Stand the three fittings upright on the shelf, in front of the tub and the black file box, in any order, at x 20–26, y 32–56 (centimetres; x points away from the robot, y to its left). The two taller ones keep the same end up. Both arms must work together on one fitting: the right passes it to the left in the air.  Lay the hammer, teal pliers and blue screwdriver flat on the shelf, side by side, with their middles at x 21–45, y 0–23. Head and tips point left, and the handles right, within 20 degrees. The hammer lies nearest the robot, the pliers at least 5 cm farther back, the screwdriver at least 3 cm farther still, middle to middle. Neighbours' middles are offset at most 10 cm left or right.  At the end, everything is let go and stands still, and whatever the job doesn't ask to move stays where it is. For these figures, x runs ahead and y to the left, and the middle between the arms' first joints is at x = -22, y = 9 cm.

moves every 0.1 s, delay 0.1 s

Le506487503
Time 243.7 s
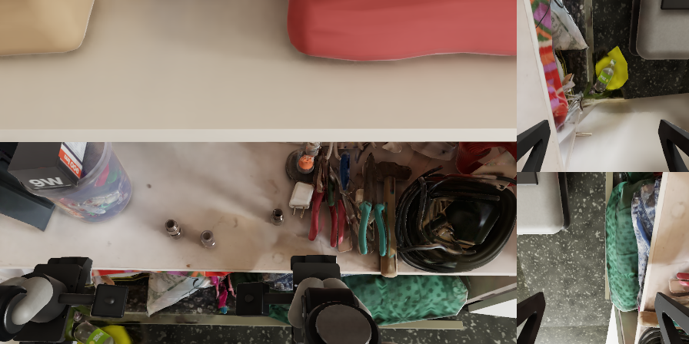C561 R516653271500600502503498600089e570566215 L424655271499600499498499400089e370565220

Le513474506
L498497505e517467508
L500492512504500501500e520467508
L501493510503500500500e521468508
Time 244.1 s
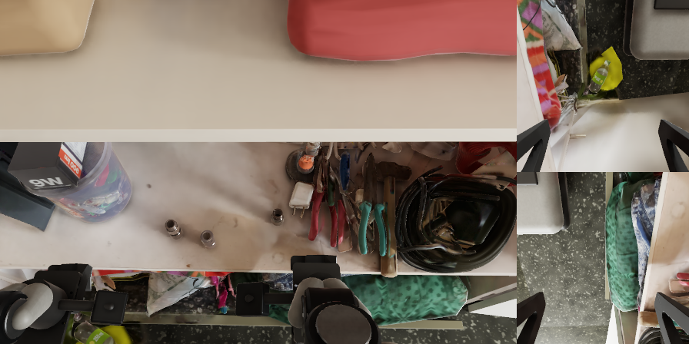C561 R516653271500600502503498600089e570566215 L423656269499600497499497400089e374557221

L501495507e523470508
L499497510e527469510
L499497511504501501500e531468511
L496496509503500501500e535467510
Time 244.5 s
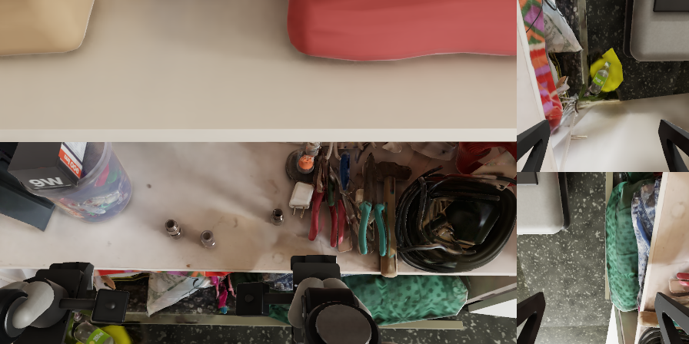C561 R516653271500600502503498600089e570566215 L425655269500600496498496400089e382547224

L493497507502498501500e536468508
L491496509503498502500
L492496507503498502500
L492499503
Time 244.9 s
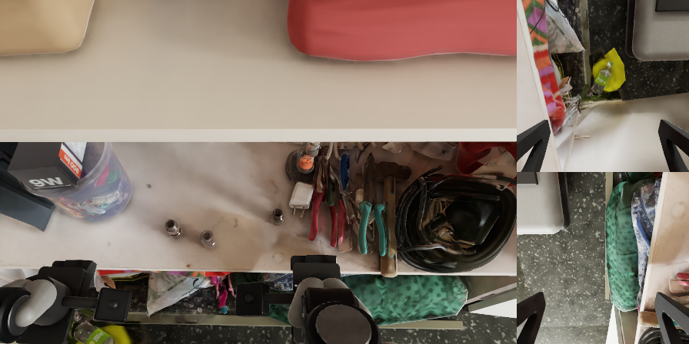C561 R516653271500600502503498600089e570566215 L425655271499600498497498400089e389540226

L493501500
L497500501
hold
hold
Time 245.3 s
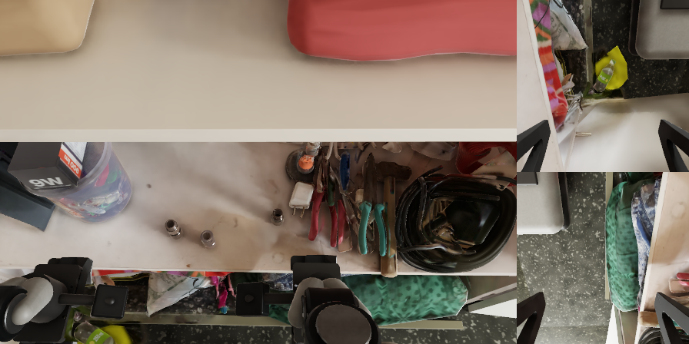C561 R516653271500600502503498600089e570566215 L424655271499600499498499400089e391539226

hold
hold
hold
hold
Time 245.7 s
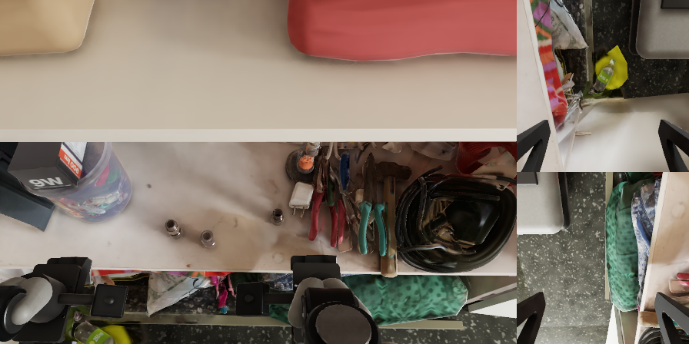C561 R516653271500600502503498600089e570566215 L423655271499600499499499400089e392538227

R498501502500501501500 L501501502501499498500
R495502504501501503500 L503501505501497497500
R489503508501503506500 L506504510502494494500
R485506511501504509500e498504507 L509506515504491491500e485516502
R479508517502505512493e497507510 L511508519505489488493e482520502
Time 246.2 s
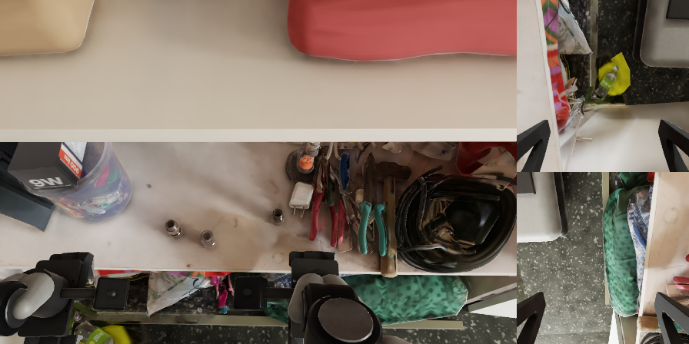C561 R514653273495600503506497600089e570568216 L426655275505600502503502400089e391540227

R476507521503506514493 L509511519505487486493
R472506524504507515491 L510512520505486485492
R473511519502507515495 L511510521505486486500
R472513518502507516493 L512509522505486486493
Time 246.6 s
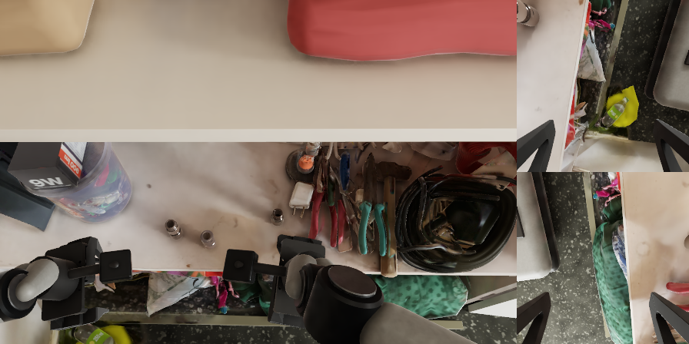C561 R505655282477597510516494599079e569573220 L431658284523597512521508403080e385548229

R472511520503507516500 L512510521505486486495
R472511520502507516493e495522509 L511511521505486486493
R472510520502507516495e494522509 L511511521505487486500
R472508522503507516493 L511511521505487485493
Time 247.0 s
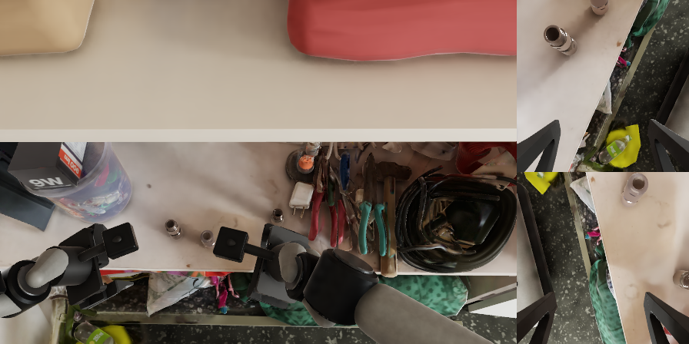C561 R495659291458589517527495596070e568582223 L437661293538589526540509409071e383556232

R472509521503507516495 L510511520505487486496
R483508512501505510500 L505508511502491492500
R485507509501504508495 L505507509502493493496
R485504513502504509500 L507505513503493492500
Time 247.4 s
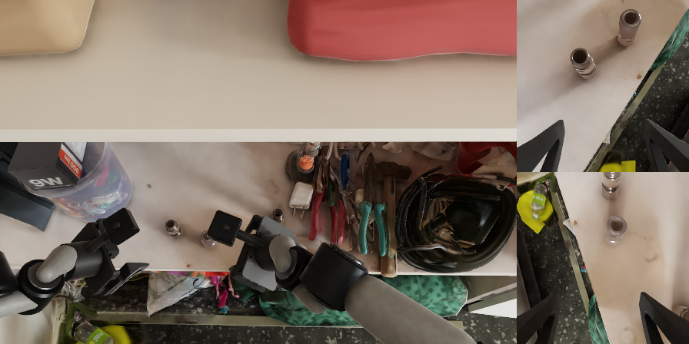C561 R486662298445580524535496593063e566591225 L441664300547580537555506416065e381563234

R484504513502504509500 L507506514503492491500
R489505507500503506500 L506507506501495494500
R491503506500503505500 L506505505501496495500
R492501508501503505500 L506503508502496495500
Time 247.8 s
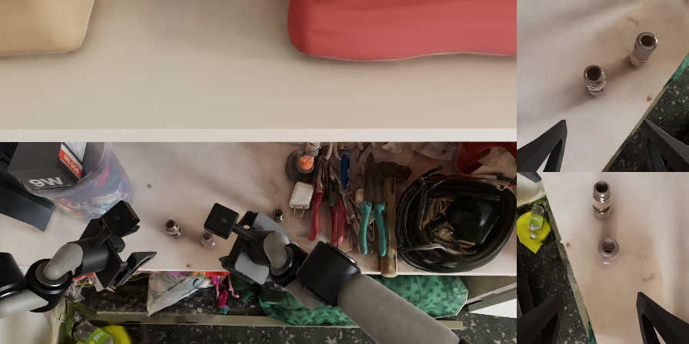C561 R481663302438574528540498592059e564597226 L443665305551574544562504422061e381568235

R492502507501502505500 L505503508502496496500
R493502505501502504500 L504504504501497496500
R495502505500502503500 L504503504501497497500
R496501504 L502502504501498498500
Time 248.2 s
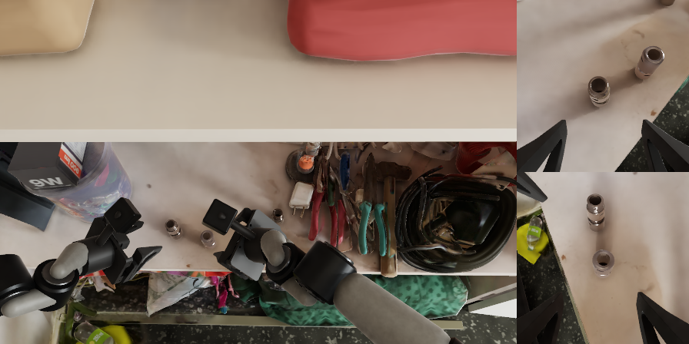C561 R479664304435570530542499591059e563600226 L445666307553570548566502425061e381571236

R496501504501501503500 L503501504500498497495
R495501504501501503500 L503501504501498497495
R496502504500502503500 L504502504501498497500
R498501504 L503502501
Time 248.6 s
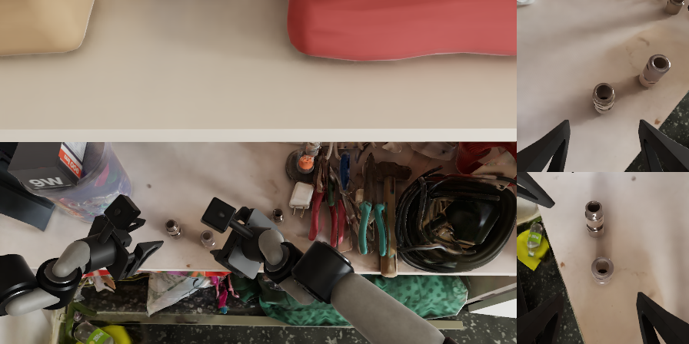C561 R477664305434568531543500590059e562601227 L445666309553568551568501427056e381573237

R499500503 L501501501
hold
hold
hold
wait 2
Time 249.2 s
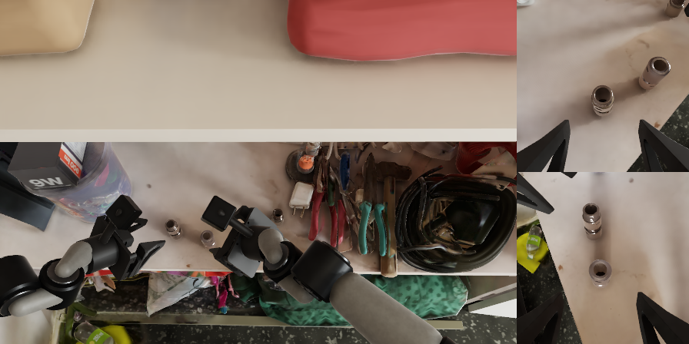C561 R477664306433567532544501590059e562602227 L446667309554567551569501427056e382574237

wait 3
R498502501 L501503501
R496505501 L502506503
R492510503500500499495 L506511505
R489514504500499500495 L511514506
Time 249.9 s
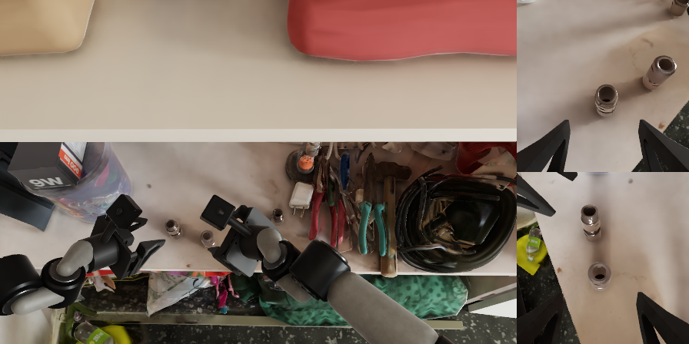C561 R476665307433567532544501590058e561604227 L446668310553567552569501428056e382575238

R485518506501499500494 L514517508500501500495
R483521504 L514520510500501500495
R483519501499499500494 L513517509500500500494
R485514501499499500495 L512514506
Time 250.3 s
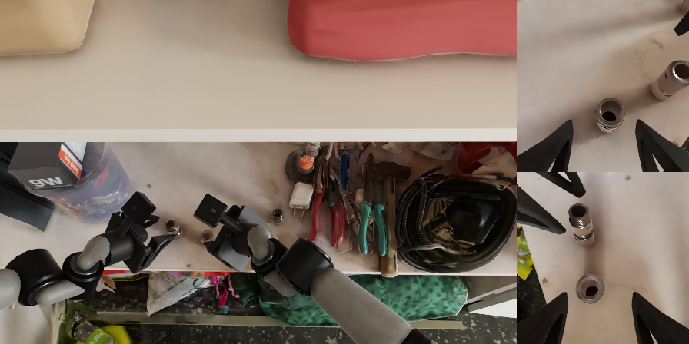C561 R472672310433566534545500589051e556609230 L449675314553567552570500428051e386581241

R490509501 L509509503
R493507499 L506506503
R496505497500498499460 L503503501500501500460
R498504496500498499460 L503501500500501500460
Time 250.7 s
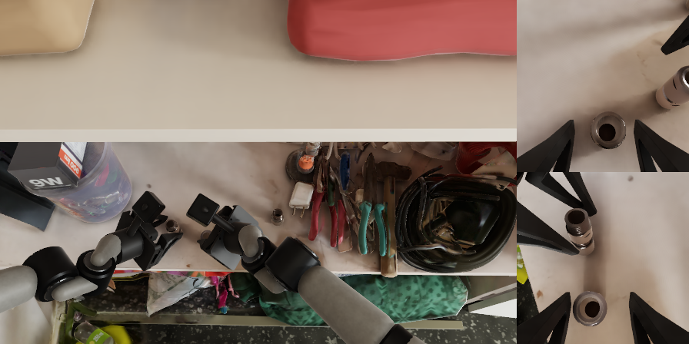C561 R468675312433566534545500589040e553612231 L452678316553567552570500429042e388585243

R498503496499499500467 L502500499500501500466
R499502497499499500473 L502500499500501500476
R499503496499499500473 L502500499500501500476
R499502497499499500473 L502500499500501500476
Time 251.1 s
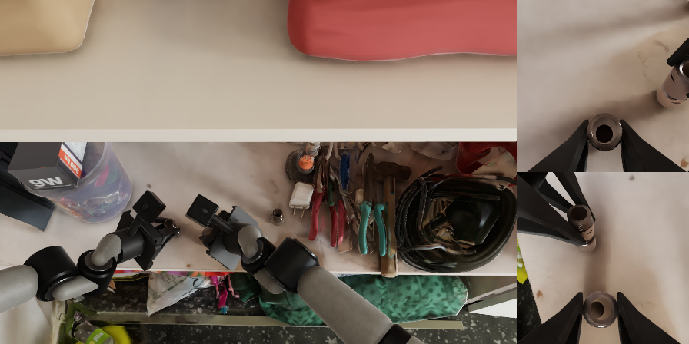C561 R468675311433566534545500589027e552612231 L452678316553567552570500429025e388585243

R499499497 L502497499
R499496497 L502495499
R499489498 L501488499
R500483499 L502482499
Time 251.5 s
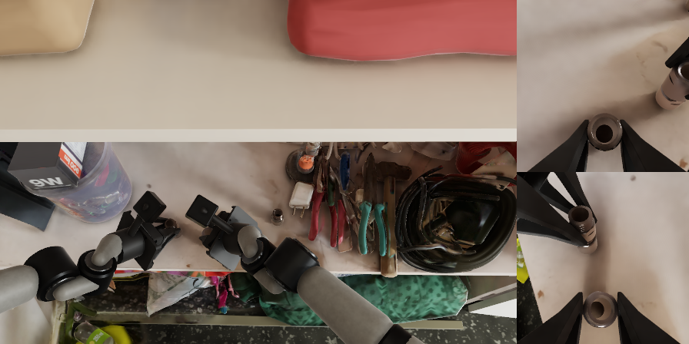C561 R468675311433566533545501590027e553612231 L453678316554566552570500428025e388585243

R500477501 L499478500
R502476504 L497480500
R502480504 L498486498
R502484505 L499490499
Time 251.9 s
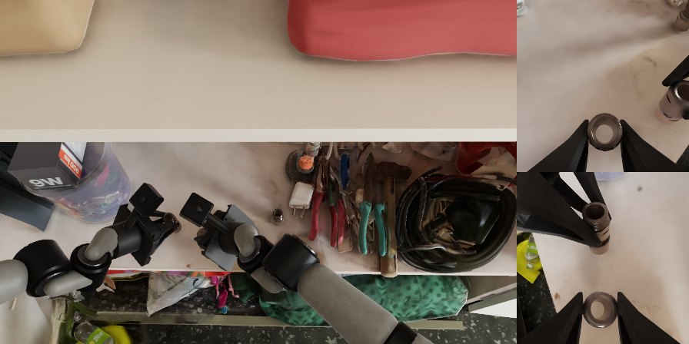C561 R467669309432566531543502590027e554610232 L453670317554566552569500428025e387580242

R503489505 L499495498
R503492505 L499498498
R502493506 L499499498
R502493506 L499500498
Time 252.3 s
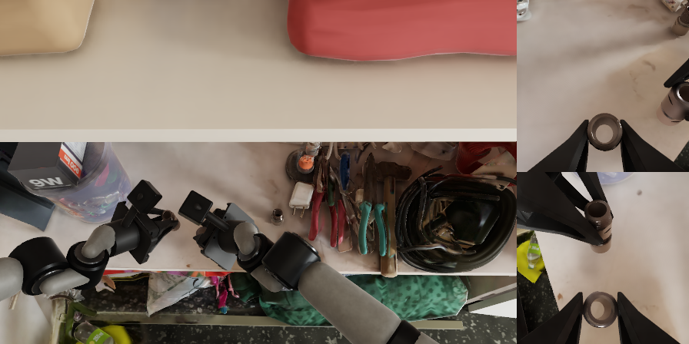C561 R467668309432567531543502590027e555608232 L453668317554566552569500428025e386579242

R502493506 L500499498
R501494504
R501497502
hold
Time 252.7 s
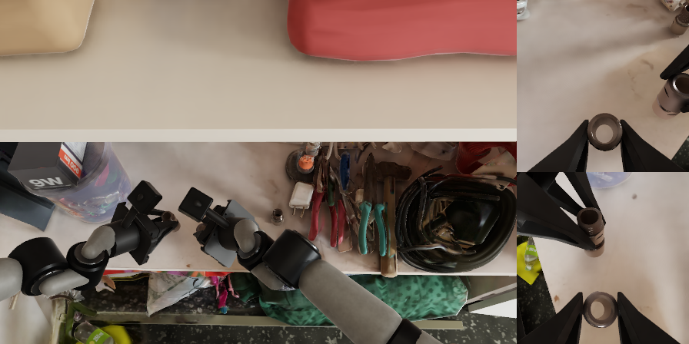C561 R467666310432566532543501590027e555608232 L453668316554566552569500428025e386578242

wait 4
L494500499500499500490
L489500497500497500490
L476500495500493501490
L467499493500490500490
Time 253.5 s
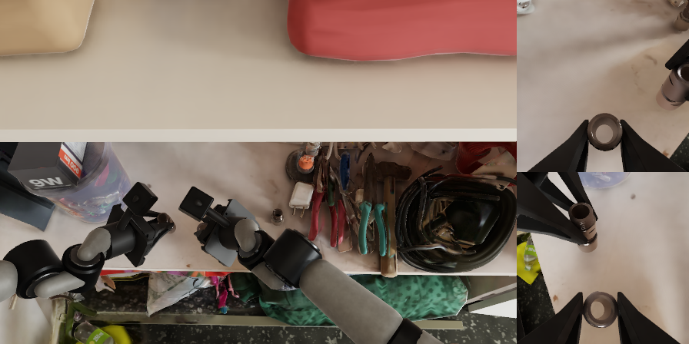C561 R467666310432566532544501590027e555608232 L450668315552567553571500430025e385578241

L476499496501494500490
L475499497501493500490
L471499495501491499490
L466499492500490499490
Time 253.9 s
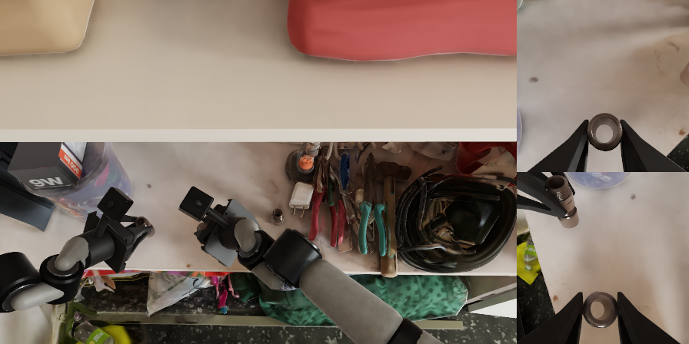C561 R467666310432566532544501590027e555608232 L440668313546567558578500438025e381575236

L458502493500489501490
L461501493500489500490
L464501494500489499490
L463501494500489499490
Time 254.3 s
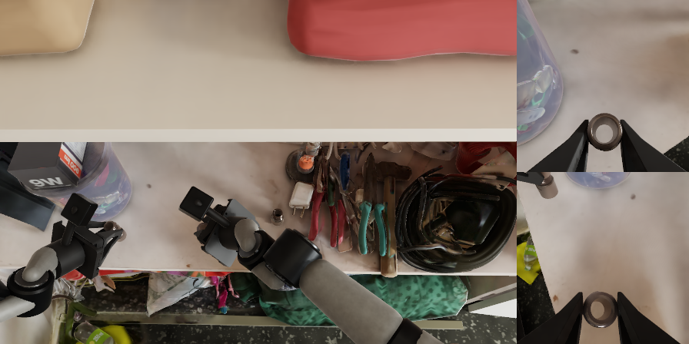C561 R467666310432566532544501590027e555608232 L424667311537567565587501450025e377573231

L462501495500489500490
L462501495500489500490
L462502497501489500490
L461504498501489500490
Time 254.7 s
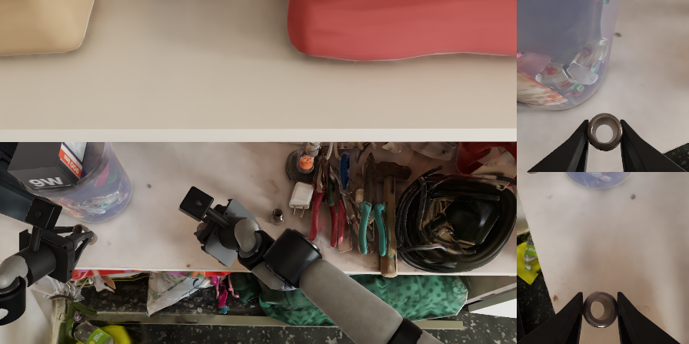C561 R467666310432566532544501590027e555608232 L410667310527567569593500464025e374571226

L460505498500488500490
L458507500500488500490
L459506504501488500490
L463507504501490500490
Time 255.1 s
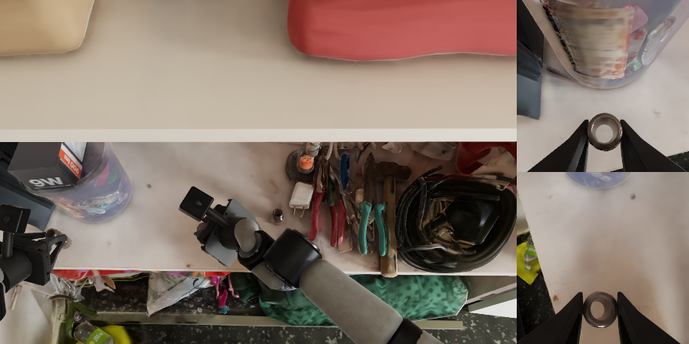C561 R467666310432566532544501590027e555608232 L395670309516567572598500478025e372571224

L468513503501491500490e503506505
L469517504501492500490e504510508
L481519503500496500490
L496514505
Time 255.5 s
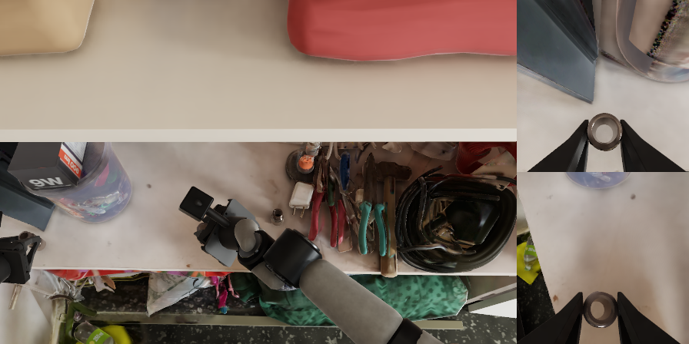C561 R467666310432566532544501590027e555608232 L380675310505567574600502492025e373573225

L502511504
L501508502
R500499500 L501503503501500499521
R500498499500499500490 L502500503501500499521
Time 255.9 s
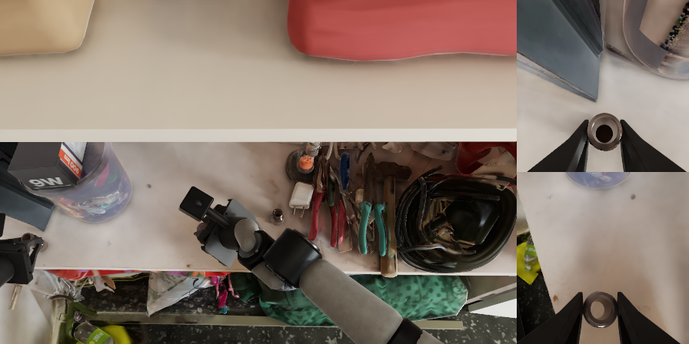C561 R467666310432566532544501590027e555608232 L380678310505567574600501493025e373576226

R500495500500497500490 L502500503501500499520
R500493499500495500490 L502500502
R501490499500494500490 L502496500
R502489499500493500490 L501492496501502500500
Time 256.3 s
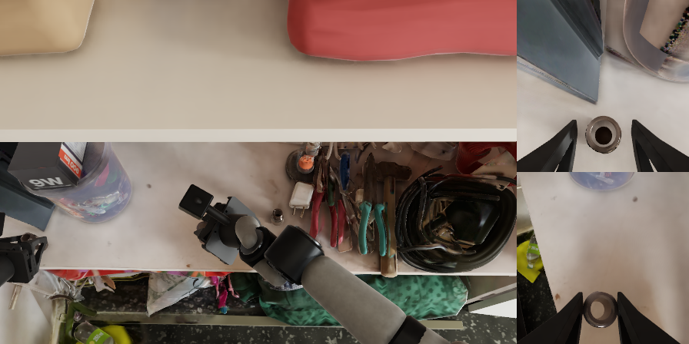C561 R468664310432567530541501591027e555606233 L380678311505567574600500493044e373576226

R501487499501491500490 L503483490502503500500
R502486500501490500490 L500474485503504500500e497476486
R503488500500489499490 L507471484505507499500
R504490500500489499490 L515469487506510498500
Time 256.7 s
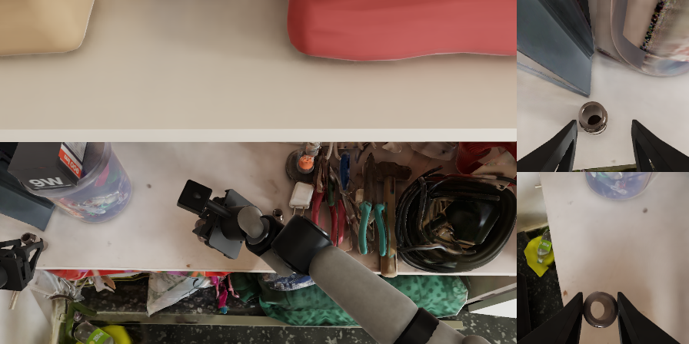C561 R467658309428566521529501596027e557602234 L382672306509565575599500489044e372571223

R506494501501490499490 L529475493506513497500
R505497500500491500490 L534484494505513497500
R505499501500493500490 L529492495503511498500
R505499501500493500490 L531494495503512497506
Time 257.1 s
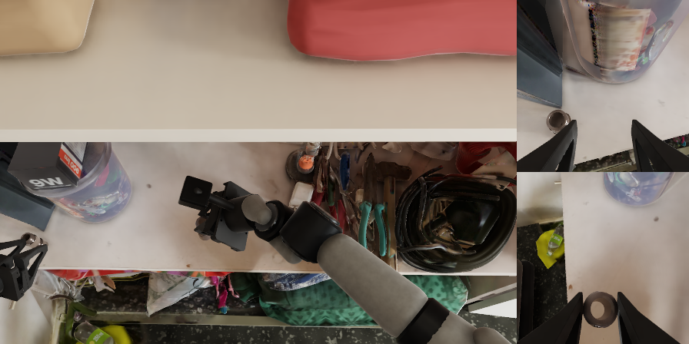C561 R469655309426566512516501599027e557599235 L392664303523559577596498473044e371566219

R504500500500492499490 L534492498504513497506
R504500501500493499490 L538494497503513497500
R503500501500493500490 L539495497503514497500
R502500500500491500490 L542494497504515496500
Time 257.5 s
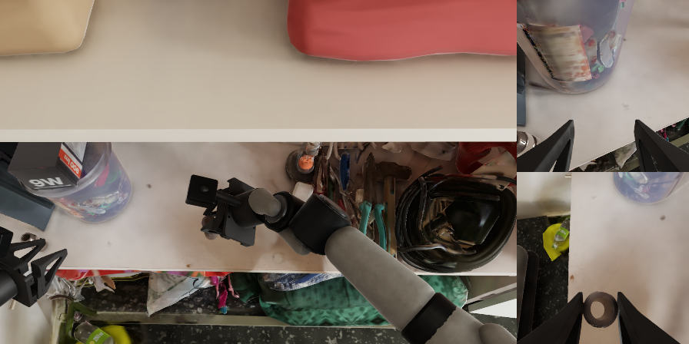C561 R471655309426567505507501600027e557597236 L403662301536555575591497459049e371566219

R502500500500492500490 L539494496504514497500
R502499500500492500490 L539495497503514497505
R502500499501492500490 L541495499503514496505
R502501500501492500490 L539495500503514496500
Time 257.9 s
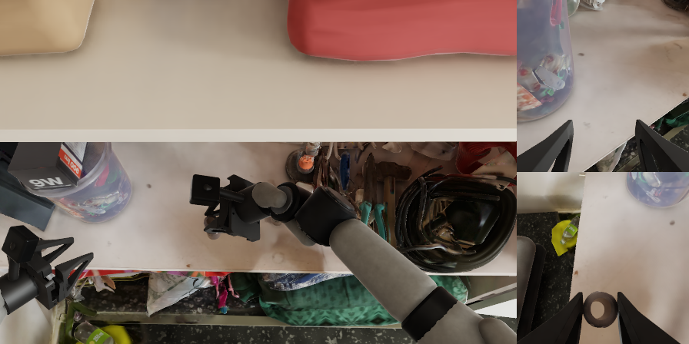C561 R472655309425567497497501600027e556597237 L418660300552550570582495443052e373567222

R502500499500492500490 L539497501504514497500
R502500500500492500490 L538497504504514497500
R501499500500492500490 L536498505504513497500
R502500499500492500490 L536499504503513497500
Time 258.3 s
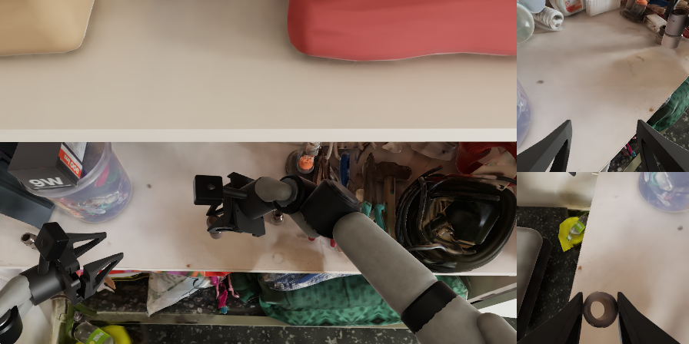C561 R474655309426566490486500599027e555597238 L433658301566544561570495428053e375570226

R501500499500492500490 L537501504503514497500
R502501500500493499490 L536500505504514497500
R501501499500494499490 L537500504504514497500
R501500499500494500490 L536501503503513498500
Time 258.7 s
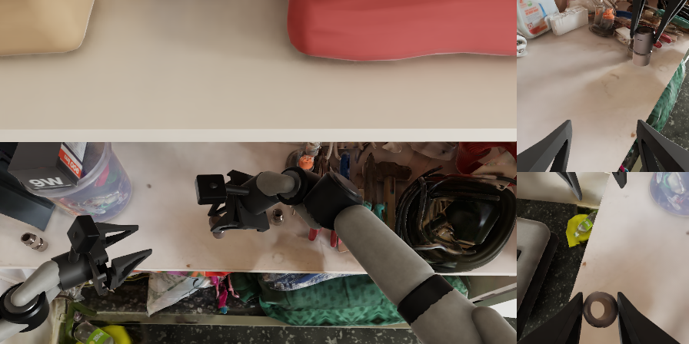C561 R475655309427567483477500597027e553598239 L446658303577538550556497417053e378574232

R501500499500495500490 L534500503503512498500
R501501500500497500490 L523500502502508498500
R500501499499497500490 L517501501501507499500
R501501499499497499490 L515502501501507499500
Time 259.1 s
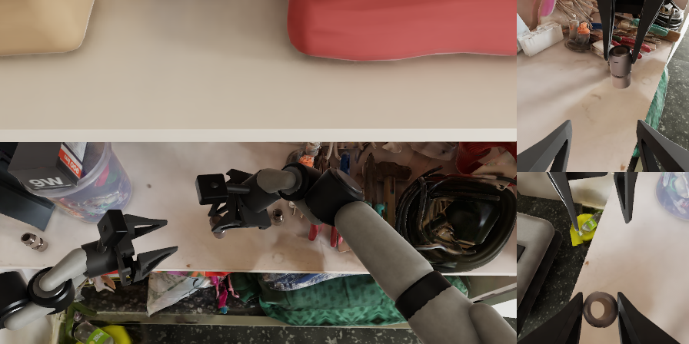C561 R475654308428566480473500596027e552598240 L458657304585534541544498410053e382578237

R501501499500497499490 L516501502502506499500
L515501500501506499500
L511501499501505499500
R501502500500498500490 L508501501501504499500
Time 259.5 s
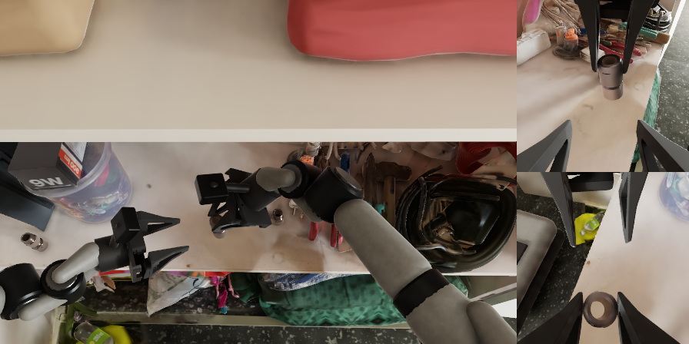C561 R475654308429567478471500596027e552598241 L463657305588533535538499407053e384580239

R501501500 L506501500501503500500
L507501499
L506501500501503500500
R500500499499498500490 L506501500501503500500
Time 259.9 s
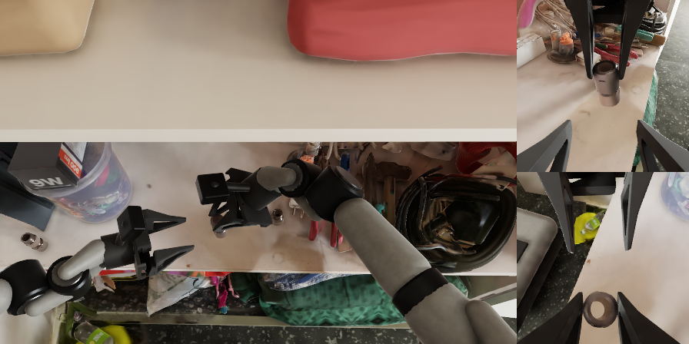C561 R475654308429567477469500595027e551598241 L465657305589532533535500406053e385581241

L505501501
L504501499
L502501499
hold
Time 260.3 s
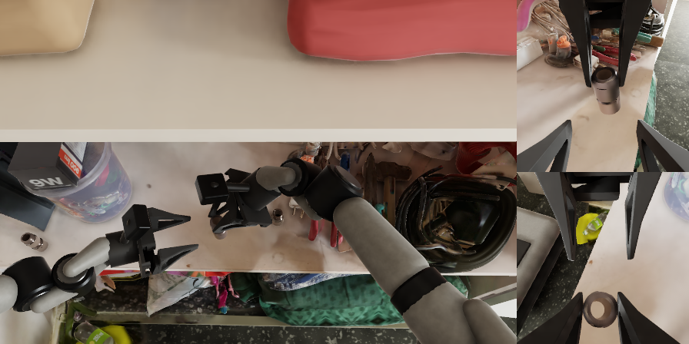C561 R475655308429566476468501595027e551598241 L467657306590531532533500406053e386582241

hold
hold
hold
hold
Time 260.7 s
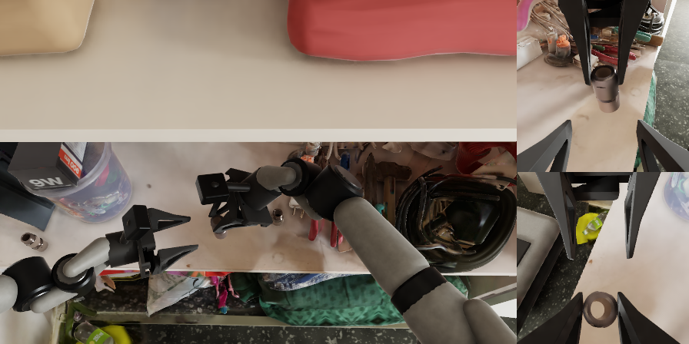C561 R475654308429566476468501595027e551598241 L467657305590531531533500406053e386582241

hold
L503501501
L505502501
L511504503
L515507505
L517507506
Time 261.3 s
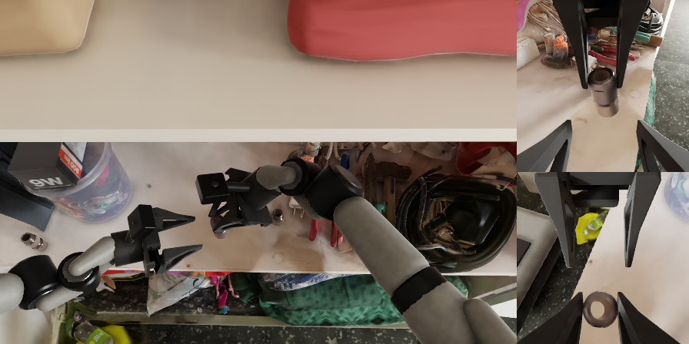C561 R475654308429566476468501595027e551598241 L470658306590531530532500405053e388583243

L515506506
L512505505
L508504504
L506503504500500500493
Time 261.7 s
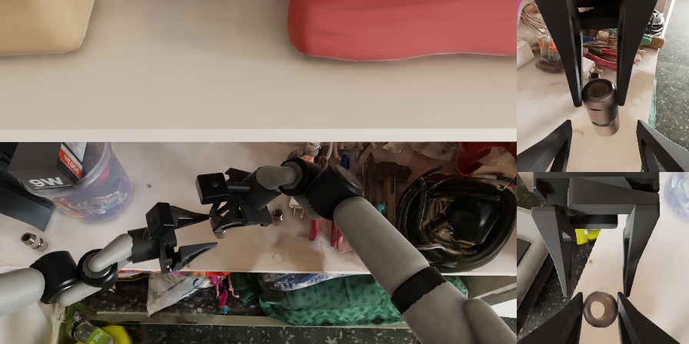C561 R475654308429566476468501595027e551598241 L476660307590531530531500405053e391586245

L505503505500499500493
L505502503500499500495
L506502501
L504502502
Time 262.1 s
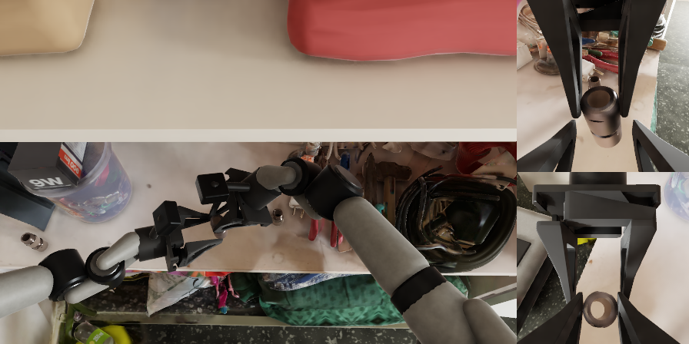C561 R475654308429566476468501595027e551598241 L478661308590530530531500405046e393588246

L503502504
L503502504
L502502503500499501460
L500501502500499501460
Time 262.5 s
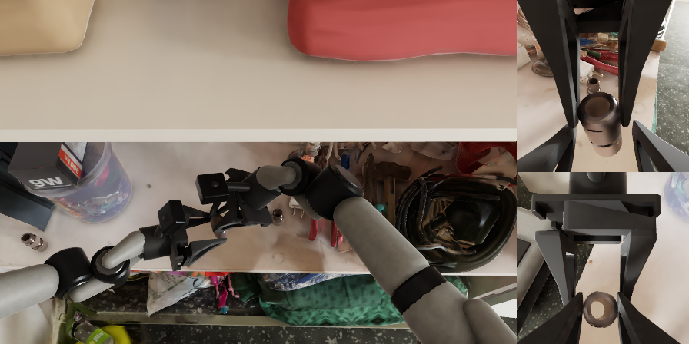C561 R475654308429566476468501595027e551598241 L480661309591530529531500405039e394589246

L499501502500499501469
L499501501500499500472
L499501501500499500472
L499501501500499500472
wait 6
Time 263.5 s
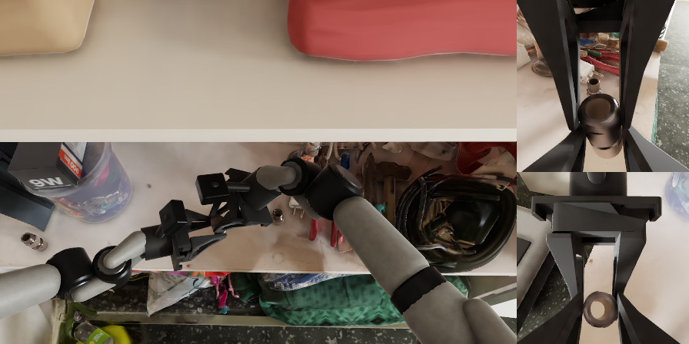C561 R475655308430567475468501595027e551598241 L480661309590530530531500405029e394589247

hold
R501501500500500500521
R500500500500500500521
R500500500500500500519
L502498499500501500474
R502499500 L497499498500499500474
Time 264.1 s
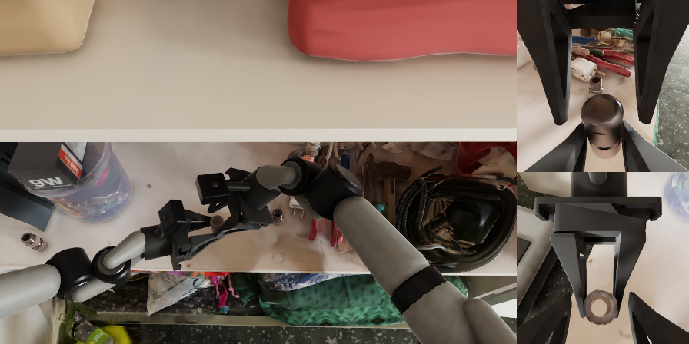C561 R475654308430567476467500595046e551598241 L479662309590531531532500405027e394589246

R504498501500501499500 L493499496500498500474
R509496503501503499500 L481501495500493500490
R511494504501505499500 L470503494500490500490
R515495505501507498500 L463503495500488500490
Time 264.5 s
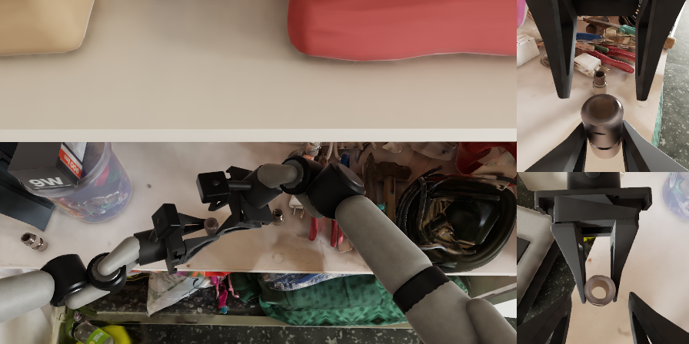C561 R477653309430567477469500595046e552597241 L475662308588531536538500408027e391588245

R515495504501507497500 L462503497500487499490
R513496503501506497500 L465504497500487499490
R513497502501507497500 L465506497500488499490
R513499501501508497500 L465505498500488499490
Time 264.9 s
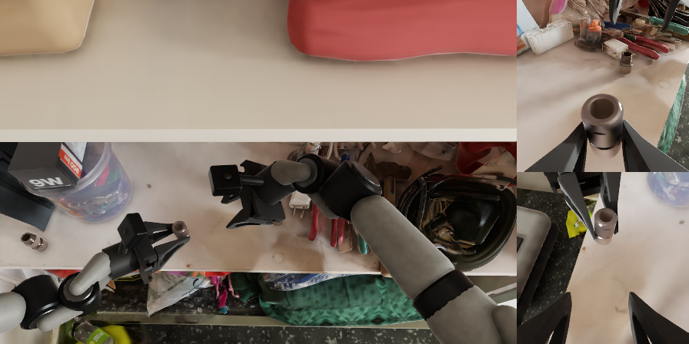C561 R482651311430570485478499598046e555594239 L460664308580531552554501416027e385587240

R514501500501508497500 L463505499500487499490
R509501500501505498500 L477502498499491499490
R509502499501505497500 L477503498499491499490
R509502499501507497500 L472503499500489499490
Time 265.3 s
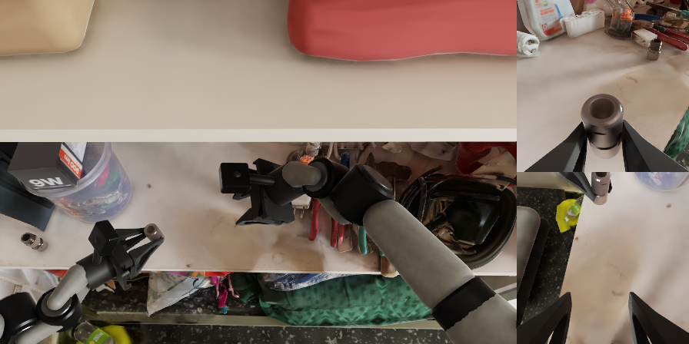C561 R486650313431572493487497599046e559591236 L447667309571531563566501425027e382586236

R512502499501508496500 L465505498500487499490
R509503499501505497500 L475504497500492500490
R508502498501505498500 L476503498500492500490
R509502498501508497500 L471503500500489499490
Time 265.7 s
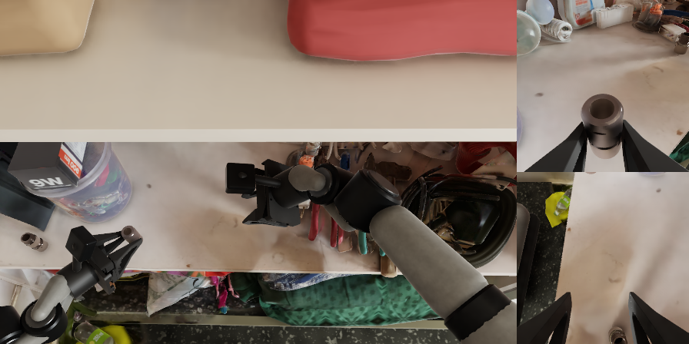C561 R490650313434575501496495600046e561589234 L436668309562531572576501435027e379587233

R512504498501509496500 L463505500500487499490
R508503498501505498500 L474504498500491500490
R508502499501505498500 L474503501500491500490
R509503499501508497500 L469503502501489499490
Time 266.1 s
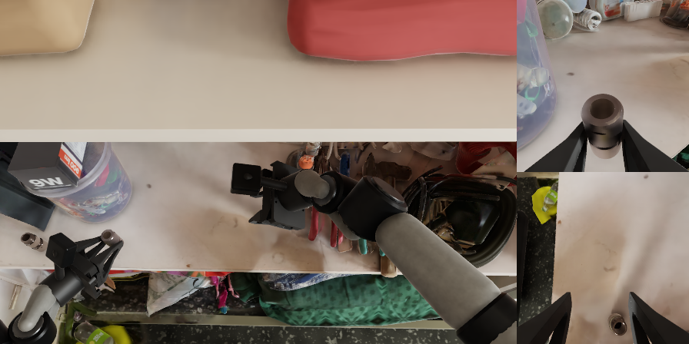C561 R493651314437577509505493600046e563587232 L425671308551532580584500446027e377587231

R512504498501509496500 L460505503501486500490
R508503497500505498500 L471505500500491501490
R508502498501506498500 L475504502500491500490
R510502499501508497500 L470504504501488499490
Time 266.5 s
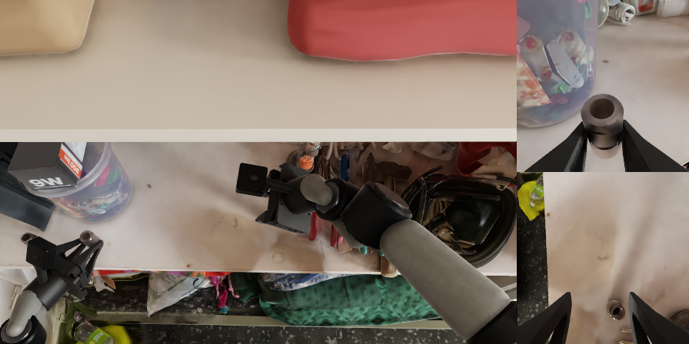C561 R497651315441579517515490598046e565585230 L414673309539532586591500459027e376589229

R511503498501508496500 L464506505501487500490
R515504499502511495500 L464513502500488500490
R517503499503513495500 L465516503500488500490
R518504498502513495500 L476517502500492500490
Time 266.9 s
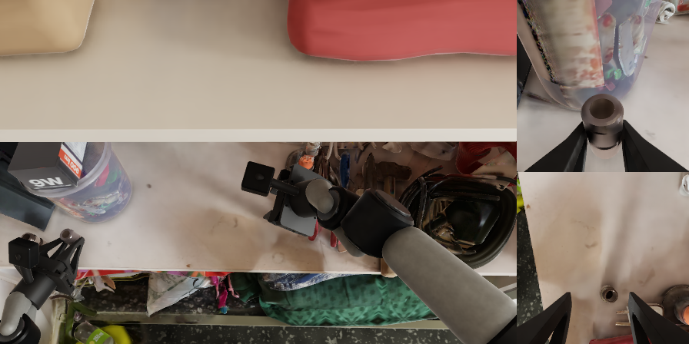C561 R502651316449581528528486595046e566583228 L400676311524531592597500474027e376592228

R519505499502513495500 L489517501500496499490
R518505498502513495500 L500511502
R518506497502513495500 L503506502
R518506497502513495500 L503502501501501499519
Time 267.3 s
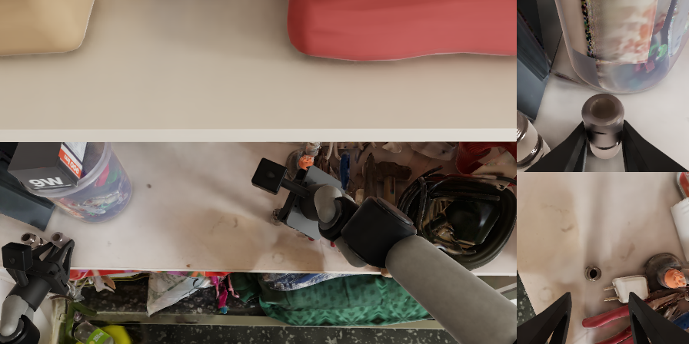C561 R509651317461583540544478587046e567582226 L394682311518531593598501481027e377596228

R518506497501513495500 L503502500500501500519
R517506498502514495500 L503501500500501500518
R518505499502514495500 L502499501
R517504499502513495500 L502496497500502500500
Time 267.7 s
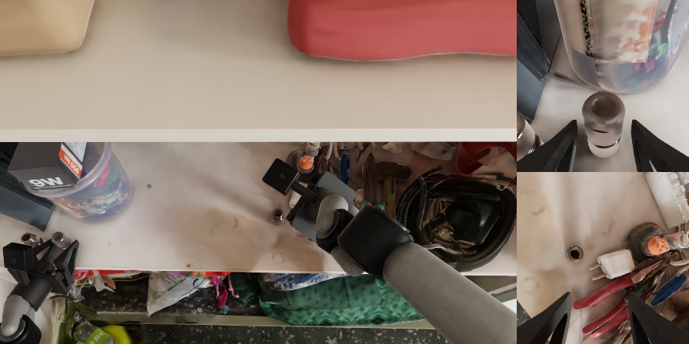C561 R517652318476583550558472576046e568583225 L395682311518531593598500481044e377596228

R516503500503513495500 L501493494499502500500
R515504499503513495500 L502485486497503500500
R514505499502513496500 L500478480495504501500
R512504500501511498500 L505473480493505503500
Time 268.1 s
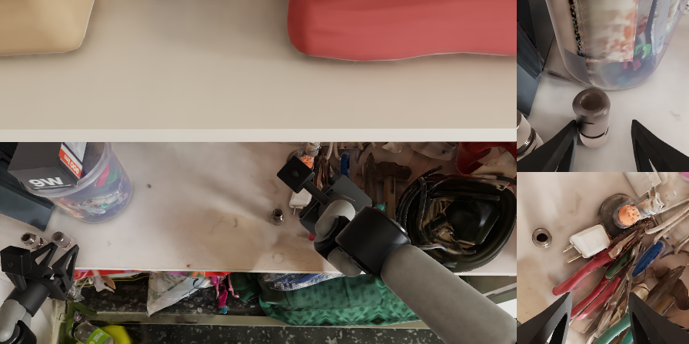C561 R525653318493582557569463562046e568585225 L396680307522534592597499477044e375592226

R513505501501511499500 L511471482492506503500
R510505500500508499500e499517498 L512475490495505502500
R510507500499507501500e500519498 L518480495495506502500e501473499
R508508499499507503500 L527485496493507503500e503475502
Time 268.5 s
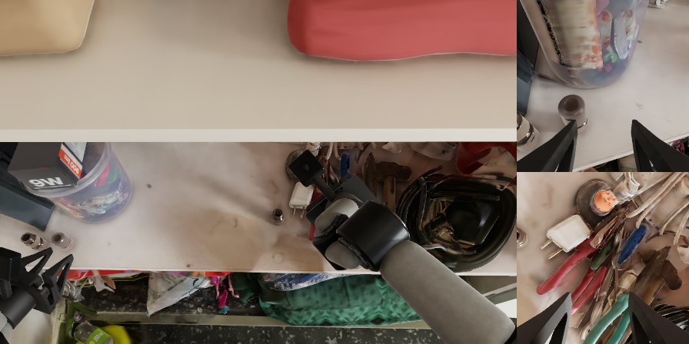C561 R531653320502581559577461551046e567589225 L400671300527544586595500470044e372578223

R508508500499508503500 L534483499493507502500
R509507502498508504500 L539482508497507501500
R511507503498508505500 L537490506497506502500
R511507503499507505500e498518497 L539496503496507502500
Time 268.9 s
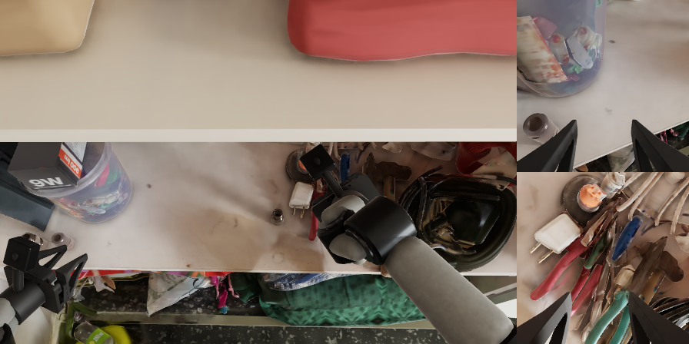C561 R534654322504581558584465543046e567594225 L411666300532552580593501462044e373571224

R510507504499507506500e497521497 L543497505496508501500
R508512501497507507500 L541496509498507500500
R504512500497506507500 L541499509499506500500
R505507500498505504500 L529498506499504500500
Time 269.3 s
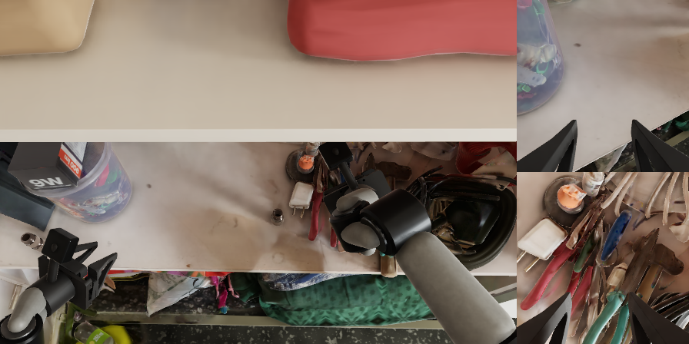C561 R538655324504581558590472534046e566599224 L426666301537556574589501454044e376571229

R505505502499505504500e495516499 L529498506499505500506
R507506504499506506500e494520499 L532498508499505501506
R508510502498507507500 L540498511499506501500
R503511498497504505500 L529498508499504500500
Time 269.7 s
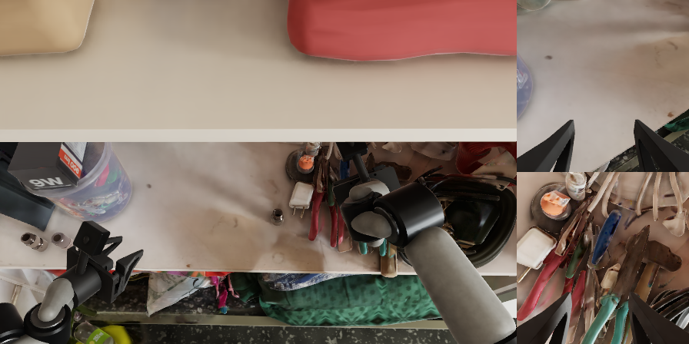C561 R542655327503581558594478526046e565604224 L438667303542558570585501448049e380573234

R504508500498504505496 L524499508499504501500
R507505504498506506500e491519501 L527500508499504502500
R510507504498507506500e488524501 L537498511499505501500
R501510500498504505500 L530497508499505500500e516500515
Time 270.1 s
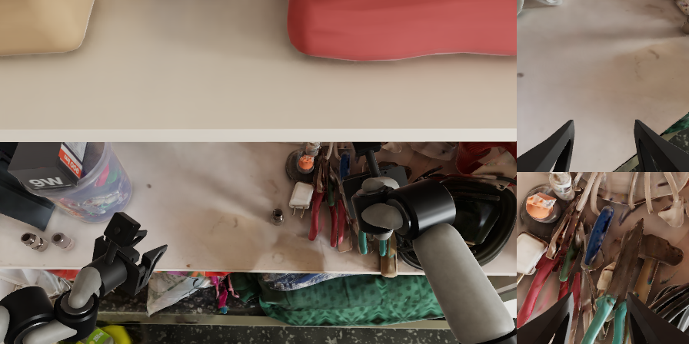C561 R546655329502582557597485518043e563608225 L449667306545560566582501443049e384575239

R500512499497504505500 L525499508499504501500e517499514
R507508502498506506500 L529500508499505502500
R510505505499507506500e487517503 L539500508499507501500
R505504502499504504500e487518502 L531498505499505499500
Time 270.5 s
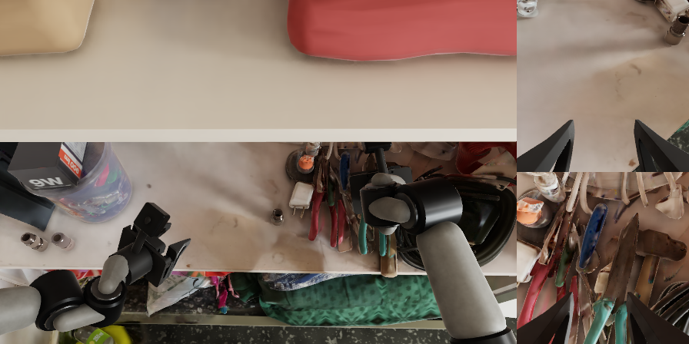C561 R549657330500583556599492511043e560613226 L460667309548562563578502438049e391576244

R501509501498504505500 L527499506499505500505
R502511501498505507500 L530502506498506501505
R509507504498507507500 L539500508498507501500
R504504503499504504500e488510504 L533498504498505499500
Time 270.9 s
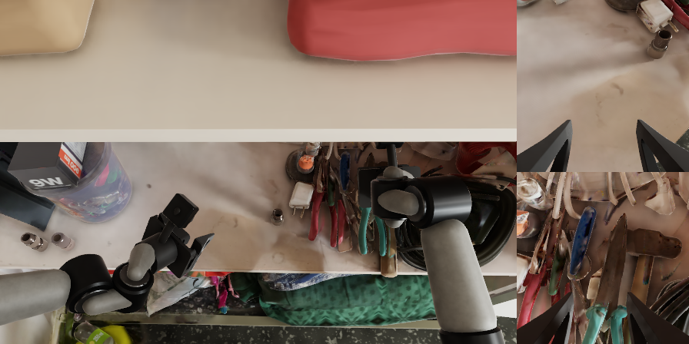C561 R552659332499583555600499503043e555617227 L471667312551563559574503433053e397578249

R503503503499504504500e486511505 L529501503498505500500e521500511
R502502505500505506500 L530503505497505501500e524500512
R503506503499505506500 L535501507498507501500
R503506502499503504500 L532497503499506499500
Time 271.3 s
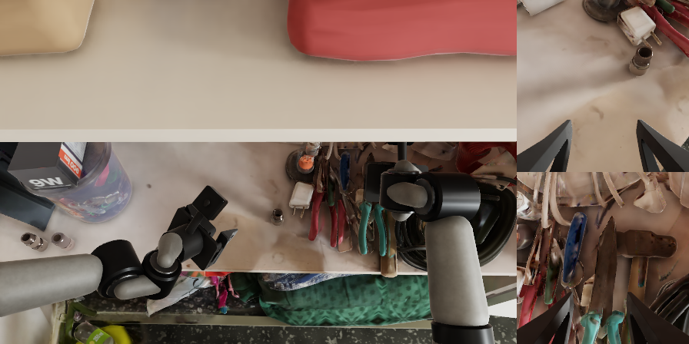C561 R555660333498584555600505495043e551620229 L483668315553565554570502429053e405579253

R501501503499502503500 L523499503499504500500
R501500503499502503500e490505505 L519501503498504501500
R501500503500502503500e489507504 L518501504498503501500
R499502502500502503500 L519499501499503500500
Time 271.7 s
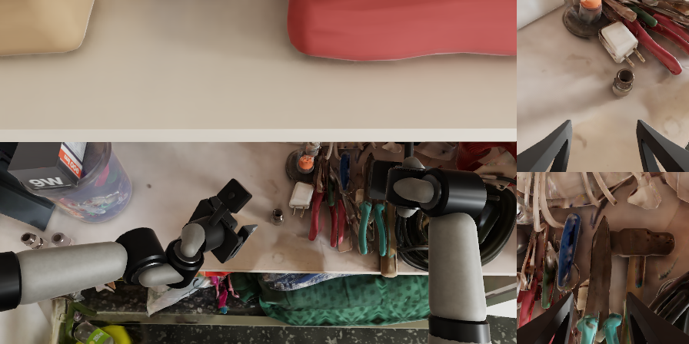C561 R557660334498584554599509491043e549620231 L491667317555566551566502425053e411580255

R497503500 L515501499499503499500
R501503499 L510502500e511497503
R501503499499501501500 L508502500499502500500e511495503
R501502500 L510499499
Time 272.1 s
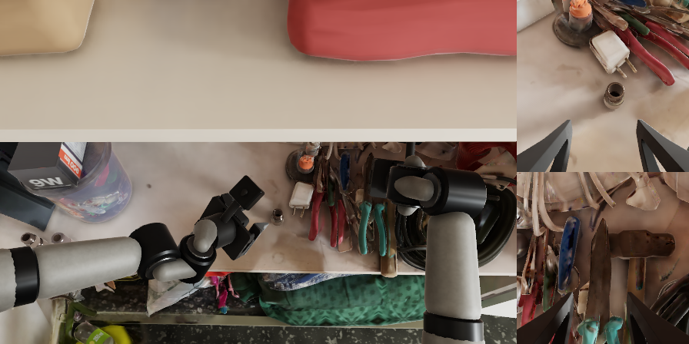C561 R557661335497584555599511489043e548621232 L496668317556566549565501424053e415581256

L509497501
R500500500500501501500e493504502 L507498501499502500500
R500501500e493505502 L507499502
R498502500 L507498501
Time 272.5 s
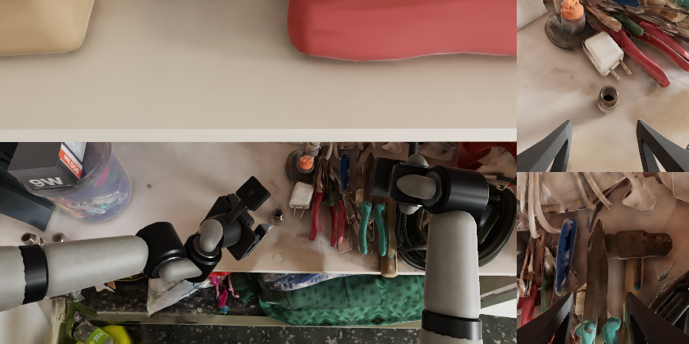C561 R558661335497584555599512487043e547622232 L498668317557567548563501423053e418580257

R497503499 L505498500
R499502499 L503500499
R499502499
hold
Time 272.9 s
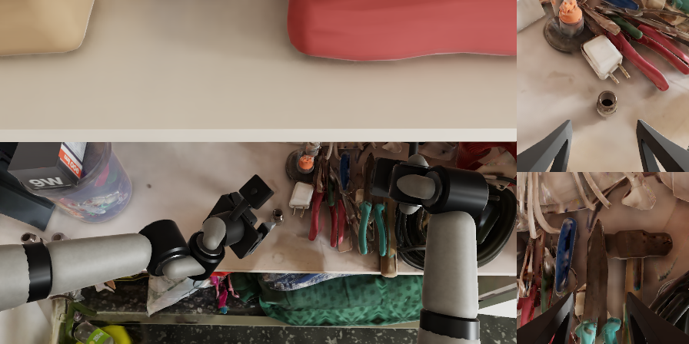C561 R558661335496584554598512487043e546622233 L499667318557567548563502422053e419580257

L502499499
hold
hold
hold
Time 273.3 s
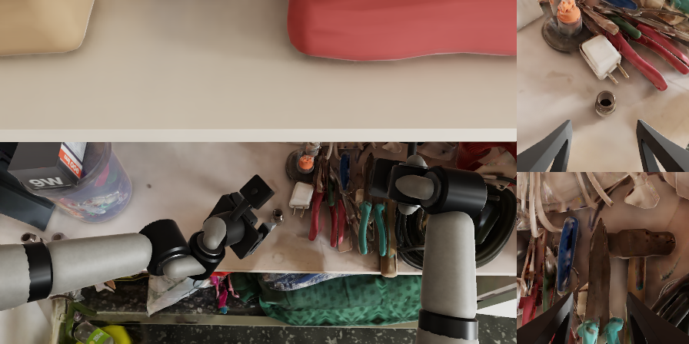C561 R557661335496584554598513488043e546622233 L499667317557567547563501422053e419580257

R500502501 L501501501
R500505501 L502503502
R499511503 L504508503
R497517504 L506512503
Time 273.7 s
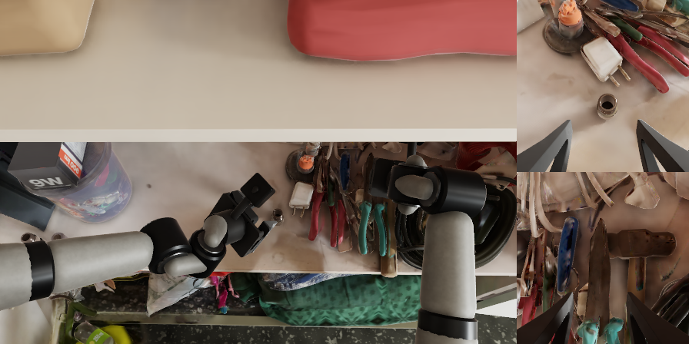C561 R557662335496584555598513488043e546622233 L500668319557567547563501422053e420581257

R496522504 L510516503
R496521506 L511517505
R498520505 L513517505
R498517506 L512517504
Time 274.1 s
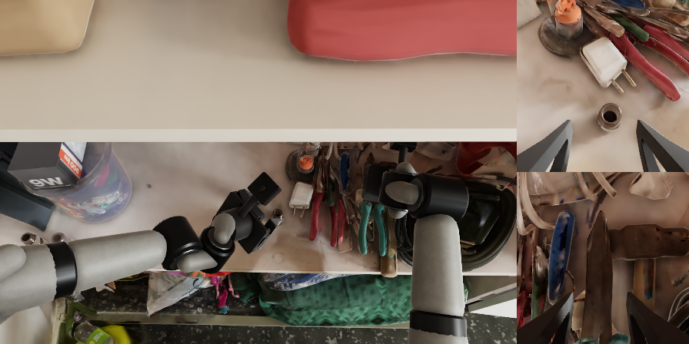C561 R556670337496584554598513488043e544623233 L503673322557567548563501422053e424585258

R499511507 L510514503499501500495
R500508506e493500506 L508511502500501500495
R500505504e493501504 L506507502500501500495
R499504503 L504506500
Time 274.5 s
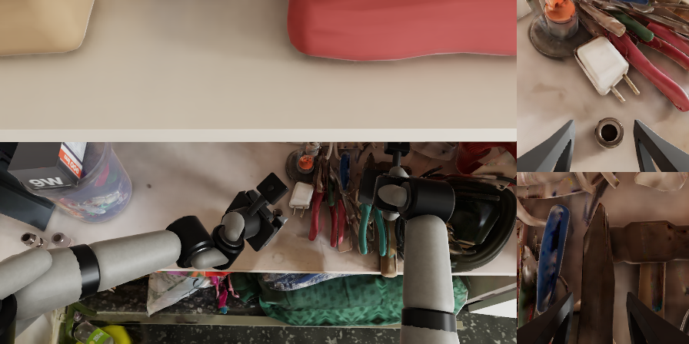C561 R555676338496584554599512488043e543623234 L506677323557567547563501422048e429589258

R501503501500501501460 L502503500500500499460
R502501501500501500460 L501503499500500500460e504498500
R502499502500500500472 L500502499500500500468e504498500
R502499502500500500473 L500501498500501500480
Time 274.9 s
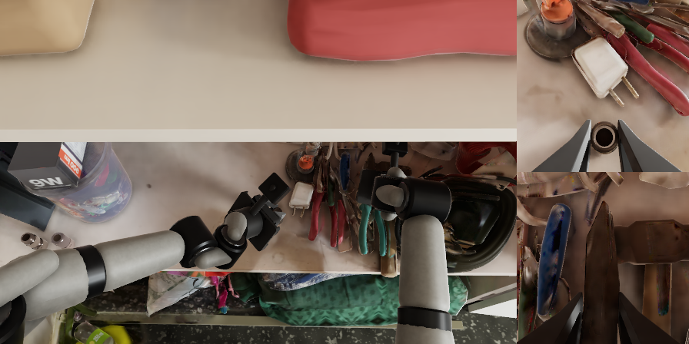C561 R555677338495584554598513488027e542623235 L507678324558567547563500422022e431590258

R502499501500501500473 L499501499500500500480
R502498501500501500473 L499501499500500500480
R501496501 L500498500
R501493501 L499495500
R501485501 L500488499
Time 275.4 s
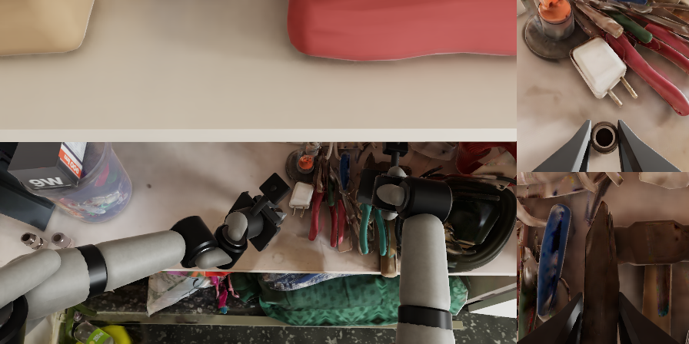C561 R555677338495585553598513488027e542623235 L508678323558567546562500422022e431589258

R502478501 L500483500
R499469502 L497481502
R499466501 L496481503
R499471501 L496487502
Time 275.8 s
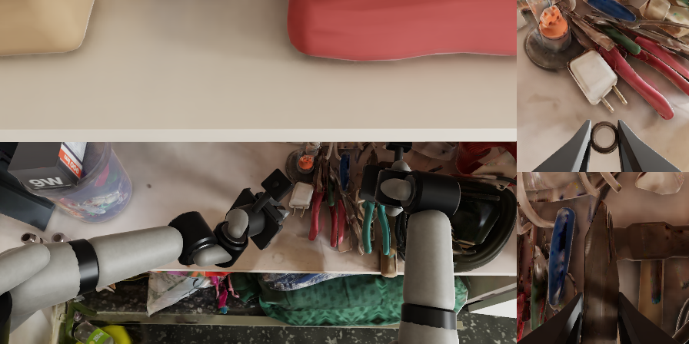C561 R555670337495585552598513487027e542623235 L509672323559567545561499421022e430586258

R498481501 L497492502
R497487501 L497496501
R498488501 L498496501
R499489501 L498497502
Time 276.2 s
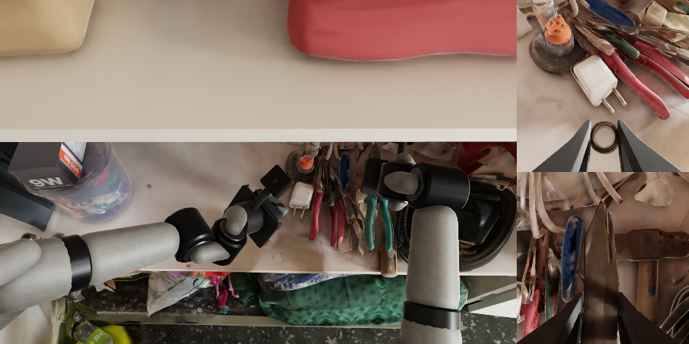C561 R554664337496585553598513487027e542623235 L508669323559567545561500421022e428583258

R499491501 L498497502
R498491501 L498498501
R499491500 L498498501e504494500
R499491500 L498498501e504493500
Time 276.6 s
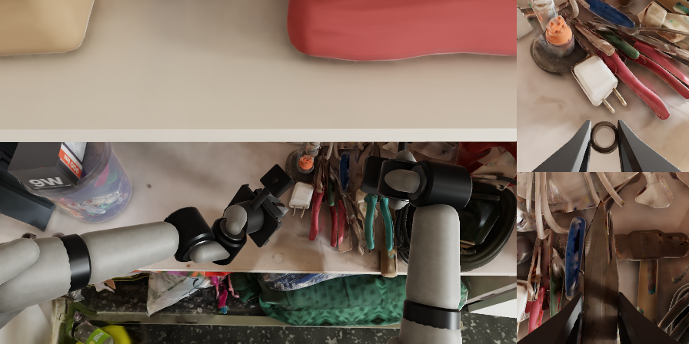C561 R554662337496585553598513487027e542623235 L508669323559567546562499421022e428583258

R499493500 L498497503
R499495501 L502497502
R500496501
R500496501
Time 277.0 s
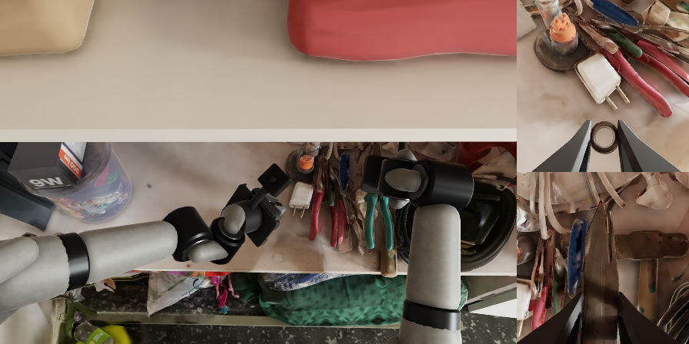C561 R554661337496585553598513487027e542623235 L507669323558567546562500422022e429581258

R500496501
R500496501 L498500501
R500497501
R500498501
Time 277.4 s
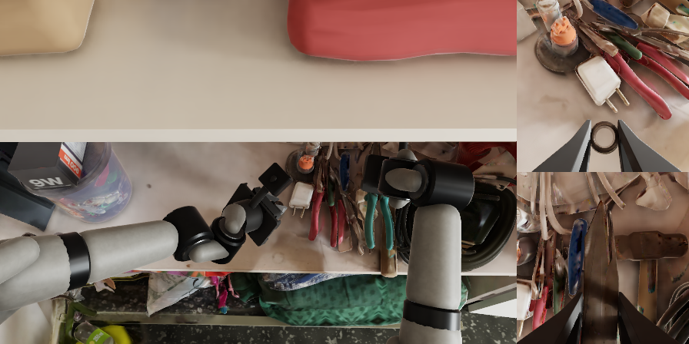C561 R554661337496585553598513487027e542623235 L507668323558567546562500422022e429581258

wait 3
R496499499501498499490 L494500499
R491499498501496499490 L489500498500498500490
R480502494500491499490 L477500494500496500490
R473506490500488499490 L466501492500495500490
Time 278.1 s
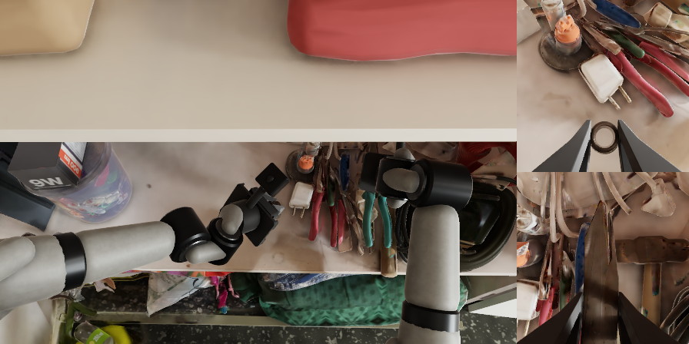C561 R551659337494583555599513491027e542624234 L505668323558567548564500423022e427580258

R480506491500491500490 L471502494500496500490
R482506490500491499490 L470500496500495500490
R477506490500488499490 L469499493499495500490
R469505489500486499490 L466500489499494500490e481487494
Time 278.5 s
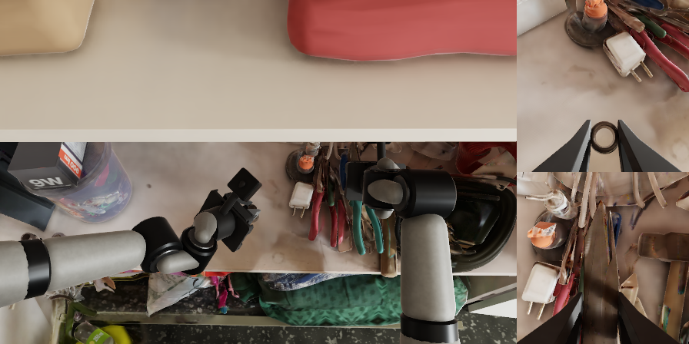C561 R542660334488583554599511505027e544625231 L493668321554566551568501427022e419578257

R482505492500492499490 L473500496500495500490e489489496
R484504493500492499490 L475499496500496500490
R477505491500489499490 L474496494500496499490
R469504489500486499490 L466499489499495500490
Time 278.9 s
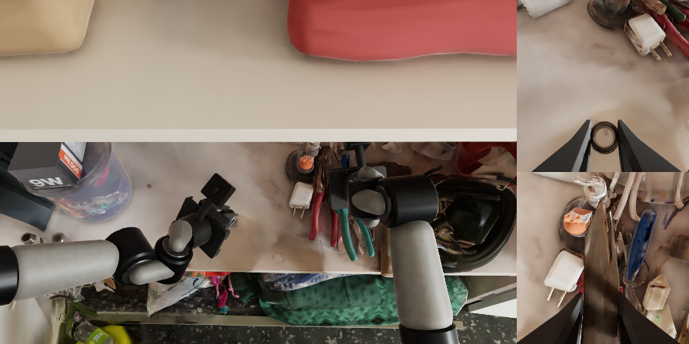C561 R533661331482583552598510518027e547624229 L482668319551566555573501432022e413574255

R481503493501491500490e511492496 L470502494499495501490
R485503494501492499490e512490497 L473500495500495500490
R482503493501490498490 L473498492500495499490
R473501492501487498490 L467499489499495499490e486488491
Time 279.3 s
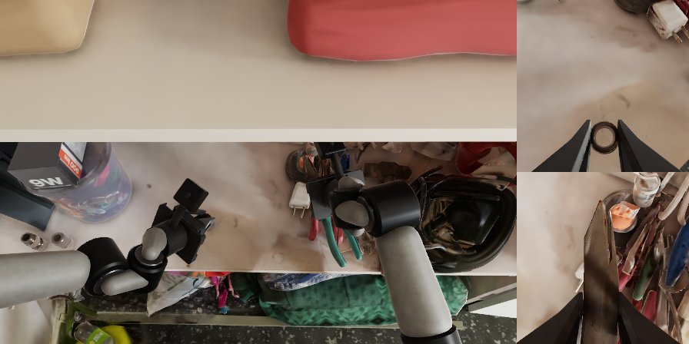C561 R523662328474583550594510532027e551622227 L471668317547567558578501437022e407572253

R481500495501491499490 L471501494499495500490e492490494
R484500495501492498490 L476498495500496500490
R481501494501490498490 L478496493500496498490
R470502491501486499490 L468499489499495499490
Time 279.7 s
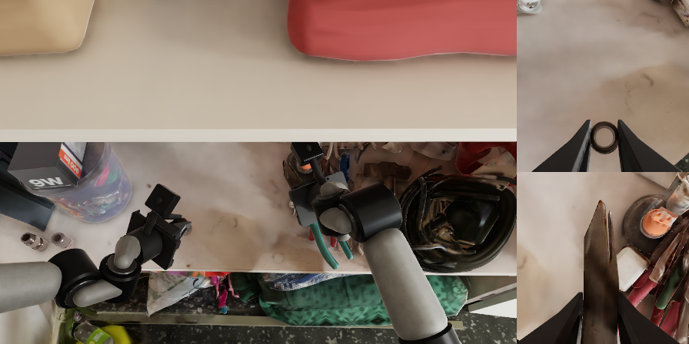C561 R515662326469583547589508545027e553620227 L459668315542567561582501443022e403568250

R483501495501491499490 L471502492499496500490
R484500497501492499490 L475500493500496500490
R481503498502490498490 L475499491500496499490
R471505496501486499490 L468499490500495499490
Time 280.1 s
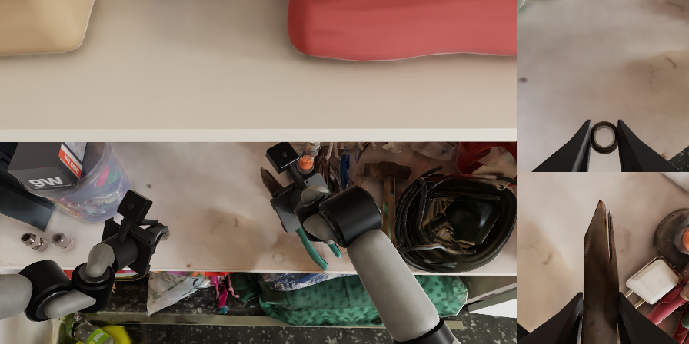C561 R505662324464583543582506557027e554617229 L447668313538567564586501448022e397567247

R483505497500491499490 L472501493499496500490
R486503502501493498490 L476501494499497499490
R480505503502490498490 L476501493499496498490e483501487
R468508500501486500490 L468501492500495499490e480501484
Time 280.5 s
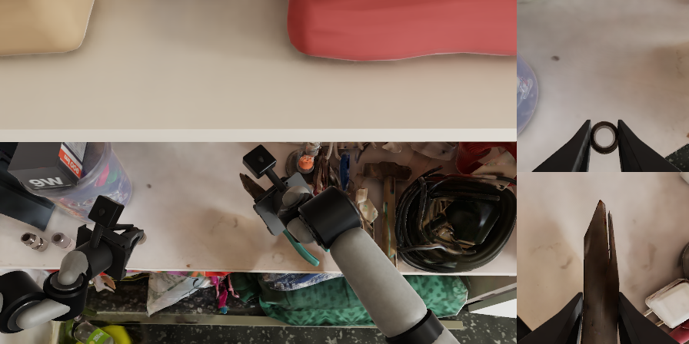C561 R497664323460583539573503568027e553614231 L435668311533567567589501454022e392565243

R480504500500491500490 L475504492499496500490
R482503504501492499490 L479507494498497499490
R478507504501489498490 L476509496499496499490
R469509501501486499490 L468510497499495499490
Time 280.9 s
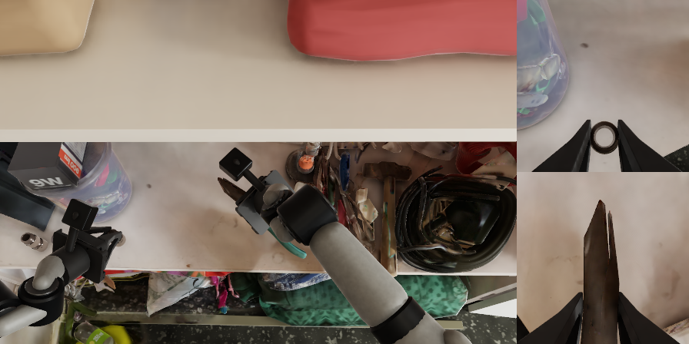C561 R488666323455583534563502578027e550611236 L425669310529566569592501460022e387566239

R465507502501485499490 L465512500499494499490
R464507505501485499490 L473515500499496499490
R470505505501487499490 L483515499499497499490
R469506502501487499490 L491513499e494512497
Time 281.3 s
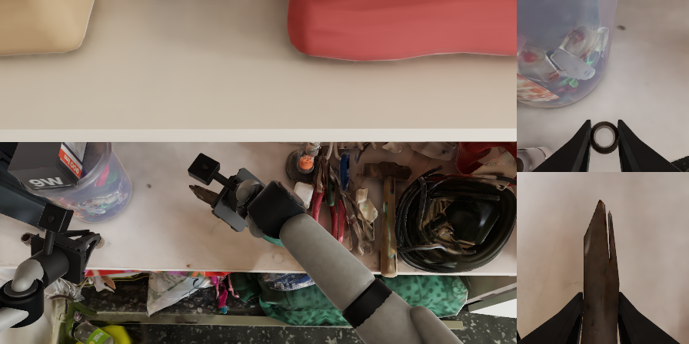C561 R475669324450583525547501588027e544609242 L412673311523567571594502467022e385568237

R467509502501485498490 L495512500e495513498
R469507501501486499490 L495513497
R469508501501486499490 L497511495
R469513502501486498490 L501508496
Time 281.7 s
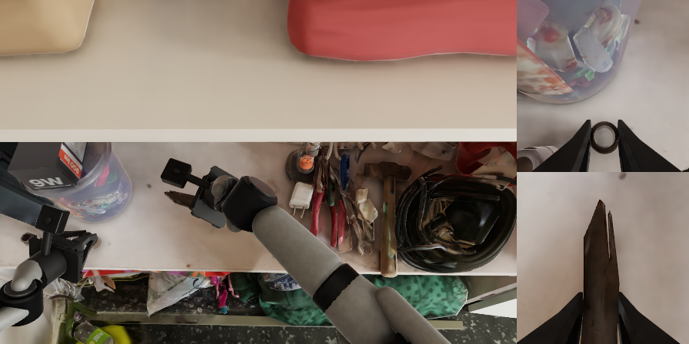C561 R463672325448583517530499595027e536607247 L409677312522566571595501469022e384572237

R478511501501490499490 L503505498
R480514497500492500490 L503503498499501499525
R484521498500491499490 L503502498500501499525
R488525498499493498490 L503501498500501499522
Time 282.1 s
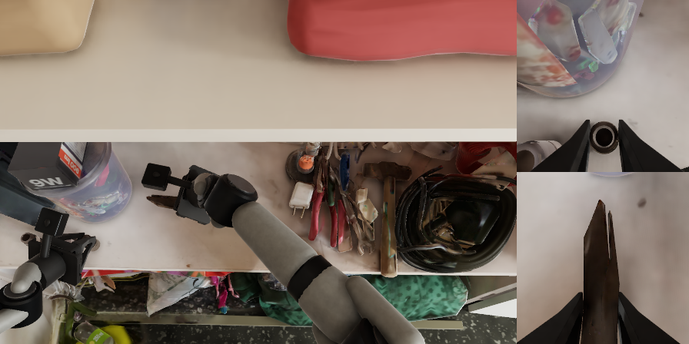C561 R454676327446584512517497599027e528607250 L408678311522567571595502469032e384573237

R491522496499496499490 L503501498499501499505
R495515496 L502498496
R498510497 L502495494500502499500
R500506498500499500515 L501486490501503499500
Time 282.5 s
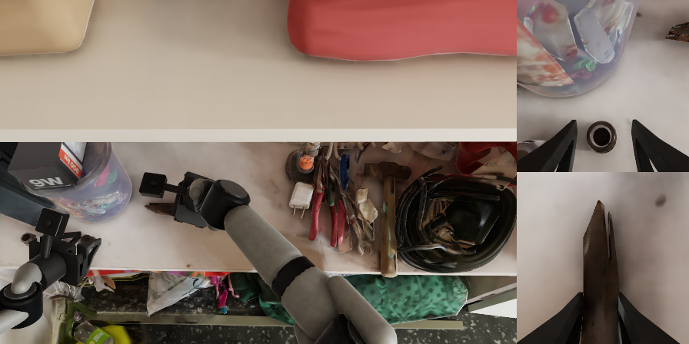C561 R451683326447584509512497599027e522609251 L409678311523567571595501469045e383572237

R501505498499499500515 L497478487502503499500
R502504498499500500515 L495472485501504499500
R503505497 L495468486499505500500
R505502496 L495470488495505502509
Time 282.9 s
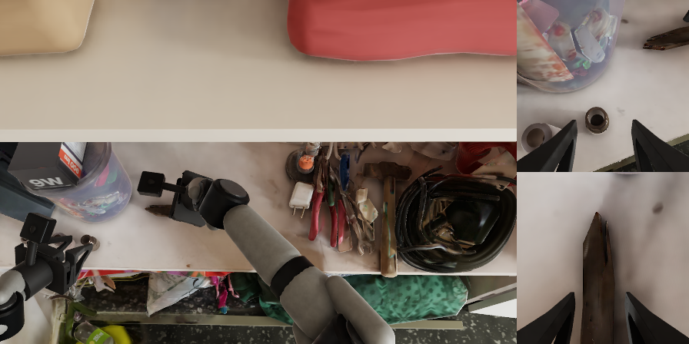C561 R451682327446584510512496599040e522609251 L408670305527566570593500464045e381565232

R505498496 L496473490492505504509e493473477
R506486497 L499478493491505504511e495479481
R509479496 L500482495491505503507
R513469499500504499500 L500489497493503502506
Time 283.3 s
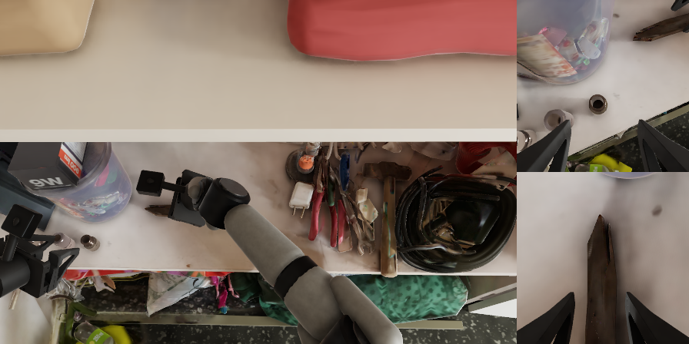C561 R451679326446583510512496599041e525608251 L406661301527575560591501458056e379556225

R515469500500506499500 L502492499496502501500
R515475499500506499500 L503496499
R511489500500503499500 L504498499
R509491500500504499500 L504499498
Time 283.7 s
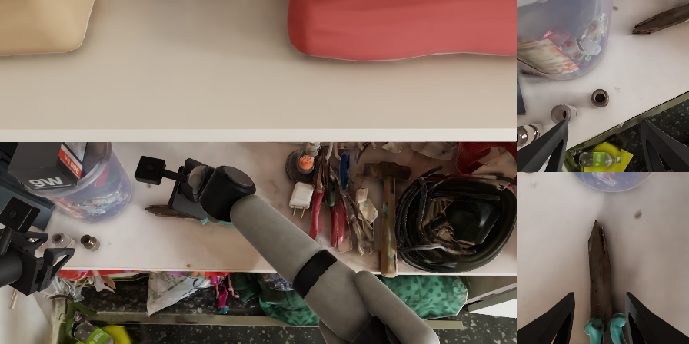C561 R455667326446583513518497598041e531604250 L405659301526579556590502456059e379553223

R508488500500505499500 L504499498e496503496
R509486500500505499500 L504499498e496503496
R508488503500505500500 L500501498
R508491502500504500500 L498504496
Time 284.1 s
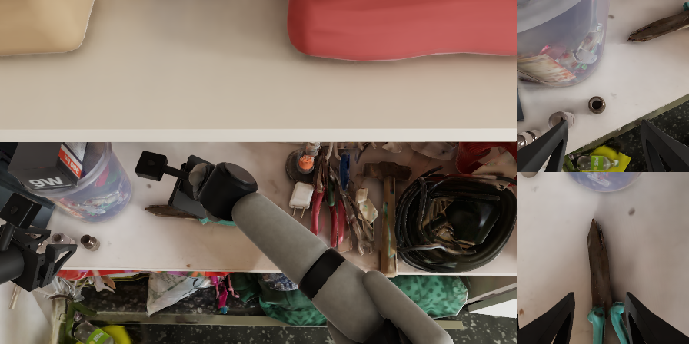C561 R457663325448584515523497597041e534603250 L407657302528578556589501455059e378553223

R507494501500503500500
R505495500
R505495501500503499500
R505495501500503499500
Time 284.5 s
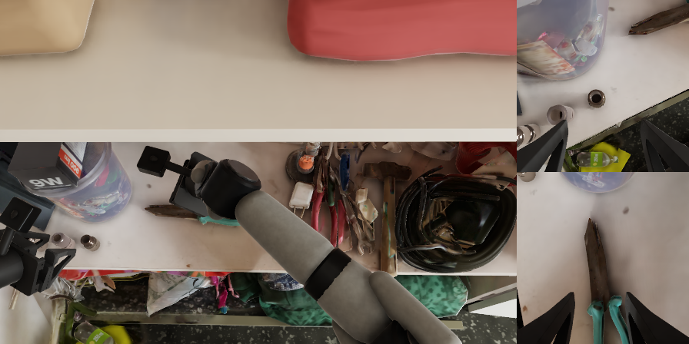C561 R458660325448584517526497596041e535602250 L406659301527579555590501455059e378553223

R505494501
R505494501500503500500
R505497501
R503499501
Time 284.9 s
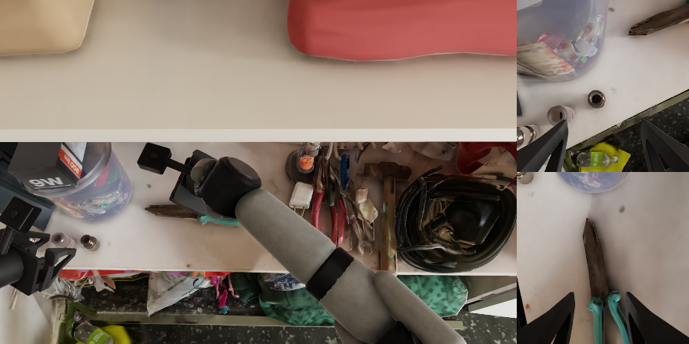C561 R459658326449584518529497596041e536602249 L407658301527579555589501455059e378553223

R503501500
R503501500
R503501500
R502501500
R502501500
hold
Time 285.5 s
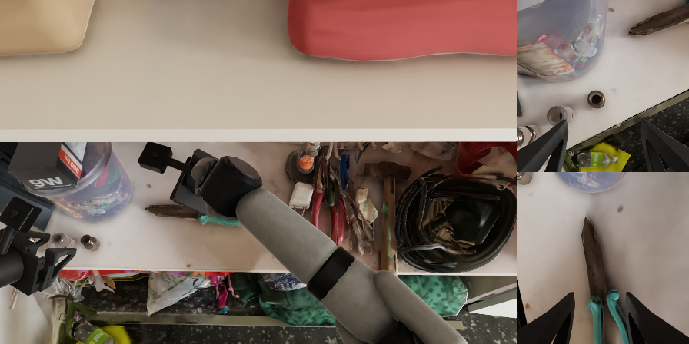C561 R460658326449584519530497595041e536602249 L407658301527579555589501455059e378553223

hold
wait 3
R505500500501502499500
R511500500502503499500
R524502500503507497500
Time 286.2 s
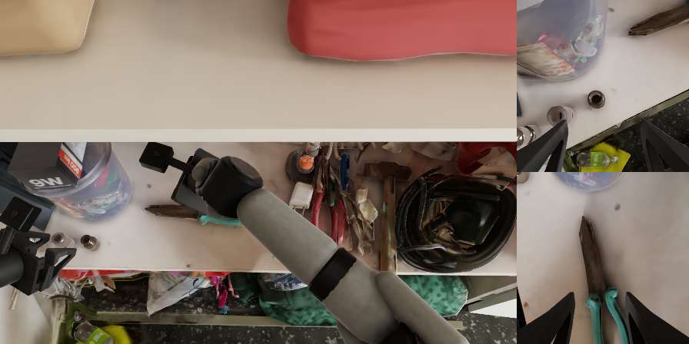C561 R461657326450584521531495595041e537602249 L407658301527579555589501455059e378553223

R536505500503511496500
R527505499502508497500
R527505499502508497500
R531504499503510496500
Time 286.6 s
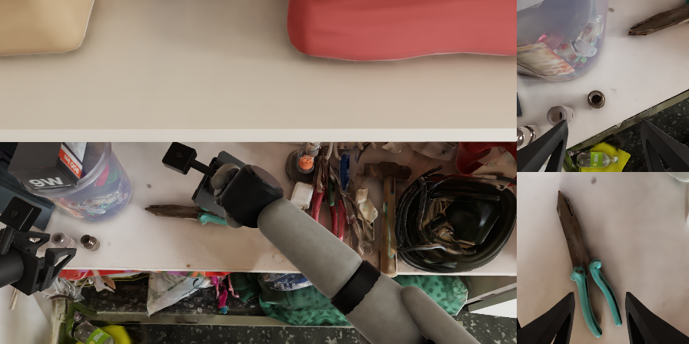C561 R472658326457585530542490590041e543603245 L407658301527579555589501455059e378553223

R535503499504511496500
R540506499504512495500
R539506498504512495500
R537505498504512496500
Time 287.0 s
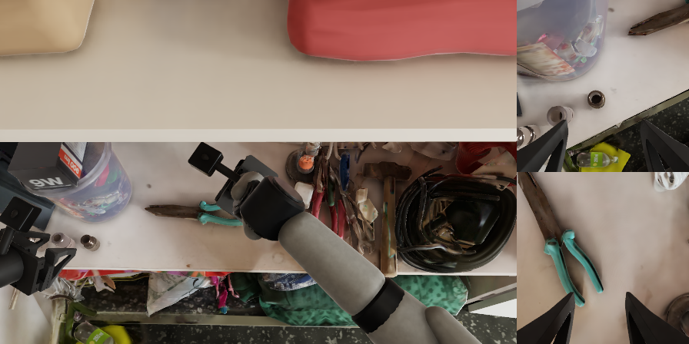C561 R485658327467585542555481581041e549606240 L407658301527579555589501455059e378553223

R537505498503512496500
R538506498503511496500
R537506498503511496500
R537506498504512495500
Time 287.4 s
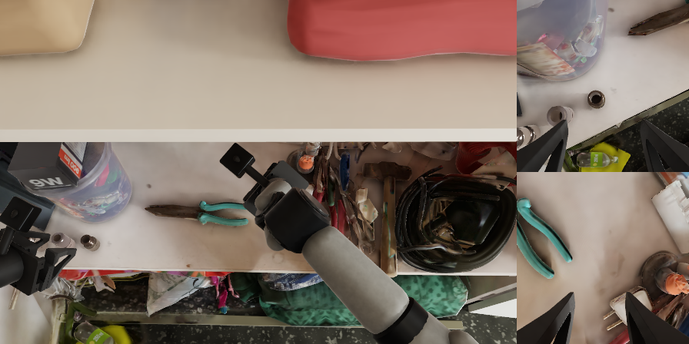C561 R501658327480583551566473570041e553609234 L407658301527579555589501455059e378553223

R536506497504512495500
R535506497503511496500
R536506499502512497500
R536506501502513497500
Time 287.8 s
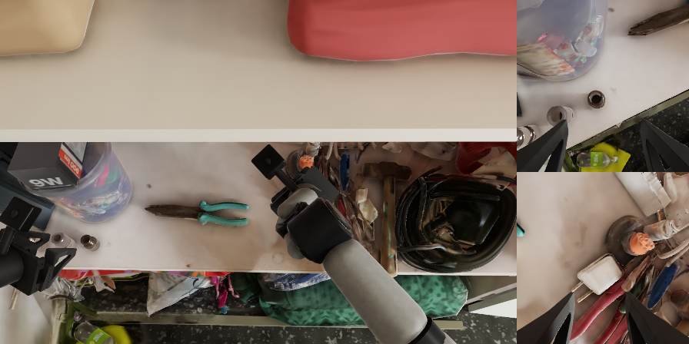C561 R516659327495581558575464556041e556613229 L407658301527579555589501455059e378553223

R530506501502512498500
R528507503501513499500
R530508507500515500500
R521507507499512501500
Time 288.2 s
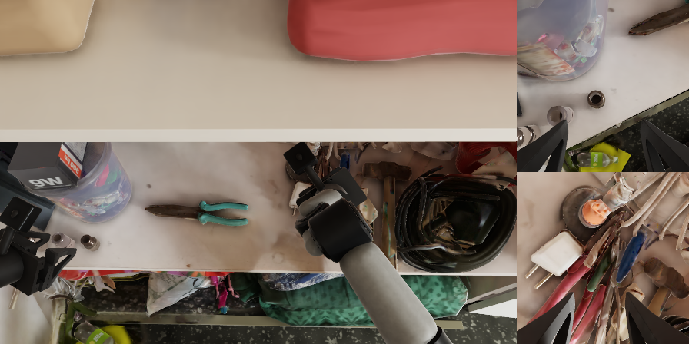C561 R530659329510579561583460539041e555618226 L407658301527579555589501455059e378553223

R521509507498513501500
R526509510499516502500
R521507508499512502500
R518507508499512502500
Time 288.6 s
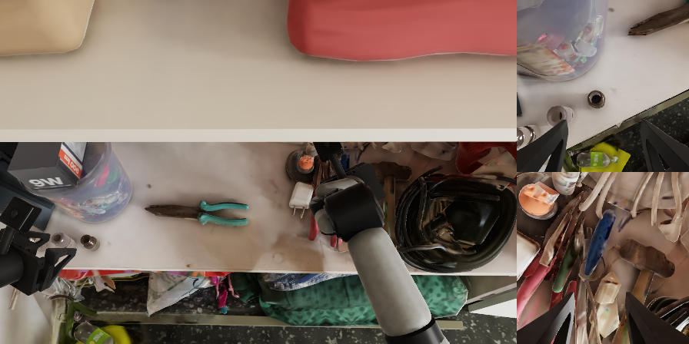C561 R541661332520580557589461522041e549621229 L407658301527579555589501455059e378553223

R525507512499515501500e474510514
R521504510499512500500e478509511
R515505511500511502500
R515509513499512503500
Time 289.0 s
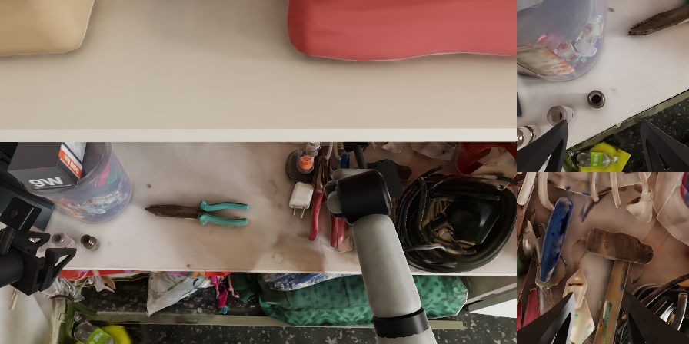C561 R551663335530580551592461506041e543624233 L407658301527579555589501455059e378553223

R522507512499512501500
R516503513501509500500
R511503512502507500500e482497513
R508506509501506501500e482498512
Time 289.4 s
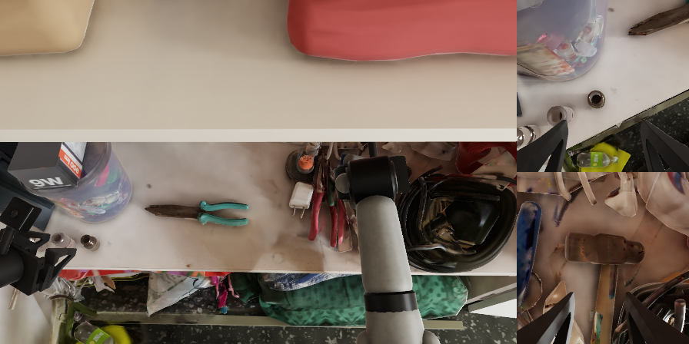C561 R560666338537581545592462492041e537622239 L407658301527579555589501455059e378553223

R503506508500504502500
R501505508500503501500
R502501507
R502501505500501500500
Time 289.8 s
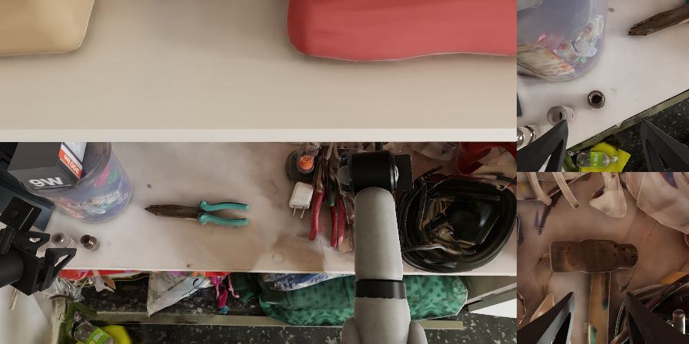C561 R563669340539582543592463487041e532621243 L407658301527579555589501455059e378553223

R503502504500501500500e490499505
R503502505501502500500e488499506
R498504505
R496507504499501502500
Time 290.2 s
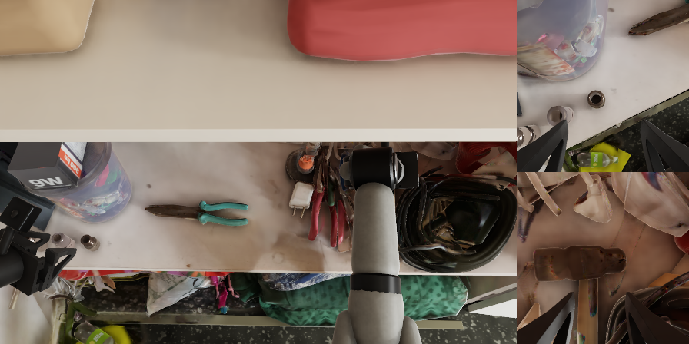C561 R566668341541581542591462484041e530620244 L407658301527579555589501455059e378553223

R500503504
R499498505
R497498504
R497501502e495503500
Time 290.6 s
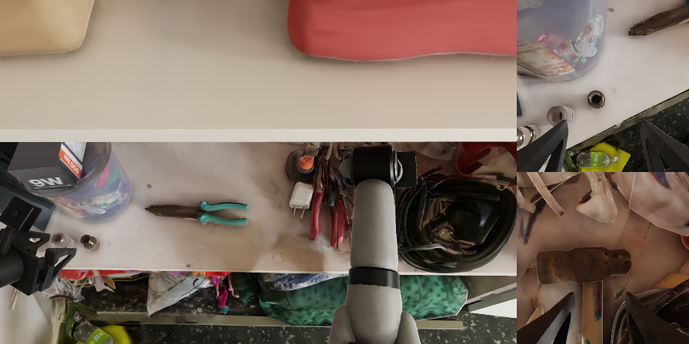C561 R566670342541582541591463483041e529618246 L407658301527579555589501455059e378553223

R498501501
R496502501
R496503500
R498502500
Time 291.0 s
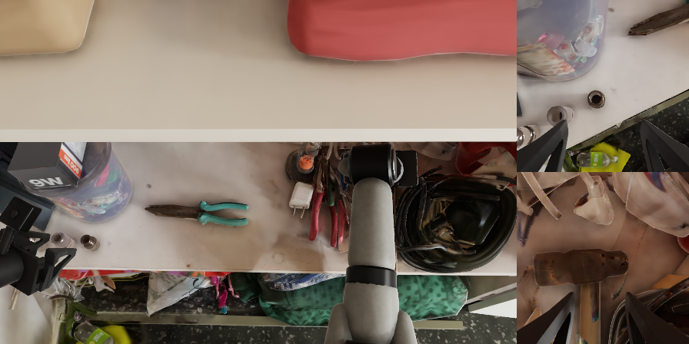C561 R566669342541581541591462482041e528618246 L407658301527579555589501455059e378553223

R498502500
hold
hold
hold
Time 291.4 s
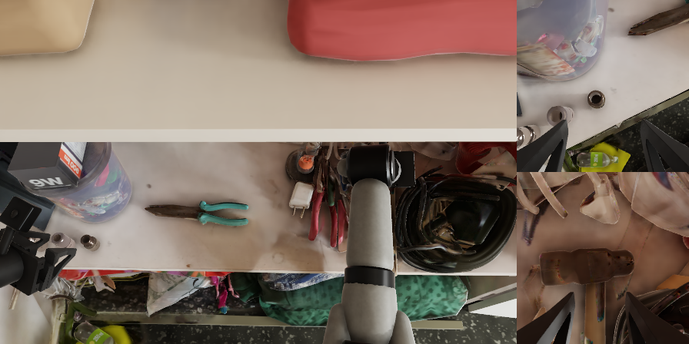C561 R565670343540582541592463483041e528619246 L407658301527579555589501455059e378553223

hold
hold
hold
R501503500
R501506499
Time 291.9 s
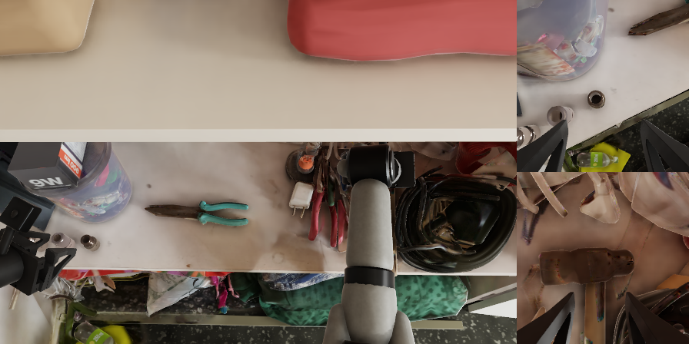C561 R565670343540582541591463483041e528619246 L407658301527579555589501455059e378553223

R502512497
R504518495
R506521495500500500494
R506518496500500499494
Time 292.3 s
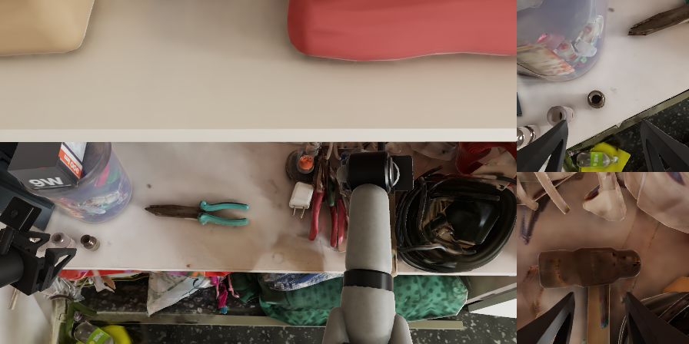C561 R565674342540581542592464483040e528620246 L407658301527579555589501455059e378553223

R505514496
R500500500500500500500
R500500500
R502499500
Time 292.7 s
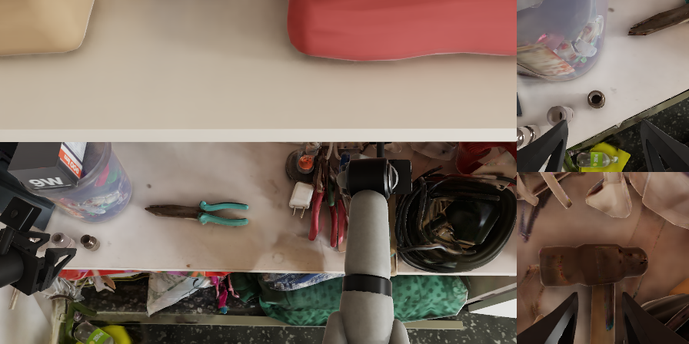C561 R565676342539581543592464484035e527621245 L407658301527579555589501455059e378553223

R500495501
R500494502
R501495502
R501496501
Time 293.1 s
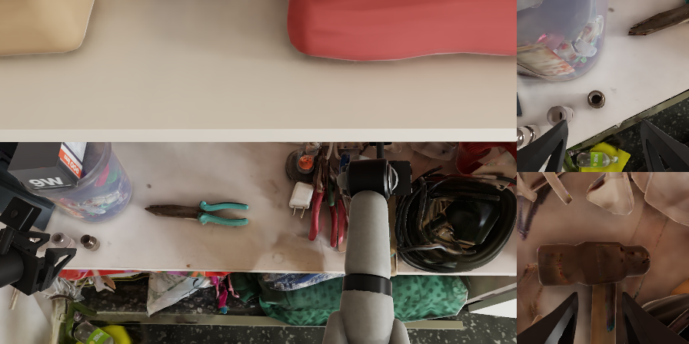C561 R565677342539581543592464484035e527621245 L407658301527579555589501455059e378553223

R501496501
R501497501
R500498501
hold
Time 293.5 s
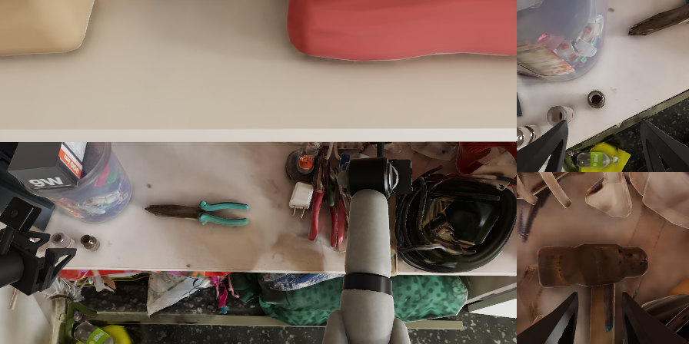C561 R565676342540581543592464484035e527620245 L407658301527579555589501455059e378553223

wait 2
R501501499
R502502499
R502503498
R502504498500501500500
R502504498
R502505498
R504507497499502500500
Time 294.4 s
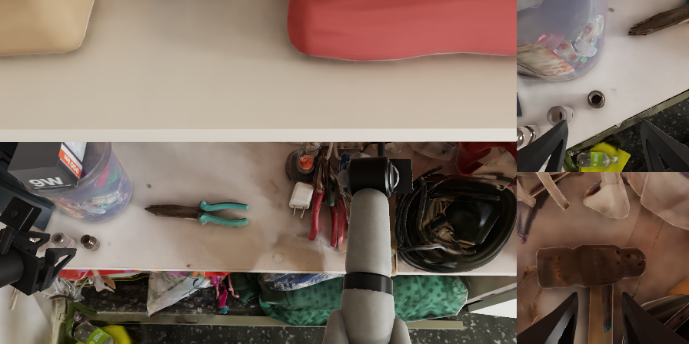C561 R566676343540581543592464483035e527620245 L407658301527579555589501455059e378553223

R504508497e494501502
R502505498
R498503502
R500504501
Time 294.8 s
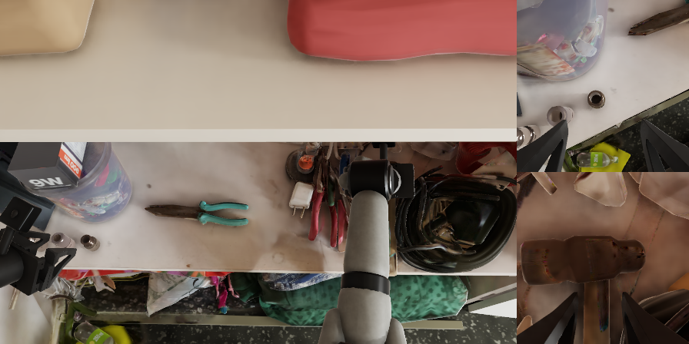C561 R567678341541582541591463482035e526620246 L407658301527579555589501455059e378553223

R502506500
R501506499
R501506499500500501495
R502506500500500501495
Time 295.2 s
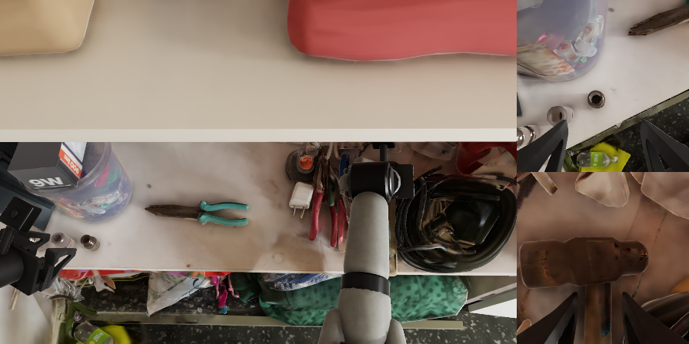C561 R568679341541581542591464482034e526620246 L407658301527579555589501455059e378553223

R502508499
R501505499
R502506499
R503507499
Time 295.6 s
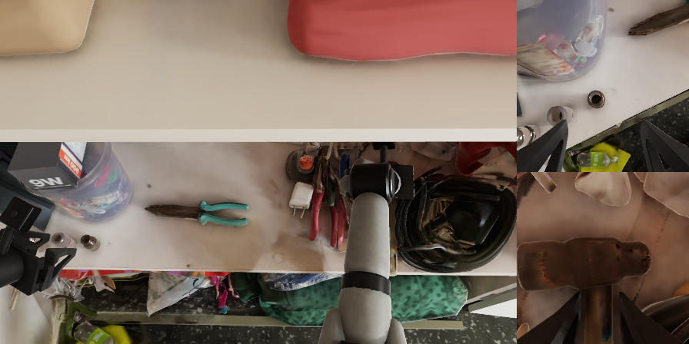C561 R568680342540581542592464482030e526620246 L407658301527579555589501455059e378553223

R503506498
R503505498
R503505497
R503505497499501500470e495502500
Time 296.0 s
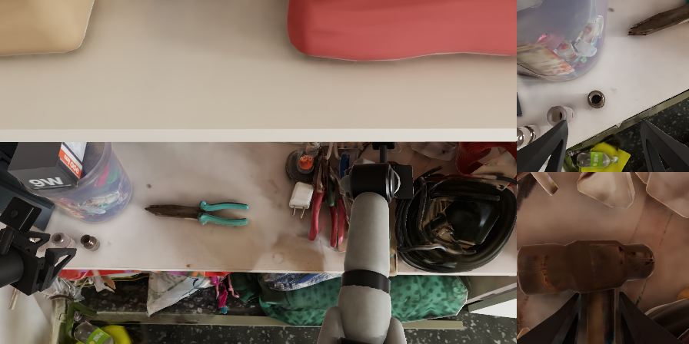C561 R568681342540581542592465482030e526619247 L407658301527579555589501455059e378553223

R502505497499501500470e495502500
R501504497499500499477
R499505498500500500477
R500505497500500500477
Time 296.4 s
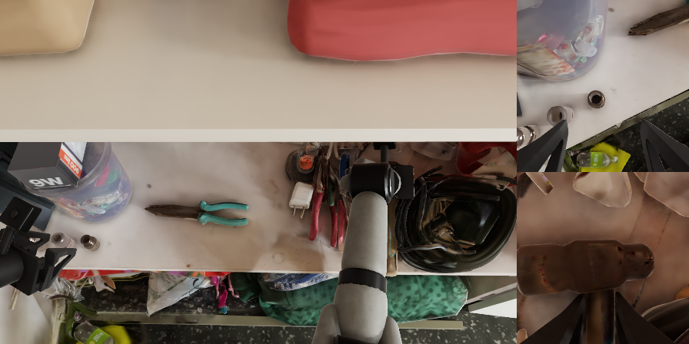C561 R568681342540581542592465481024e525619247 L407658301527579555589501455059e378553223

R499505498
R500504498
R500504498
R500504498
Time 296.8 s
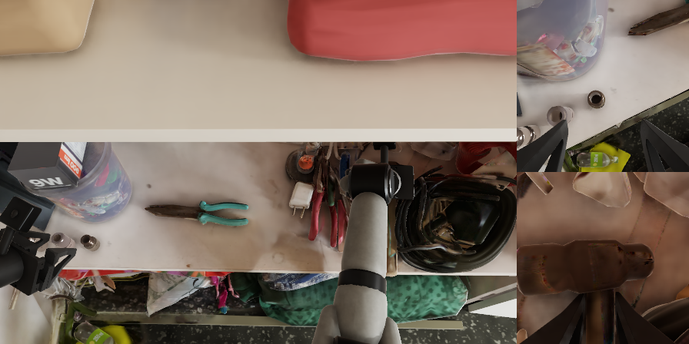C561 R568681342540581542592465481024e525619247 L407658301527579555589501455059e378553223

R499504498
R499504498
R500504498
R500504498
R500502499
R500500500
R499493501
R499486502
R496477503500499500490
R496469506501497500490
R494459510503494499490
R494450513505493498490
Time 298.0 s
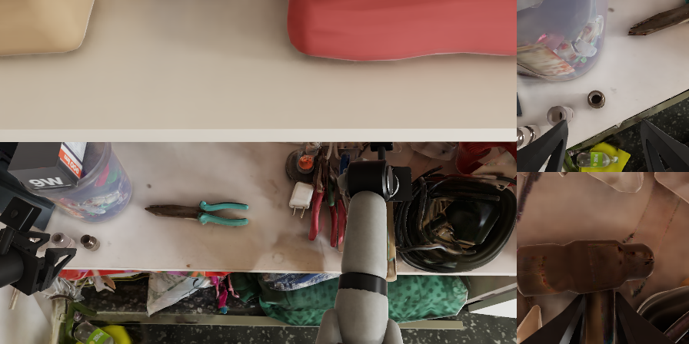C561 R565679339536585539593467486024e526621245 L407658301527579555589501455060e378553223

R494451512505492497490
R494457510504492498490
R496467507503494498490
R499471507504496498490
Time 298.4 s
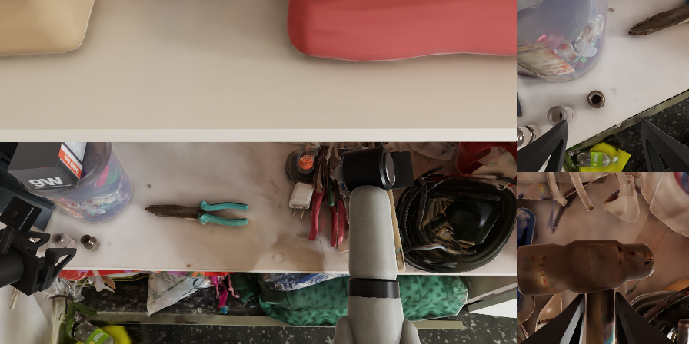C561 R561668341532584543594467495024e531622242 L407658301527579555589501455060e378553223

R501477507504498498490
R501481508504499498490
R502483508503499498490
R502482509504499498490
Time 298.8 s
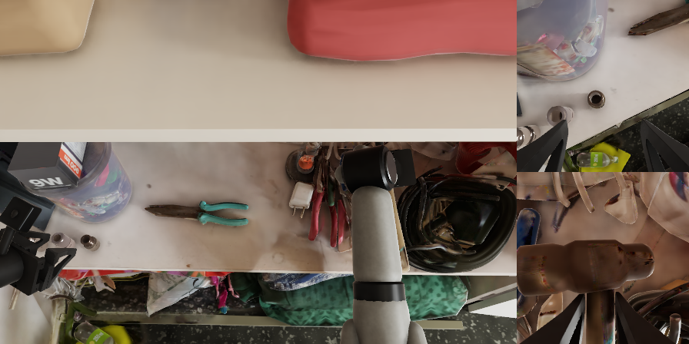C561 R560666340531584544594467497024e533622242 L407658301527579555589501455060e378553223

R502481509504500498490
R502480509504500498490
R502483508504500498490
R502486506503500499490
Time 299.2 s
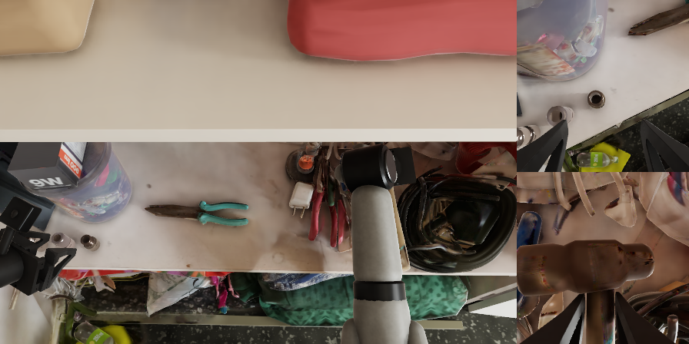C561 R560664341531583545594466497024e533622242 L407658301527579555589501455060e378553223

R502494503
R502498501
R502499500
hold
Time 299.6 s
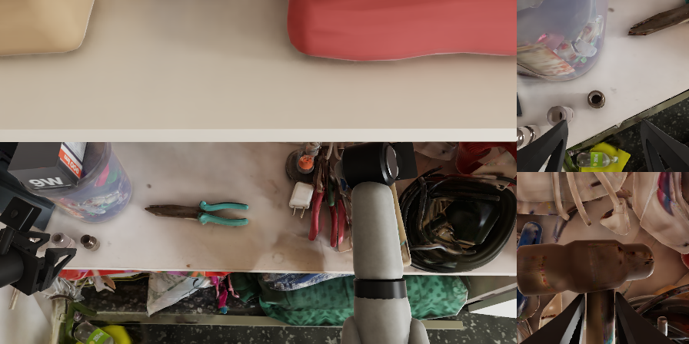C561 R560661342532582547594466497024e533621242 L407658301527579555589501455060e378553223

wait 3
R495500498500498500490
R489500496500496500490
R475503491499492500490
R463509486498489501490
R470511487498491502490
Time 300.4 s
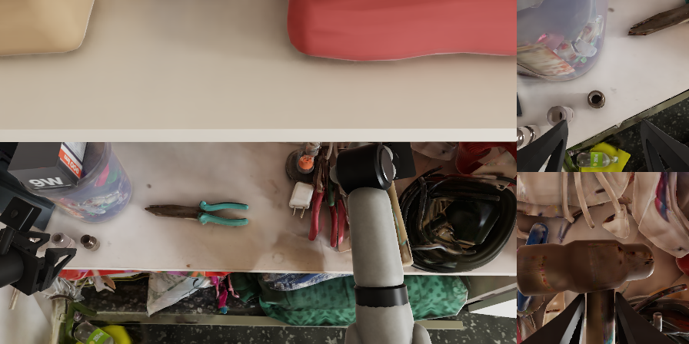C561 R556659341531581550593463502024e535623239 L407658301527579555589501455060e378553223

R472511486498492502490
R471507485499491500490
R462506484499488501490
R471509488498491502490
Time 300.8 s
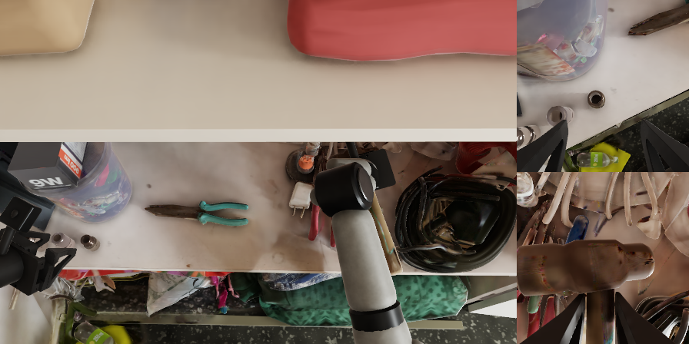C561 R545660337525581554592463514024e537627234 L407658301527579555589501455060e378553223

R472509487498492502490
R472507485498491500490
R462507484499488501490
R472508488498492502490
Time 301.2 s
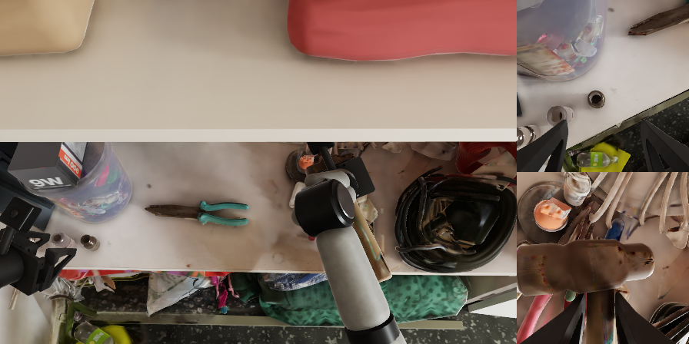C561 R534661334518581556589463526024e539628231 L407658301527579555589501455060e378553223

R472509487498492502490
R469506486499490501490
R460506483499488501490
R471507487498492502490
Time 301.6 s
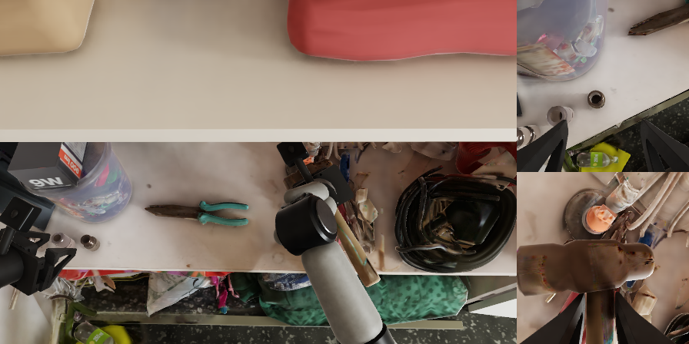C561 R523661330510581558585463537024e541629228 L407658301527579555589501455060e378553223

R472507488498492502490
R469505488499490501490
R458505484499487501490
R471503489499491502490
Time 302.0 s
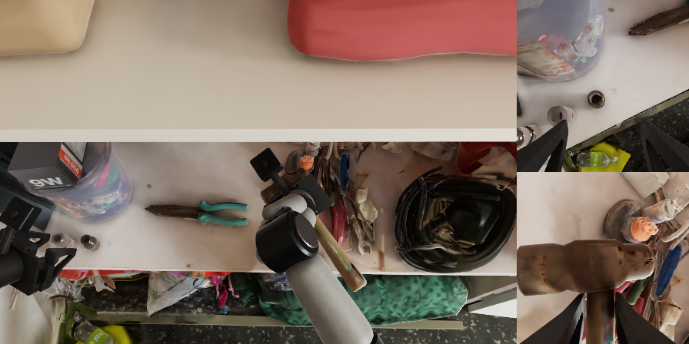C561 R511663325503582557580464548024e542629227 L407658301527579555589501455060e378553223

R474502491500491502490e505495501
R469502491500489501490
R460504487499487501490
R457505487499486502490
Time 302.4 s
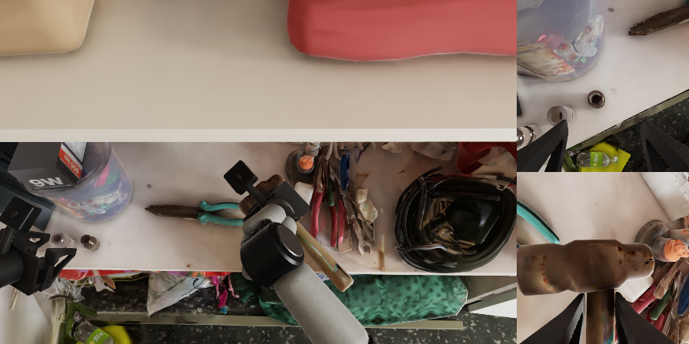C561 R500664322495582557572464559024e544627227 L407658301527579555589501455060e378553223

R460504489499486502490
R464504491500487501490
R465507491499487501490
R464508490499486500490
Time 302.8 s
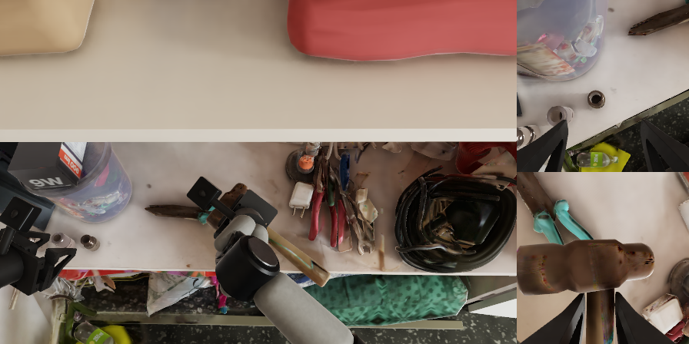C561 R485666318483581555560464571024e543625229 L407658301527579555589501455060e378553223

R463507489499487501490
R462505490499487501490
R460505490499486501490
R460504490499486502490
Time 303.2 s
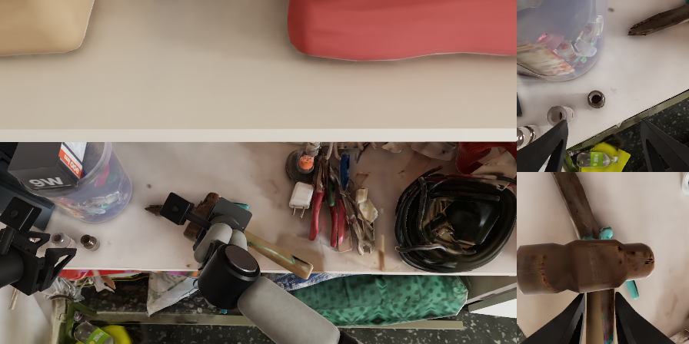C561 R473668315474582551546464581024e542622232 L407658301527579555589501455060e378553223

R460503490499486502490
R460504490499486501490
R460505489499487501490
R459507488499486502490
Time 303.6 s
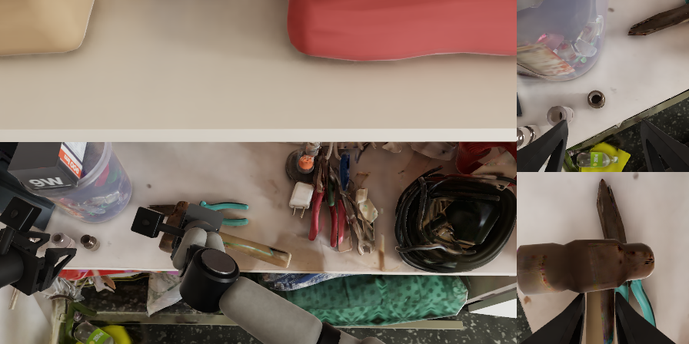C561 R459670312465582545530464588024e539619236 L407658301527579555589501455060e378553223

R459509489499485502490
R468508490499489501490
R473512492499492501490
R474517493499492501490
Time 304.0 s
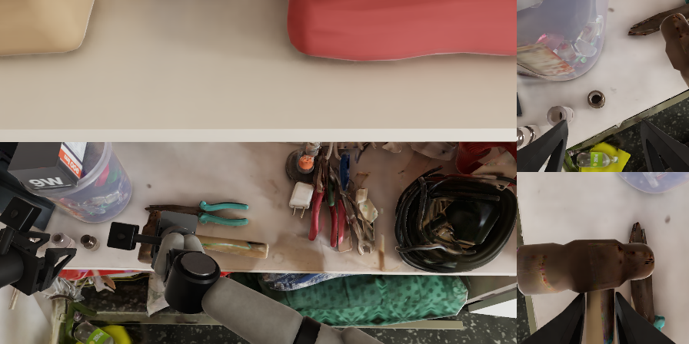C561 R448674310458582539515464592024e535618240 L407658301527579555589501455060e378553223

R479521493498493501490
R484520492497495501490
R489513494498498502490
R490509493498499502490
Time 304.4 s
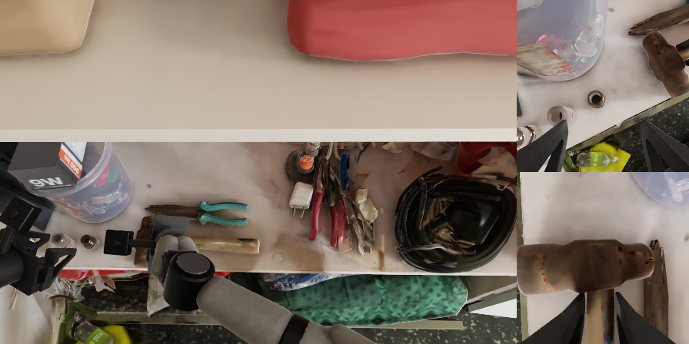C561 R444680310455582536509464593024e531619240 L407658301527579555589501455060e378553223

R491505492498499502514
R493504493498500501514
R494504493498500501514
R496506492497500501500
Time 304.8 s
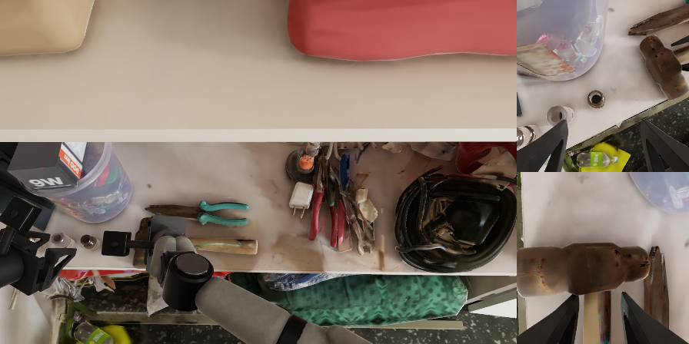C561 R442680310454581537508463592035e531620240 L407658301527579555589501455060e378553223

R497503491496500501500
R498498491497500501500
R501487492
R505480491498499500500
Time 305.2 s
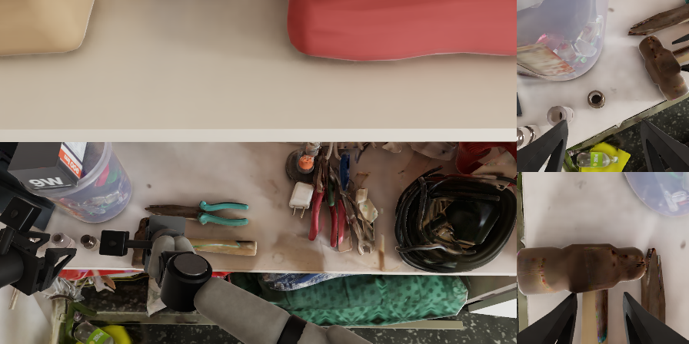C561 R442678309453580537509463592037e532619241 L407658301527579555589501455060e378553223

R511470492498495499500
R517465493498492499500
R523470496498491498500
R523474498498490498500
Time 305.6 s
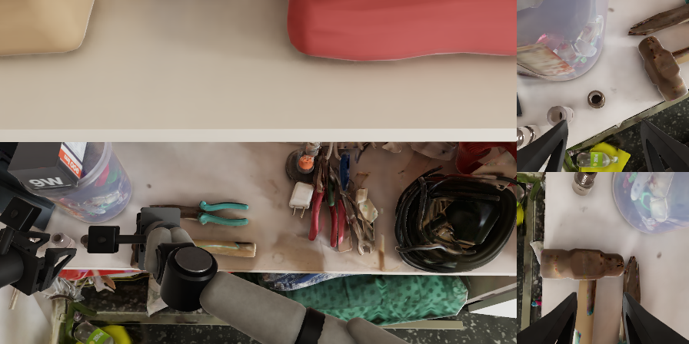C561 R443663307449579533501462593037e538613242 L407658301527579555589501455060e378553223

R517483498498492498500
R513491498498495498500
R508501497497498499500
R505505496497499499500
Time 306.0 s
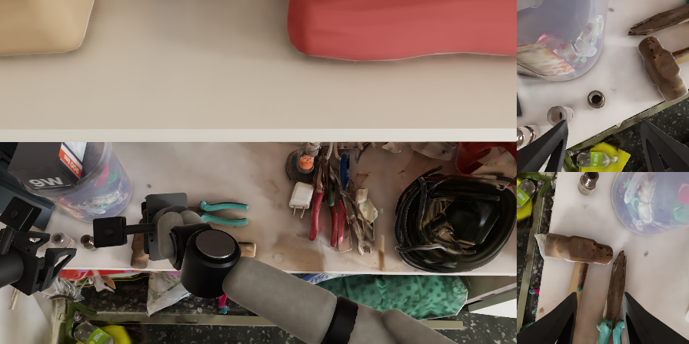C561 R448654307447580528491462592037e544605242 L407658301527579555589501455060e378553223

R504506497
R504506497
R504507497
R504507497
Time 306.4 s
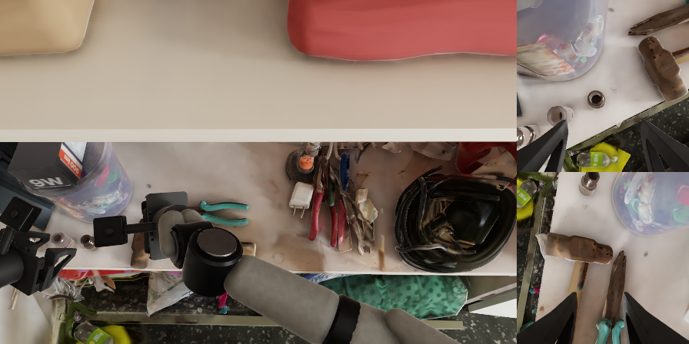C561 R448654307447580527490462592037e544605242 L407658301527579555589501455060e378553223

R503506497
R502504498
R501503499
R501502499
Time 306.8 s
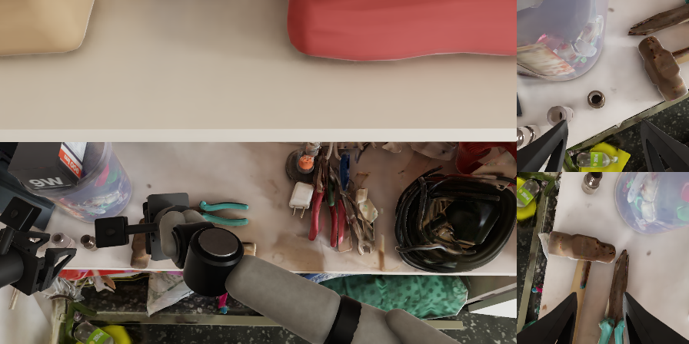C561 R449655307447581526490464593037e545604242 L407658301527579555589501455060e378553223

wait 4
R506501501500499499500
R511501503500497498500
R524502507501494496500
R534500511502491495500
R529498512502495496500
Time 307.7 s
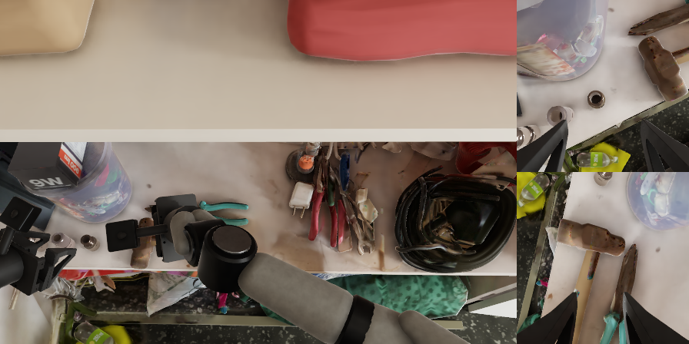C561 R454657306447582521482466592037e548602241 L407658301527579555589501455060e378553223

R529498512502495496500
R530499510502491495500
R537497514503490494500
R529498513503496495500
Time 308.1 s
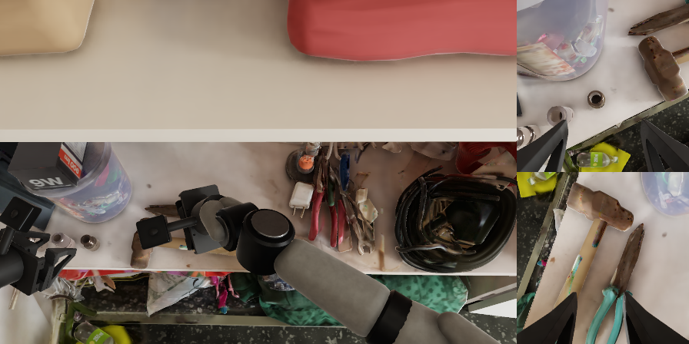C561 R465657309450585515470466589037e553597239 L407658301527579555589501455060e378553223

R526499510502495496500
R529499510502491496500
R537498515503491494500
R529498512503495495500
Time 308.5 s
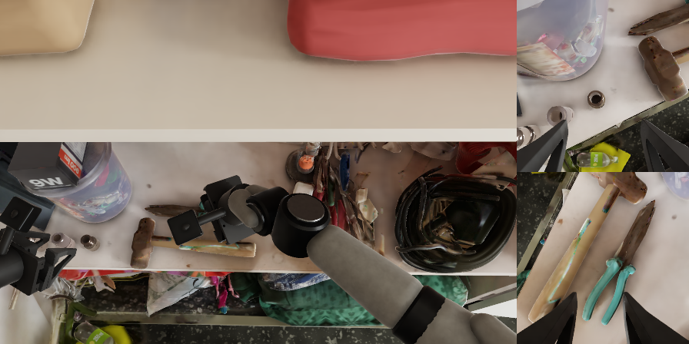C561 R477658312453588512460467585037e556594237 L407658301527579555589501455060e378553223

R525498509503494495500
R529499510503491494500
R534498515503491494500
R537499516505491492500
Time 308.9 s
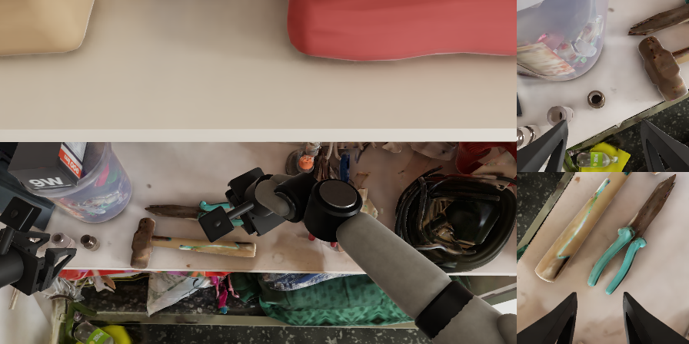C561 R488659315458590509449468580037e558591237 L407658301527579555589501455060e378553223

R535501516507489490500
R524499512506492493500
R522499514507493492500
R522500516510490490500
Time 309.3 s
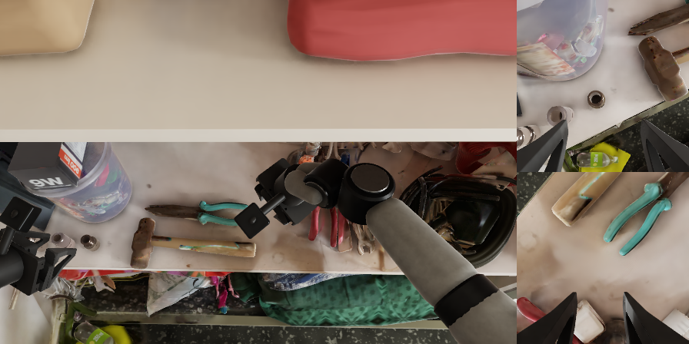C561 R502661319468594510436470571037e558589237 L407658301527579555589501455060e378553223

R528501521512490488500
R525500520513489489500
R523500519513488489500
R524500520512489488500
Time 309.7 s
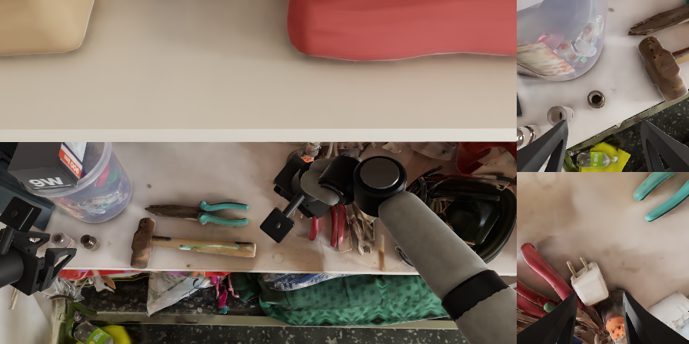C561 R514663324482596520421474556037e558588238 L407658301527579555589501455060e378553223

R525500520512489488500
R523499520512489489500
R523500520512489489500
R524500520512489489500
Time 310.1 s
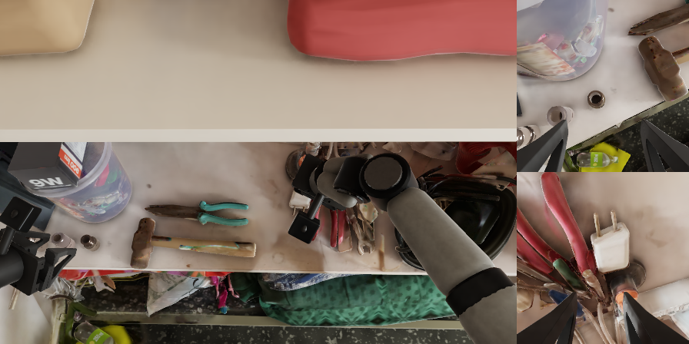C561 R526665331496594533410482540037e557588238 L407658301527579555589501455060e378553223

R523502519510488491500
R521503517508489493500
R515503514506492495500
R508503511504493498500
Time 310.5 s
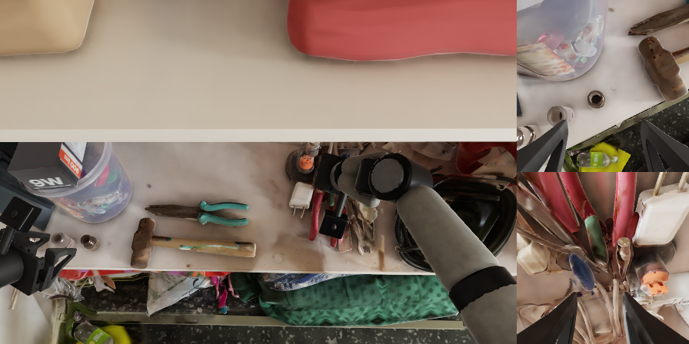C561 R537666337503590544404491525037e556589239 L407658301527579555589501455060e378553223

R506504509503494499500
R507503508502495499500
R504502507501495500500
R501501507501496500500
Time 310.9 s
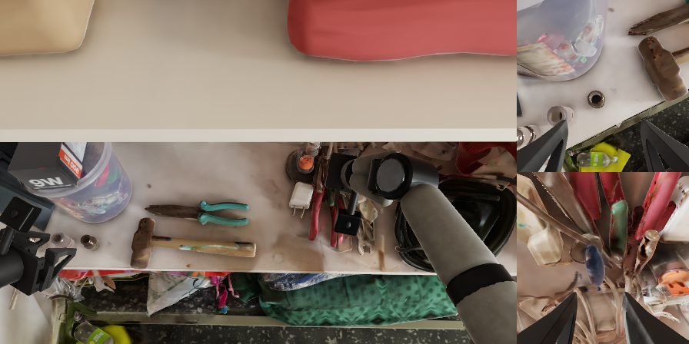C561 R542668340503588547402493518037e555590241 L407658301527579555589501455060e378553223

R498499506501497500500
R497499505501497501500
R499498506501497501500
R501498506
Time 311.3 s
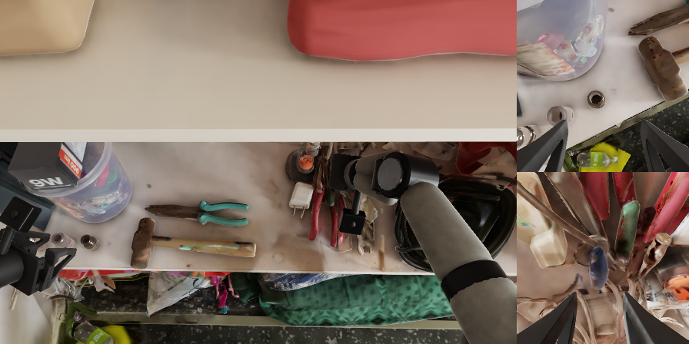C561 R543670341502588547401494515037e553591242 L407658301527579555589501455060e378553223

R500497506501498500500
R498497507502497501500
R497496506501497501500
R497496504
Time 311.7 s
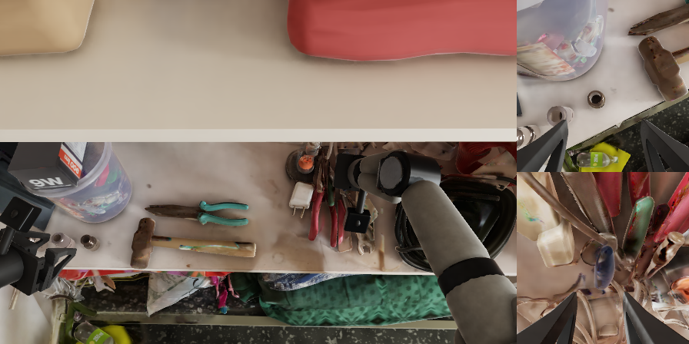C561 R545671342501588547401494513037e552591243 L407658301527579555589501455060e378553223

R495495504
R495495504
R497496503
R498497503
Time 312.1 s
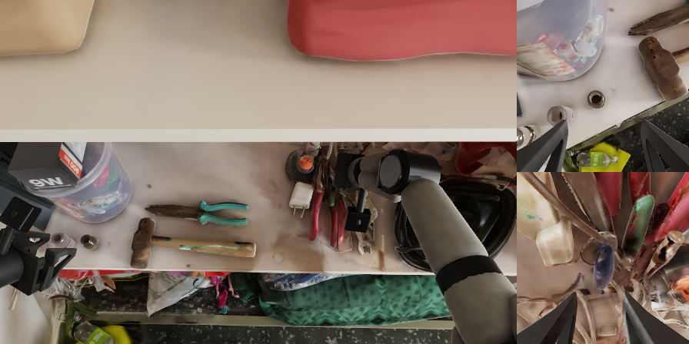C561 R544671342500588547401493513037e551591244 L407658301527579555589501455060e378553223

R498497502
hold
hold
hold
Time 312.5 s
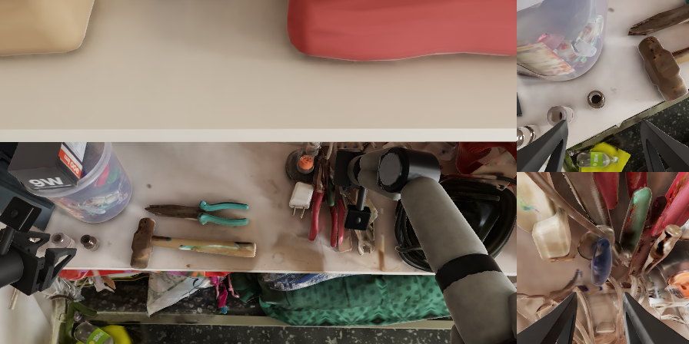C561 R544670343500588548401493512037e551591244 L407658301527579555589501455060e378553223

hold
R500503501
R499506502
R498513505
R496517508501499500500
R495521508
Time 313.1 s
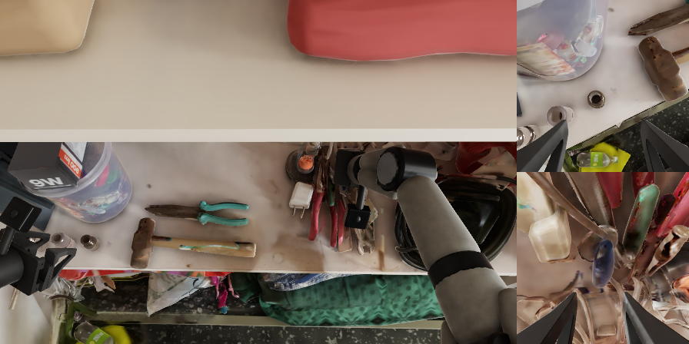C561 R545672344500588548401494512037e548592246 L407658301527579555589501455060e378553223

R492523508
R493519506
R492516505
R494511504e480505510
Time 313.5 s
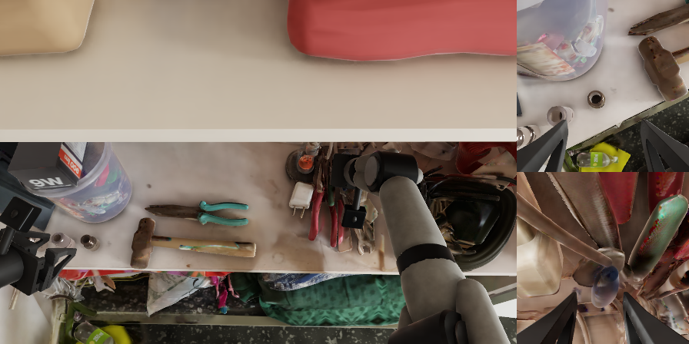C561 R544679347501588548401494511037e539595251 L407658301527579555589501455060e378553223

R494509501
R494506500500499501463
R497504500500499501463
R500504498499500501477
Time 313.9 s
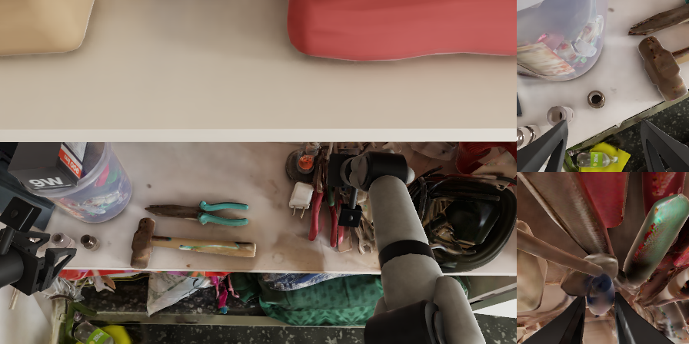C561 R543680349500587549401494511022e535596253 L407658301527579555589501455060e378553223

R498504498499500501479
R497504498499500500479
R498503498500499500479
R498500499
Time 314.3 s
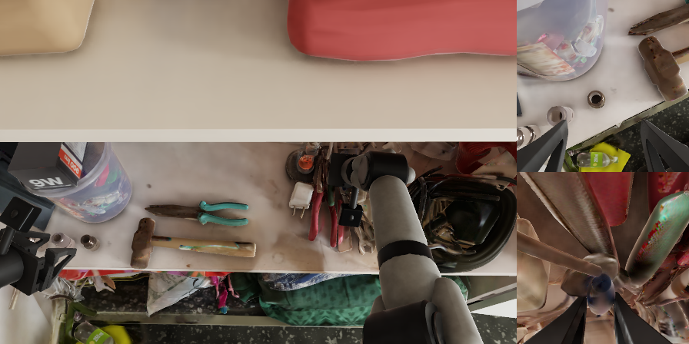C561 R543681349499587549401493511021e535597253 L407658301527579555589501455060e378553223

R500497498
R501490498
R502482500
R504472501
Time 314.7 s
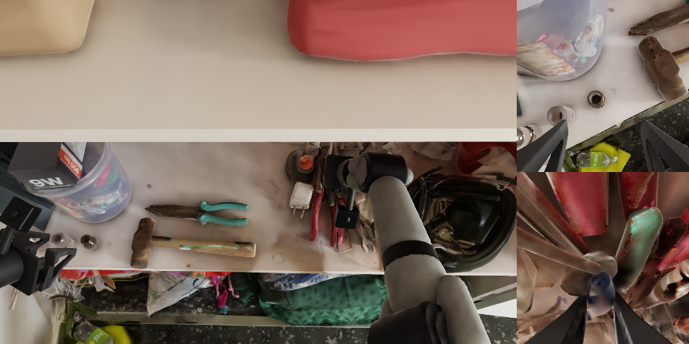C561 R541680347497588548401492509021e537595252 L407658301527579555589501455060e378553223

R505465501
R504467500
R505473499
R504483498
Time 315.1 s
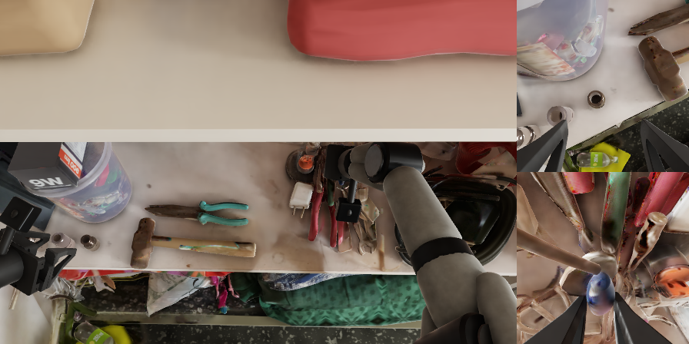C561 R540670347497587548401492509021e544590249 L407658301527579555589501455060e378553223

R502488498
R502492499
R503495500
R503496501
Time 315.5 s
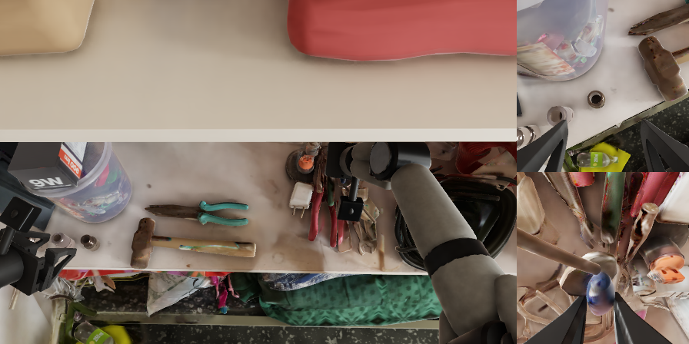C561 R540666346498587548401492510021e547588247 L407658301527579555589501455060e378553223

R502497501
R502497501
R502497501
R502497501
R501498501
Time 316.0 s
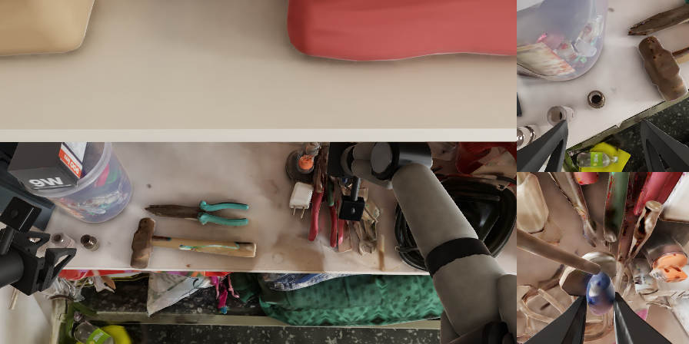C561 R541666346499587549401493510021e547587247 L407658301527579555589501455060e378553223

hold
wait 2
R497499499500502500490
R495499497500504500490
R489498494501509501490
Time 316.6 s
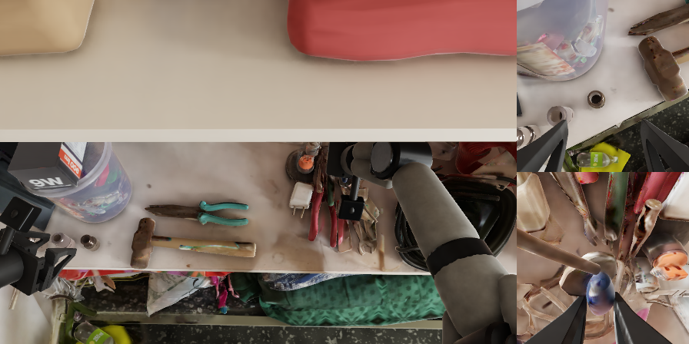C561 R540665346500588548401493511021e548587246 L407658301527579555589501455060e378553223

R488499492501513501490
R485500487501516502490
R484501485501519502490
R482500484501520502490
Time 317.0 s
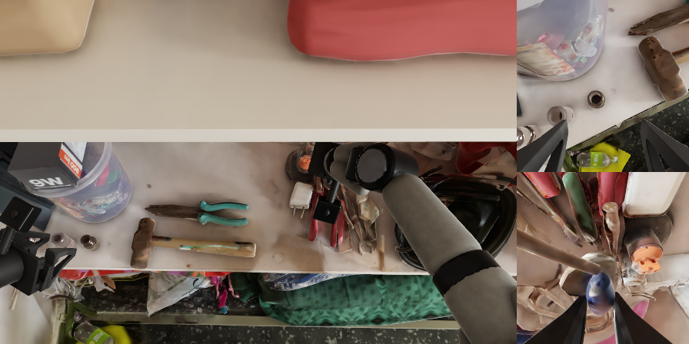C561 R533663343508586550405491530021e553587242 L407658301527579555589501455060e378553223

R481500485501519501490
R480500485501519501490
R479500485501520502490
R478500484501520503490
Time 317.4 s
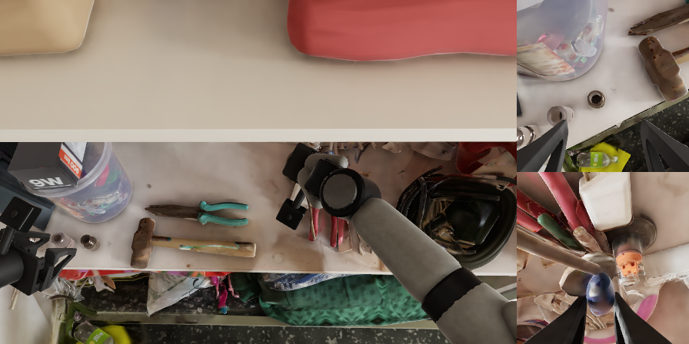C561 R525661338520585548417489554021e555589239 L407658301527579555589501455060e378553223

R477500484500519502490
R476501486500519503490
R472501489501518504490
R472504494501518505490
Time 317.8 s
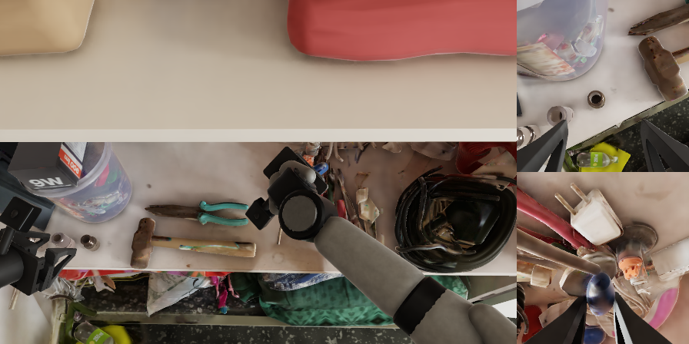C561 R518660333531586541436487576021e553593240 L407658301527579555589501455060e378553223

R473506497501518505490
R473508502500518507490e473512516
R476511505500518508490e470509516
R478510507500518507490
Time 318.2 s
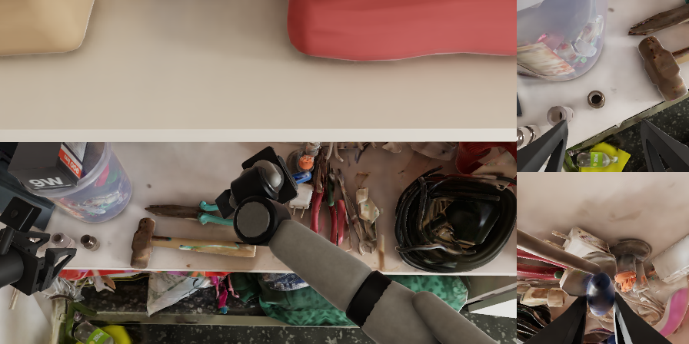C561 R509663332534588534459482589021e544599245 L407658301527579555589501455060e378553223

R475507508501518508490
R473508508500518508490
R475509508500518508490e463505513
R475511506500518508490e461501513
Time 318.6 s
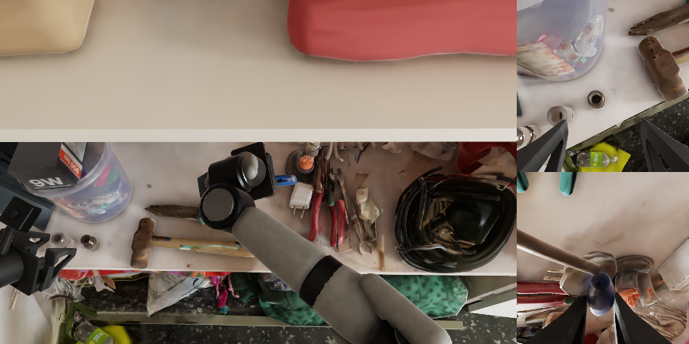C561 R501666335533591525485479597021e532602250 L407658301527579555589501455060e378553223

R474508508501518508490
R474506510502517508490
R474509509501516508490
R480517506500513506490
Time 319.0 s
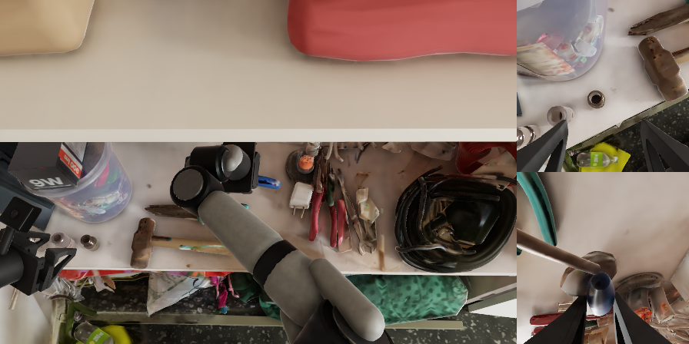C561 R492669338529594517512479597021e517603255 L407658301527579555589501455060e378553223

R484521505500510504490
R489523503501505502490
R492524502
R494522500e479496501
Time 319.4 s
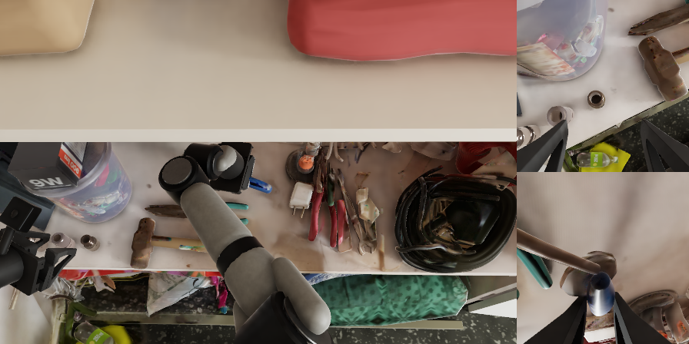C561 R489677341527595515525479594021e503603256 L407658301527579555589501455060e378553223

R497517499
R497513497
R498512495
R499511494498501501515
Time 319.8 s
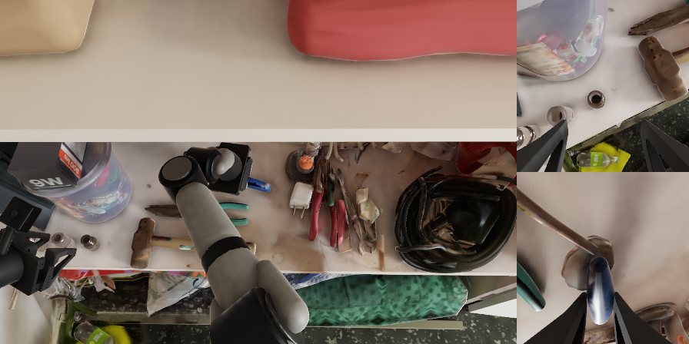C561 R488680343527595517524477594021e498601257 L407658301527579555589500455060e378553223

R500510494498501501515
R500509493498500500514
R500505496
R500498498
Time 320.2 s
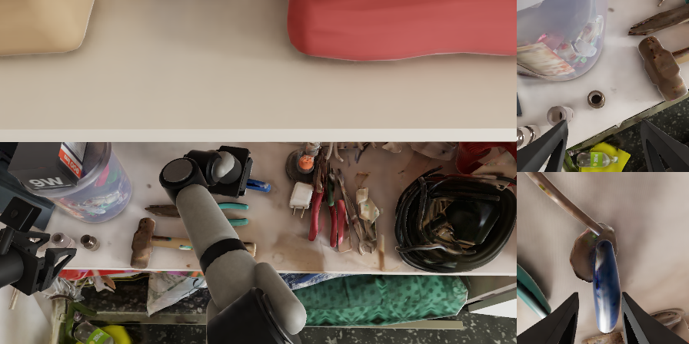C561 R487682341526595515524478595034e497601257 L407658301527579555589500455060e378553223

R499493498
R500480498500500501500
R502468499
R507457495501498503511
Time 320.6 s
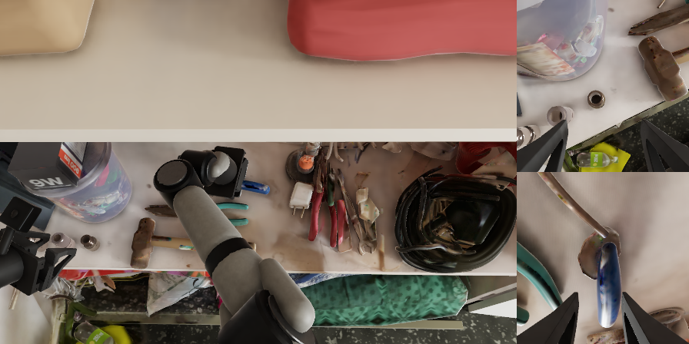C561 R485678340524596514523480595034e502601256 L407658301527579555589500455060e378553223

R511452490500497505511
R516455486499496506517
R519459486500496506512
R515473487500496504511
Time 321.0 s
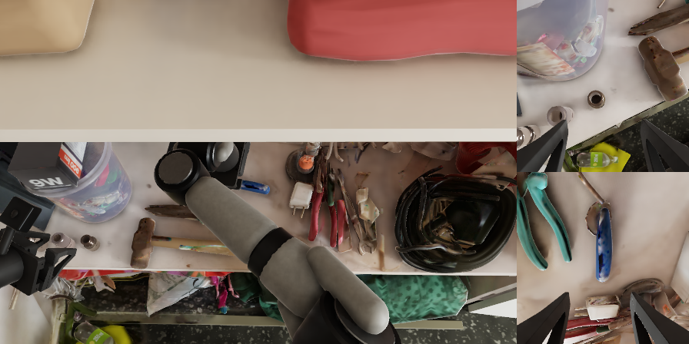C561 R486659336515597517519481596052e520598256 L407658301527579555589500455060e378553223

R511483490499498503505e523481497
R507495494e510484500
R503496500
R502498502
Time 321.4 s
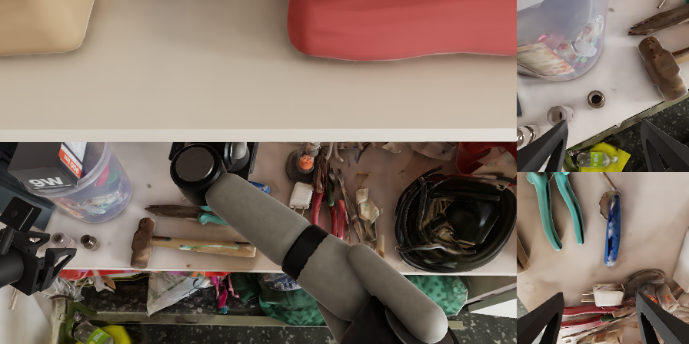C561 R488653333509598515517484597058e529593254 L407658301527579555589500455060e378553223

hold
hold
hold
hold
hold
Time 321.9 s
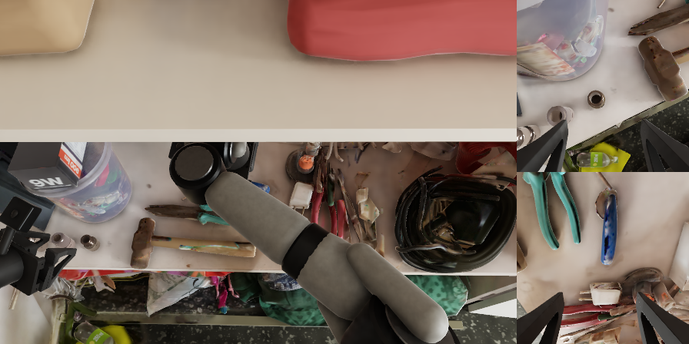C561 R488653333510598516517483597058e529592254 L407658301527579555589500455060e378553223

hold
hold
hold
hold
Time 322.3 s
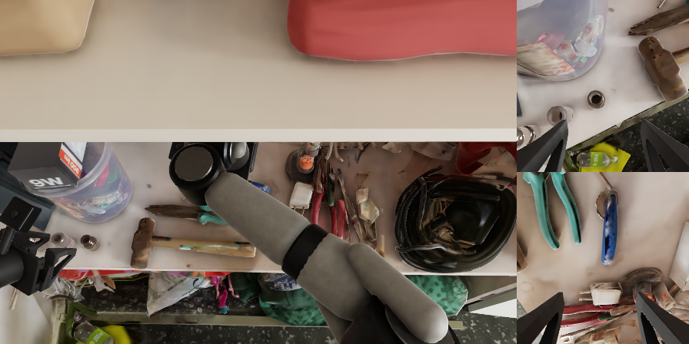C561 R488653333510598516517483597058e529592254 L407658301527579555589500455060e378553223

hold
hold
hold
hold
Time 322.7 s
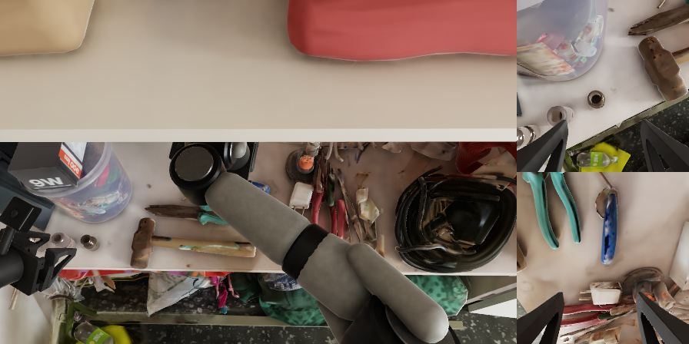C561 R489653333510598516517483597058e529592254 L407658301527579555589500455060e378553223

done
